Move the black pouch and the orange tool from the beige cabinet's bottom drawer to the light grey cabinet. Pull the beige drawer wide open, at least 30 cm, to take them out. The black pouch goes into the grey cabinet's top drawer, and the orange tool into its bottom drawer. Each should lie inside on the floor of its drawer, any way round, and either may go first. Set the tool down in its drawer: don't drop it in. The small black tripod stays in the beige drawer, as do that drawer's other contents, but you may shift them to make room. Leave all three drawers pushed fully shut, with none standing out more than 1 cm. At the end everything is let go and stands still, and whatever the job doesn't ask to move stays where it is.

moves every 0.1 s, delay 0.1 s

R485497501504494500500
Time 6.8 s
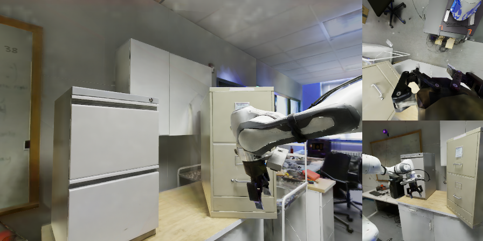C498 R575571409525596509436524427082e621501301

R470495503509488500500
R470495503509488499500
R465493503512485499500
R464492504513483499500
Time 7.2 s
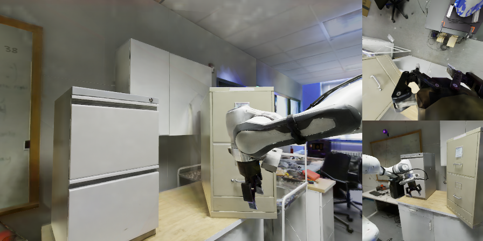C498 R566570410524596517443528422082e620501301

R471492504512486499500
R469491503513484499500
R466490504514483499500
R472492504512485499500
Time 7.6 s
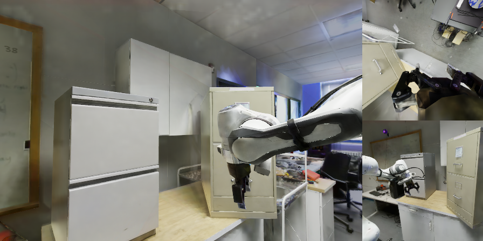C498 R555568411521593531455538419082e620501300

R469491503512484499500
R465491504513483499500
R472491503511485499500
R468491503512484499500
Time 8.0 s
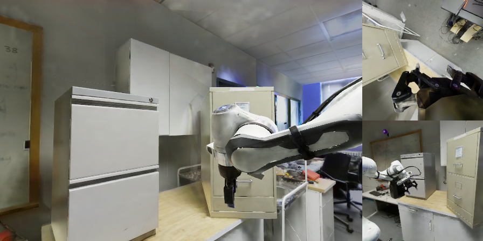C498 R545567412516588544468547418082e620501299

R464490504514482499500
R470491504512485499500
R467492502512484499500
R462491503513483499500
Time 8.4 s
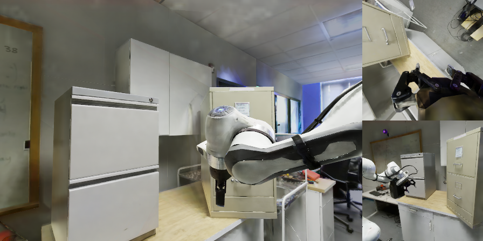C498 R535564413509583555480556420082e620501299

R469492504511486499500
R465493504512485499500
R460492505513483499500
R466493505511486499500
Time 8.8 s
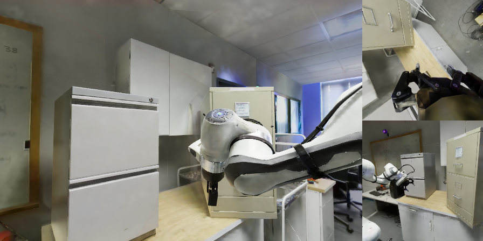C498 R524562413500576565492565425082e619501299

R463494504512486500500
R459492505514486500500
R466493505512489501500
R464493505513490502500
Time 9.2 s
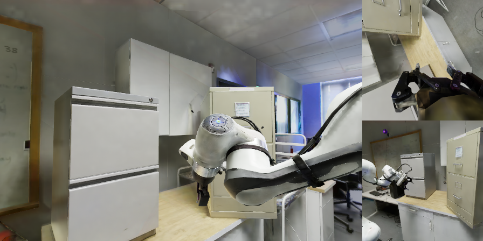C498 R513560414491567573503574433082e616501301

R460491507514490503500
R467491507512492503500
R463490508513492504500
R457487510516492505500
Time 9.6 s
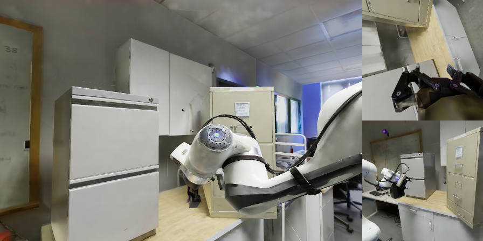C498 R504559414483558580508582443082e613500302

R464488509513494505500
R459489509514494506500
R455486511516494507500
R463487510513495506500
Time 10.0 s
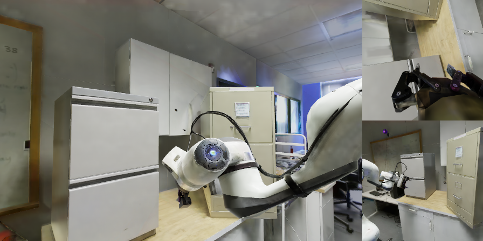C498 R494556416476543587509590457082e609500306

R459487510514495507500
R456485512516496508500
R465486511513498507500
R461486511515499509500
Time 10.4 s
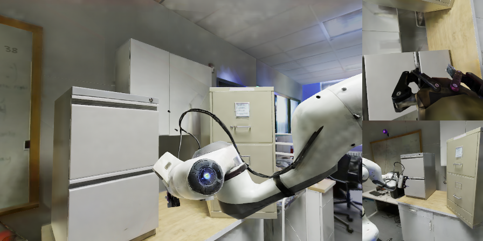C498 R484554417469529591506596471082e604500311

R457483512518499511500
R450481513522499513500
R445482512522498514500
R457487510515499510500
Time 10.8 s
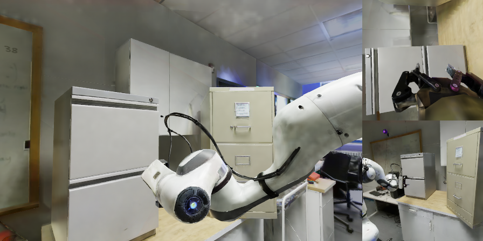C498 R474549419466507594497600491082e597502318

R459488509514499510500
R463486509514499510500
R464485508515499510500
R472489506510499508500
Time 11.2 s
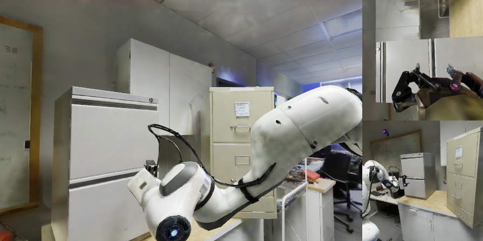C498 R464547421465491593490599506082e590504326

R475491506509499507500
R478490506508499506500
R480489505509499506500
R481490504507500506500
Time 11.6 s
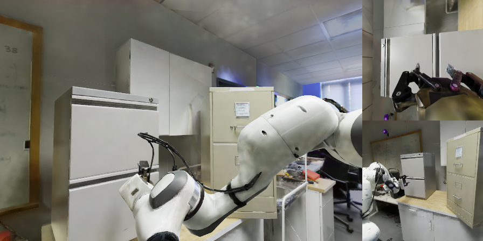C498 R459546422465482592485598513082e585507331

R483492504507500505500
R484492503506500505500
R485492503506499505500
R485492504506499505500
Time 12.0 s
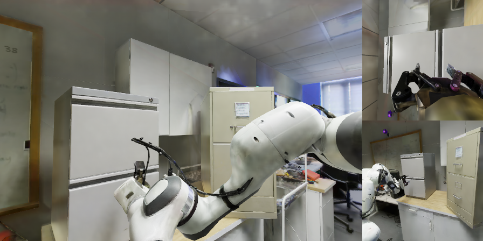C498 R455545423465476591483597519082e582509334

R488492504505500504500
R491493503504500503500
R494494503502500503500
R495494502502500503500
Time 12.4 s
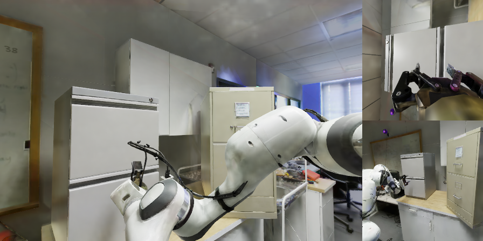C498 R453545423465474590481596521082e580511336

R496494502502500503500
R497494501502500502500
R497496501
R498498502
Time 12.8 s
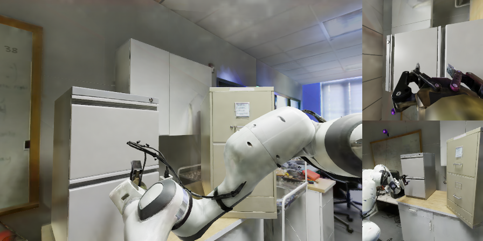C498 R452543423466472590480595522082e580511336

R499499501
hold
hold
hold
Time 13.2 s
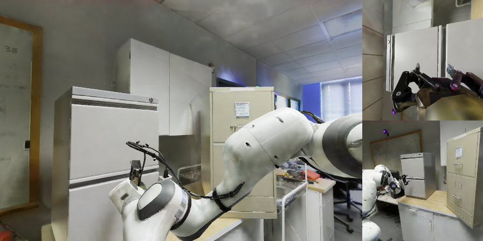C498 R452543424466471589479595523082e579512337

hold
R492498511
R482496522
R474495532
R469498535
R472501529
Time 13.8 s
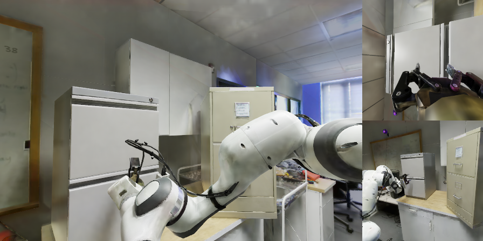C498 R448541430467469589477594524082e576514340

R475502522498499497500
R479502516498499497500
R481501513499499497500
R482500512499499497500
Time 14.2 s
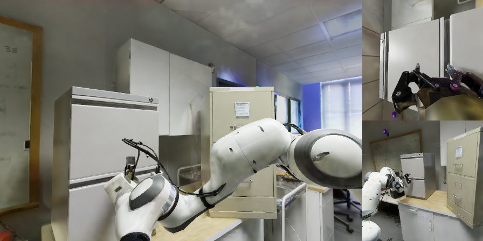C498 R443541436467469589477594524082e572519345

R483500513499499497500
R484500513499499497500
R486500510499499496500
R489500507499499496500
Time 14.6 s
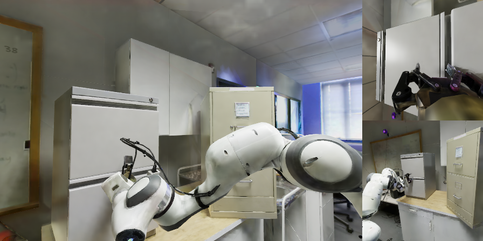C498 R440541439468469589476594524082e570522347

R492500503499499496500
R495497500503499501500
R498493497508498505500
R501491496512499509500
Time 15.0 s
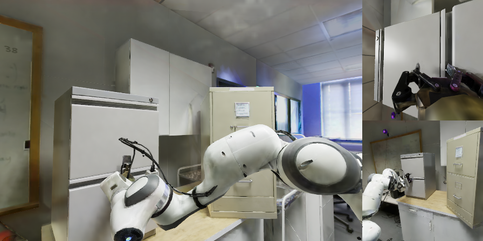C498 R439540439467467588476594526082e568523348

R504491496513500512500
R504492496510500510500
R504493496506500507500
R503493498503500505500
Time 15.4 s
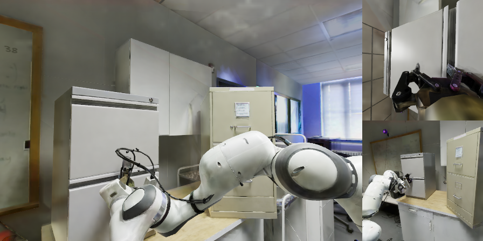C498 R439540438470455584469588536082e566526348

R503493499502500503500
R503493499501500503500
R503493499
R503493499
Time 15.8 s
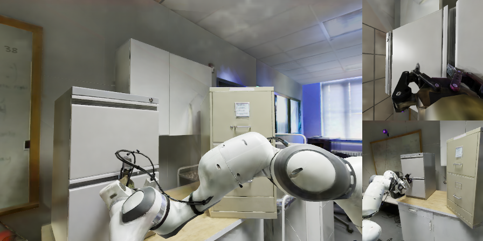C498 R439540438470455584467588536082e566526349

R503493499
R503493499
R502493499
R502493499
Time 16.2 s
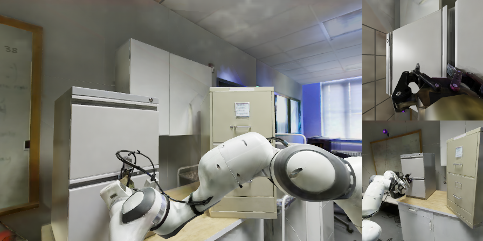C498 R439540438470454584466587535083e566526348

R502493499
R502493499
R509493492
R516493484
R526493473
R535493464
R538493460
R543493455
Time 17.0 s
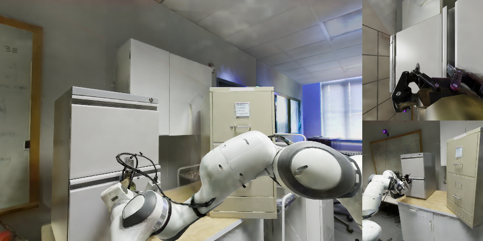C498 R444540434472453584465586537083e568523346

R545493452
R544492453
R546492452
R547492451
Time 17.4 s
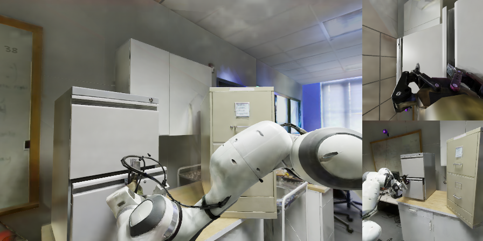C498 R452540424472453584465586536083e574516339

R545492453
R546492451
R547492450
R545492453
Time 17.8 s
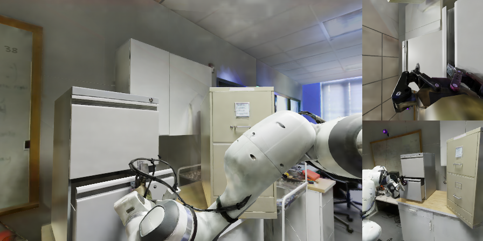C498 R461540414472454584465587536083e580510332

R546492452
R547491451
R545491453
R546491452
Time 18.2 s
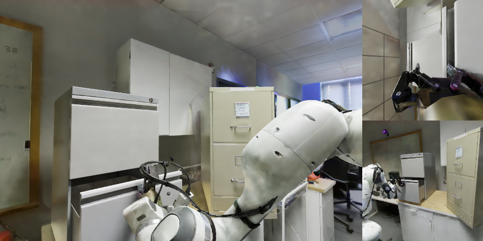C498 R470540404471455584466587535083e587505323

R547491451
R545491453
R546491452
R546491452
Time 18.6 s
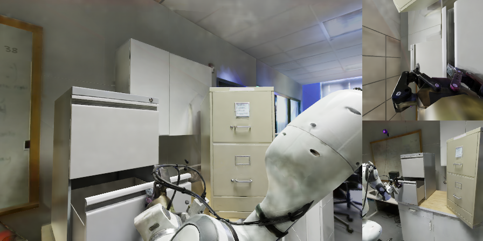C498 R479540394471455585466587535083e595502315

R544491454
R536491463503500499500
R531490469503500499500
R527490473
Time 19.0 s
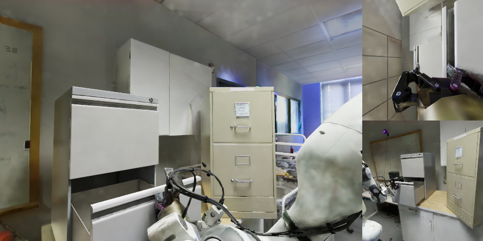C498 R487540385471455584466587535083e602501307

R526490475
R525490476
R522490479
R519490483
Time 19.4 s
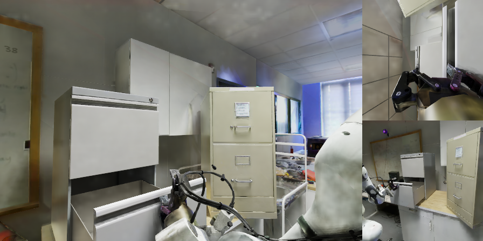C498 R491540381471455584466587535083e605500304

R515490487
R511494491498500497500
R509496494495501494500
R508499495492501492500
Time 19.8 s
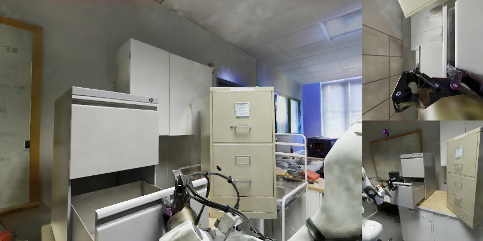C498 R492540380470456584467588534083e608501302

R506501496490501489500
R505504498489501487500
R504507499489501487500
R504507498491501489500
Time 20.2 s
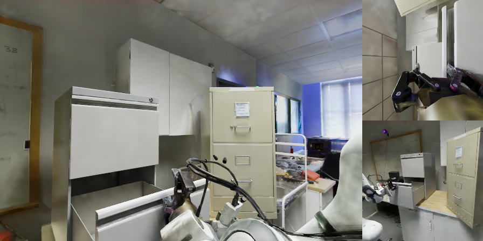C498 R491540380467466588473593526083e613501299

R505507498494501492500
R505506497496501494500
R505506497497501495500
R505506497497501495500
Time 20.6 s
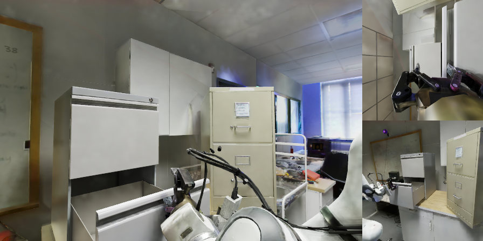C498 R491540380466469589476594524083e615501297

R505506497497501495500
R504506498497500496500
R503506498498500497500
R503505499
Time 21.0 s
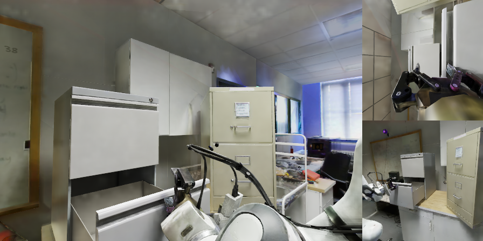C498 R492541380466472590479595522083e617501296

R502505499
R501505500
R500505500
R499504501
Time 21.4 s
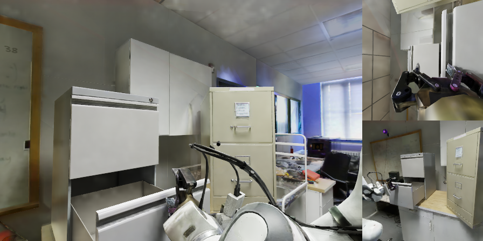C498 R493541379465472590480596522083e618502295

R498504501
R497504502
R497504502
R497504502
R497504502
R499506500
R500507499
R504506494
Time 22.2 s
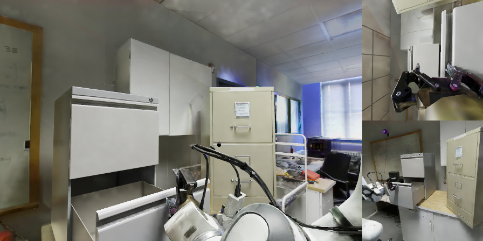C498 R493542379465473590481596522082e618502295

R509504489
R512502485
R516499483
R526498477
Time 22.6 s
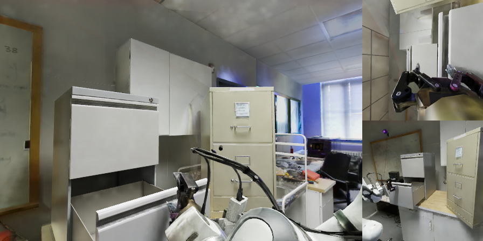C498 R494544377465474590481596520082e620502294

R534498471
R533498473501501500500
R539500488498503498500
R543502505495506497500
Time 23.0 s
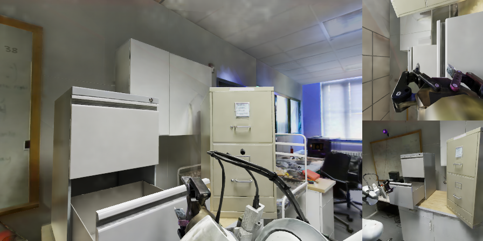C498 R502544370466475591481596520082e627504290

R538504513494506497500
R537506521492506496491
R536508526491506496491
R537510530489507495493
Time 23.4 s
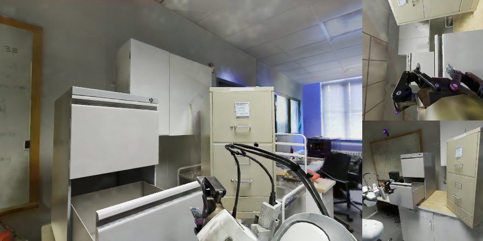C498 R513546376472482594485598515073e635507287

R528507522492505496500
R527507523491505496500
R529508525490505496500
R533510530489506495500
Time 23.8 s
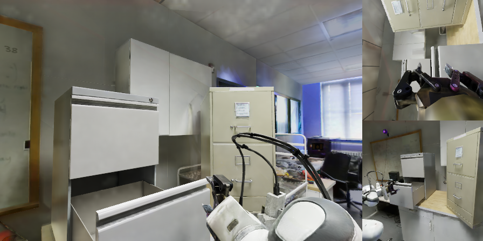C498 R521549383479491597489599507073e640509286

R527507523492504497500
R527507524492505497491
R529509526491506496491
R533511532489507495493
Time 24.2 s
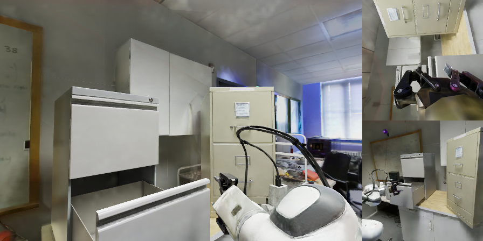C498 R529551391485500599493600499064e643510285

R525508525491505496500
R525507526492505497495
R525508528491505497495
R528509534490506496500
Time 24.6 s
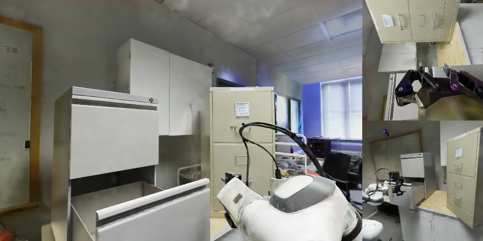C498 R537554399492508599496600492059e643510285

R521506527492505497500
R520504529492505497500
R519504532492505497500
R521506539491506497500
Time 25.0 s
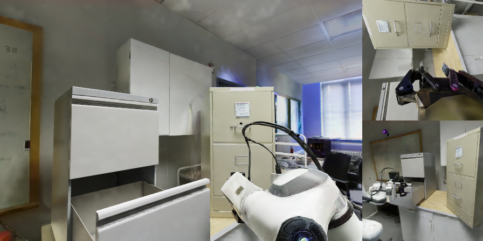C498 R545556407499515599499599485059e643510286

R514505532493505498500
R513506535493505498493
R513507538493505497493
R516508544492506497494
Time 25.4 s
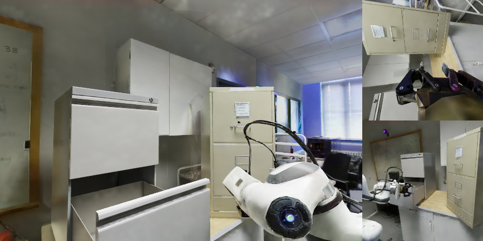C498 R552558416506521598499598479052e640508288

R511506536493505497500
R510506539494505497500
R510506541494505497500
R513507547493506497500
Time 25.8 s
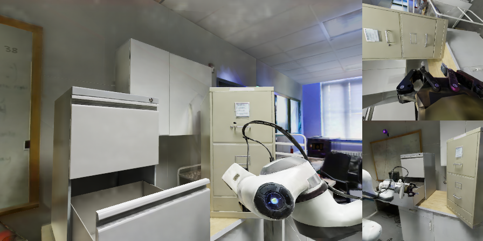C498 R558560425513526596501597474052e635505292

R509505539494505498500
R509506541494505498493
R510506543494505498493
R513507549493506498495
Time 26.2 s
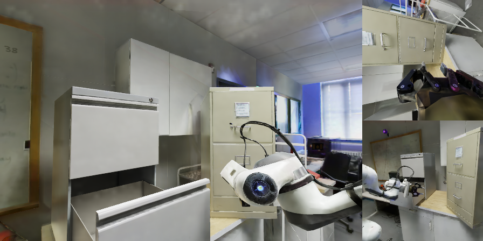C498 R562562435520530593501595469044e630503298

R509506540495505498500
R509506542495505498500
R510507544494506498500
R513507550494507498500
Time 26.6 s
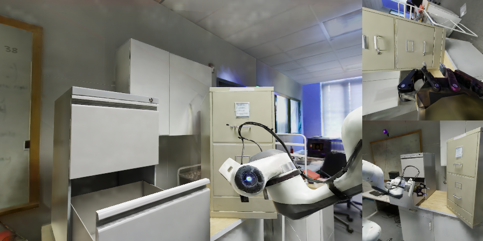C498 R567563445527533590501594465045e624501305

R510505542495505498500
R509506544495505498493
R510507545495505498493
R514507550494506498494
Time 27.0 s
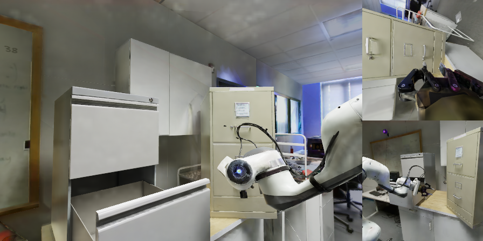C498 R572565456534537587500592461038e618500312

R510505542495504499500
R511506544495505498500
R511506546495505498500
R513506548495506498500
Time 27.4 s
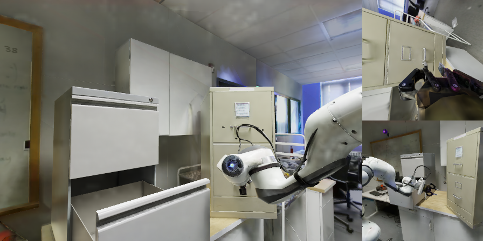C498 R577567466540540582499590457038e612500320

R510505542496505498500
R508505540497504498493
R507504536497503499493
R507503533497503499494
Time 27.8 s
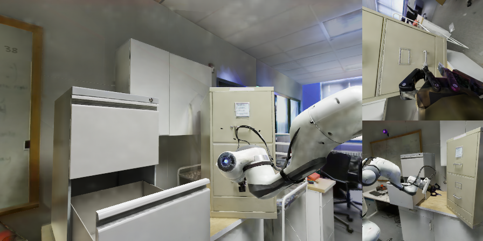C498 R580569475545542578499588453030e607502328

R506502530497502499500
R505501526
R503501523499501499500
R503501520499501500500
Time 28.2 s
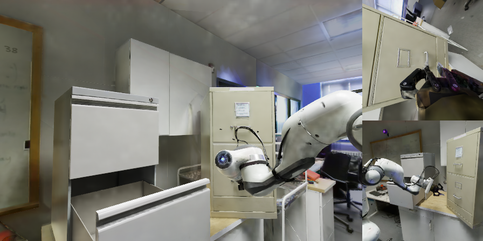C498 R583570481548543576498587452030e604503332

R503501519499501500500
R503500518498501500500
R504500518
R503499516
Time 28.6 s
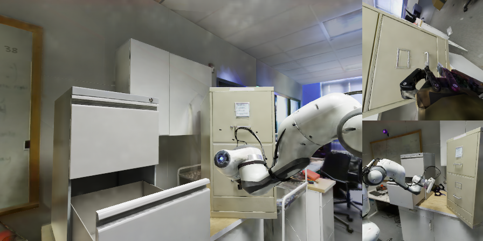C498 R584570484550544575498587450030e603504335

R502499513
R500499511
R499499509
R499499508
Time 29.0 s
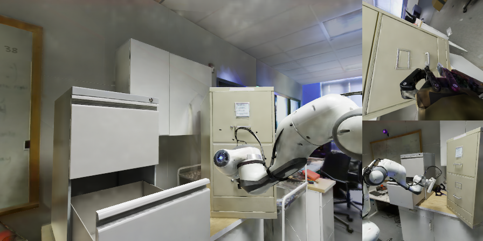C498 R584570485550544574498587450030e602504336

R500499508
R500500507
R500500505
R500500503
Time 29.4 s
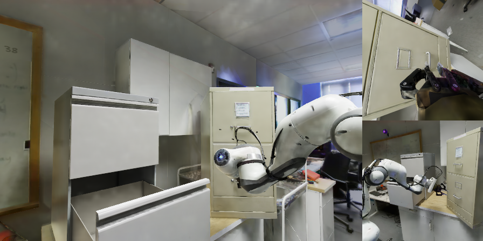C498 R584570487549545575498587450030e602505337

hold
hold
hold
hold
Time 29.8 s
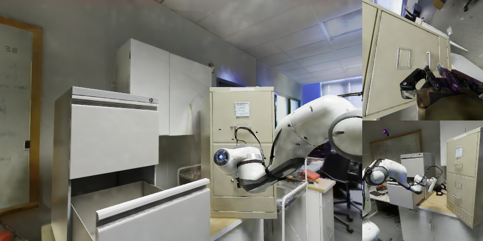C498 R584570487549545575498587450030e601505338

R508507510
R515514521
R521520530
R524522537500501499500
R523522539
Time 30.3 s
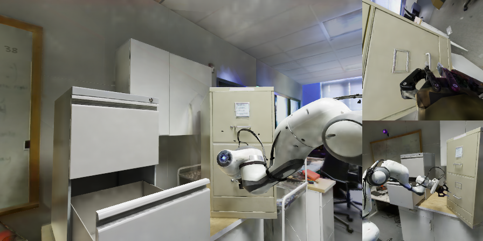C498 R590575493549546574497586449030e600507342

R517518534
R512514529
R506507520
R502502513
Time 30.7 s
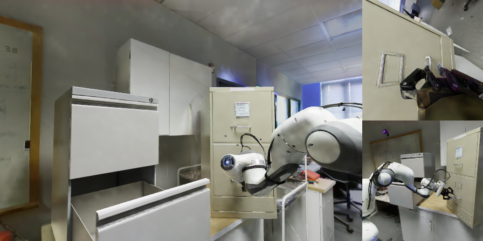C498 R595580501550546573497586448030e599510349

R500499508502500499470
R499498504502500499470
R500498502502500499473
R500499501502500499482
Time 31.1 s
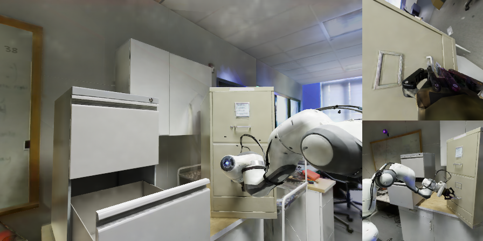C498 R595581503550546574497586449011e598511351

R500499501502500499488
R500499501502500499488
R500499501502500499488
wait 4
R500499491
R499499481
R499499466
R498499451
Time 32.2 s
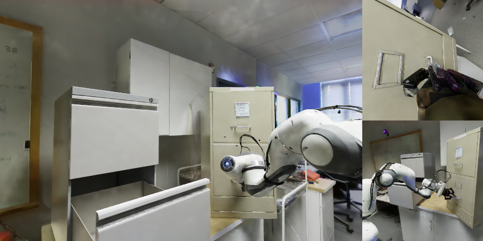C498 R595580503550544575499586450011e598511350

R498499447
R498499435
R498499426
R498499419
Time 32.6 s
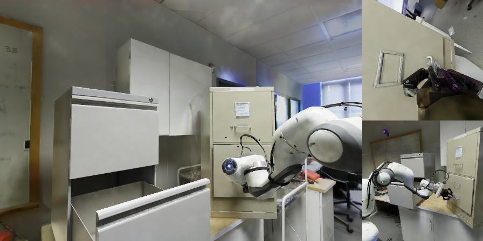C498 R595580496549543575499587450011e600508345

R498499429
R498499438
R498498436
R498498432
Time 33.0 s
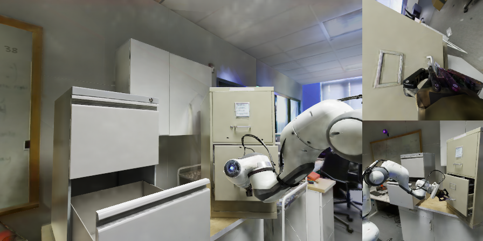C498 R594580485549544575499586450011e604504337

R498498425
R498498429
R498498425
R498498423
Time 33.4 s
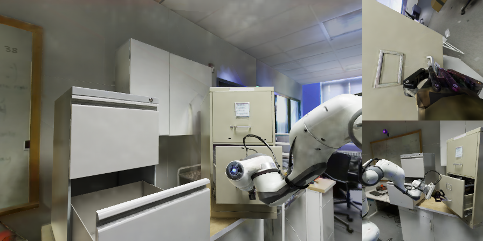C498 R594580474550545574499586449011e608502329

R498498420
R498498428
R498498426
R498498425
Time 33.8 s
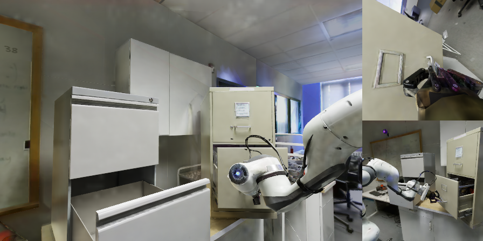C498 R593580461550545574499586449011e614500320

R498498422
R499498430
R499498428
R499498426
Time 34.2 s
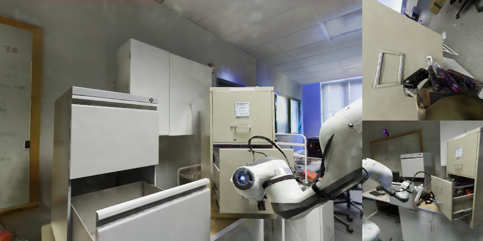C498 R593580449550545574499586449011e619500311

R499498423
R499498431
R499498429
R499498428
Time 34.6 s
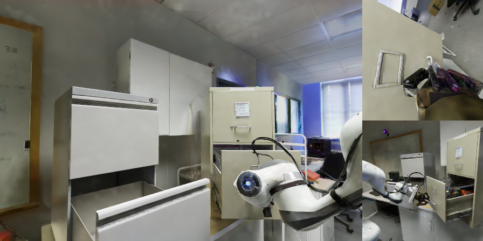C498 R592580436550545574499586449011e626502302

R499498425
R499498434
R499498433
R499498432
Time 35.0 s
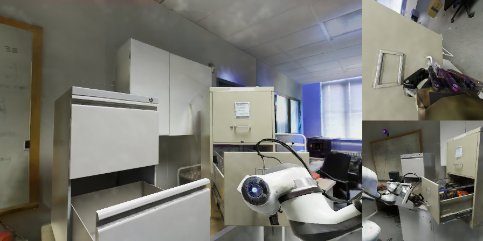C498 R592580423551545573498586449011e632504293

R499498429
R499498438
R499498437
R499498437
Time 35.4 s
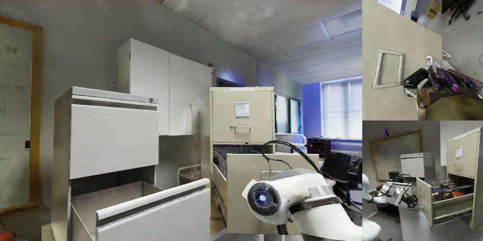C498 R591580409551545573498586449011e640509285

R499498435
R500498442
R500498447502498501490
R500498453502498501490
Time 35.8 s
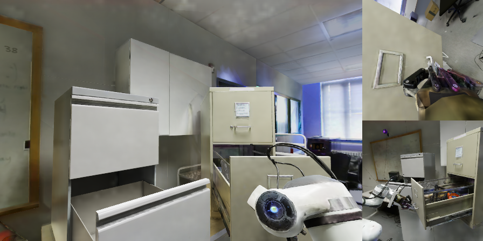C498 R590580396551545573498586448011e648515280

R500498459502498501490e539528495
R501498463e535524499
R501498468
R501498475
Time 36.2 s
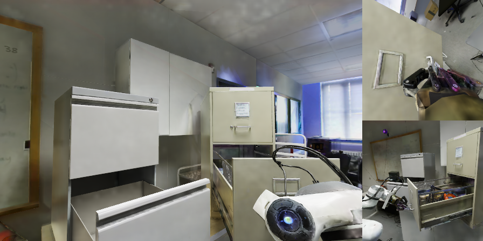C498 R590580388550546573498586448011e654520278

R501498478
R501498479
R501498478
R501498477e519512507
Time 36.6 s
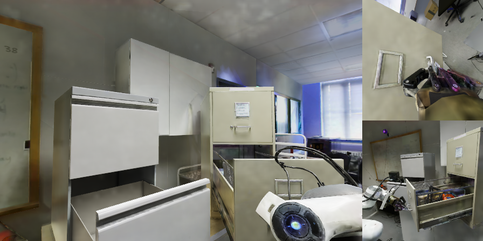C498 R590580386550546574498586449011e657521278

R501498476e520512509
R501498478
R502498482
R502498485
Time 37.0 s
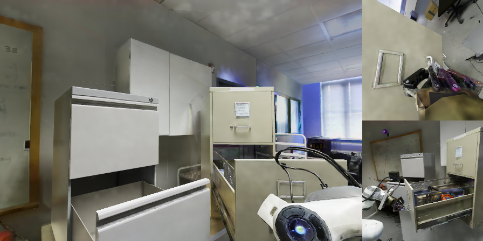C498 R590580383550546574499585448011e659522280

R502498487503501501490
R502498488503501501490
R502498488503501501490
R502498488503501501490
R502498488503501501490
R502498488503501501490
R502498488503501501490
R502498488503501501490
R502498488503501501490
R502498488503501501490
R502498488503501501490
R502498488503501501523
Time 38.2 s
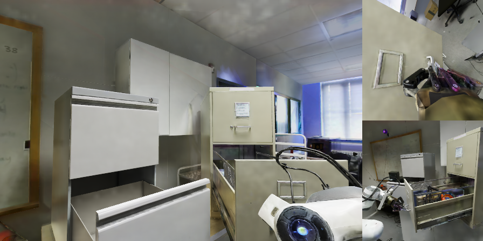C498 R590580383550546574499585448011e660523280

R502498488503501501523
R502498488503501501523
R505497491503502500514
R508497495503502500505
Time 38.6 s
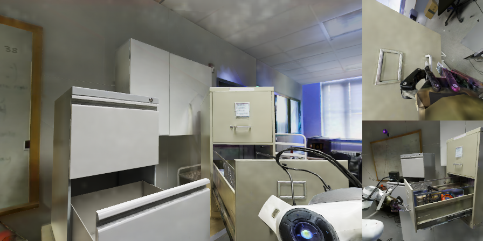C498 R588580380549546575498586449035e661524280

R507499498
R506501500
R504502501
R502502501
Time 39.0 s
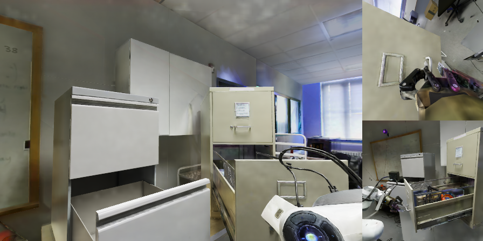C498 R590580379550544575497587450034e663525280

hold
hold
hold
R492487491500501500500
R486475481
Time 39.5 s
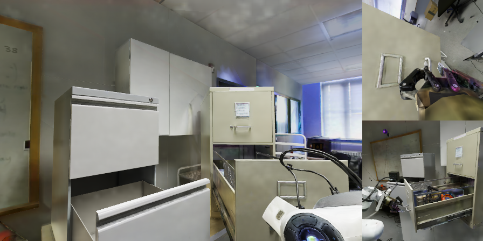C498 R590580379550544575497587451034e663525280

R485462478500506505500
R486454479500510509500
R491450485499515513506
R494449490499518516506
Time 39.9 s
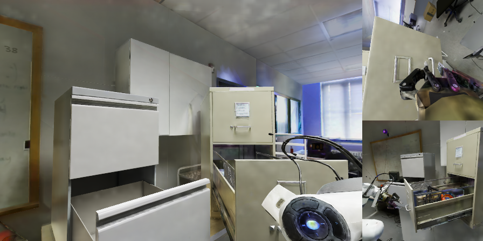C498 R588568373551545573488588454035e662525279

R497449494499521517508
R497450497499522518500
R497450498499523518506
R496450499499523518500
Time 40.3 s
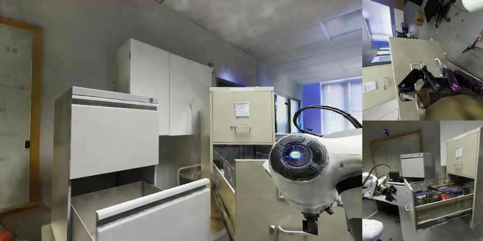C498 R589553370555554564464584460044e657523275

R496451500498523519506
R496451501498522519500
R496453504498522519506
R497455508498522519500
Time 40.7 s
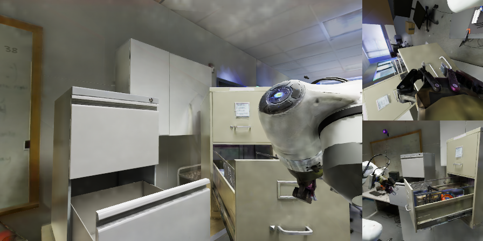C498 R590539369556563554442576472051e650520273

R498459513498523520506
R499462517498523520500
R499465522498523520506
R500467525498522520500
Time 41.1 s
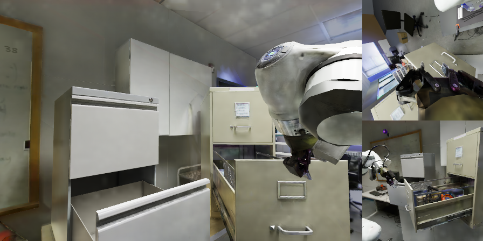C498 R591528371553572544424563487057e643516274

R501470529498522520500
R502473533499522519500
R503476537499523519500
R503479541499523520500
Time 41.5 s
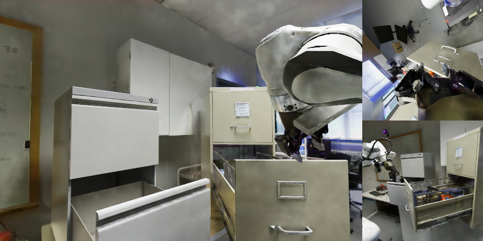C498 R593520378547581535412548505059e636511277

R504482546499522520506
R505484550499522520506
R505486554500522520507
R504486557501522521500
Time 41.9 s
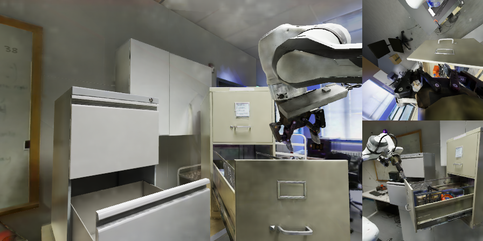C498 R596517389537589526408531525065e630507284

R504486558502521521500
R505486559503521521500
R506485559503521520500
R507485559503522520500
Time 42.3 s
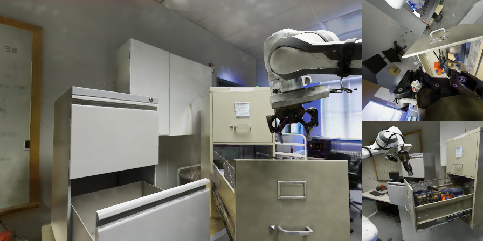C498 R598514402524595521411513544068e626503292

R507486557502521519506
R507487553502519517506
R506488547502516514505
R504490536502511510500
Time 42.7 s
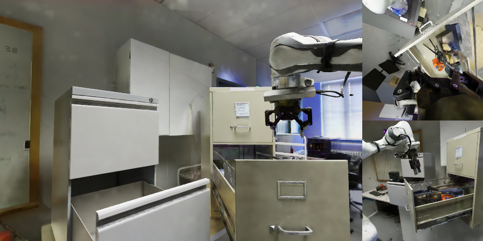C498 R600512413512598519420498560074e622501300

R503490532502509508500
R503491529503508507500
R505491528503508507500
R506493527502508507500
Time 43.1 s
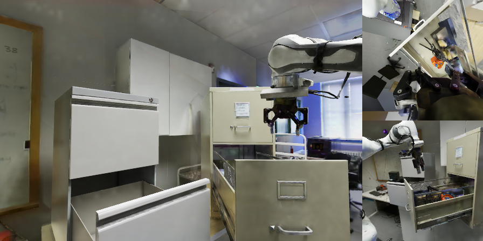C498 R600511418507598519425493566074e621500305

R506494525502507507500
R506494525502507506500
R506494525502506506500
R505494524502506505500
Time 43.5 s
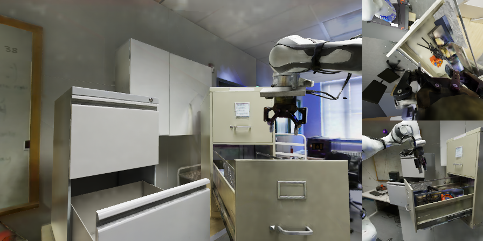C498 R601510421503598519429489570074e620500307

R505495522502505504500
R504496519502504503500
R504496517502503502500
R504496515502502502500
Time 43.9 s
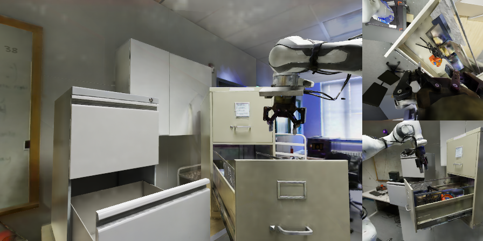C498 R601509423502598519431488571074e620500309

R505496515502502502500
R505497514502502502500
R504498513
R503499509
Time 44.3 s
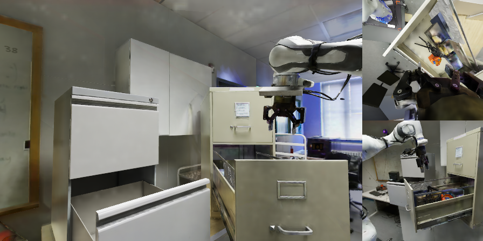C498 R602509426501598520432486572074e619500310

R501499505
hold
hold
R500499498
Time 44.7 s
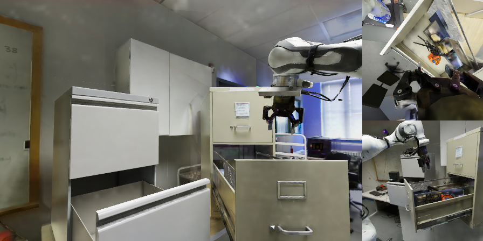C498 R602509427501598521433485573074e619500312

R500500498
R500501498
R500501498
R500501498
R500501498
R500501498
R500501498
R503510509498506500500
R506519521497513500500
R506520522497514500500
R507525531496518500500
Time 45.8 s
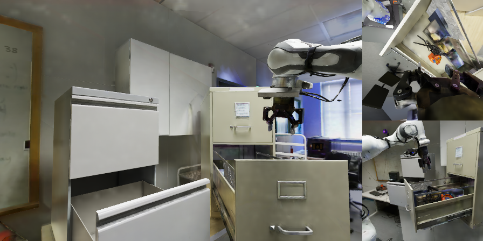C498 R603511430502598519438487577074e618500314

R507527536496521500500
R506520531497518500500
R507520535497519500500
R507520537497521500500
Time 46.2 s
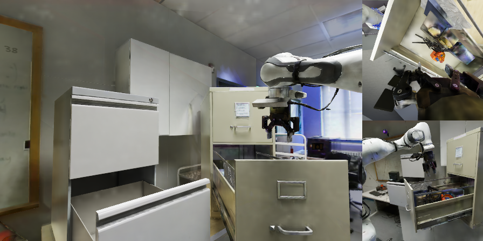C498 R606520437505599513451491587074e615500321

R506515532498519501500
R506518536498520500500
R507520538498522500500
R505515533498518500500
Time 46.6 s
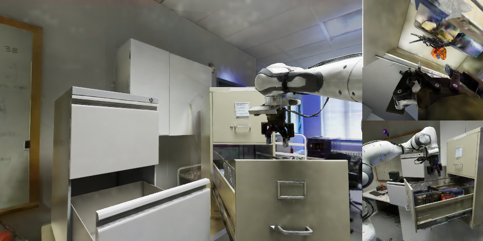C498 R608526445507599509467494594074e613502330

R506519535498519500500
R506521537497521500500
R505517531498518500500
R505522531497517499500
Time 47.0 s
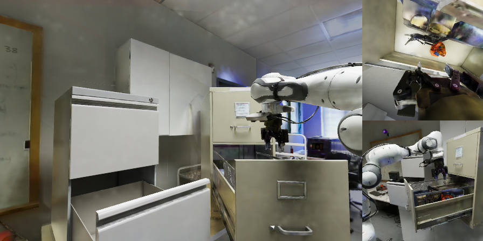C498 R610533455508600505484496599074e610505339

R505526530497517499500
R504522524497515499500
R504528522498513500500
R503531520499511500500
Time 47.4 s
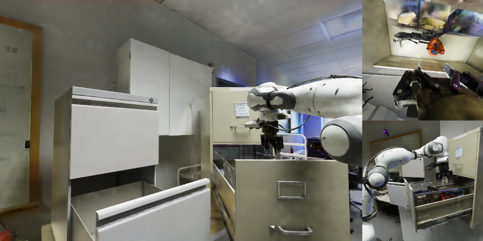C498 R612541461508600501496500600074e609508347

R502532519500509500500
R501532515500507500500
R501530510500505500500
R500526506500504500500
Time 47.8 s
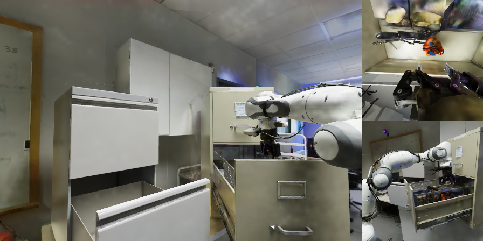C498 R612550466509600499501501600074e608510351

R500521503501504500500
R500517502501503500500
R499515501501503500500
R499513500
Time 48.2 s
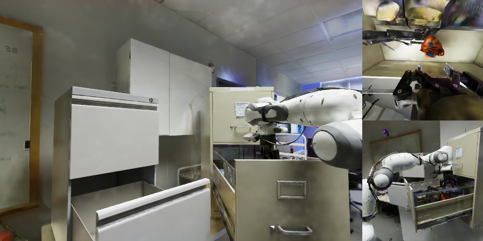C498 R613556468509600499502501600074e608510351

R499512500
R499511499
R499511499
R498508498
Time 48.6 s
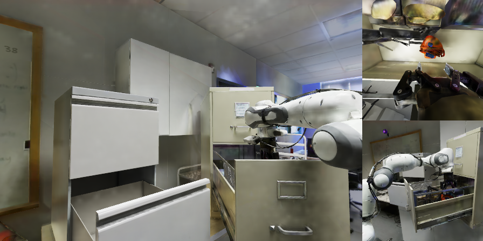C498 R613559468509600499502501600074e608510351

R498505498
R498502497
R498501497
R498501497
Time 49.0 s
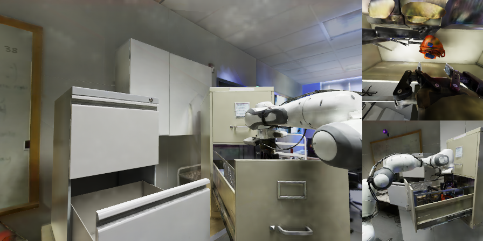C498 R613560468509600499502501600074e608510351

R498501497
R498500497
R498500497
R499499498
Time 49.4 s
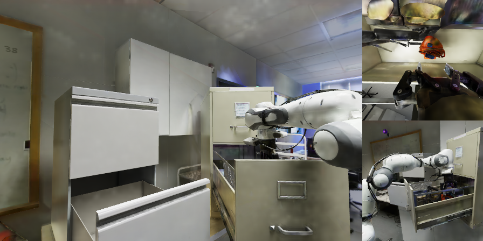C498 R612560468509600499504500600074e608510350

hold
hold
R502500500
R502501501
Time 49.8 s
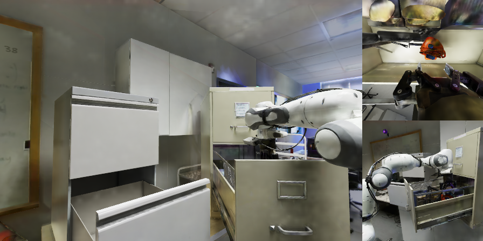C498 R612560468509600499505500600074e608509349

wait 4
R502515501
R503530502
R504539501
R503541499
R501536497
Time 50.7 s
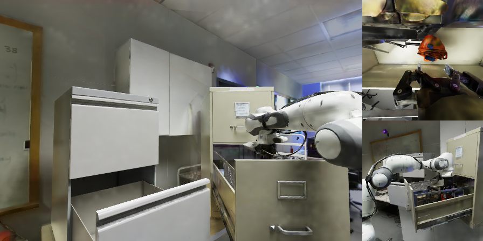C498 R613570469509600500504500600074e608509349

R500529496
R499522496
R499515496
R499511496
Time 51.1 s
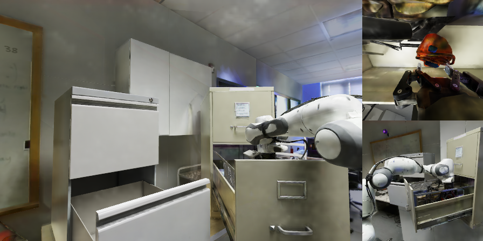C498 R613579469509600499504501600074e608509349

R500509496
R500508497
R500508497
R500508498
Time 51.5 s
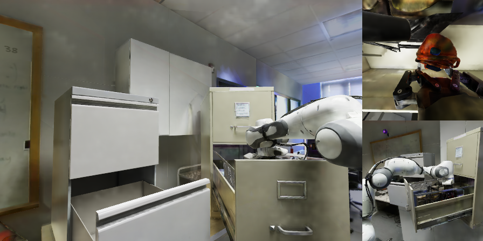C498 R613582469509600499504500600074e608509349

R500506498
R500505498
R500502498500500500460
R500500498500500500460
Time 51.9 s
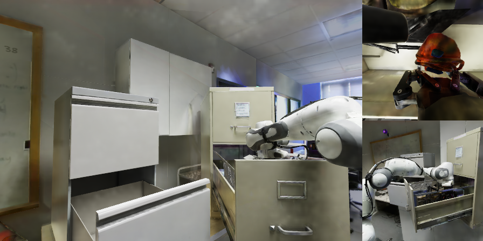C498 R613584468509600499504500600071e608509349

R500499498500500500460
R500500497500500501460
R499500496499500501460
R499500496499500501460
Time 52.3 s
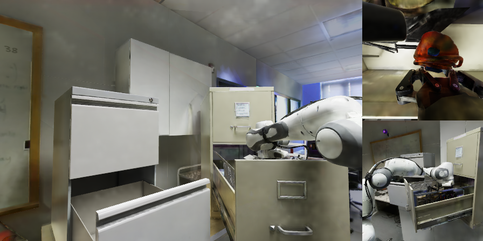C498 R613583469509600500504499600057e608509348

R499500496499500501460
R499500497
R499500497
R499500497
R499500498
R499500498
R499500498
R499500498
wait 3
R499494499
R500488500
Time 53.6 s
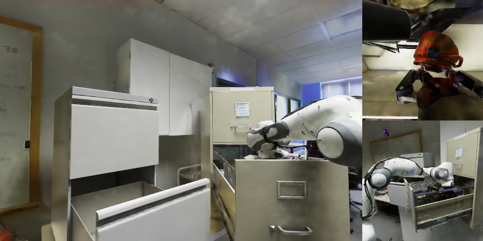C498 R613583468509600499504500600057e608509348

R501483501
R502477504
R503453507
R503430511503499499490
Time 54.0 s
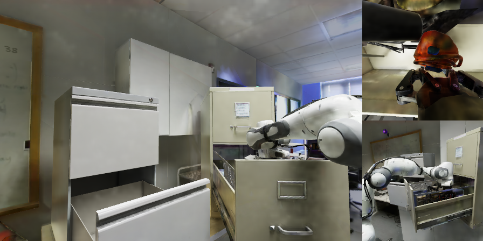C498 R613582465508600495505504600057e608508347

R503411514505499499490
R504425516505499499490
R504424517505499499490
R504425517505498500490
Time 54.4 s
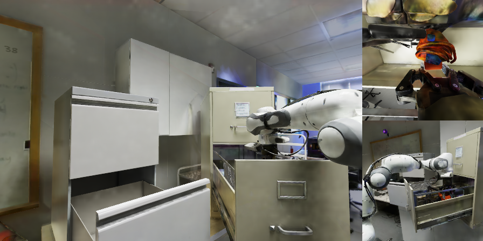C498 R613563464507600496505504600057e609509348

R504419518506497500490
R503419519511493501490
R503423518515490503490
R501430515518486505490
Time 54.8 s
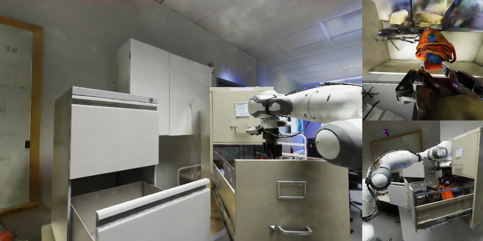C498 R613543464504600501500499600057e610509349

R499435509519484506490
R490440503519481506490
R482443501520480505490
R471452499518479503490
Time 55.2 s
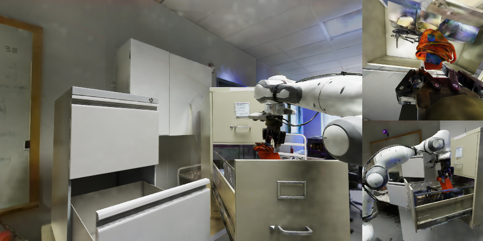C498 R611528463496599514484486598057e611507344

R463460497517480501490
R466469499514483500490
R464474500513484499490
R463476500512484498490
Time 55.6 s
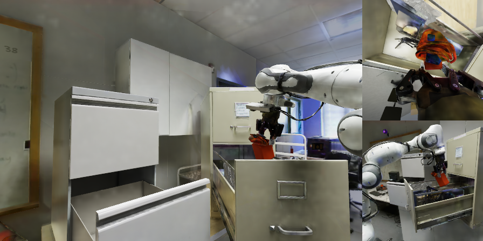C498 R600520458490597521466477591057e612504336

R463476501512484497490
R461476500512484496490
R460476500512484495490
R460476500512484494490
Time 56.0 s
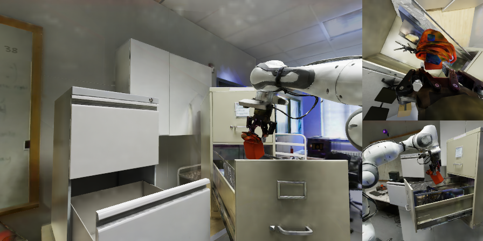C498 R586517454487597522450474583057e611503332

R471478504511488495490
R471479504511489496490
R470480504511488496490
R465480503511486495490
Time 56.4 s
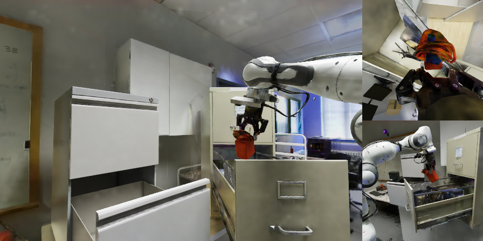C498 R575515450487596523438474574057e609502330

R472481506511489496490
R470482505511488496490
R468483505511487496490
R463484504512485495490
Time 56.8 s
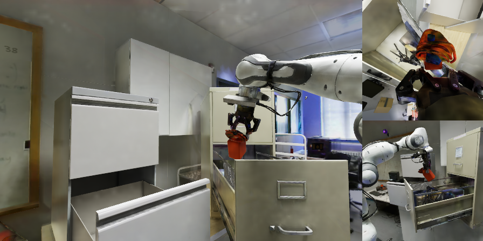C498 R564514446486596523428474565057e608502329

R471484507511489496490
R469487506511488497490
R468489506511487497490
R463491505511485496490
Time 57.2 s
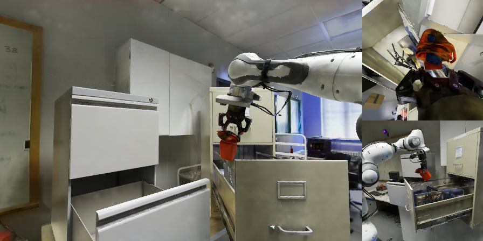C498 R554515443486596524419475553057e606502329

R470491507510489497490
R464497506509488497490
R460502505509486498490
R453507505509484497490
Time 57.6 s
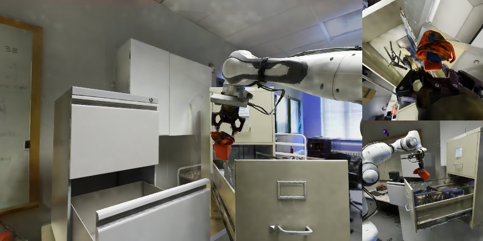C498 R546514439487596525412477541058e605502328

R459507507508488498490
R459509507508488498490
R462505509509487498490
R461502509510485498490
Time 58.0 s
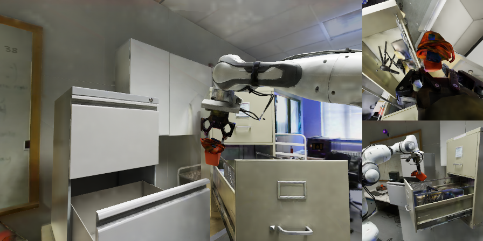C498 R533521435486596523406480529058e603502327

R469497511510488498490
R466498511510488498490
R464500511510486498490
R459503510510484498490
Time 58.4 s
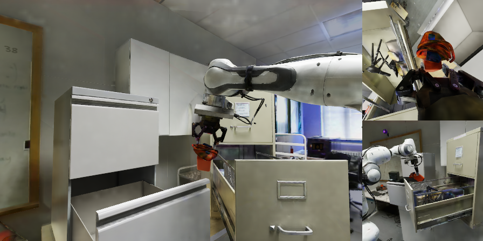C498 R524526431486597522403483515058e601502327

R465499512510488499490
R464501512510487499490
R463502511510486499490
R459505509510484498490
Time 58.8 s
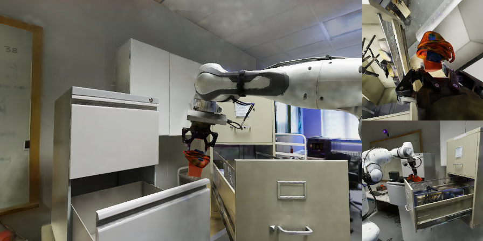C498 R514531428486597521401486501058e599503328

R466501512510488499490
R464504512509487499490
R463506512509486500490
R460509511509484499490
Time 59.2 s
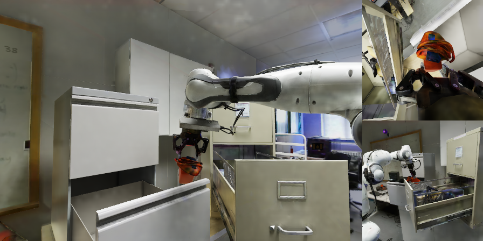C498 R505537425487597520401489488058e596504330

R467504513509488500490
R466506512509487500490
R464508512508486500490
R461513510508484499490
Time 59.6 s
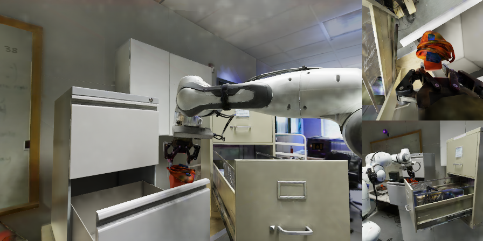C498 R497544422487597519404492474057e593505331

R466509512508487500490
R465513512507487500490
R464517511507486500490
R461521510507484500490
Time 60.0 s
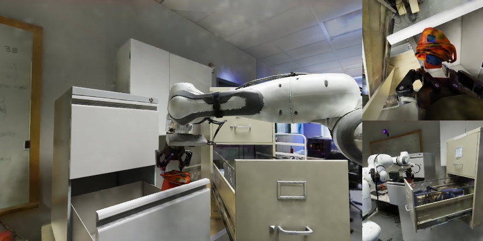C498 R489551420487598517408495461057e589506333

R467516512507487500490
R466518511506487500490
R466518512506485500490
R463520511506484500490
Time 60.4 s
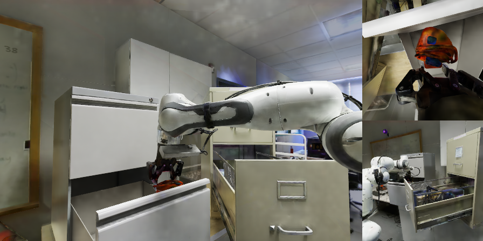C498 R482561417488598514414497449057e586509336

R468512513507487501490
R468515513506488501490
R468518514506488501490
R467523514505487500490
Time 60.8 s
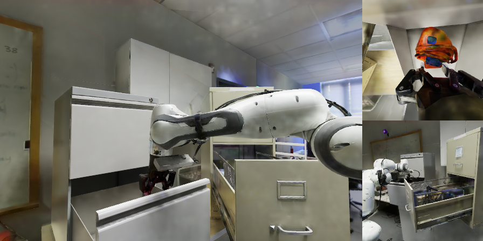C498 R476571414489599511421499439057e582511339

R471514516506490501490
R475518519504493501490
R479521522503496501490
R481526523502497501490
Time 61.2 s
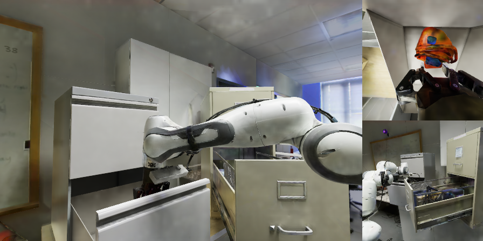C498 R472582413492599508426500433057e578514341

R482519523503498502490
R482520523503498502490
R483518523503498502490
R484517523503499502490
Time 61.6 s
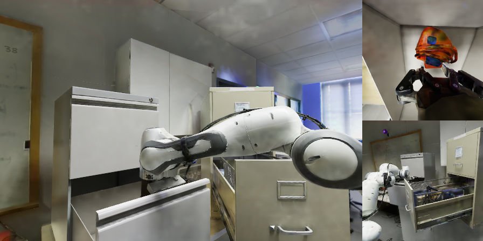C498 R471593413495600504427499432057e575517344

R484514523503499502490
R484510523503499502490
R485506522503499502490
R487508520503499502490
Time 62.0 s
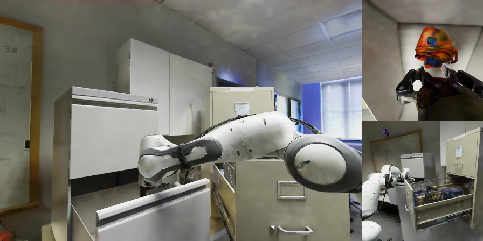C498 R470597415496600503427499432057e573519346

R488511519503499502490
R489513518503499502490
R489515517503499502490
R490515516503499501490
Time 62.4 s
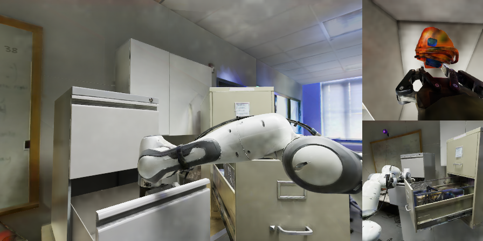C498 R469598416495600503426499432057e573520347

R491517515503499501490
R492520514503499501490
R492519514503499501490
R493519513503499500490
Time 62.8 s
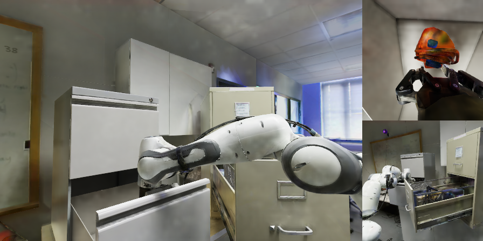C498 R469599416494600504427498432057e572520347

R494518512
R495516512
R495515511
R495514511
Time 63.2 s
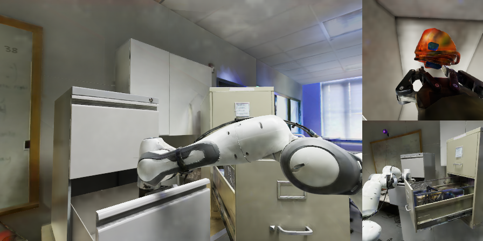C498 R468600417494600504427498432057e572521348

R496512511
R496512511
R496512511
R496512511
R496512511
R496512511
R496512511
R496512511
R496512511
R496512511
R497507507502499500490
R499503503501500500490
R499503503501500500514
R499503503501500500514
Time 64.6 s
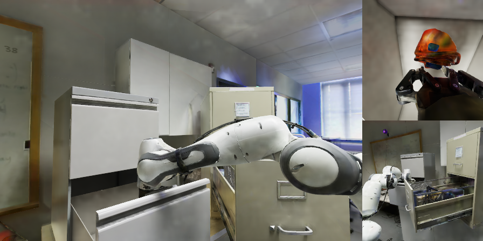C498 R468600417494600504427498432057e572521348

R499503503501500500514
R498501503501500500509
R497497504
R497494505
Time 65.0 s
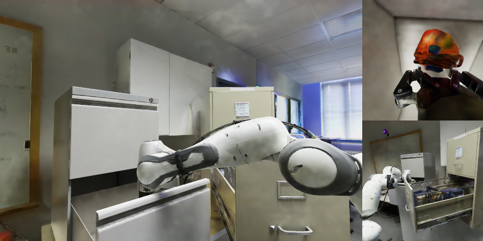C498 R469602416495600503427499432071e571521348

R497494504
R497494504
R498495502
R499497501
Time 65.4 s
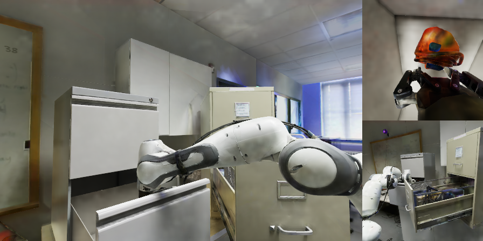C498 R468601417494600504427499432071e571521348

hold
R497486504
R493473508
R494452507
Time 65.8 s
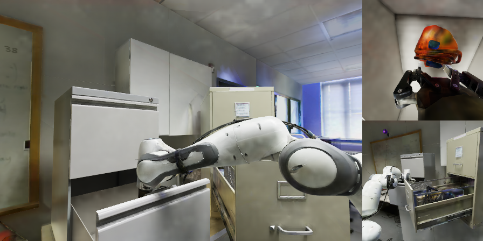C498 R467598418493600506427499432071e571522348

R496438505
R502432499500497498500
R506431495501495498500
R516437485505488497505
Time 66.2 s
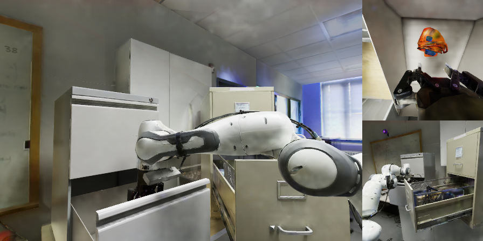C498 R466578419493599507427500431071e571521347

R526441477509483496505
R536444468511479494506
R544445461512478493500
R549449457513477493500
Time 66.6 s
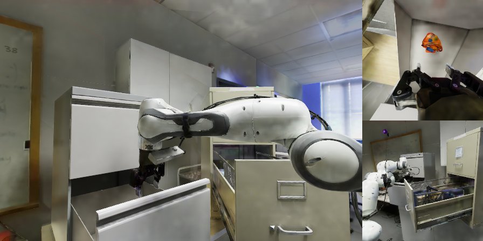C498 R471559414492598518440509420078e577514340

R552452456514477493500
R553459455514476493500
R551465456515476494500
R547478456515477494500
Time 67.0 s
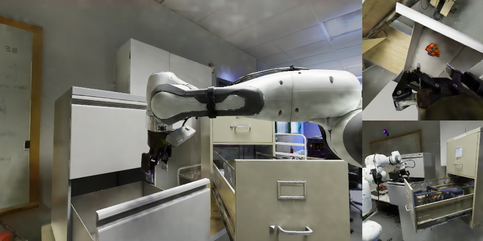C498 R482541403491595529460524411078e590505327

R544487457514478495500
R536498464512482495500
R534506464511483496500
R533512463512482496500
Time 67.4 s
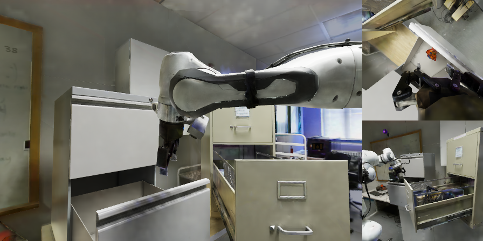C498 R491535392488591539478536409078e604501313

R529514466511484496500
R530519463511484496500
R530523462512483496500
R528525464511484497500
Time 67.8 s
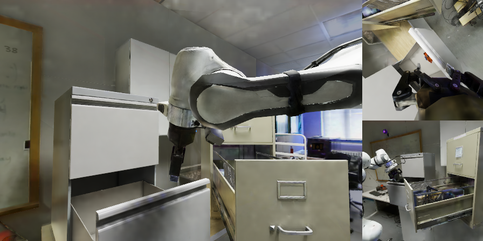C498 R497537382484587546494546411078e616500303

R528532465512483497500
R526537466513482497500
R523534473511484497500
R519540478511484497500
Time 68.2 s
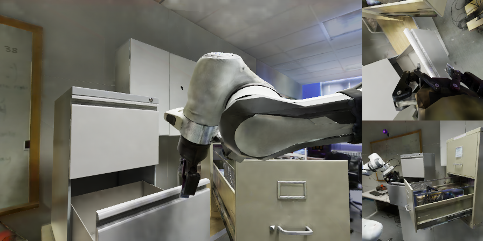C498 R502545372478582552509555417078e627503296

R515544483512483497500
R511542487511485497500
R509547490511485497500
R506548492511484497500
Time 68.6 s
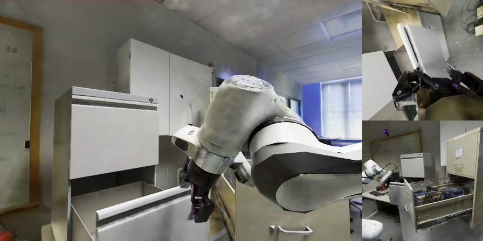C498 R504555368471577557522563425078e635505291

R505548494511484497500
R500548499510486497500
R496545504508488497500
R493532511506492498500
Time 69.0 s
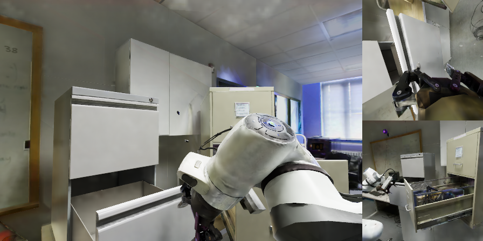C498 R503568367464572559534569437078e636506290

R490520516503496499500
R486511519
R484507519
R482504520
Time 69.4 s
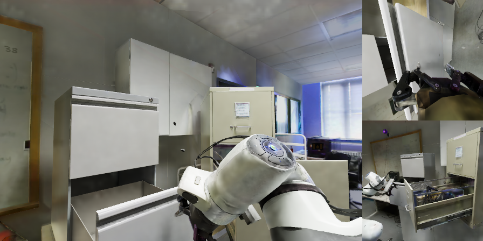C498 R501572371462571560537571440078e632505291

R480503520
R477503523
R474504526
R468504532
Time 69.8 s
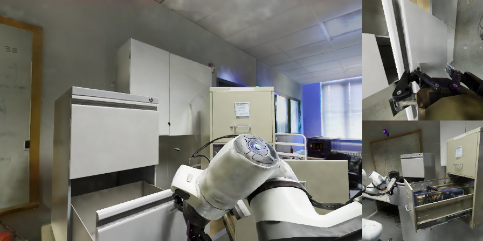C498 R497572376462570560537571440078e626503295

R462504538
R467504533
R463504537
R461505539
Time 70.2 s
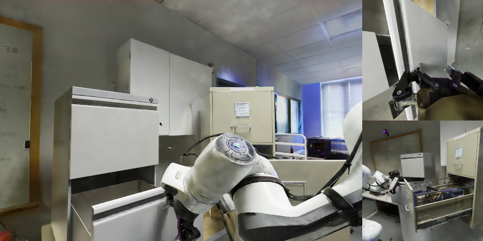C498 R490572383463570560538571441078e619501300

R458505543
R464505535
R462505537
R461505539
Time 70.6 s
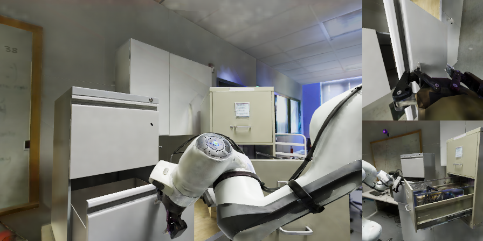C498 R483572392463570560538571441078e610500308

R458505542
R464505535
R462505537
R461505539
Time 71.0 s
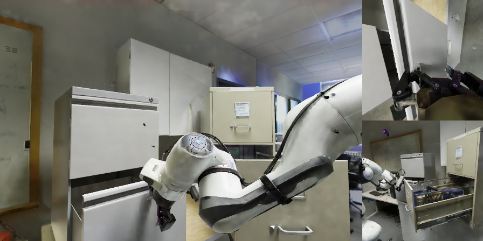C498 R475572400463570560538571440078e602501315

R458504543
R465504535
R463504538
R462504540
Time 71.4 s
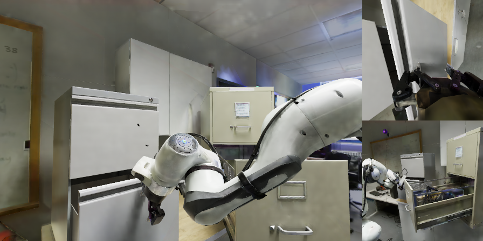C498 R467572408462570560536571440078e595503323

R460504544
R467504537
R465504538
R465504539
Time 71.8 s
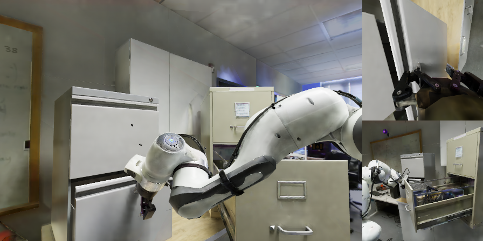C498 R459573416462570560536571439078e588506330

R472504532
R471504533
R472504532
R473504531
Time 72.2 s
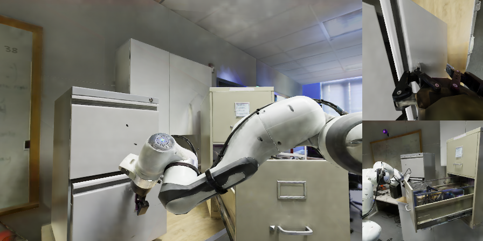C498 R453573423462570560536571440078e583510336

R478504526
R480504522
R483504520
R485504518
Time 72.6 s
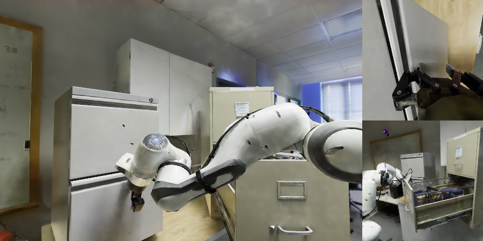C498 R449573428462570561536572440078e579513340

R485504517
R487504515
R487504515
R487504515
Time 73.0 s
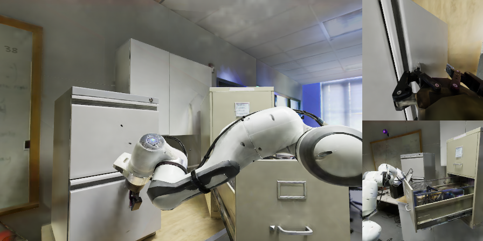C498 R447573431462570561536572441078e576515342

R487504514
R489504512
R491504510
R493504508
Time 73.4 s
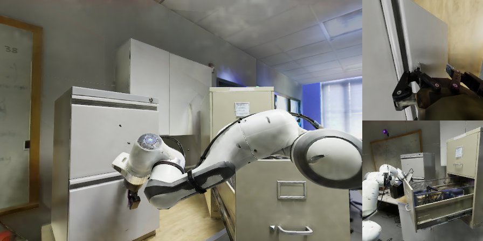C498 R445573433462569561536572441078e575517343

R495504506
R496504505
R497504504
R498504502
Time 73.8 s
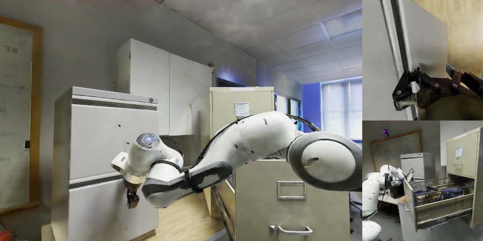C498 R444573434463570560537571440078e574518344

R499503502
R499503502
R499503502
R499503502
R499503502
R499503502
R499503502
R499503502
R499503502
R511488489505501503500
R522473476510502506500
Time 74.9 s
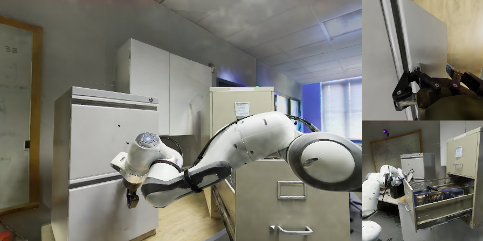C498 R444573434463571560537571440078e574517343

R530455469515503510500
R539443462516504512500
R541435466516505512500
R540432471516505512500
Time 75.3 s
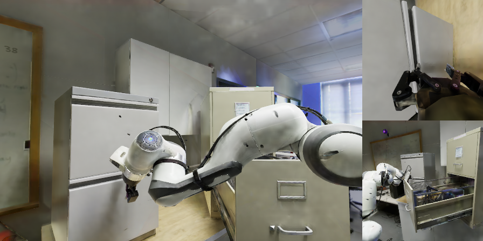C498 R446557429459556572528583452078e579512337

R534430479516505512500
R530431484515504512500
R526432488515505511500
R524432490515505511500
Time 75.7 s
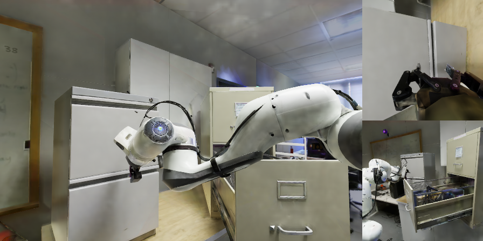C498 R450534425455537581517593467078e586507330

R521430491515505511500
R518428492516505512500
R515426494516505512500
R513426495516505512500
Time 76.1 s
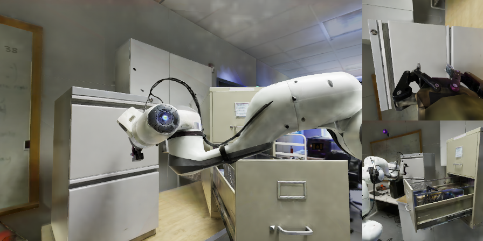C498 R453511424456519588506598482078e589505326

R509427497516505512500
R505427499517504513500
R497429504518504514500
R489431508519504514500
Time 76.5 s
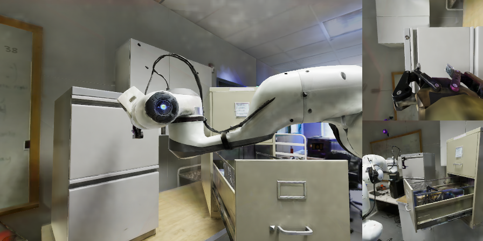C498 R455487424459498591494600500078e588505326

R480434514520504514500
R472435518520504515500
R476456514514502511500
R482476509508500508500
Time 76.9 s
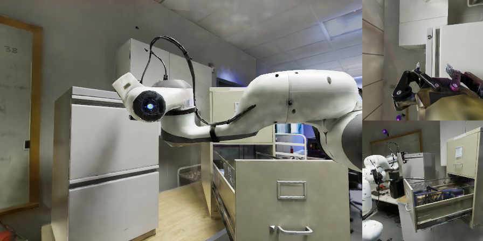C498 R450468429465476591483597519078e581509330

R489490503504499505500
R495493499503499503500
R499494496502499502500
R501496495502499502500
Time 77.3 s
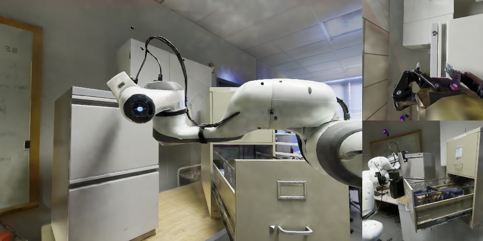C498 R447466431466473590481596522078e576512333

R501499496
R501501497
R502502499
R502503499
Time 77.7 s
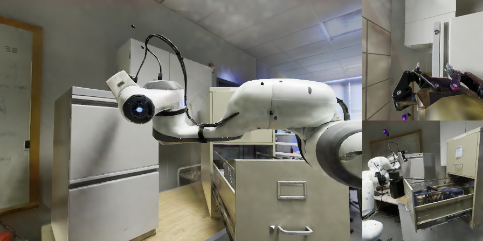C498 R447465430466471589479595523078e575512333

R502503499
R502503499
R502503499
R503502499
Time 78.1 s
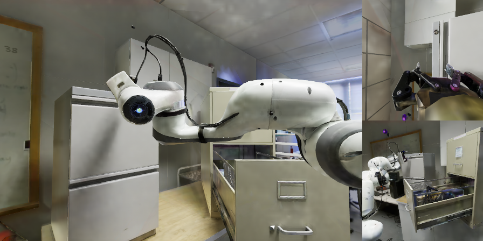C498 R447466430466471589479595523078e575512333

R503500499
R503499499
R502499499
hold
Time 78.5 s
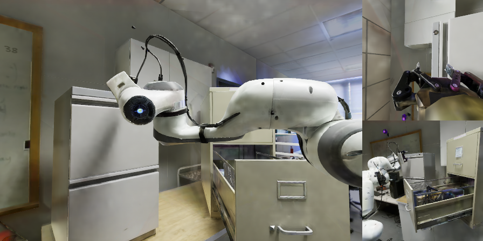C498 R447466430466471589479595523078e576512333

hold
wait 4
R490500512
R479499523
R478499523
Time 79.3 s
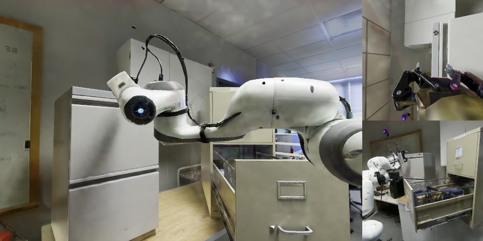C498 R447466431466471590479595523078e575513333

R476499523
R477499520
R478497517
R479495515
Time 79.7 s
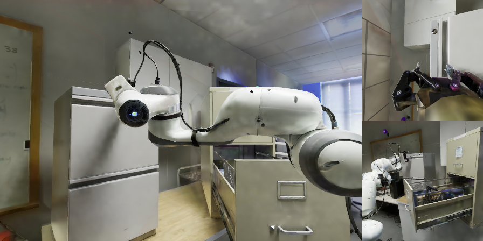C498 R444467436468470590478595523078e569517337

R479496515
R479496515
R482497511
R485498508
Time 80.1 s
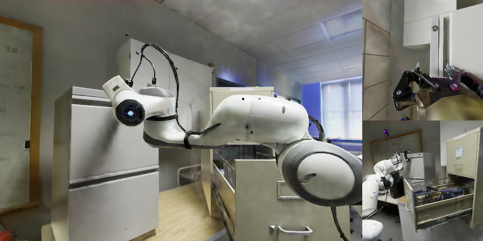C498 R441466439468471590479595523078e565522340

R490495504504498503500
R494491500509498507500
R496488497513498510500
R498489496515498512500
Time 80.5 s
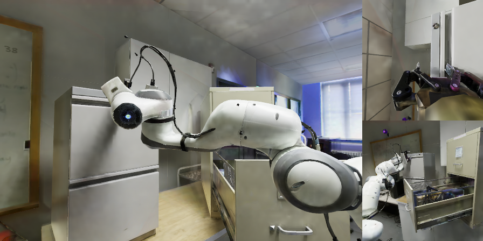C498 R440464440469464588474592529078e562525342

R498491496511499509500
R499492496506499506500
R502493492503500503500
R506493489
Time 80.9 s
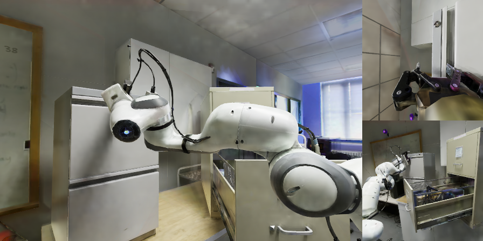C498 R439464440471455584467588536078e562525341

R513493481
R520493473
R528492464
R536490457
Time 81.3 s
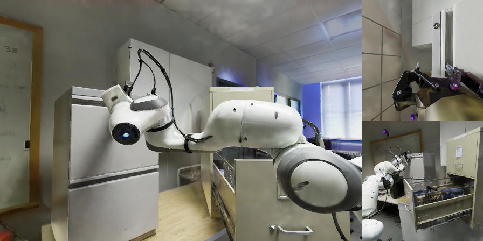C498 R441465437471454584467587536078e564523339

R500500500500500500500
hold
R499500502
R498500502
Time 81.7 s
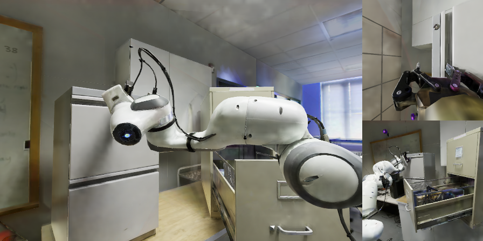C498 R442465437471454584467587536078e565521338

R496500503496500496500
R494501505492500492500
R492501506488500488500
R490499506486498486500
R487498507490498489500
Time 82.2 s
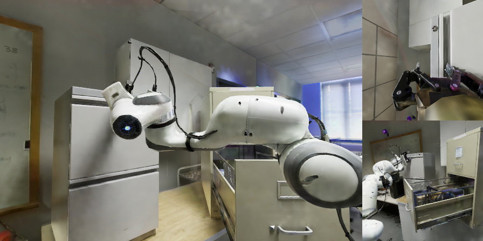C498 R442466438470465589474592528078e565521339

R485498509495497493500
R483501512498498496500
R482503514499498497500
R485503512499498498500
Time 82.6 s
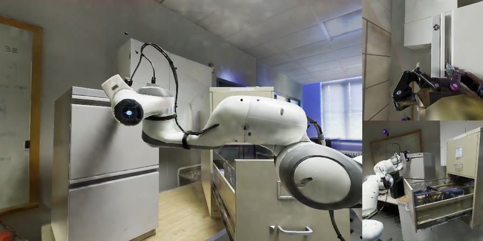C498 R440465439468470590478595524078e563524340

R488501508499497498500
R492496504504497503500
R495493501508497506500
R497490499512497510500
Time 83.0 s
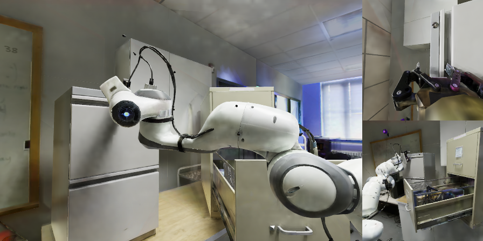C498 R439465440469467589476594526078e560527342

R498490498514498512500
R498493497511498509500
R498494496507499506500
R498494497504498503500
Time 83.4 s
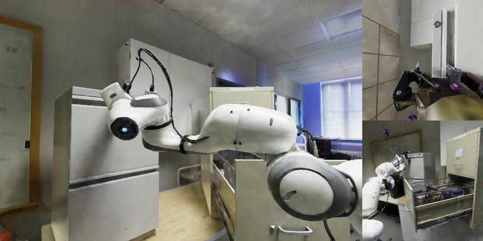C498 R439464440472455585469588536079e560527342

R497494498502498502500
R497494498502498501500
R497494498502498501500
R497494498502498501500
R497494498502498501500
R497494498502498501500
R497494498502498501500
R497494498502498501500
R497494498502498501500
R497494498502498501500
R500493495502498501500
R503493491502498501500
R508492486502498501500
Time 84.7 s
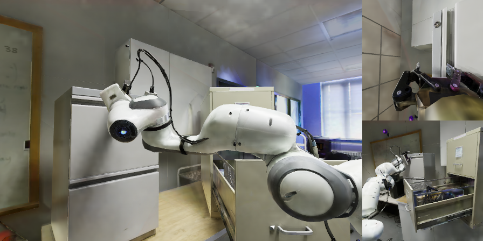C498 R439464440472455585468587536078e560526341

R513492480
R520491473
R525490468
R532489460
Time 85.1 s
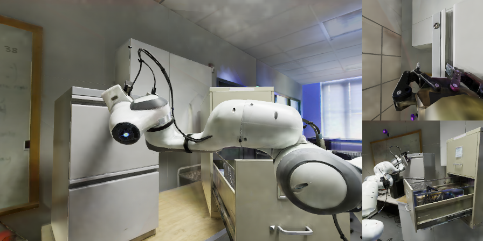C498 R441465437472454584467587536078e565521337

R538487454
R543487450
R544496452
R539506462
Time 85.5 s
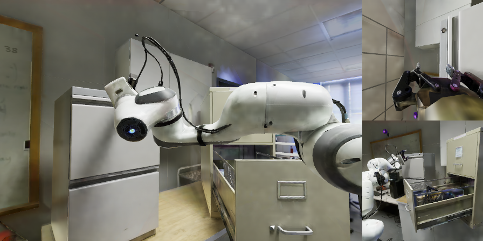C498 R451459425472452583465586538078e576511330

R537511464
R536512463
R536510460
R528508468
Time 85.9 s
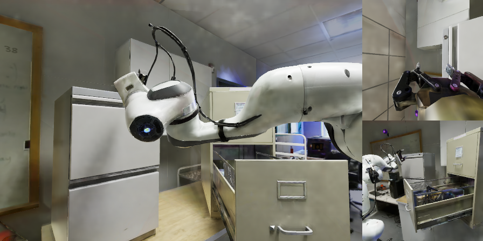C498 R461461416472453584466586537078e589504322

R528506466
R529505465
R531504461
R525503467
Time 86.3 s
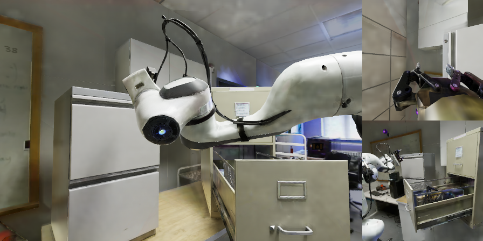C498 R469461407472453584466586537078e599501317

R527503466
R529504466
R532504462
R525504469
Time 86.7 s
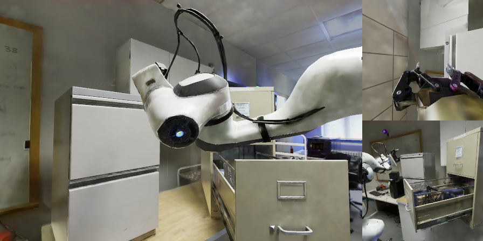C498 R477461398471452583466586538078e609500312

R527504468
R528504467
R529504465
R523503471
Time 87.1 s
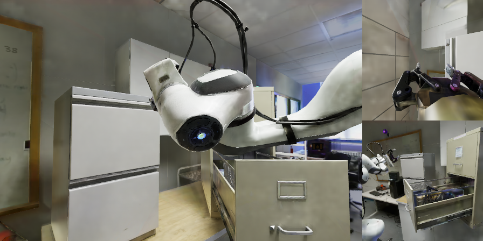C498 R485461389471452583464586537078e619500308

R520503475
R517502479499502498500
R514502480499502498500
R512502481499502497500
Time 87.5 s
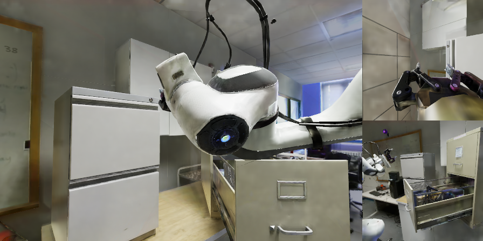C498 R491462383471452583464585537078e626501304

R509501483499502497500
R505501488499502497500
R502500492499502497500
R497503496495502494500
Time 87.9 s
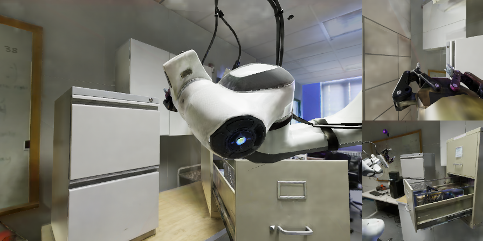C498 R494462379471452583464585538078e629502303

R494506499492501491500
R492506499490501489500
R490505499489500488500
R488503500488499487500
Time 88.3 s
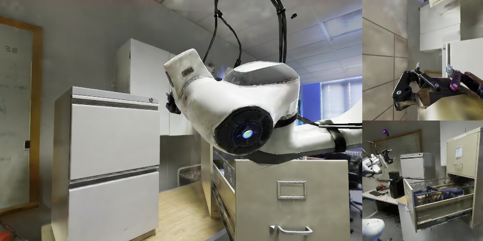C498 R495466380471460587470590532078e631502303

R487502501488498487500
R486498500491498490500
R487496499495497493500
R487494498497497495500
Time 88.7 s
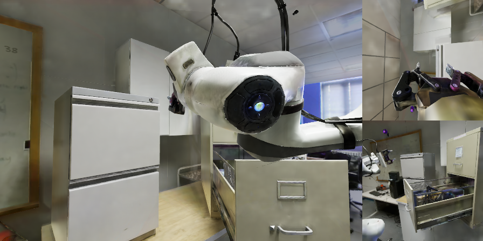C498 R495468381469470590477594524078e632502303

R487495498498497496500
R487494498498498496500
R488494498498498496500
R489494498499498497500
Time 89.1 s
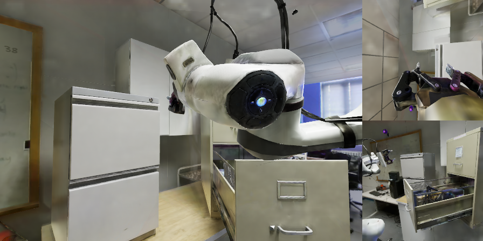C498 R494467380467471590479595522078e631502303

R490496500
R492499501
R495501502
R498501501
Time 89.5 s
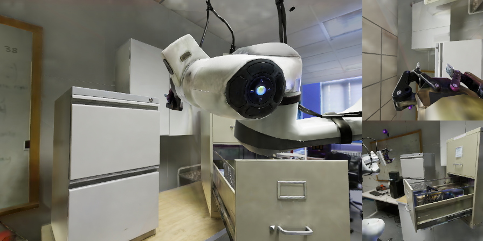C498 R491466380465472590480596522078e630502304

hold
R502499499
R502499499
R502500499
R502500499
R502500499
R502500499
R502500499
R502500499
R492502511499499499494
R482503522499497498494
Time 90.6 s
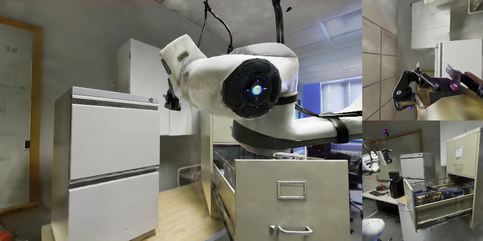C498 R491466381465473590480596522077e629502305

R472504532498495497495
R465504538499495497490
R460502541500495497490
R457501541501495497492
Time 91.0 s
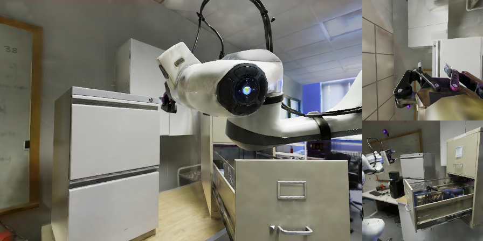C498 R485469389460477589482597517061e624501307

R456500541501494497490
R456500541500494498490
R457499541500494498492
R457499541500494498490
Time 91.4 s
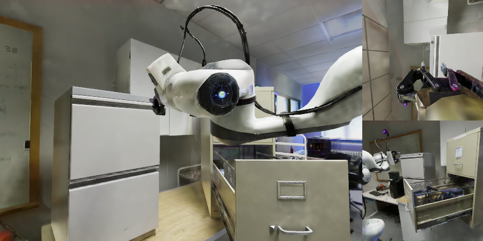C498 R475470400454480587485598514051e615500312

R457500541501494498490
R457500541501494498492
R456501541501494498489
R456501542500494498489
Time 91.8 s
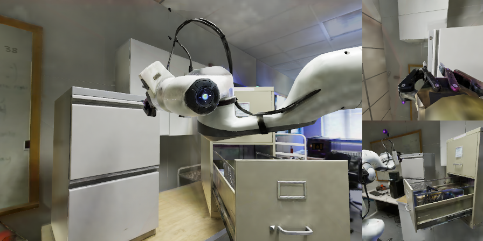C498 R465471411449483584487598512039e604501318

R458501540500494498492
R466500532500495498500
R470500528500496498490
R474500524500497498490
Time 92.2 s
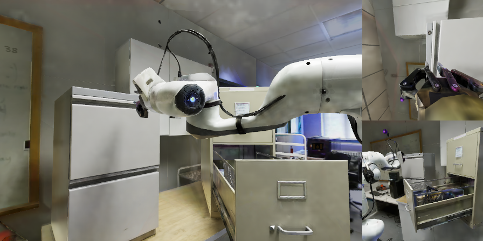C498 R456472420444485581489599511030e594503324

R477500522500497499490
R479500521500497499500
R482501519
R484501518
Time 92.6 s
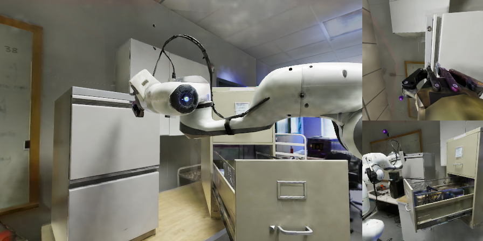C498 R452472424442486580490599510020e588505327

R486502516500498499500
R487502515
R488502515
R489502515
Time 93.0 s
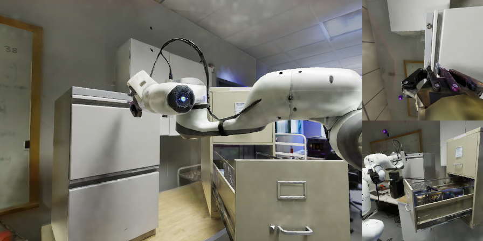C498 R449472427441487579491599510020e585507330

R491502512
R493503510
R495503508
R496503507
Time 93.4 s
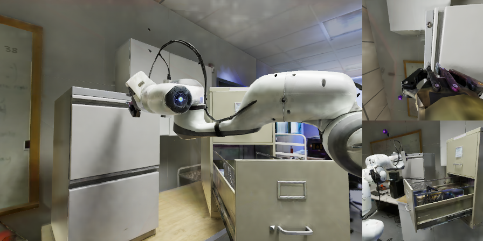C498 R448472428440486579491599510020e583508331

R497503507
R497503507
R497503507
R497502505
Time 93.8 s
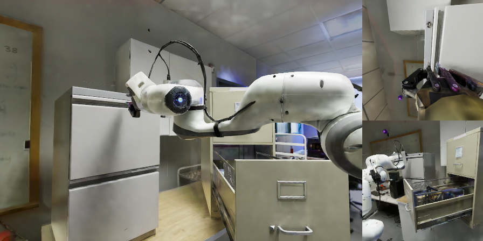C498 R447472429440486579491599510020e582508332

R498501502
hold
hold
hold
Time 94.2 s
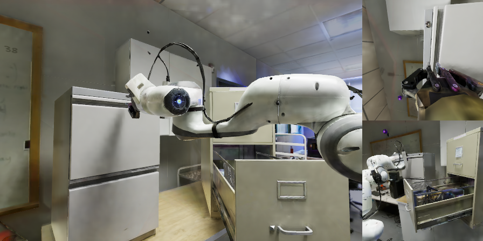C498 R447473430440486579491599510020e581509332

hold
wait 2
R494500506
R489500511
R487500514
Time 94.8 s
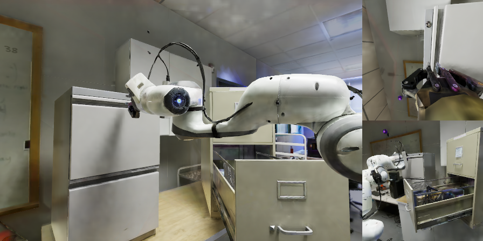C498 R446472431440487579491599509020e580510333

R485501516
R485500515
R486499513
R490497509
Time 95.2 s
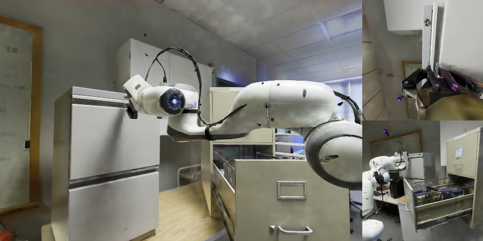C498 R443473435440487579491599509020e577513336

R491497508
R491497508
R492498507
R492498507
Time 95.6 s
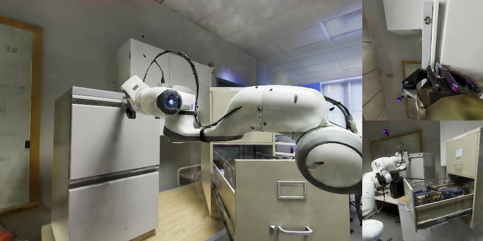C498 R441473437440487579491599509020e574515338

R492499507
R493499505
R495499504
R496499502501499500479
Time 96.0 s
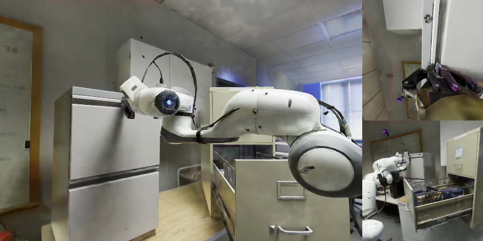C498 R440473438440487579491599509020e572517340

R497499501501499500479
R498499501500499500482
R498499501500500500486
R498499501500500500486
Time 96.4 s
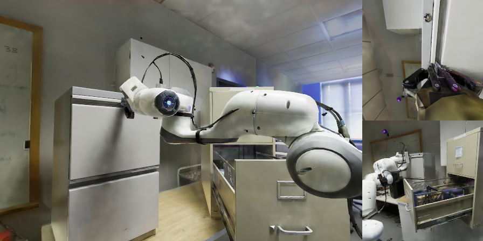C498 R439473438440487579491599509014e572517341

R499499501501500500486
hold
hold
hold
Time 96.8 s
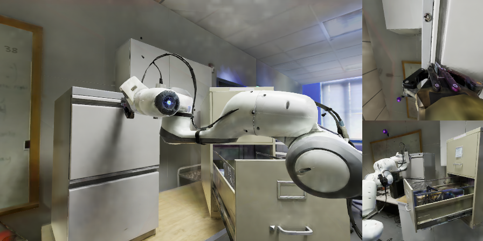C498 R439473439440487579491599509014e572517341

hold
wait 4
R503499495
R507500491
R512500486
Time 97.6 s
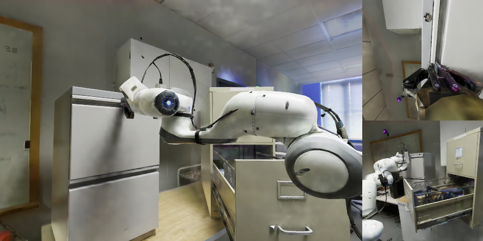C498 R439473439440487579491599510014e572517341

R517500480
R524500473
R530500466
R538500457
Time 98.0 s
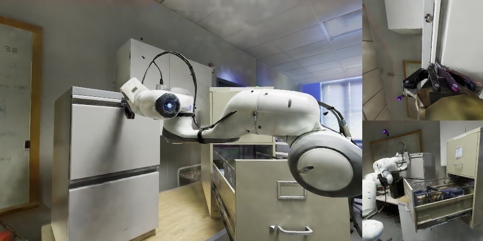C498 R441473437440485578490599512014e574515339

R544500450
R549500445
R552500441
R549500445
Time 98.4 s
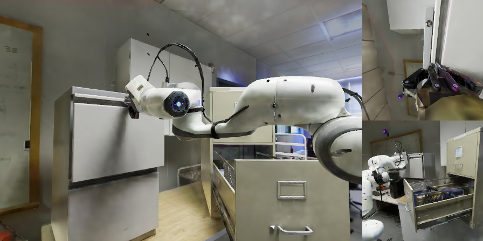C498 R448473429439485578491599512014e583508332

R550499444
R551499442
R551499443
R552499441
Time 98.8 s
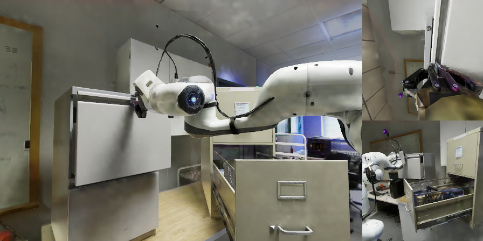C498 R456473419439487578492599510014e595503324

R554499439
R553499440
R554499438
R555498438
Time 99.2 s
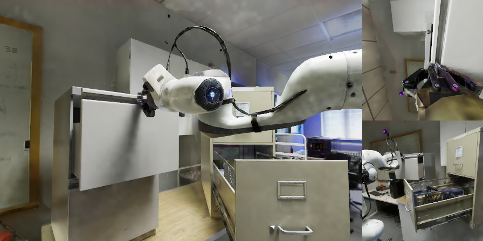C498 R465473409440488579492599509014e607500317

R554498439
R554498438
R554498439
R551498443
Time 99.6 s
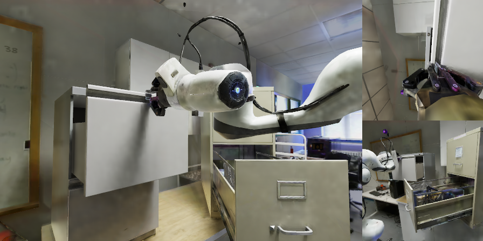C498 R475473398440488579492599509014e618500311

R547498446
R542498452
R538498457
R534498461
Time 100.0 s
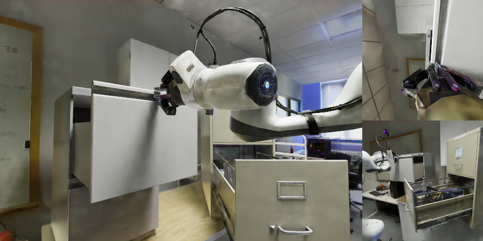C498 R483473390440488579492599509014e628501306

R528498468
R525497470
R524497472
R523497473
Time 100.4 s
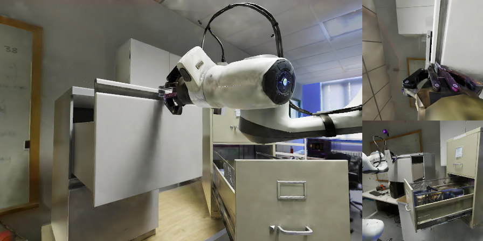C498 R486473386439488579492599509014e632502303

R523497473
R522497474
R522497474
R522497474
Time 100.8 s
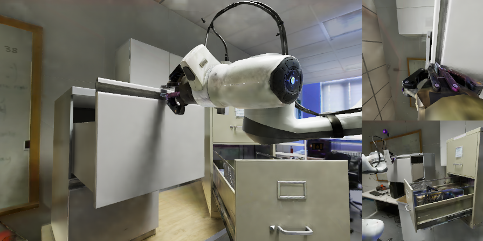C498 R488473384439488579492599509014e634503302

R521497476
R519497477
R518497479
R517497480
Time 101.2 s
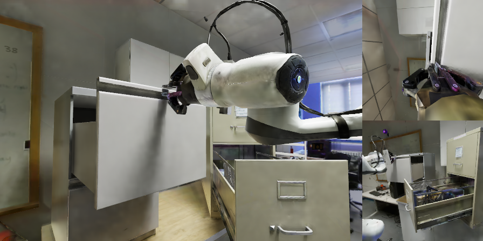C498 R489473383439488579492599509014e635503302

R516497481
R516497481
R515497482
R514497483
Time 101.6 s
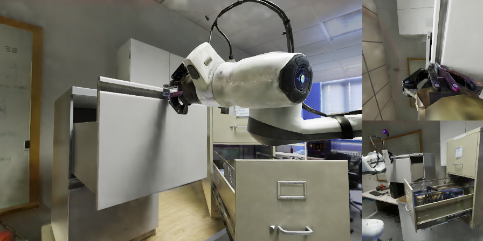C498 R490473382440488579492599509014e636504301

R512497485
R512497486
R511497486
R511497486
R511497486
R511497486
R511497486
R511497486
R511497486
R511497486
R511497486
R511497486501500501514
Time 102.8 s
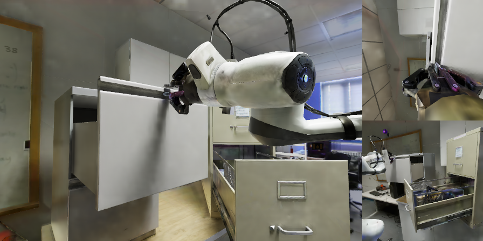C498 R490473382440487579492599509014e637504301

R511497486501500501507
R511497486501500501507
R512500492
R511500497
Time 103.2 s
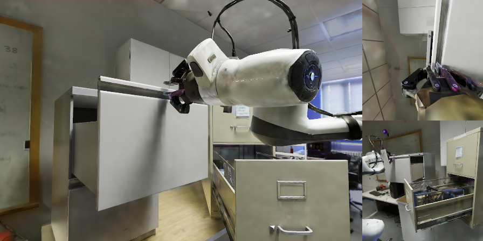C498 R490471377439486578491599511021e638505301

R509505503
R504513508
R499515509
R497511508
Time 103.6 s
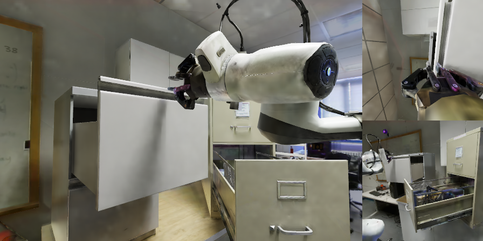C498 R493471376440485578491599512021e641506300

R497506506
R507501495498501501500
R517498483
R529495478496508502500
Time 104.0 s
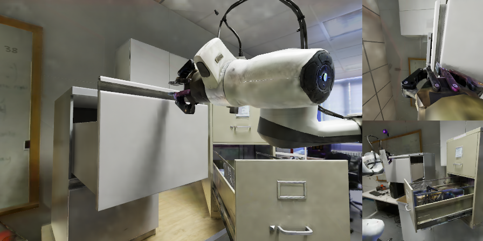C498 R494473377441487579491599509021e642506299

R539492475494515502500
R545491476493520502500
R545491478492522502500
R544491483491523502500
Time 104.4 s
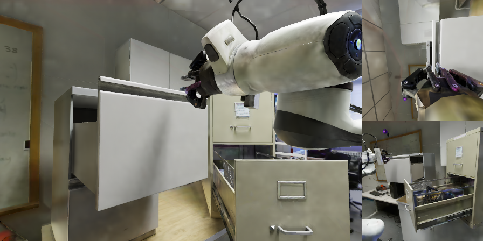C498 R506471371456492589489599504021e646509295

R543490487491524502500
R540486492491524502500
R537485497491524503500
R533485505490524503505
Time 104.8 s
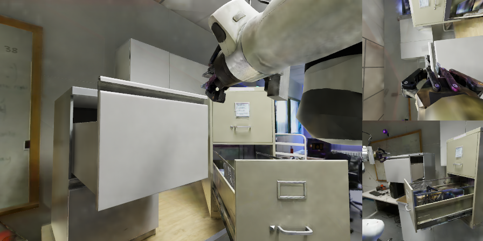C498 R521470368480500598486599497021e645509291

R530486511489524504505
R526488521488523504505
R524489527488523504500
R520491534488521505500
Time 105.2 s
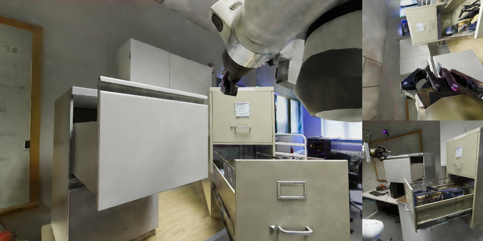C498 R533469373505511599480597490026e639507289

R517492539488520505500
R511492534490516505500
R509493535490515505500
R509494538490514506500
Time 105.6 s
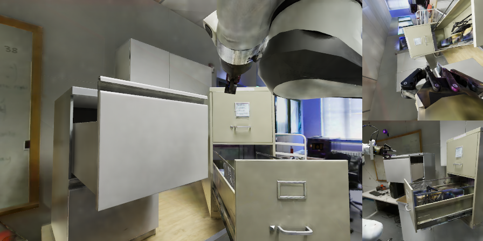C498 R540469383524522595474595485026e629504292

R509495539490514506500
R510495543490514506500
R511496545490514507500
R510496544490514507500
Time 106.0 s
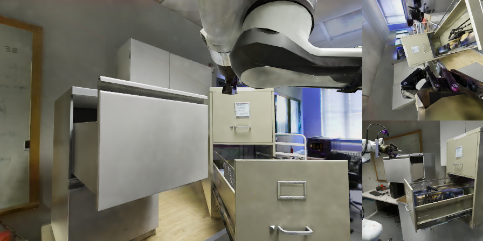C498 R546470395537531588467593481026e620502297

R511497545490514507500
R511498546490514508500
R510499544490514508500
R511502545490513509500
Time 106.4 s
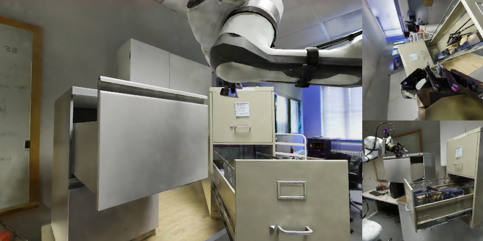C498 R552471407548541578459589478026e611500305

R511505545489513510500
R510506542490512510500
R511509542490512511500
R512512541490511512500
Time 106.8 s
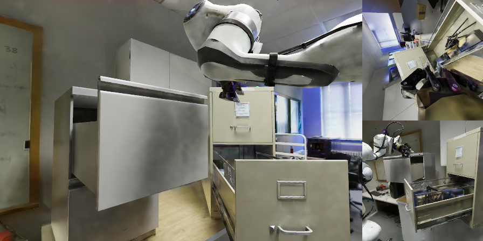C498 R557475418555551566450583477026e603501316

R511513539491510512500
R512517538492510513500
R512521537492510514500
R512522535493509514500
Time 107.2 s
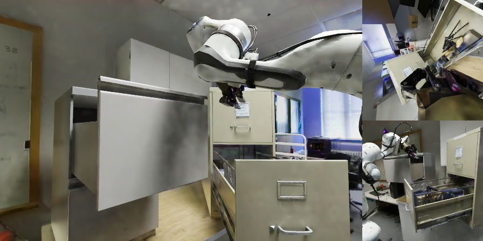C498 R562481428556563555440576475026e597503325

R512525533494509515500
R513528531495509516500
R513531530496509517500
R508520524498507513500
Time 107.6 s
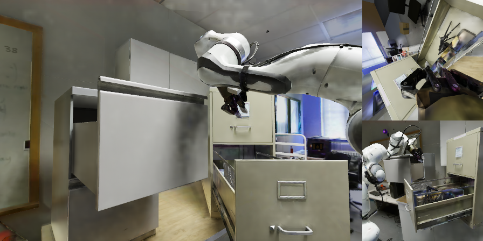C498 R567492436552574543428565474026e595504331

R508520525500506513500
R507523527500506515500
R509529530499506517500
R510523526500506513500
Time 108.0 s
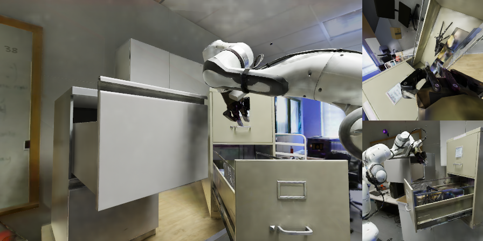C498 R570500442544582536419554476026e597505334

R512526526500506512500
R510529526500506513500
R511534528499507515500
R511526523500506512500
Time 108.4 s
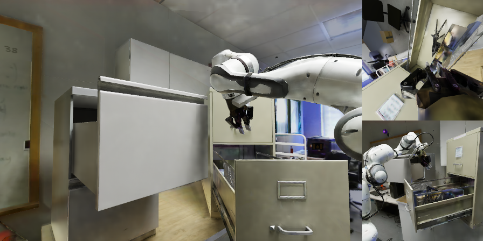C498 R574510448536588530412543479026e599505336

R513527524500507513500
R512528525500507514500
R513533527499508515500
R511526524500506512500
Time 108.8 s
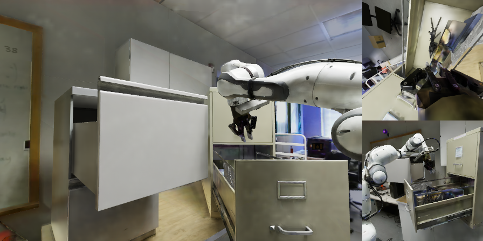C498 R578519453526594524406531482026e602505338

R511527524500507512500
R510530525499507513500
R511534527499508514500
R510526524500507511500
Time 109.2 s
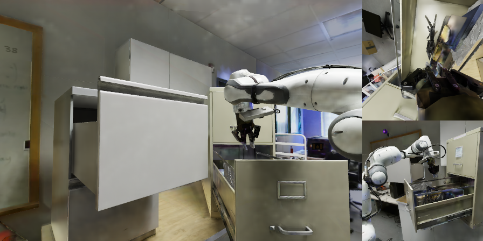C498 R582529458516597518403519487026e604506340

R509529523499508510500
R506532522498509510500
R505535523497509510500
R505528521499508508500
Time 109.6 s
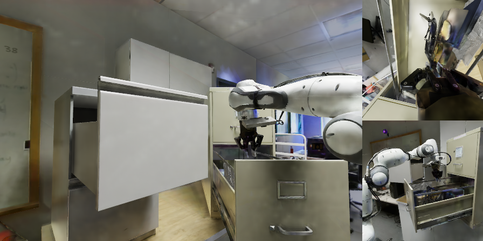C498 R585540462508599511401509492026e605507344

R504525520499508507500
R501521516499507505500
R500519514499507505500
R500516513500506504500
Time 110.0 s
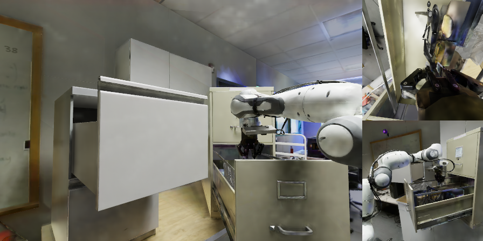C498 R585548465504600506400504497026e605509348

R500513513500506503500
R501510513501506503500
R501508512501505503500
R501506512502505503500
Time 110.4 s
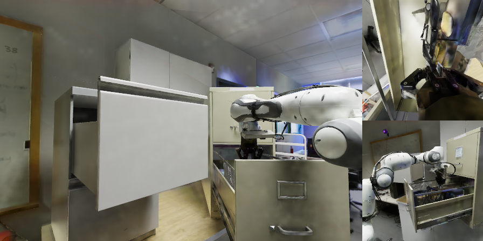C498 R585553466502600502400502500026e605510350

R501506512502505502500
R501506512502505502500
R501504512502504502500
R501502511503503502500
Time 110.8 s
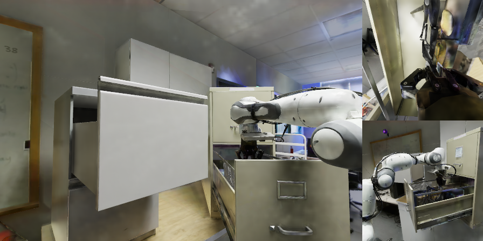C498 R585556466502600500400502502026e605510351

R501499511503503502500
R501497511503503502500
R501497510504503502500
R501497510504503501500
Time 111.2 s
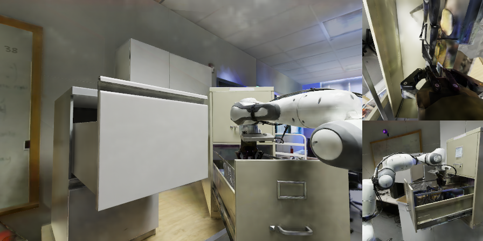C498 R585556467501600501400501503026e605511351

R501497509503502501500
R501498505
R500499503
R500499502
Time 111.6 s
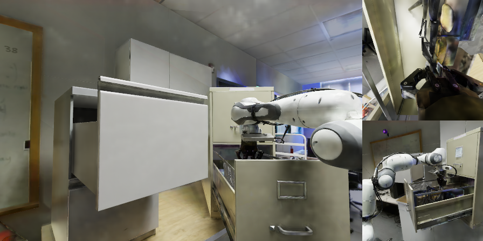C498 R586555469500600503400500504026e606511351

hold
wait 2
R500513502495500500500
R500524503491499500500
R501528503489499500500
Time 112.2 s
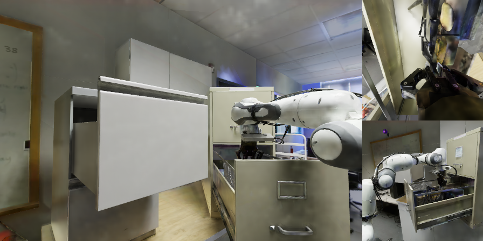C498 R585557469499600501400499505026e605512353

R502529502490499500500
R502524501492499500500
R502518497494498500500
R502512495495498500500
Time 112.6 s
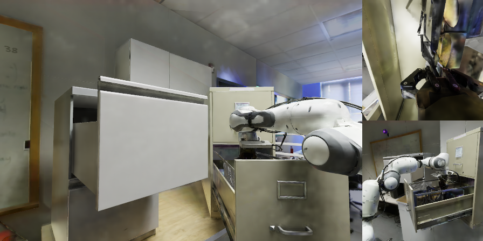C498 R585567471499600494400499506026e605515358

R501508494496498500500
R502507493497497500500
R502507493498497500500
R502508492498497500500
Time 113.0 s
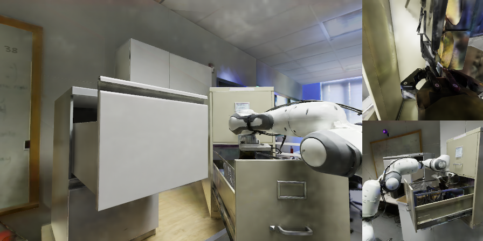C498 R585570471499600493400500506026e604516359

R502509492498497500500
R502510493498497500500
R501508494499497500473
R501506495499497500473
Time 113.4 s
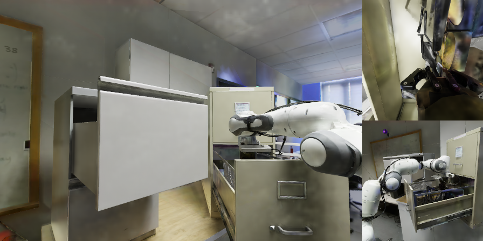C498 R586572470499600491400500506024e604516359

R501503495500497500476
R501502495500497500486
R501502495500497500493
R501502495500497500493
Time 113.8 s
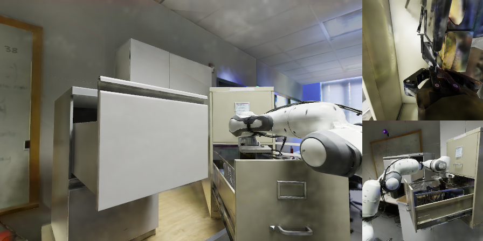C498 R586572470499600491400500506007e605516359

R501502495500498500493
R501502495
R501502496
R500502496
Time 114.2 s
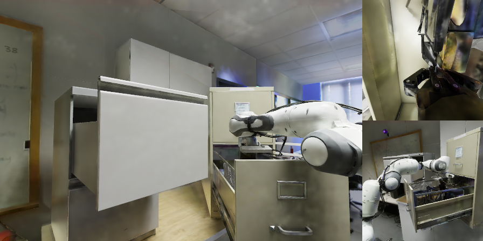C498 R586572470499600492400499504007e605515358

R500502497
R500502498
R500502499
R500502499
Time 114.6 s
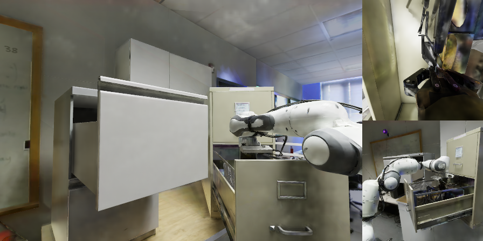C498 R586572469499600492400499504007e605515358

R500502499
R500502499
R500502499
R500502499
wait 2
R500497507501500499493
R500493515502500499493
R500487527505500499493
R500480539508500499493
R504474544513496498493
R508468545518492498493
R514464535519485496493
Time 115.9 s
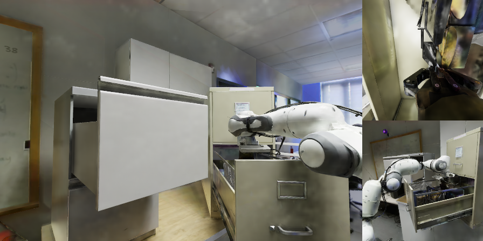C498 R585570477500600499400500501007e604516360

R518461523518481495493
R521459511516478495493
R523459503516476495493
R521458499515475494493
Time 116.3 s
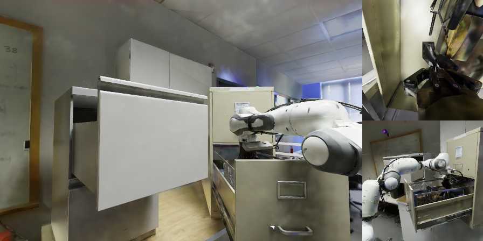C498 R589563483503599515402505481007e605514356

R520458496515475494493
R513455494515475493493
R508453493515475493493
R500448492514475492493
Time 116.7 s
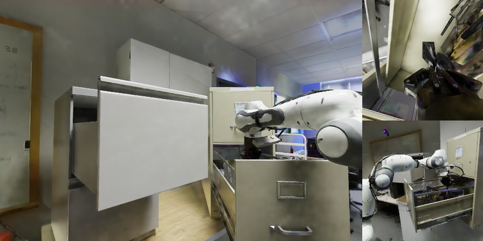C498 R593554482503596527410514459007e608508347

R493444491514475492493
R485439490514475491493
R480436490514475490493
R477434490513475490493
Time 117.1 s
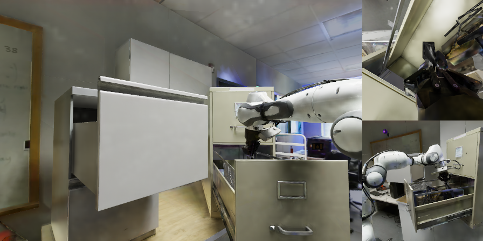C498 R589541479502593538425526440007e609505338

R476434490513475490493
R477433491513475490493
R477432493514475490493
R485446498511483492493
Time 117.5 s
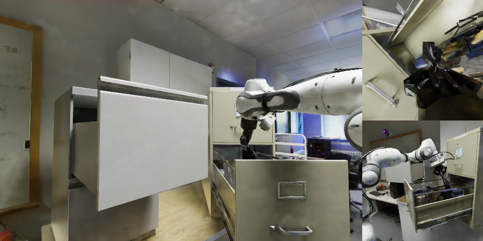C498 R581526474499589546445538426006e609503332

R493460502508490495493
R500472507506496497493
R503478509505498498493
R503479510505499499493
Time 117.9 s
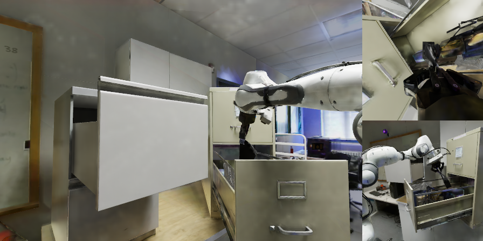C498 R578521472498587549452542423007e609502330

R503479509505499499493
R502481509504500500493
R502485507
R501492506
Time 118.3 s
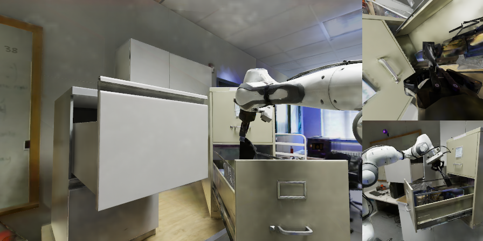C498 R579517473498585552453545424007e609502330

R500497504
R499501502
R499502501
hold
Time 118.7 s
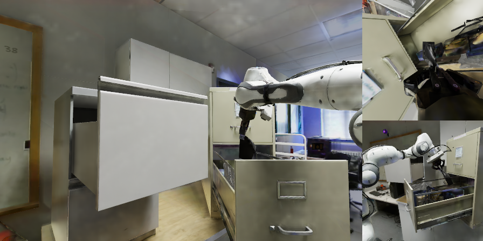C498 R579516475498585553453546425007e609502331

R500500498
R500500497
R500500497
R500500497
R500500497
R501500497
R501500497
R492485494502493497493
R484469490505486494493
R476456486508480492493
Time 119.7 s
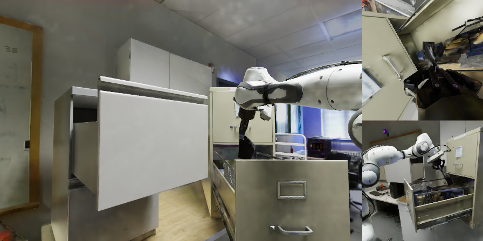C498 R577514475497584554457548423006e608502331

R471450483509477491493
R468452480509476490493
R465455479508475489493
R461460478508475489493
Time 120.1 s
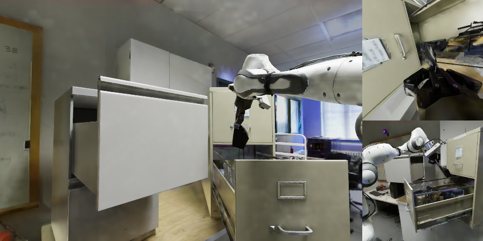C498 R568498470492579561481559422006e608502328

R458463477508475489493
R458470476507477490493
R459475476506480491493
R463481478505482492493
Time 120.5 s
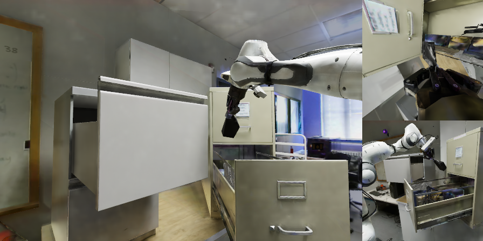C498 R555487462484574565505566425006e607501326

R464484478505484492493
R464486478506484492493
R462486476506484492493
R473490483504488494493
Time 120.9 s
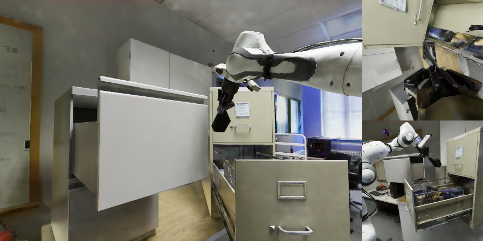C498 R544483455479572566522569431006e606501324

R472489483505489494493
R470489483505488494493
R464487480506486493493
R472490484505489495493
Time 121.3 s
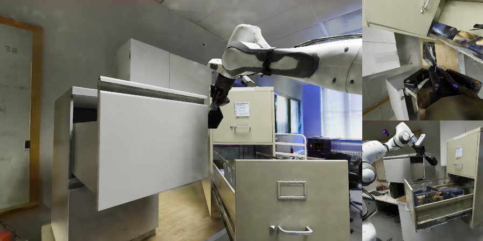C498 R535479450476570567534571438006e605501323

R471489484505488495493
R469488483505487494493
R464486481506485493493
R471489486505489495493
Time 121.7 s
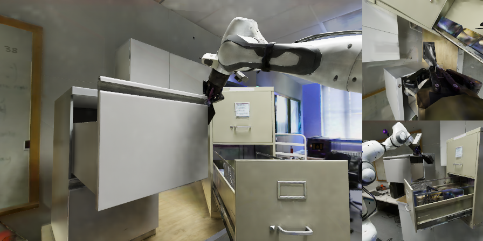C498 R526476443471569567546571447006e605501322

R468489486505489495493
R466489486505487494493
R460488483506485493493
R456489481506484493493
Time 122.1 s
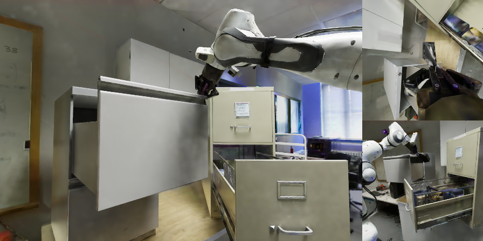C498 R517472437467566567556571457006e603501322

R454491480506483492493
R457493482505484492493
R457497484506483491493
R455500485506482491493
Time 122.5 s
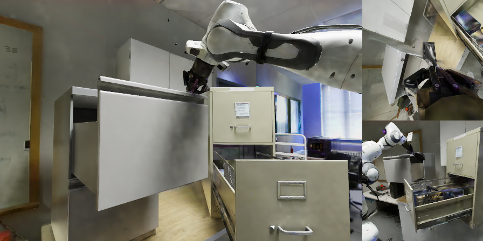C498 R505470430461565565567568471006e600502323

R461502488505484492493
R459506488506484492493
R457510488506482491493
R463509490506485492493
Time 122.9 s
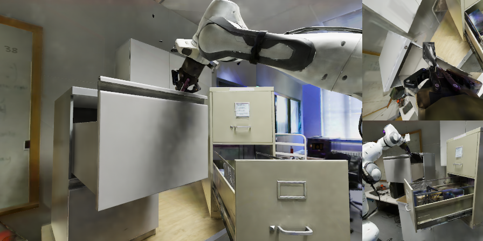C498 R495472425457566562577563487006e597503325

R463515492504484491493
R465520493503482490493
R472531496499481488493
R479541497495481487493
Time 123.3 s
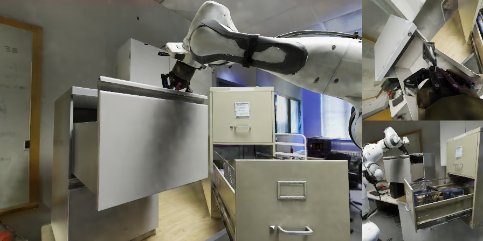C498 R486478422456569558585553502006e594503327

R486532498494486491493
R492534499491487491493
R498537500489487490493
R500535500489488491493
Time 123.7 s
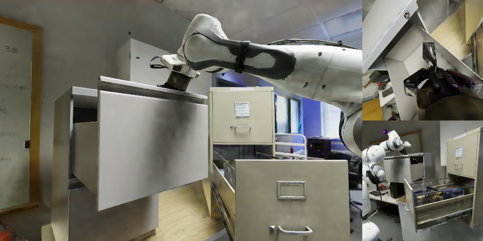C498 R485489422458578547590543509006e592505330

R500538502489488490493
R500541501488487490493
R499538500489488491493
R498535500489489492493
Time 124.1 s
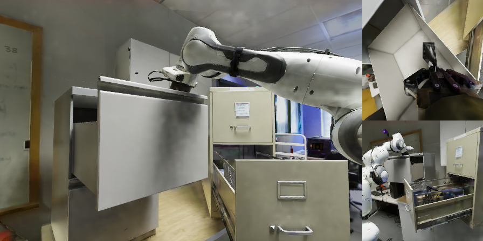C498 R487501423464587535593532515006e590507335

R497530500490490493493
R496525499491491494493
R495521498492492496493
R494517497493493497493
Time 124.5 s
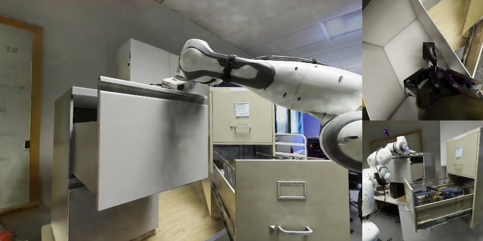C498 R489510424471592526595525519006e587509339

R493514496494494498493
R493515497495495499493
R493517499496496500493
R493517499497496500493
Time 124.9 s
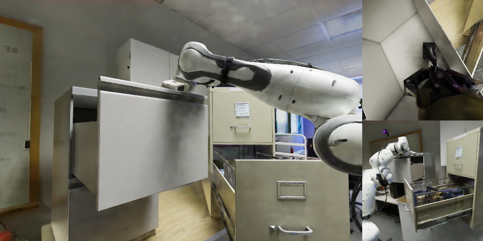C498 R489511423471593523595525521006e586510341

R494519500497497499493
R495522501498497499493
R495522501498497499493
R495522501498497499493
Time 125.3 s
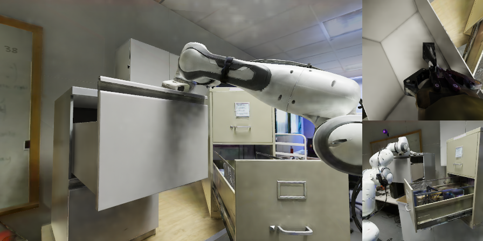C498 R488511422470593522594526521006e586510341

R496522502498497499493
R496522502499497498493
R497522502499497498493
R497522503499497498493
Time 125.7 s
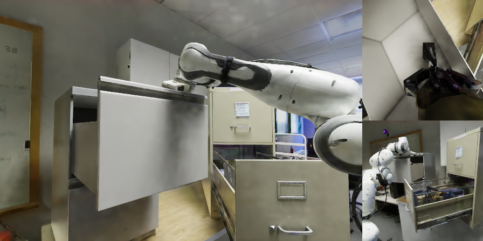C498 R488511422469593522594526521006e586510341

R497522502499497498493
R497522502499497498493
R497522502499497498493
R497522502498497498493
R497522502498497498493
R497522502498497498493
R497522502498497498493
R497522502499498498493
R500500500500500500493
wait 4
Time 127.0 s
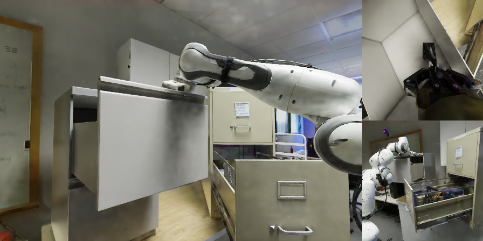C498 R488511423469593522594526521006e586510341

hold
R495501501500507500493
R491502503500513500493
R491502503500513500493
R489505503499509500493
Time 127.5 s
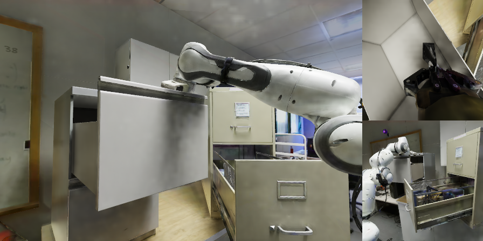C498 R488511423471593525596526514006e585510341

R490507505499505501493
R491508506499504501493
R492509506499503501493
R493510504
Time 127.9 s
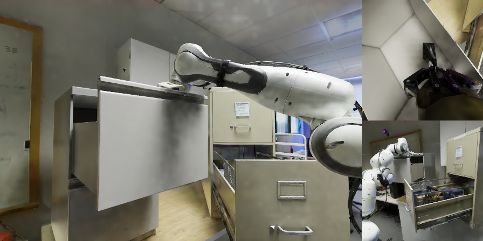C498 R486513423472593524596526511006e584511341

R493509504
R494507503
R494506503
R495504502
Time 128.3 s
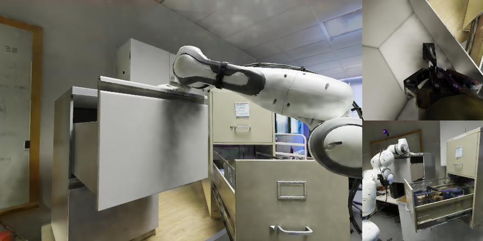C498 R486515424473593524596525511006e584511341

R495504502
R495503502
R495503502
R497503501
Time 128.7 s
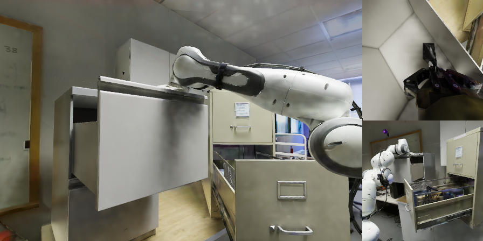C498 R485515424472593525596526510006e584511341

R498502500
R500501498
R500501497
R501501497
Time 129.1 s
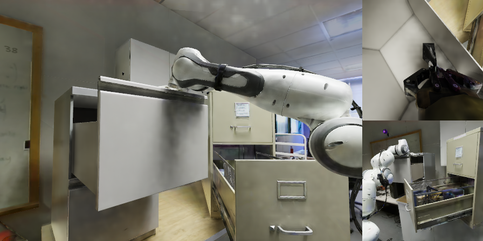C498 R484515425472592526596527509006e584511341

R501501498
R500501498
hold
hold
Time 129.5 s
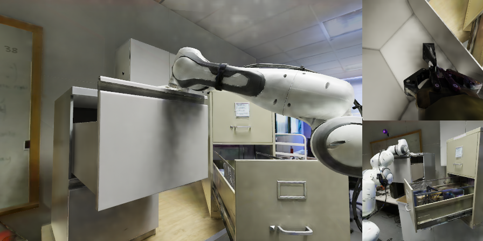C498 R485515424472593525596527509006e584511341

hold
R500501499500500500531
R500501499500500499531
R500501500500500499529
R500500501500500500520
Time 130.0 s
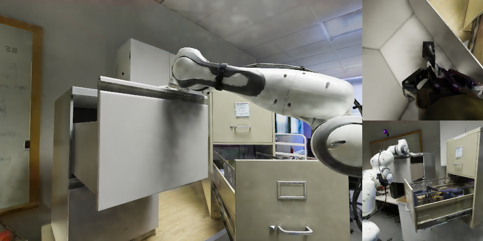C498 R484516424472593525596527509026e584511340

R501499501500500500511
hold
hold
hold
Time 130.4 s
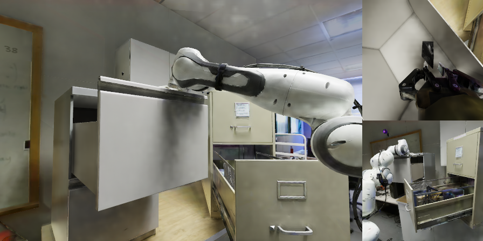C498 R485516424472593525596527509037e584511341

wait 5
R495478508503500506500
R490457515507501512500
R491439513511499514500
R494432508514498514500
R501431496516495510494
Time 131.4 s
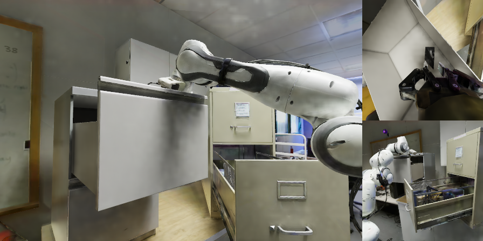C498 R484502427462587533593536511037e585510340

R509431486519493507494
R516433478521493503492
R521435474522493501500
R526446469522496499493
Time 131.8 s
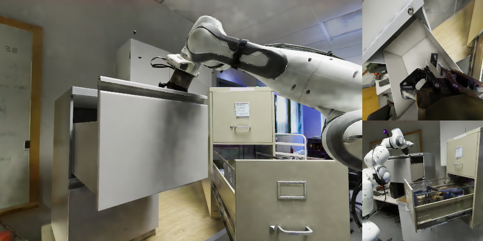C498 R488480422454576545589540523027e590507334

R529454466521497499500
R532469465519500498489
R535481466517502497493
R535491471515503497494
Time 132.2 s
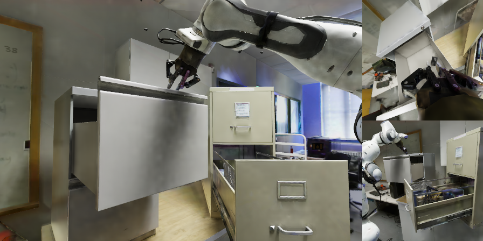C498 R495465411451566557587537532015e599502321

R537498472514505497493
R539502472513506497493
R540504470513507498495
R541507468512507499493
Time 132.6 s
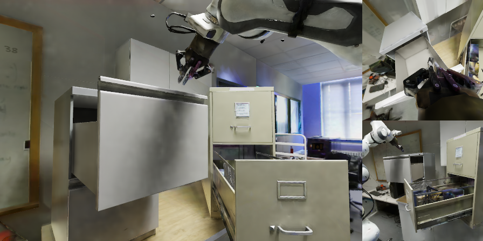C498 R504461401454560566589532533008e610500307

R541511467511506499493
R535513474509505499495
R530523480507501498500
R525532485505498498500
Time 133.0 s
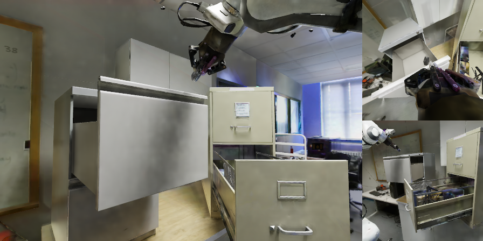C498 R514462392458555572591528532001e620502294

R516543494502493497500
R508548501499489495490
R502547504498487495498
R498539504498488496498
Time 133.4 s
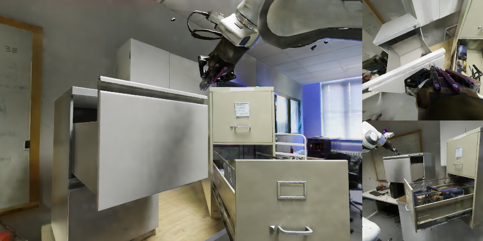C498 R519473391456558569590525536000e628504289

R494531505498490498500
R492524503499492499500
R491519503500493499500
R492515503500494499500
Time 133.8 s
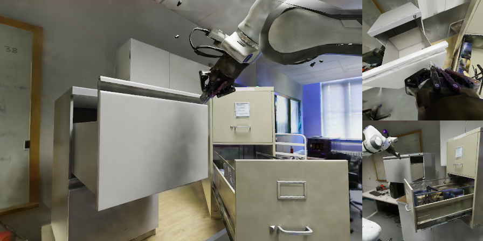C498 R518481393453561564588525541000e631505290

R492513502500494499500
R492511502500494499500
R491510503500494500500
R491510503500495500500
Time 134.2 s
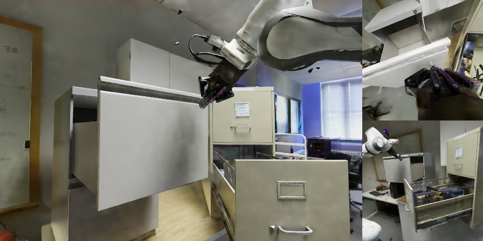C498 R518485394452562562587524543000e632505291

R491509503501495500500e507499511
R491507502501495500500e506499510
R492504502502496500500
R493502502502497499500
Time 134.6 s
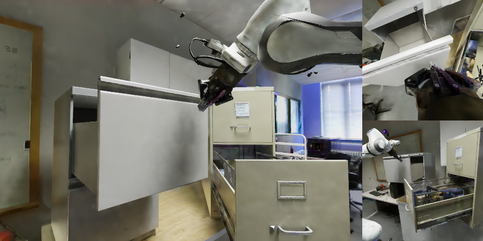C498 R517487394450563560586526545000e633505292

R494501502503498499500
R494501502503498499500
R494501503503498499500
R495501503502498499500
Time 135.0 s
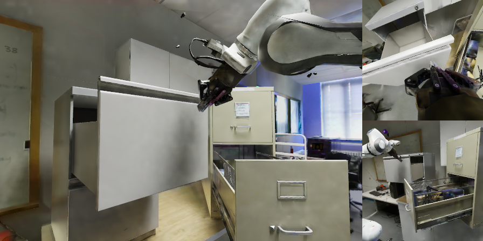C498 R516487394450562560585525546000e633505292

R496501503
R498500502
hold
hold
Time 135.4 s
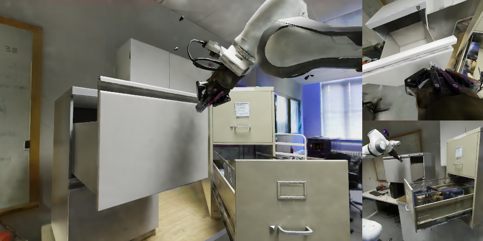C498 R515487395449562560585524547000e633504293

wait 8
R497499503
R494499507
R490499511
R487499514
R484499517
R483499518
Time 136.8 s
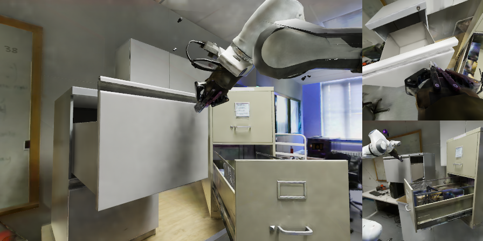C498 R513487397449562560585524547000e632504295

R481499520
R478499523502500501500e484493522
R473499530e480492526
R468499535503500502500
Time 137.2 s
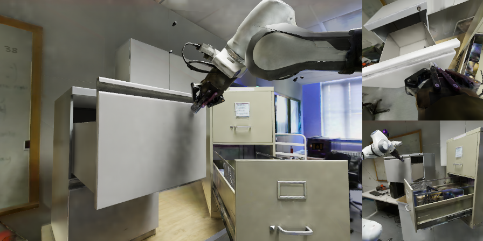C498 R511487400449561560585523548000e629503298

R462499541503501504500
R457499546503502504500
R464499538503502504500
R463499540502502504500
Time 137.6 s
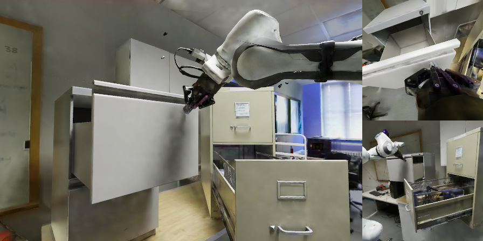C498 R503487409447558562584523549000e624501304

R462499541502502504500
R463499539502502504500
R460499543503502504500
R458499545503502505500
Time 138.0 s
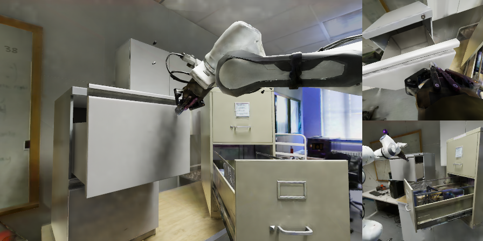C498 R496487417446556563583524550000e616500310

R456500547503502505500
R454500549504502505500
R453500550504502505500
R453500550503502505500
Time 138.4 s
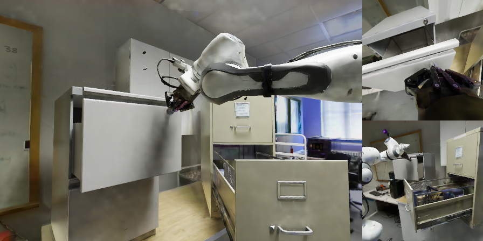C498 R486487428445552566583524551000e608500317

R453500550503501506500
R453500550503501506500
R456500547503501506500
R456500546503501506500
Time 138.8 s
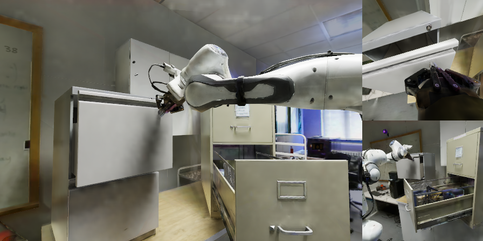C498 R477487439444547568582525551000e597503326

R458500544503501505500
R464500538502501505500
R467500535501500504500
R471500531501500504500
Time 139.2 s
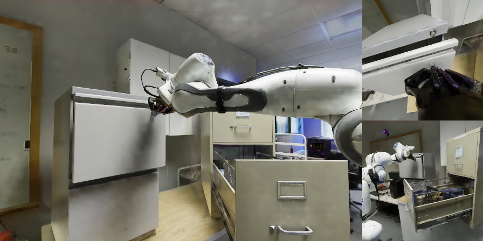C498 R468488448443544569582525551000e588507333

R476500526500500504500
R478500523500500503500
R481500520
R483500518
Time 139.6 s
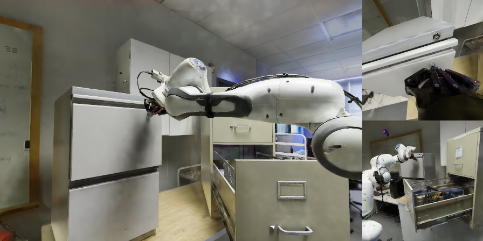C498 R464488453443542570582525551000e582511338

R485501516
R487501515
R489501513
R489501513
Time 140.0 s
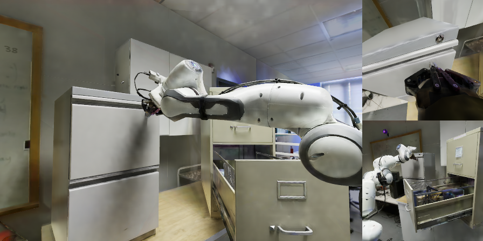C498 R461487455443542571582525551000e579514342

R489502513
R491502512
R492502510
R493502509
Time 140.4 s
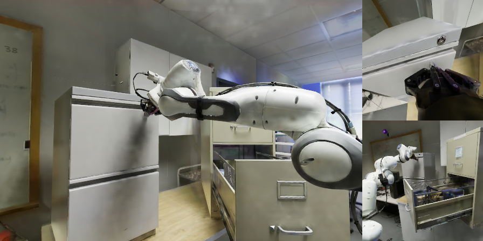C498 R460487456443543570582525551000e577515343

R493502509
R493502509499499503500
R493502509499499503500
R493502509499499503500
R493502509499499503500
R493502509499499503500
R493502509499499503500
R493502509499499503500
R493502509499499503500
R493502509499499503500
R506499502498502501500
R518497494498505499500
R531494486497508497500
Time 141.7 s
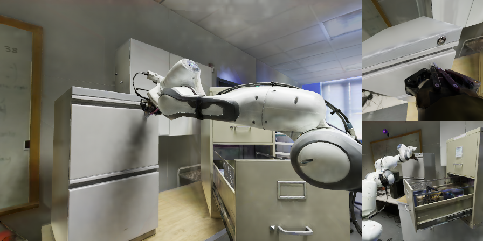C498 R460487456444543571583525551000e577515342

R530496486497507497500
R537503478495508496500
R543509473494509496500
R547515470493510495500
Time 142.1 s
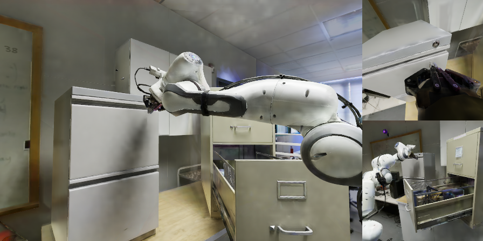C498 R467483452449543575586521546000e582511338

R550520465493510495500
R551524462493510495500
R551528460494509495500
R550531459494509495500
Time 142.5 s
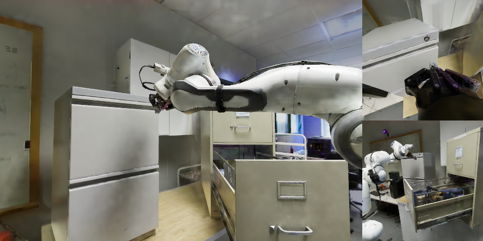C498 R477484444457547577590518539000e591505329

R549533459494509496500
R549533458494509496500
R538527467495507497500
R537526466496506497500
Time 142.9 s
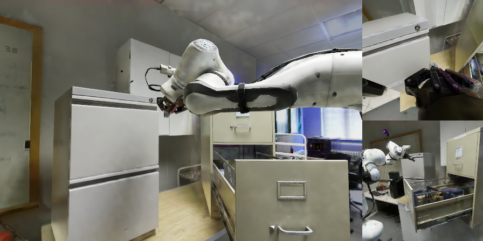C498 R488490435465550579593515532000e602501321

R538526465496507497500
R541528462496508496500
R534523468496507497500
R535523467497507497500
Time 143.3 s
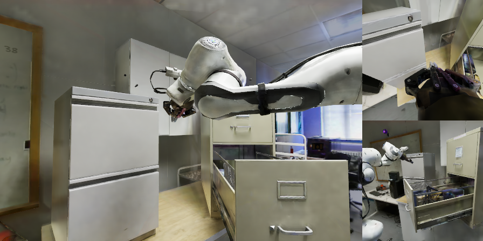C498 R496495427470553579595512528000e610500315

R537523466497508497500
R541526463497508497500
R533521470498507498500
R536521469498507498500
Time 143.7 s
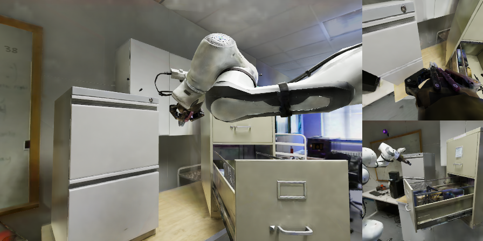C498 R503499419475555580597510523000e617500310

R538522468498508497500
R541524464498509496500
R534519471499508497500
R535519470499508497500
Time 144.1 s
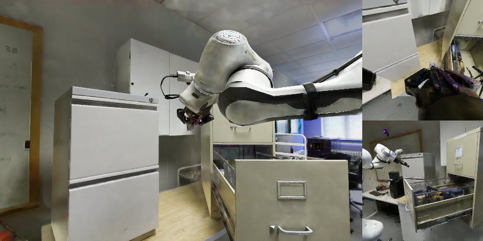C498 R511504411481557580598507519000e624501304

R537521470499508497500
R541523467499509497500
R534519473500508498500
R536519472500508497500
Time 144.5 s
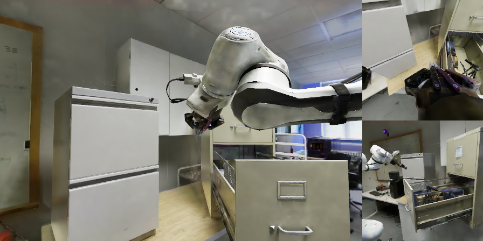C498 R518508403486559580599505514000e630503299

R538520471500509497500
R541522468499510496500
R534517474500508497500
R535518473500508497500
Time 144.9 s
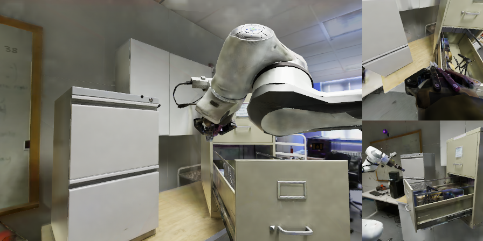C498 R526512395492560580600501509000e636505295

R538521472499509497500
R541525469499510496500
R543529469498511496500
R545532471498512495500
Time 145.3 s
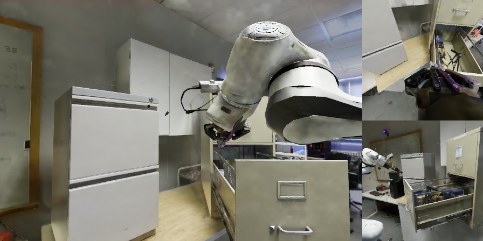C498 R535516388500560580600497503000e641508290

R544533474498513495500
R543536482498514494500
R541538488497515494500
R538537493497515494500
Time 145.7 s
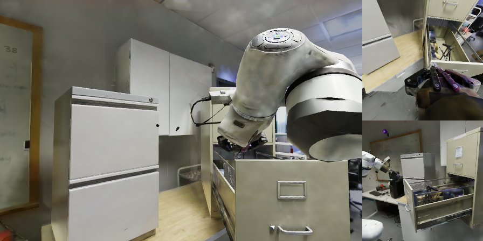C498 R545525383511561578599490493000e645511286

R532532495498514495500
R527526498498511496500
R523521499499510497500
R521518500499508498500
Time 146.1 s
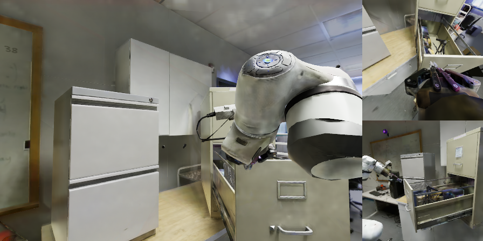C498 R552532384521562576598485485000e645511284

R519515500500508498500
R517513500500507498500
R516512500500506499500
R515511500500506499500
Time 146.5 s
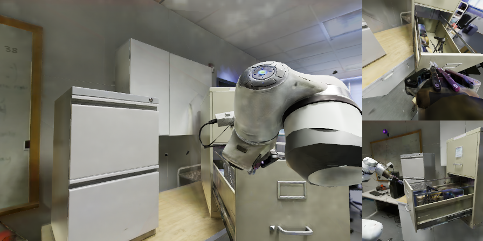C498 R554536385525562574597483482000e644511284

R515510500500506499500
R515509500500506499500
R513507499501505499500
R512505498501505499500
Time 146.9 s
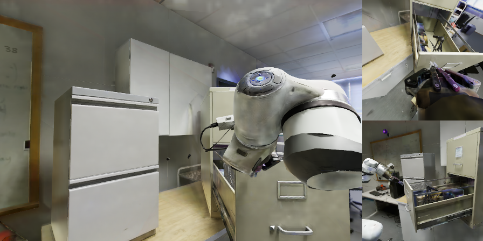C498 R556537386527562573596482481000e644511283

R511504498501505500500
R510503498501505500500
R510502498501504500500
R510502498501504500500
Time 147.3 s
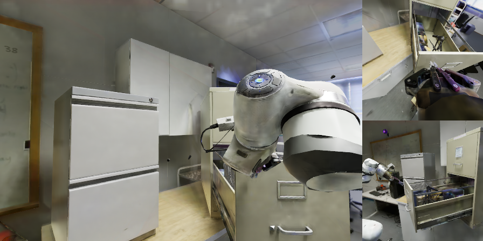C498 R556538386527562573596482480000e644512283

R508502498501503500500
R505501497
R503501498
R501501498
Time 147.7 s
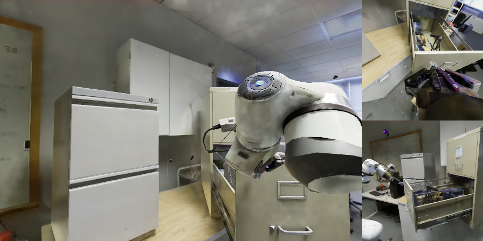C498 R559538385529562573596482477000e644512282

hold
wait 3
R499500505
R499500510
R499500515
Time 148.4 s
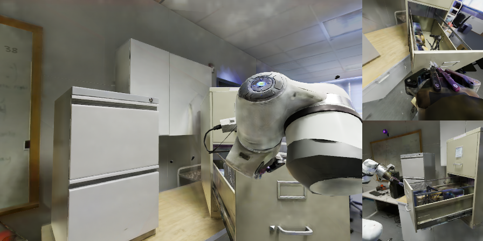C498 R559538385530561573595482476000e644512281

R498500519
R496500524
R494499529
R494498535
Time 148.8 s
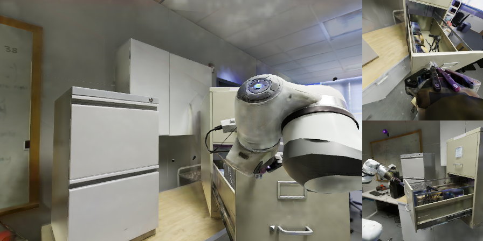C498 R561539388531562572595482475000e643512281

R494497540
R494497555
R495497568
R495497578501498498500
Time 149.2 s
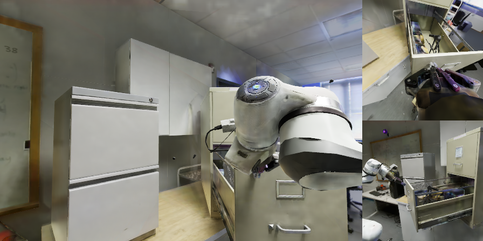C498 R561539393530563572595483475000e642511283

R495497583501498498500
R495497579501498497500
R495497578500497497500
R495497577500497498500
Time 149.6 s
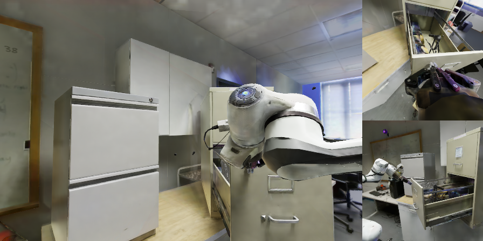C498 R561539408531563572595483474000e636507288

R494497578501497498500
R494497567501497498500
R494497569501497498500
R494497571501496498500
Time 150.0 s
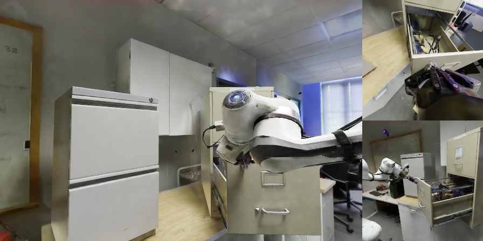C498 R562539420531563571595483474000e631504293

R494497575501496498500
R494497567502496498500
R494497570502496498500
R494497573502496497500
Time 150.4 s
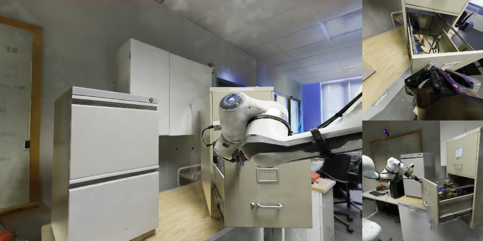C498 R562539432531563571595483474000e626502299

R494497577502496497500
R493497569502496497500
R493498572502496498500
R493498574502496498500
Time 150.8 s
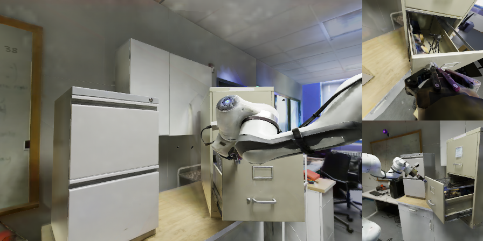C498 R563539443531564570595483474000e620500306

R493498576503496498500
R493498580503496498500
R493498582503496498500
R493498574502496497500
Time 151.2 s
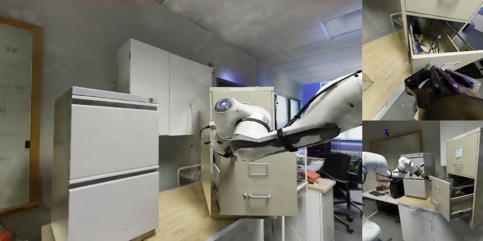C498 R563539456531564571595483473000e615500314

R493498574502496498500
R493498575502496498500
R493498576502496499500
R493498578502496498500
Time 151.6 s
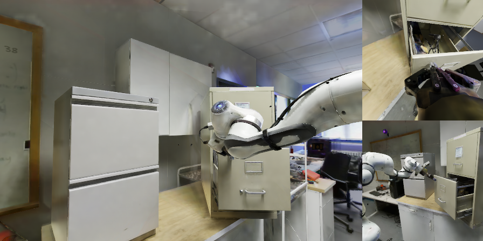C498 R564539469532564570595482473000e609501323

R493498579503496498500
R493498579503495498500
R492498578503495498500
R492499576503495498500
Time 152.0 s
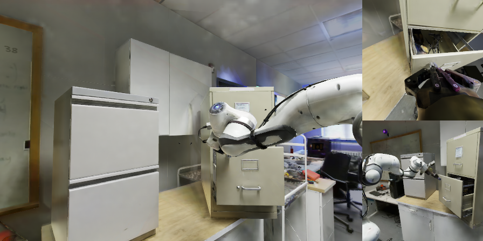C498 R565539482531565570595482474000e603503332

R492499572504496498500
R492499568504496498500
R491499558504495498500
R491499552504495498500
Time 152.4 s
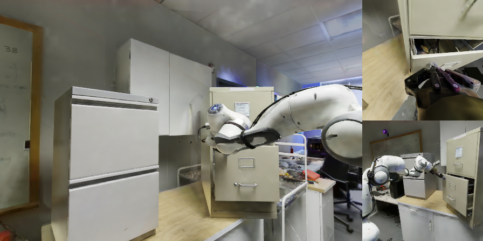C498 R565539494532565569595482473000e598507341

R491499547504495498500
R491499543504495498500
R491499540504495498500
R491499539504495498500
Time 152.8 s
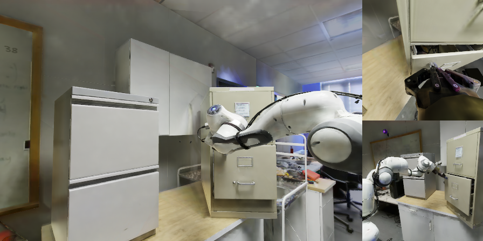C498 R565539499532565569595482473000e596510346

R491499538504495498500
R491499537504495498500
R490499537504495498500
R490499533504495498500
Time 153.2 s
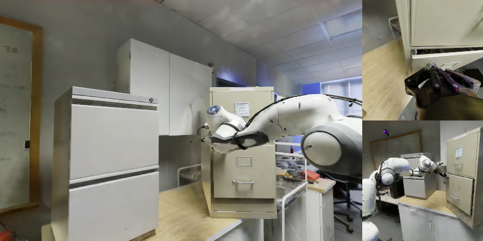C498 R565539502532565569595482473000e595511349

R490499530504495498500
R490499527504495498500
R490499525503495498500
R490499524503495498500
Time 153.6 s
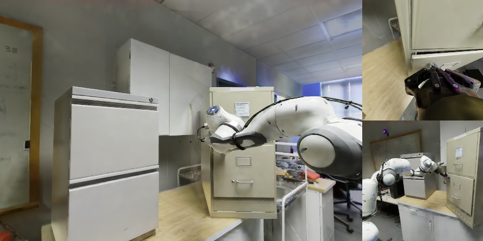C498 R566539504532564570595482473000e594512351

R490499523503495498500
R490499523503495498500
R490499522504495498500
R490499522504496498500
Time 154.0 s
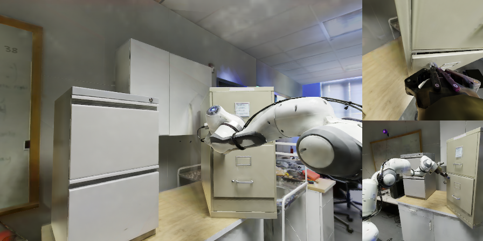C498 R566539504531565569595482473000e594513351

R490499522504496498500
R490499522504496498500
R490499522504496498500
R490499522504496498500
R490499522504496498500
R490499522504496498500
R500500500500500500500
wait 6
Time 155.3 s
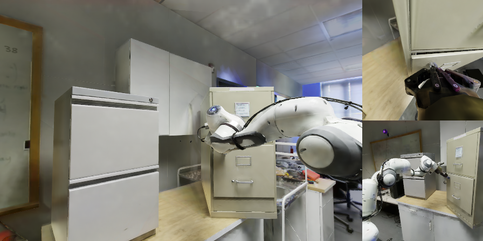C498 R566539504532565569595483473000e594513351

hold
R498501500
R498501500
R498501500
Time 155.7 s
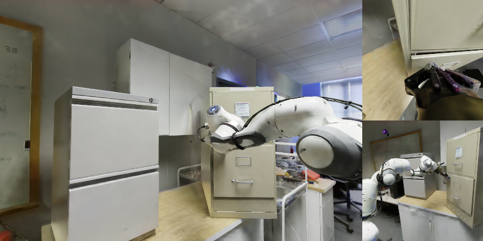C498 R566539504532564569595482473000e594513351

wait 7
R500500508501498499500
R500500516502497499500
R500500522503497498500
R501499526504496498500
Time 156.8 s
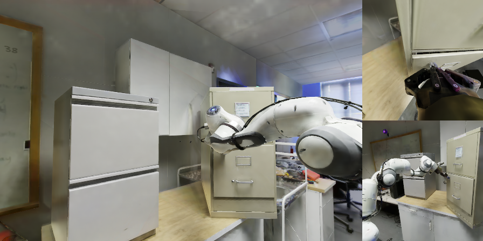C498 R566539504531565570595482474000e593513351

R501499527504496498500
R501499531505497499500
R501499532504498499500
R501499533504498500500
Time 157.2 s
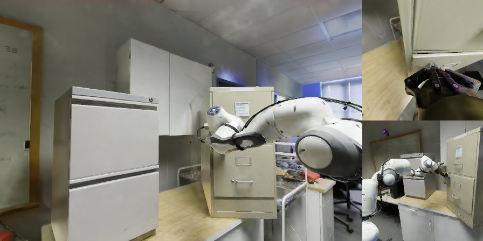C498 R566539506531564570595481476000e593513351

R501499528504498499500
R500499522504499499500
R500499516504499499500
R500499514504499499500
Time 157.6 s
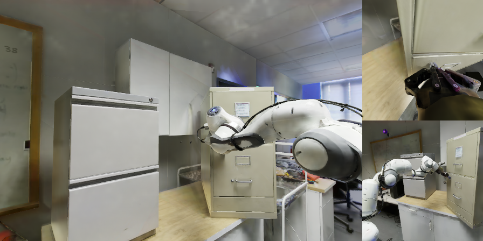C498 R566539507530564571595481476000e593513352

R500499514504499499500
R500499514504499499500
R500499514504499499500
R500499514504499499500
R500499514504499499500
R500499514504499499500
R500499514504499499500
R500499514504499499500
R500499514504499499500
R500499514504499499500
R500499514504499499500
R500499514504499499500
R500499514504499499500
R500498499504499499500
R499498484504499499500
R499497472504499499500
R500494458503500500540
R502491451502500501540
R503490450502500501540
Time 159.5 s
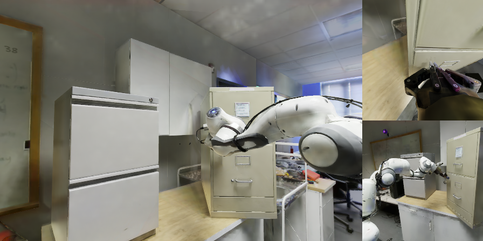C498 R564539501530562572595480477011e595510347

R505491455501501501540
R506494461501501500540
R506495468501502500540
R506496473501502499540
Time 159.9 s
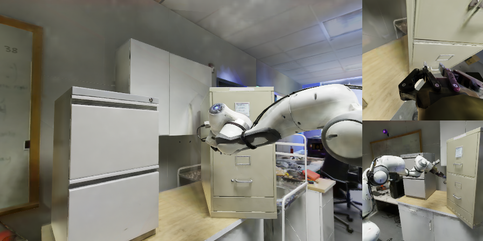C498 R564536491528562573596481479048e599506338

R505496477501502499535
R505496479501503499525
R505495480501503499516
R505494481501503499507
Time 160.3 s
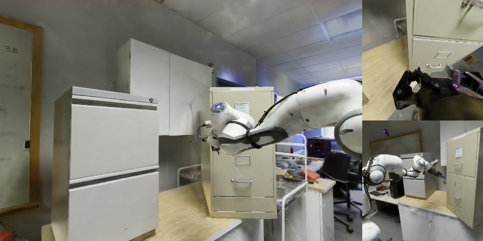C498 R564536487528562573596482479083e602504335

R504494481501503499500
R504494484501503499500
R504494487501503499500
R505495489502503499500
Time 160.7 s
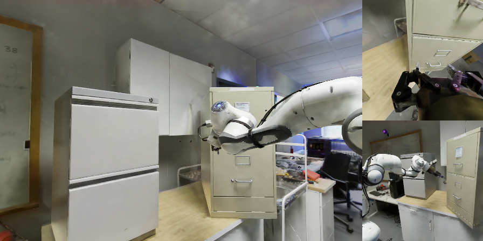C498 R564536485528563573596482479082e603503333

R505496491502503499500
R504496492502503499500
R503496493501503499500
R503496493
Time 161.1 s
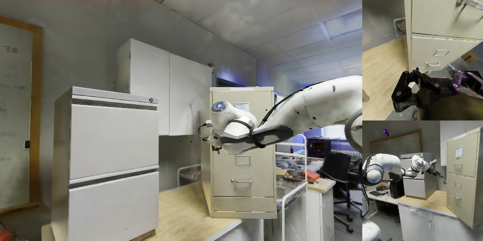C498 R564535483529562573596482478082e603503332

R503497495
R502498498
R502500500
R501501501
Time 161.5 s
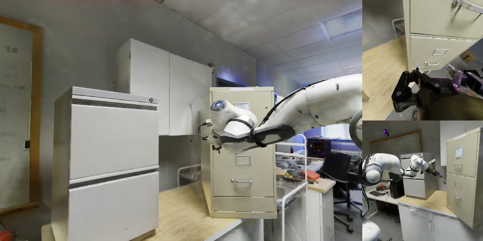C498 R564534482530562573595481476082e604503331

R501501502
hold
hold
hold
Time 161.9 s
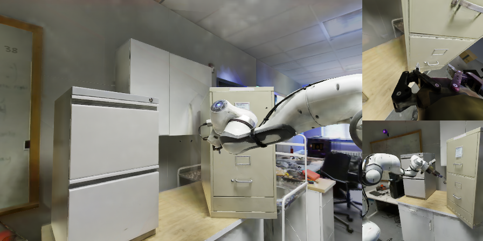C498 R565535482530562573595481476082e604503331

R499500502
R499500502
R499500502
R499500502
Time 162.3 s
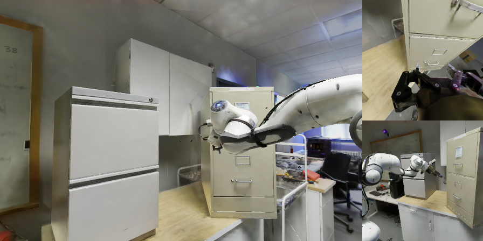C498 R565535482530562573595481476082e604503331

R499500502
R499500502
R499500502
R499500502
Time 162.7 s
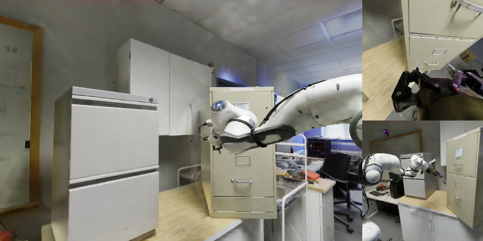C498 R565535482530562573595481476082e604503331

R499500502
R499500501
R499499501
R499499501
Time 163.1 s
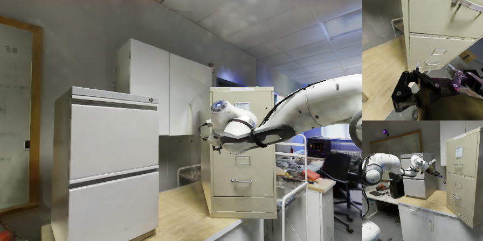C498 R565535482531562573595481476082e604503331

R499499501
R499499501
done
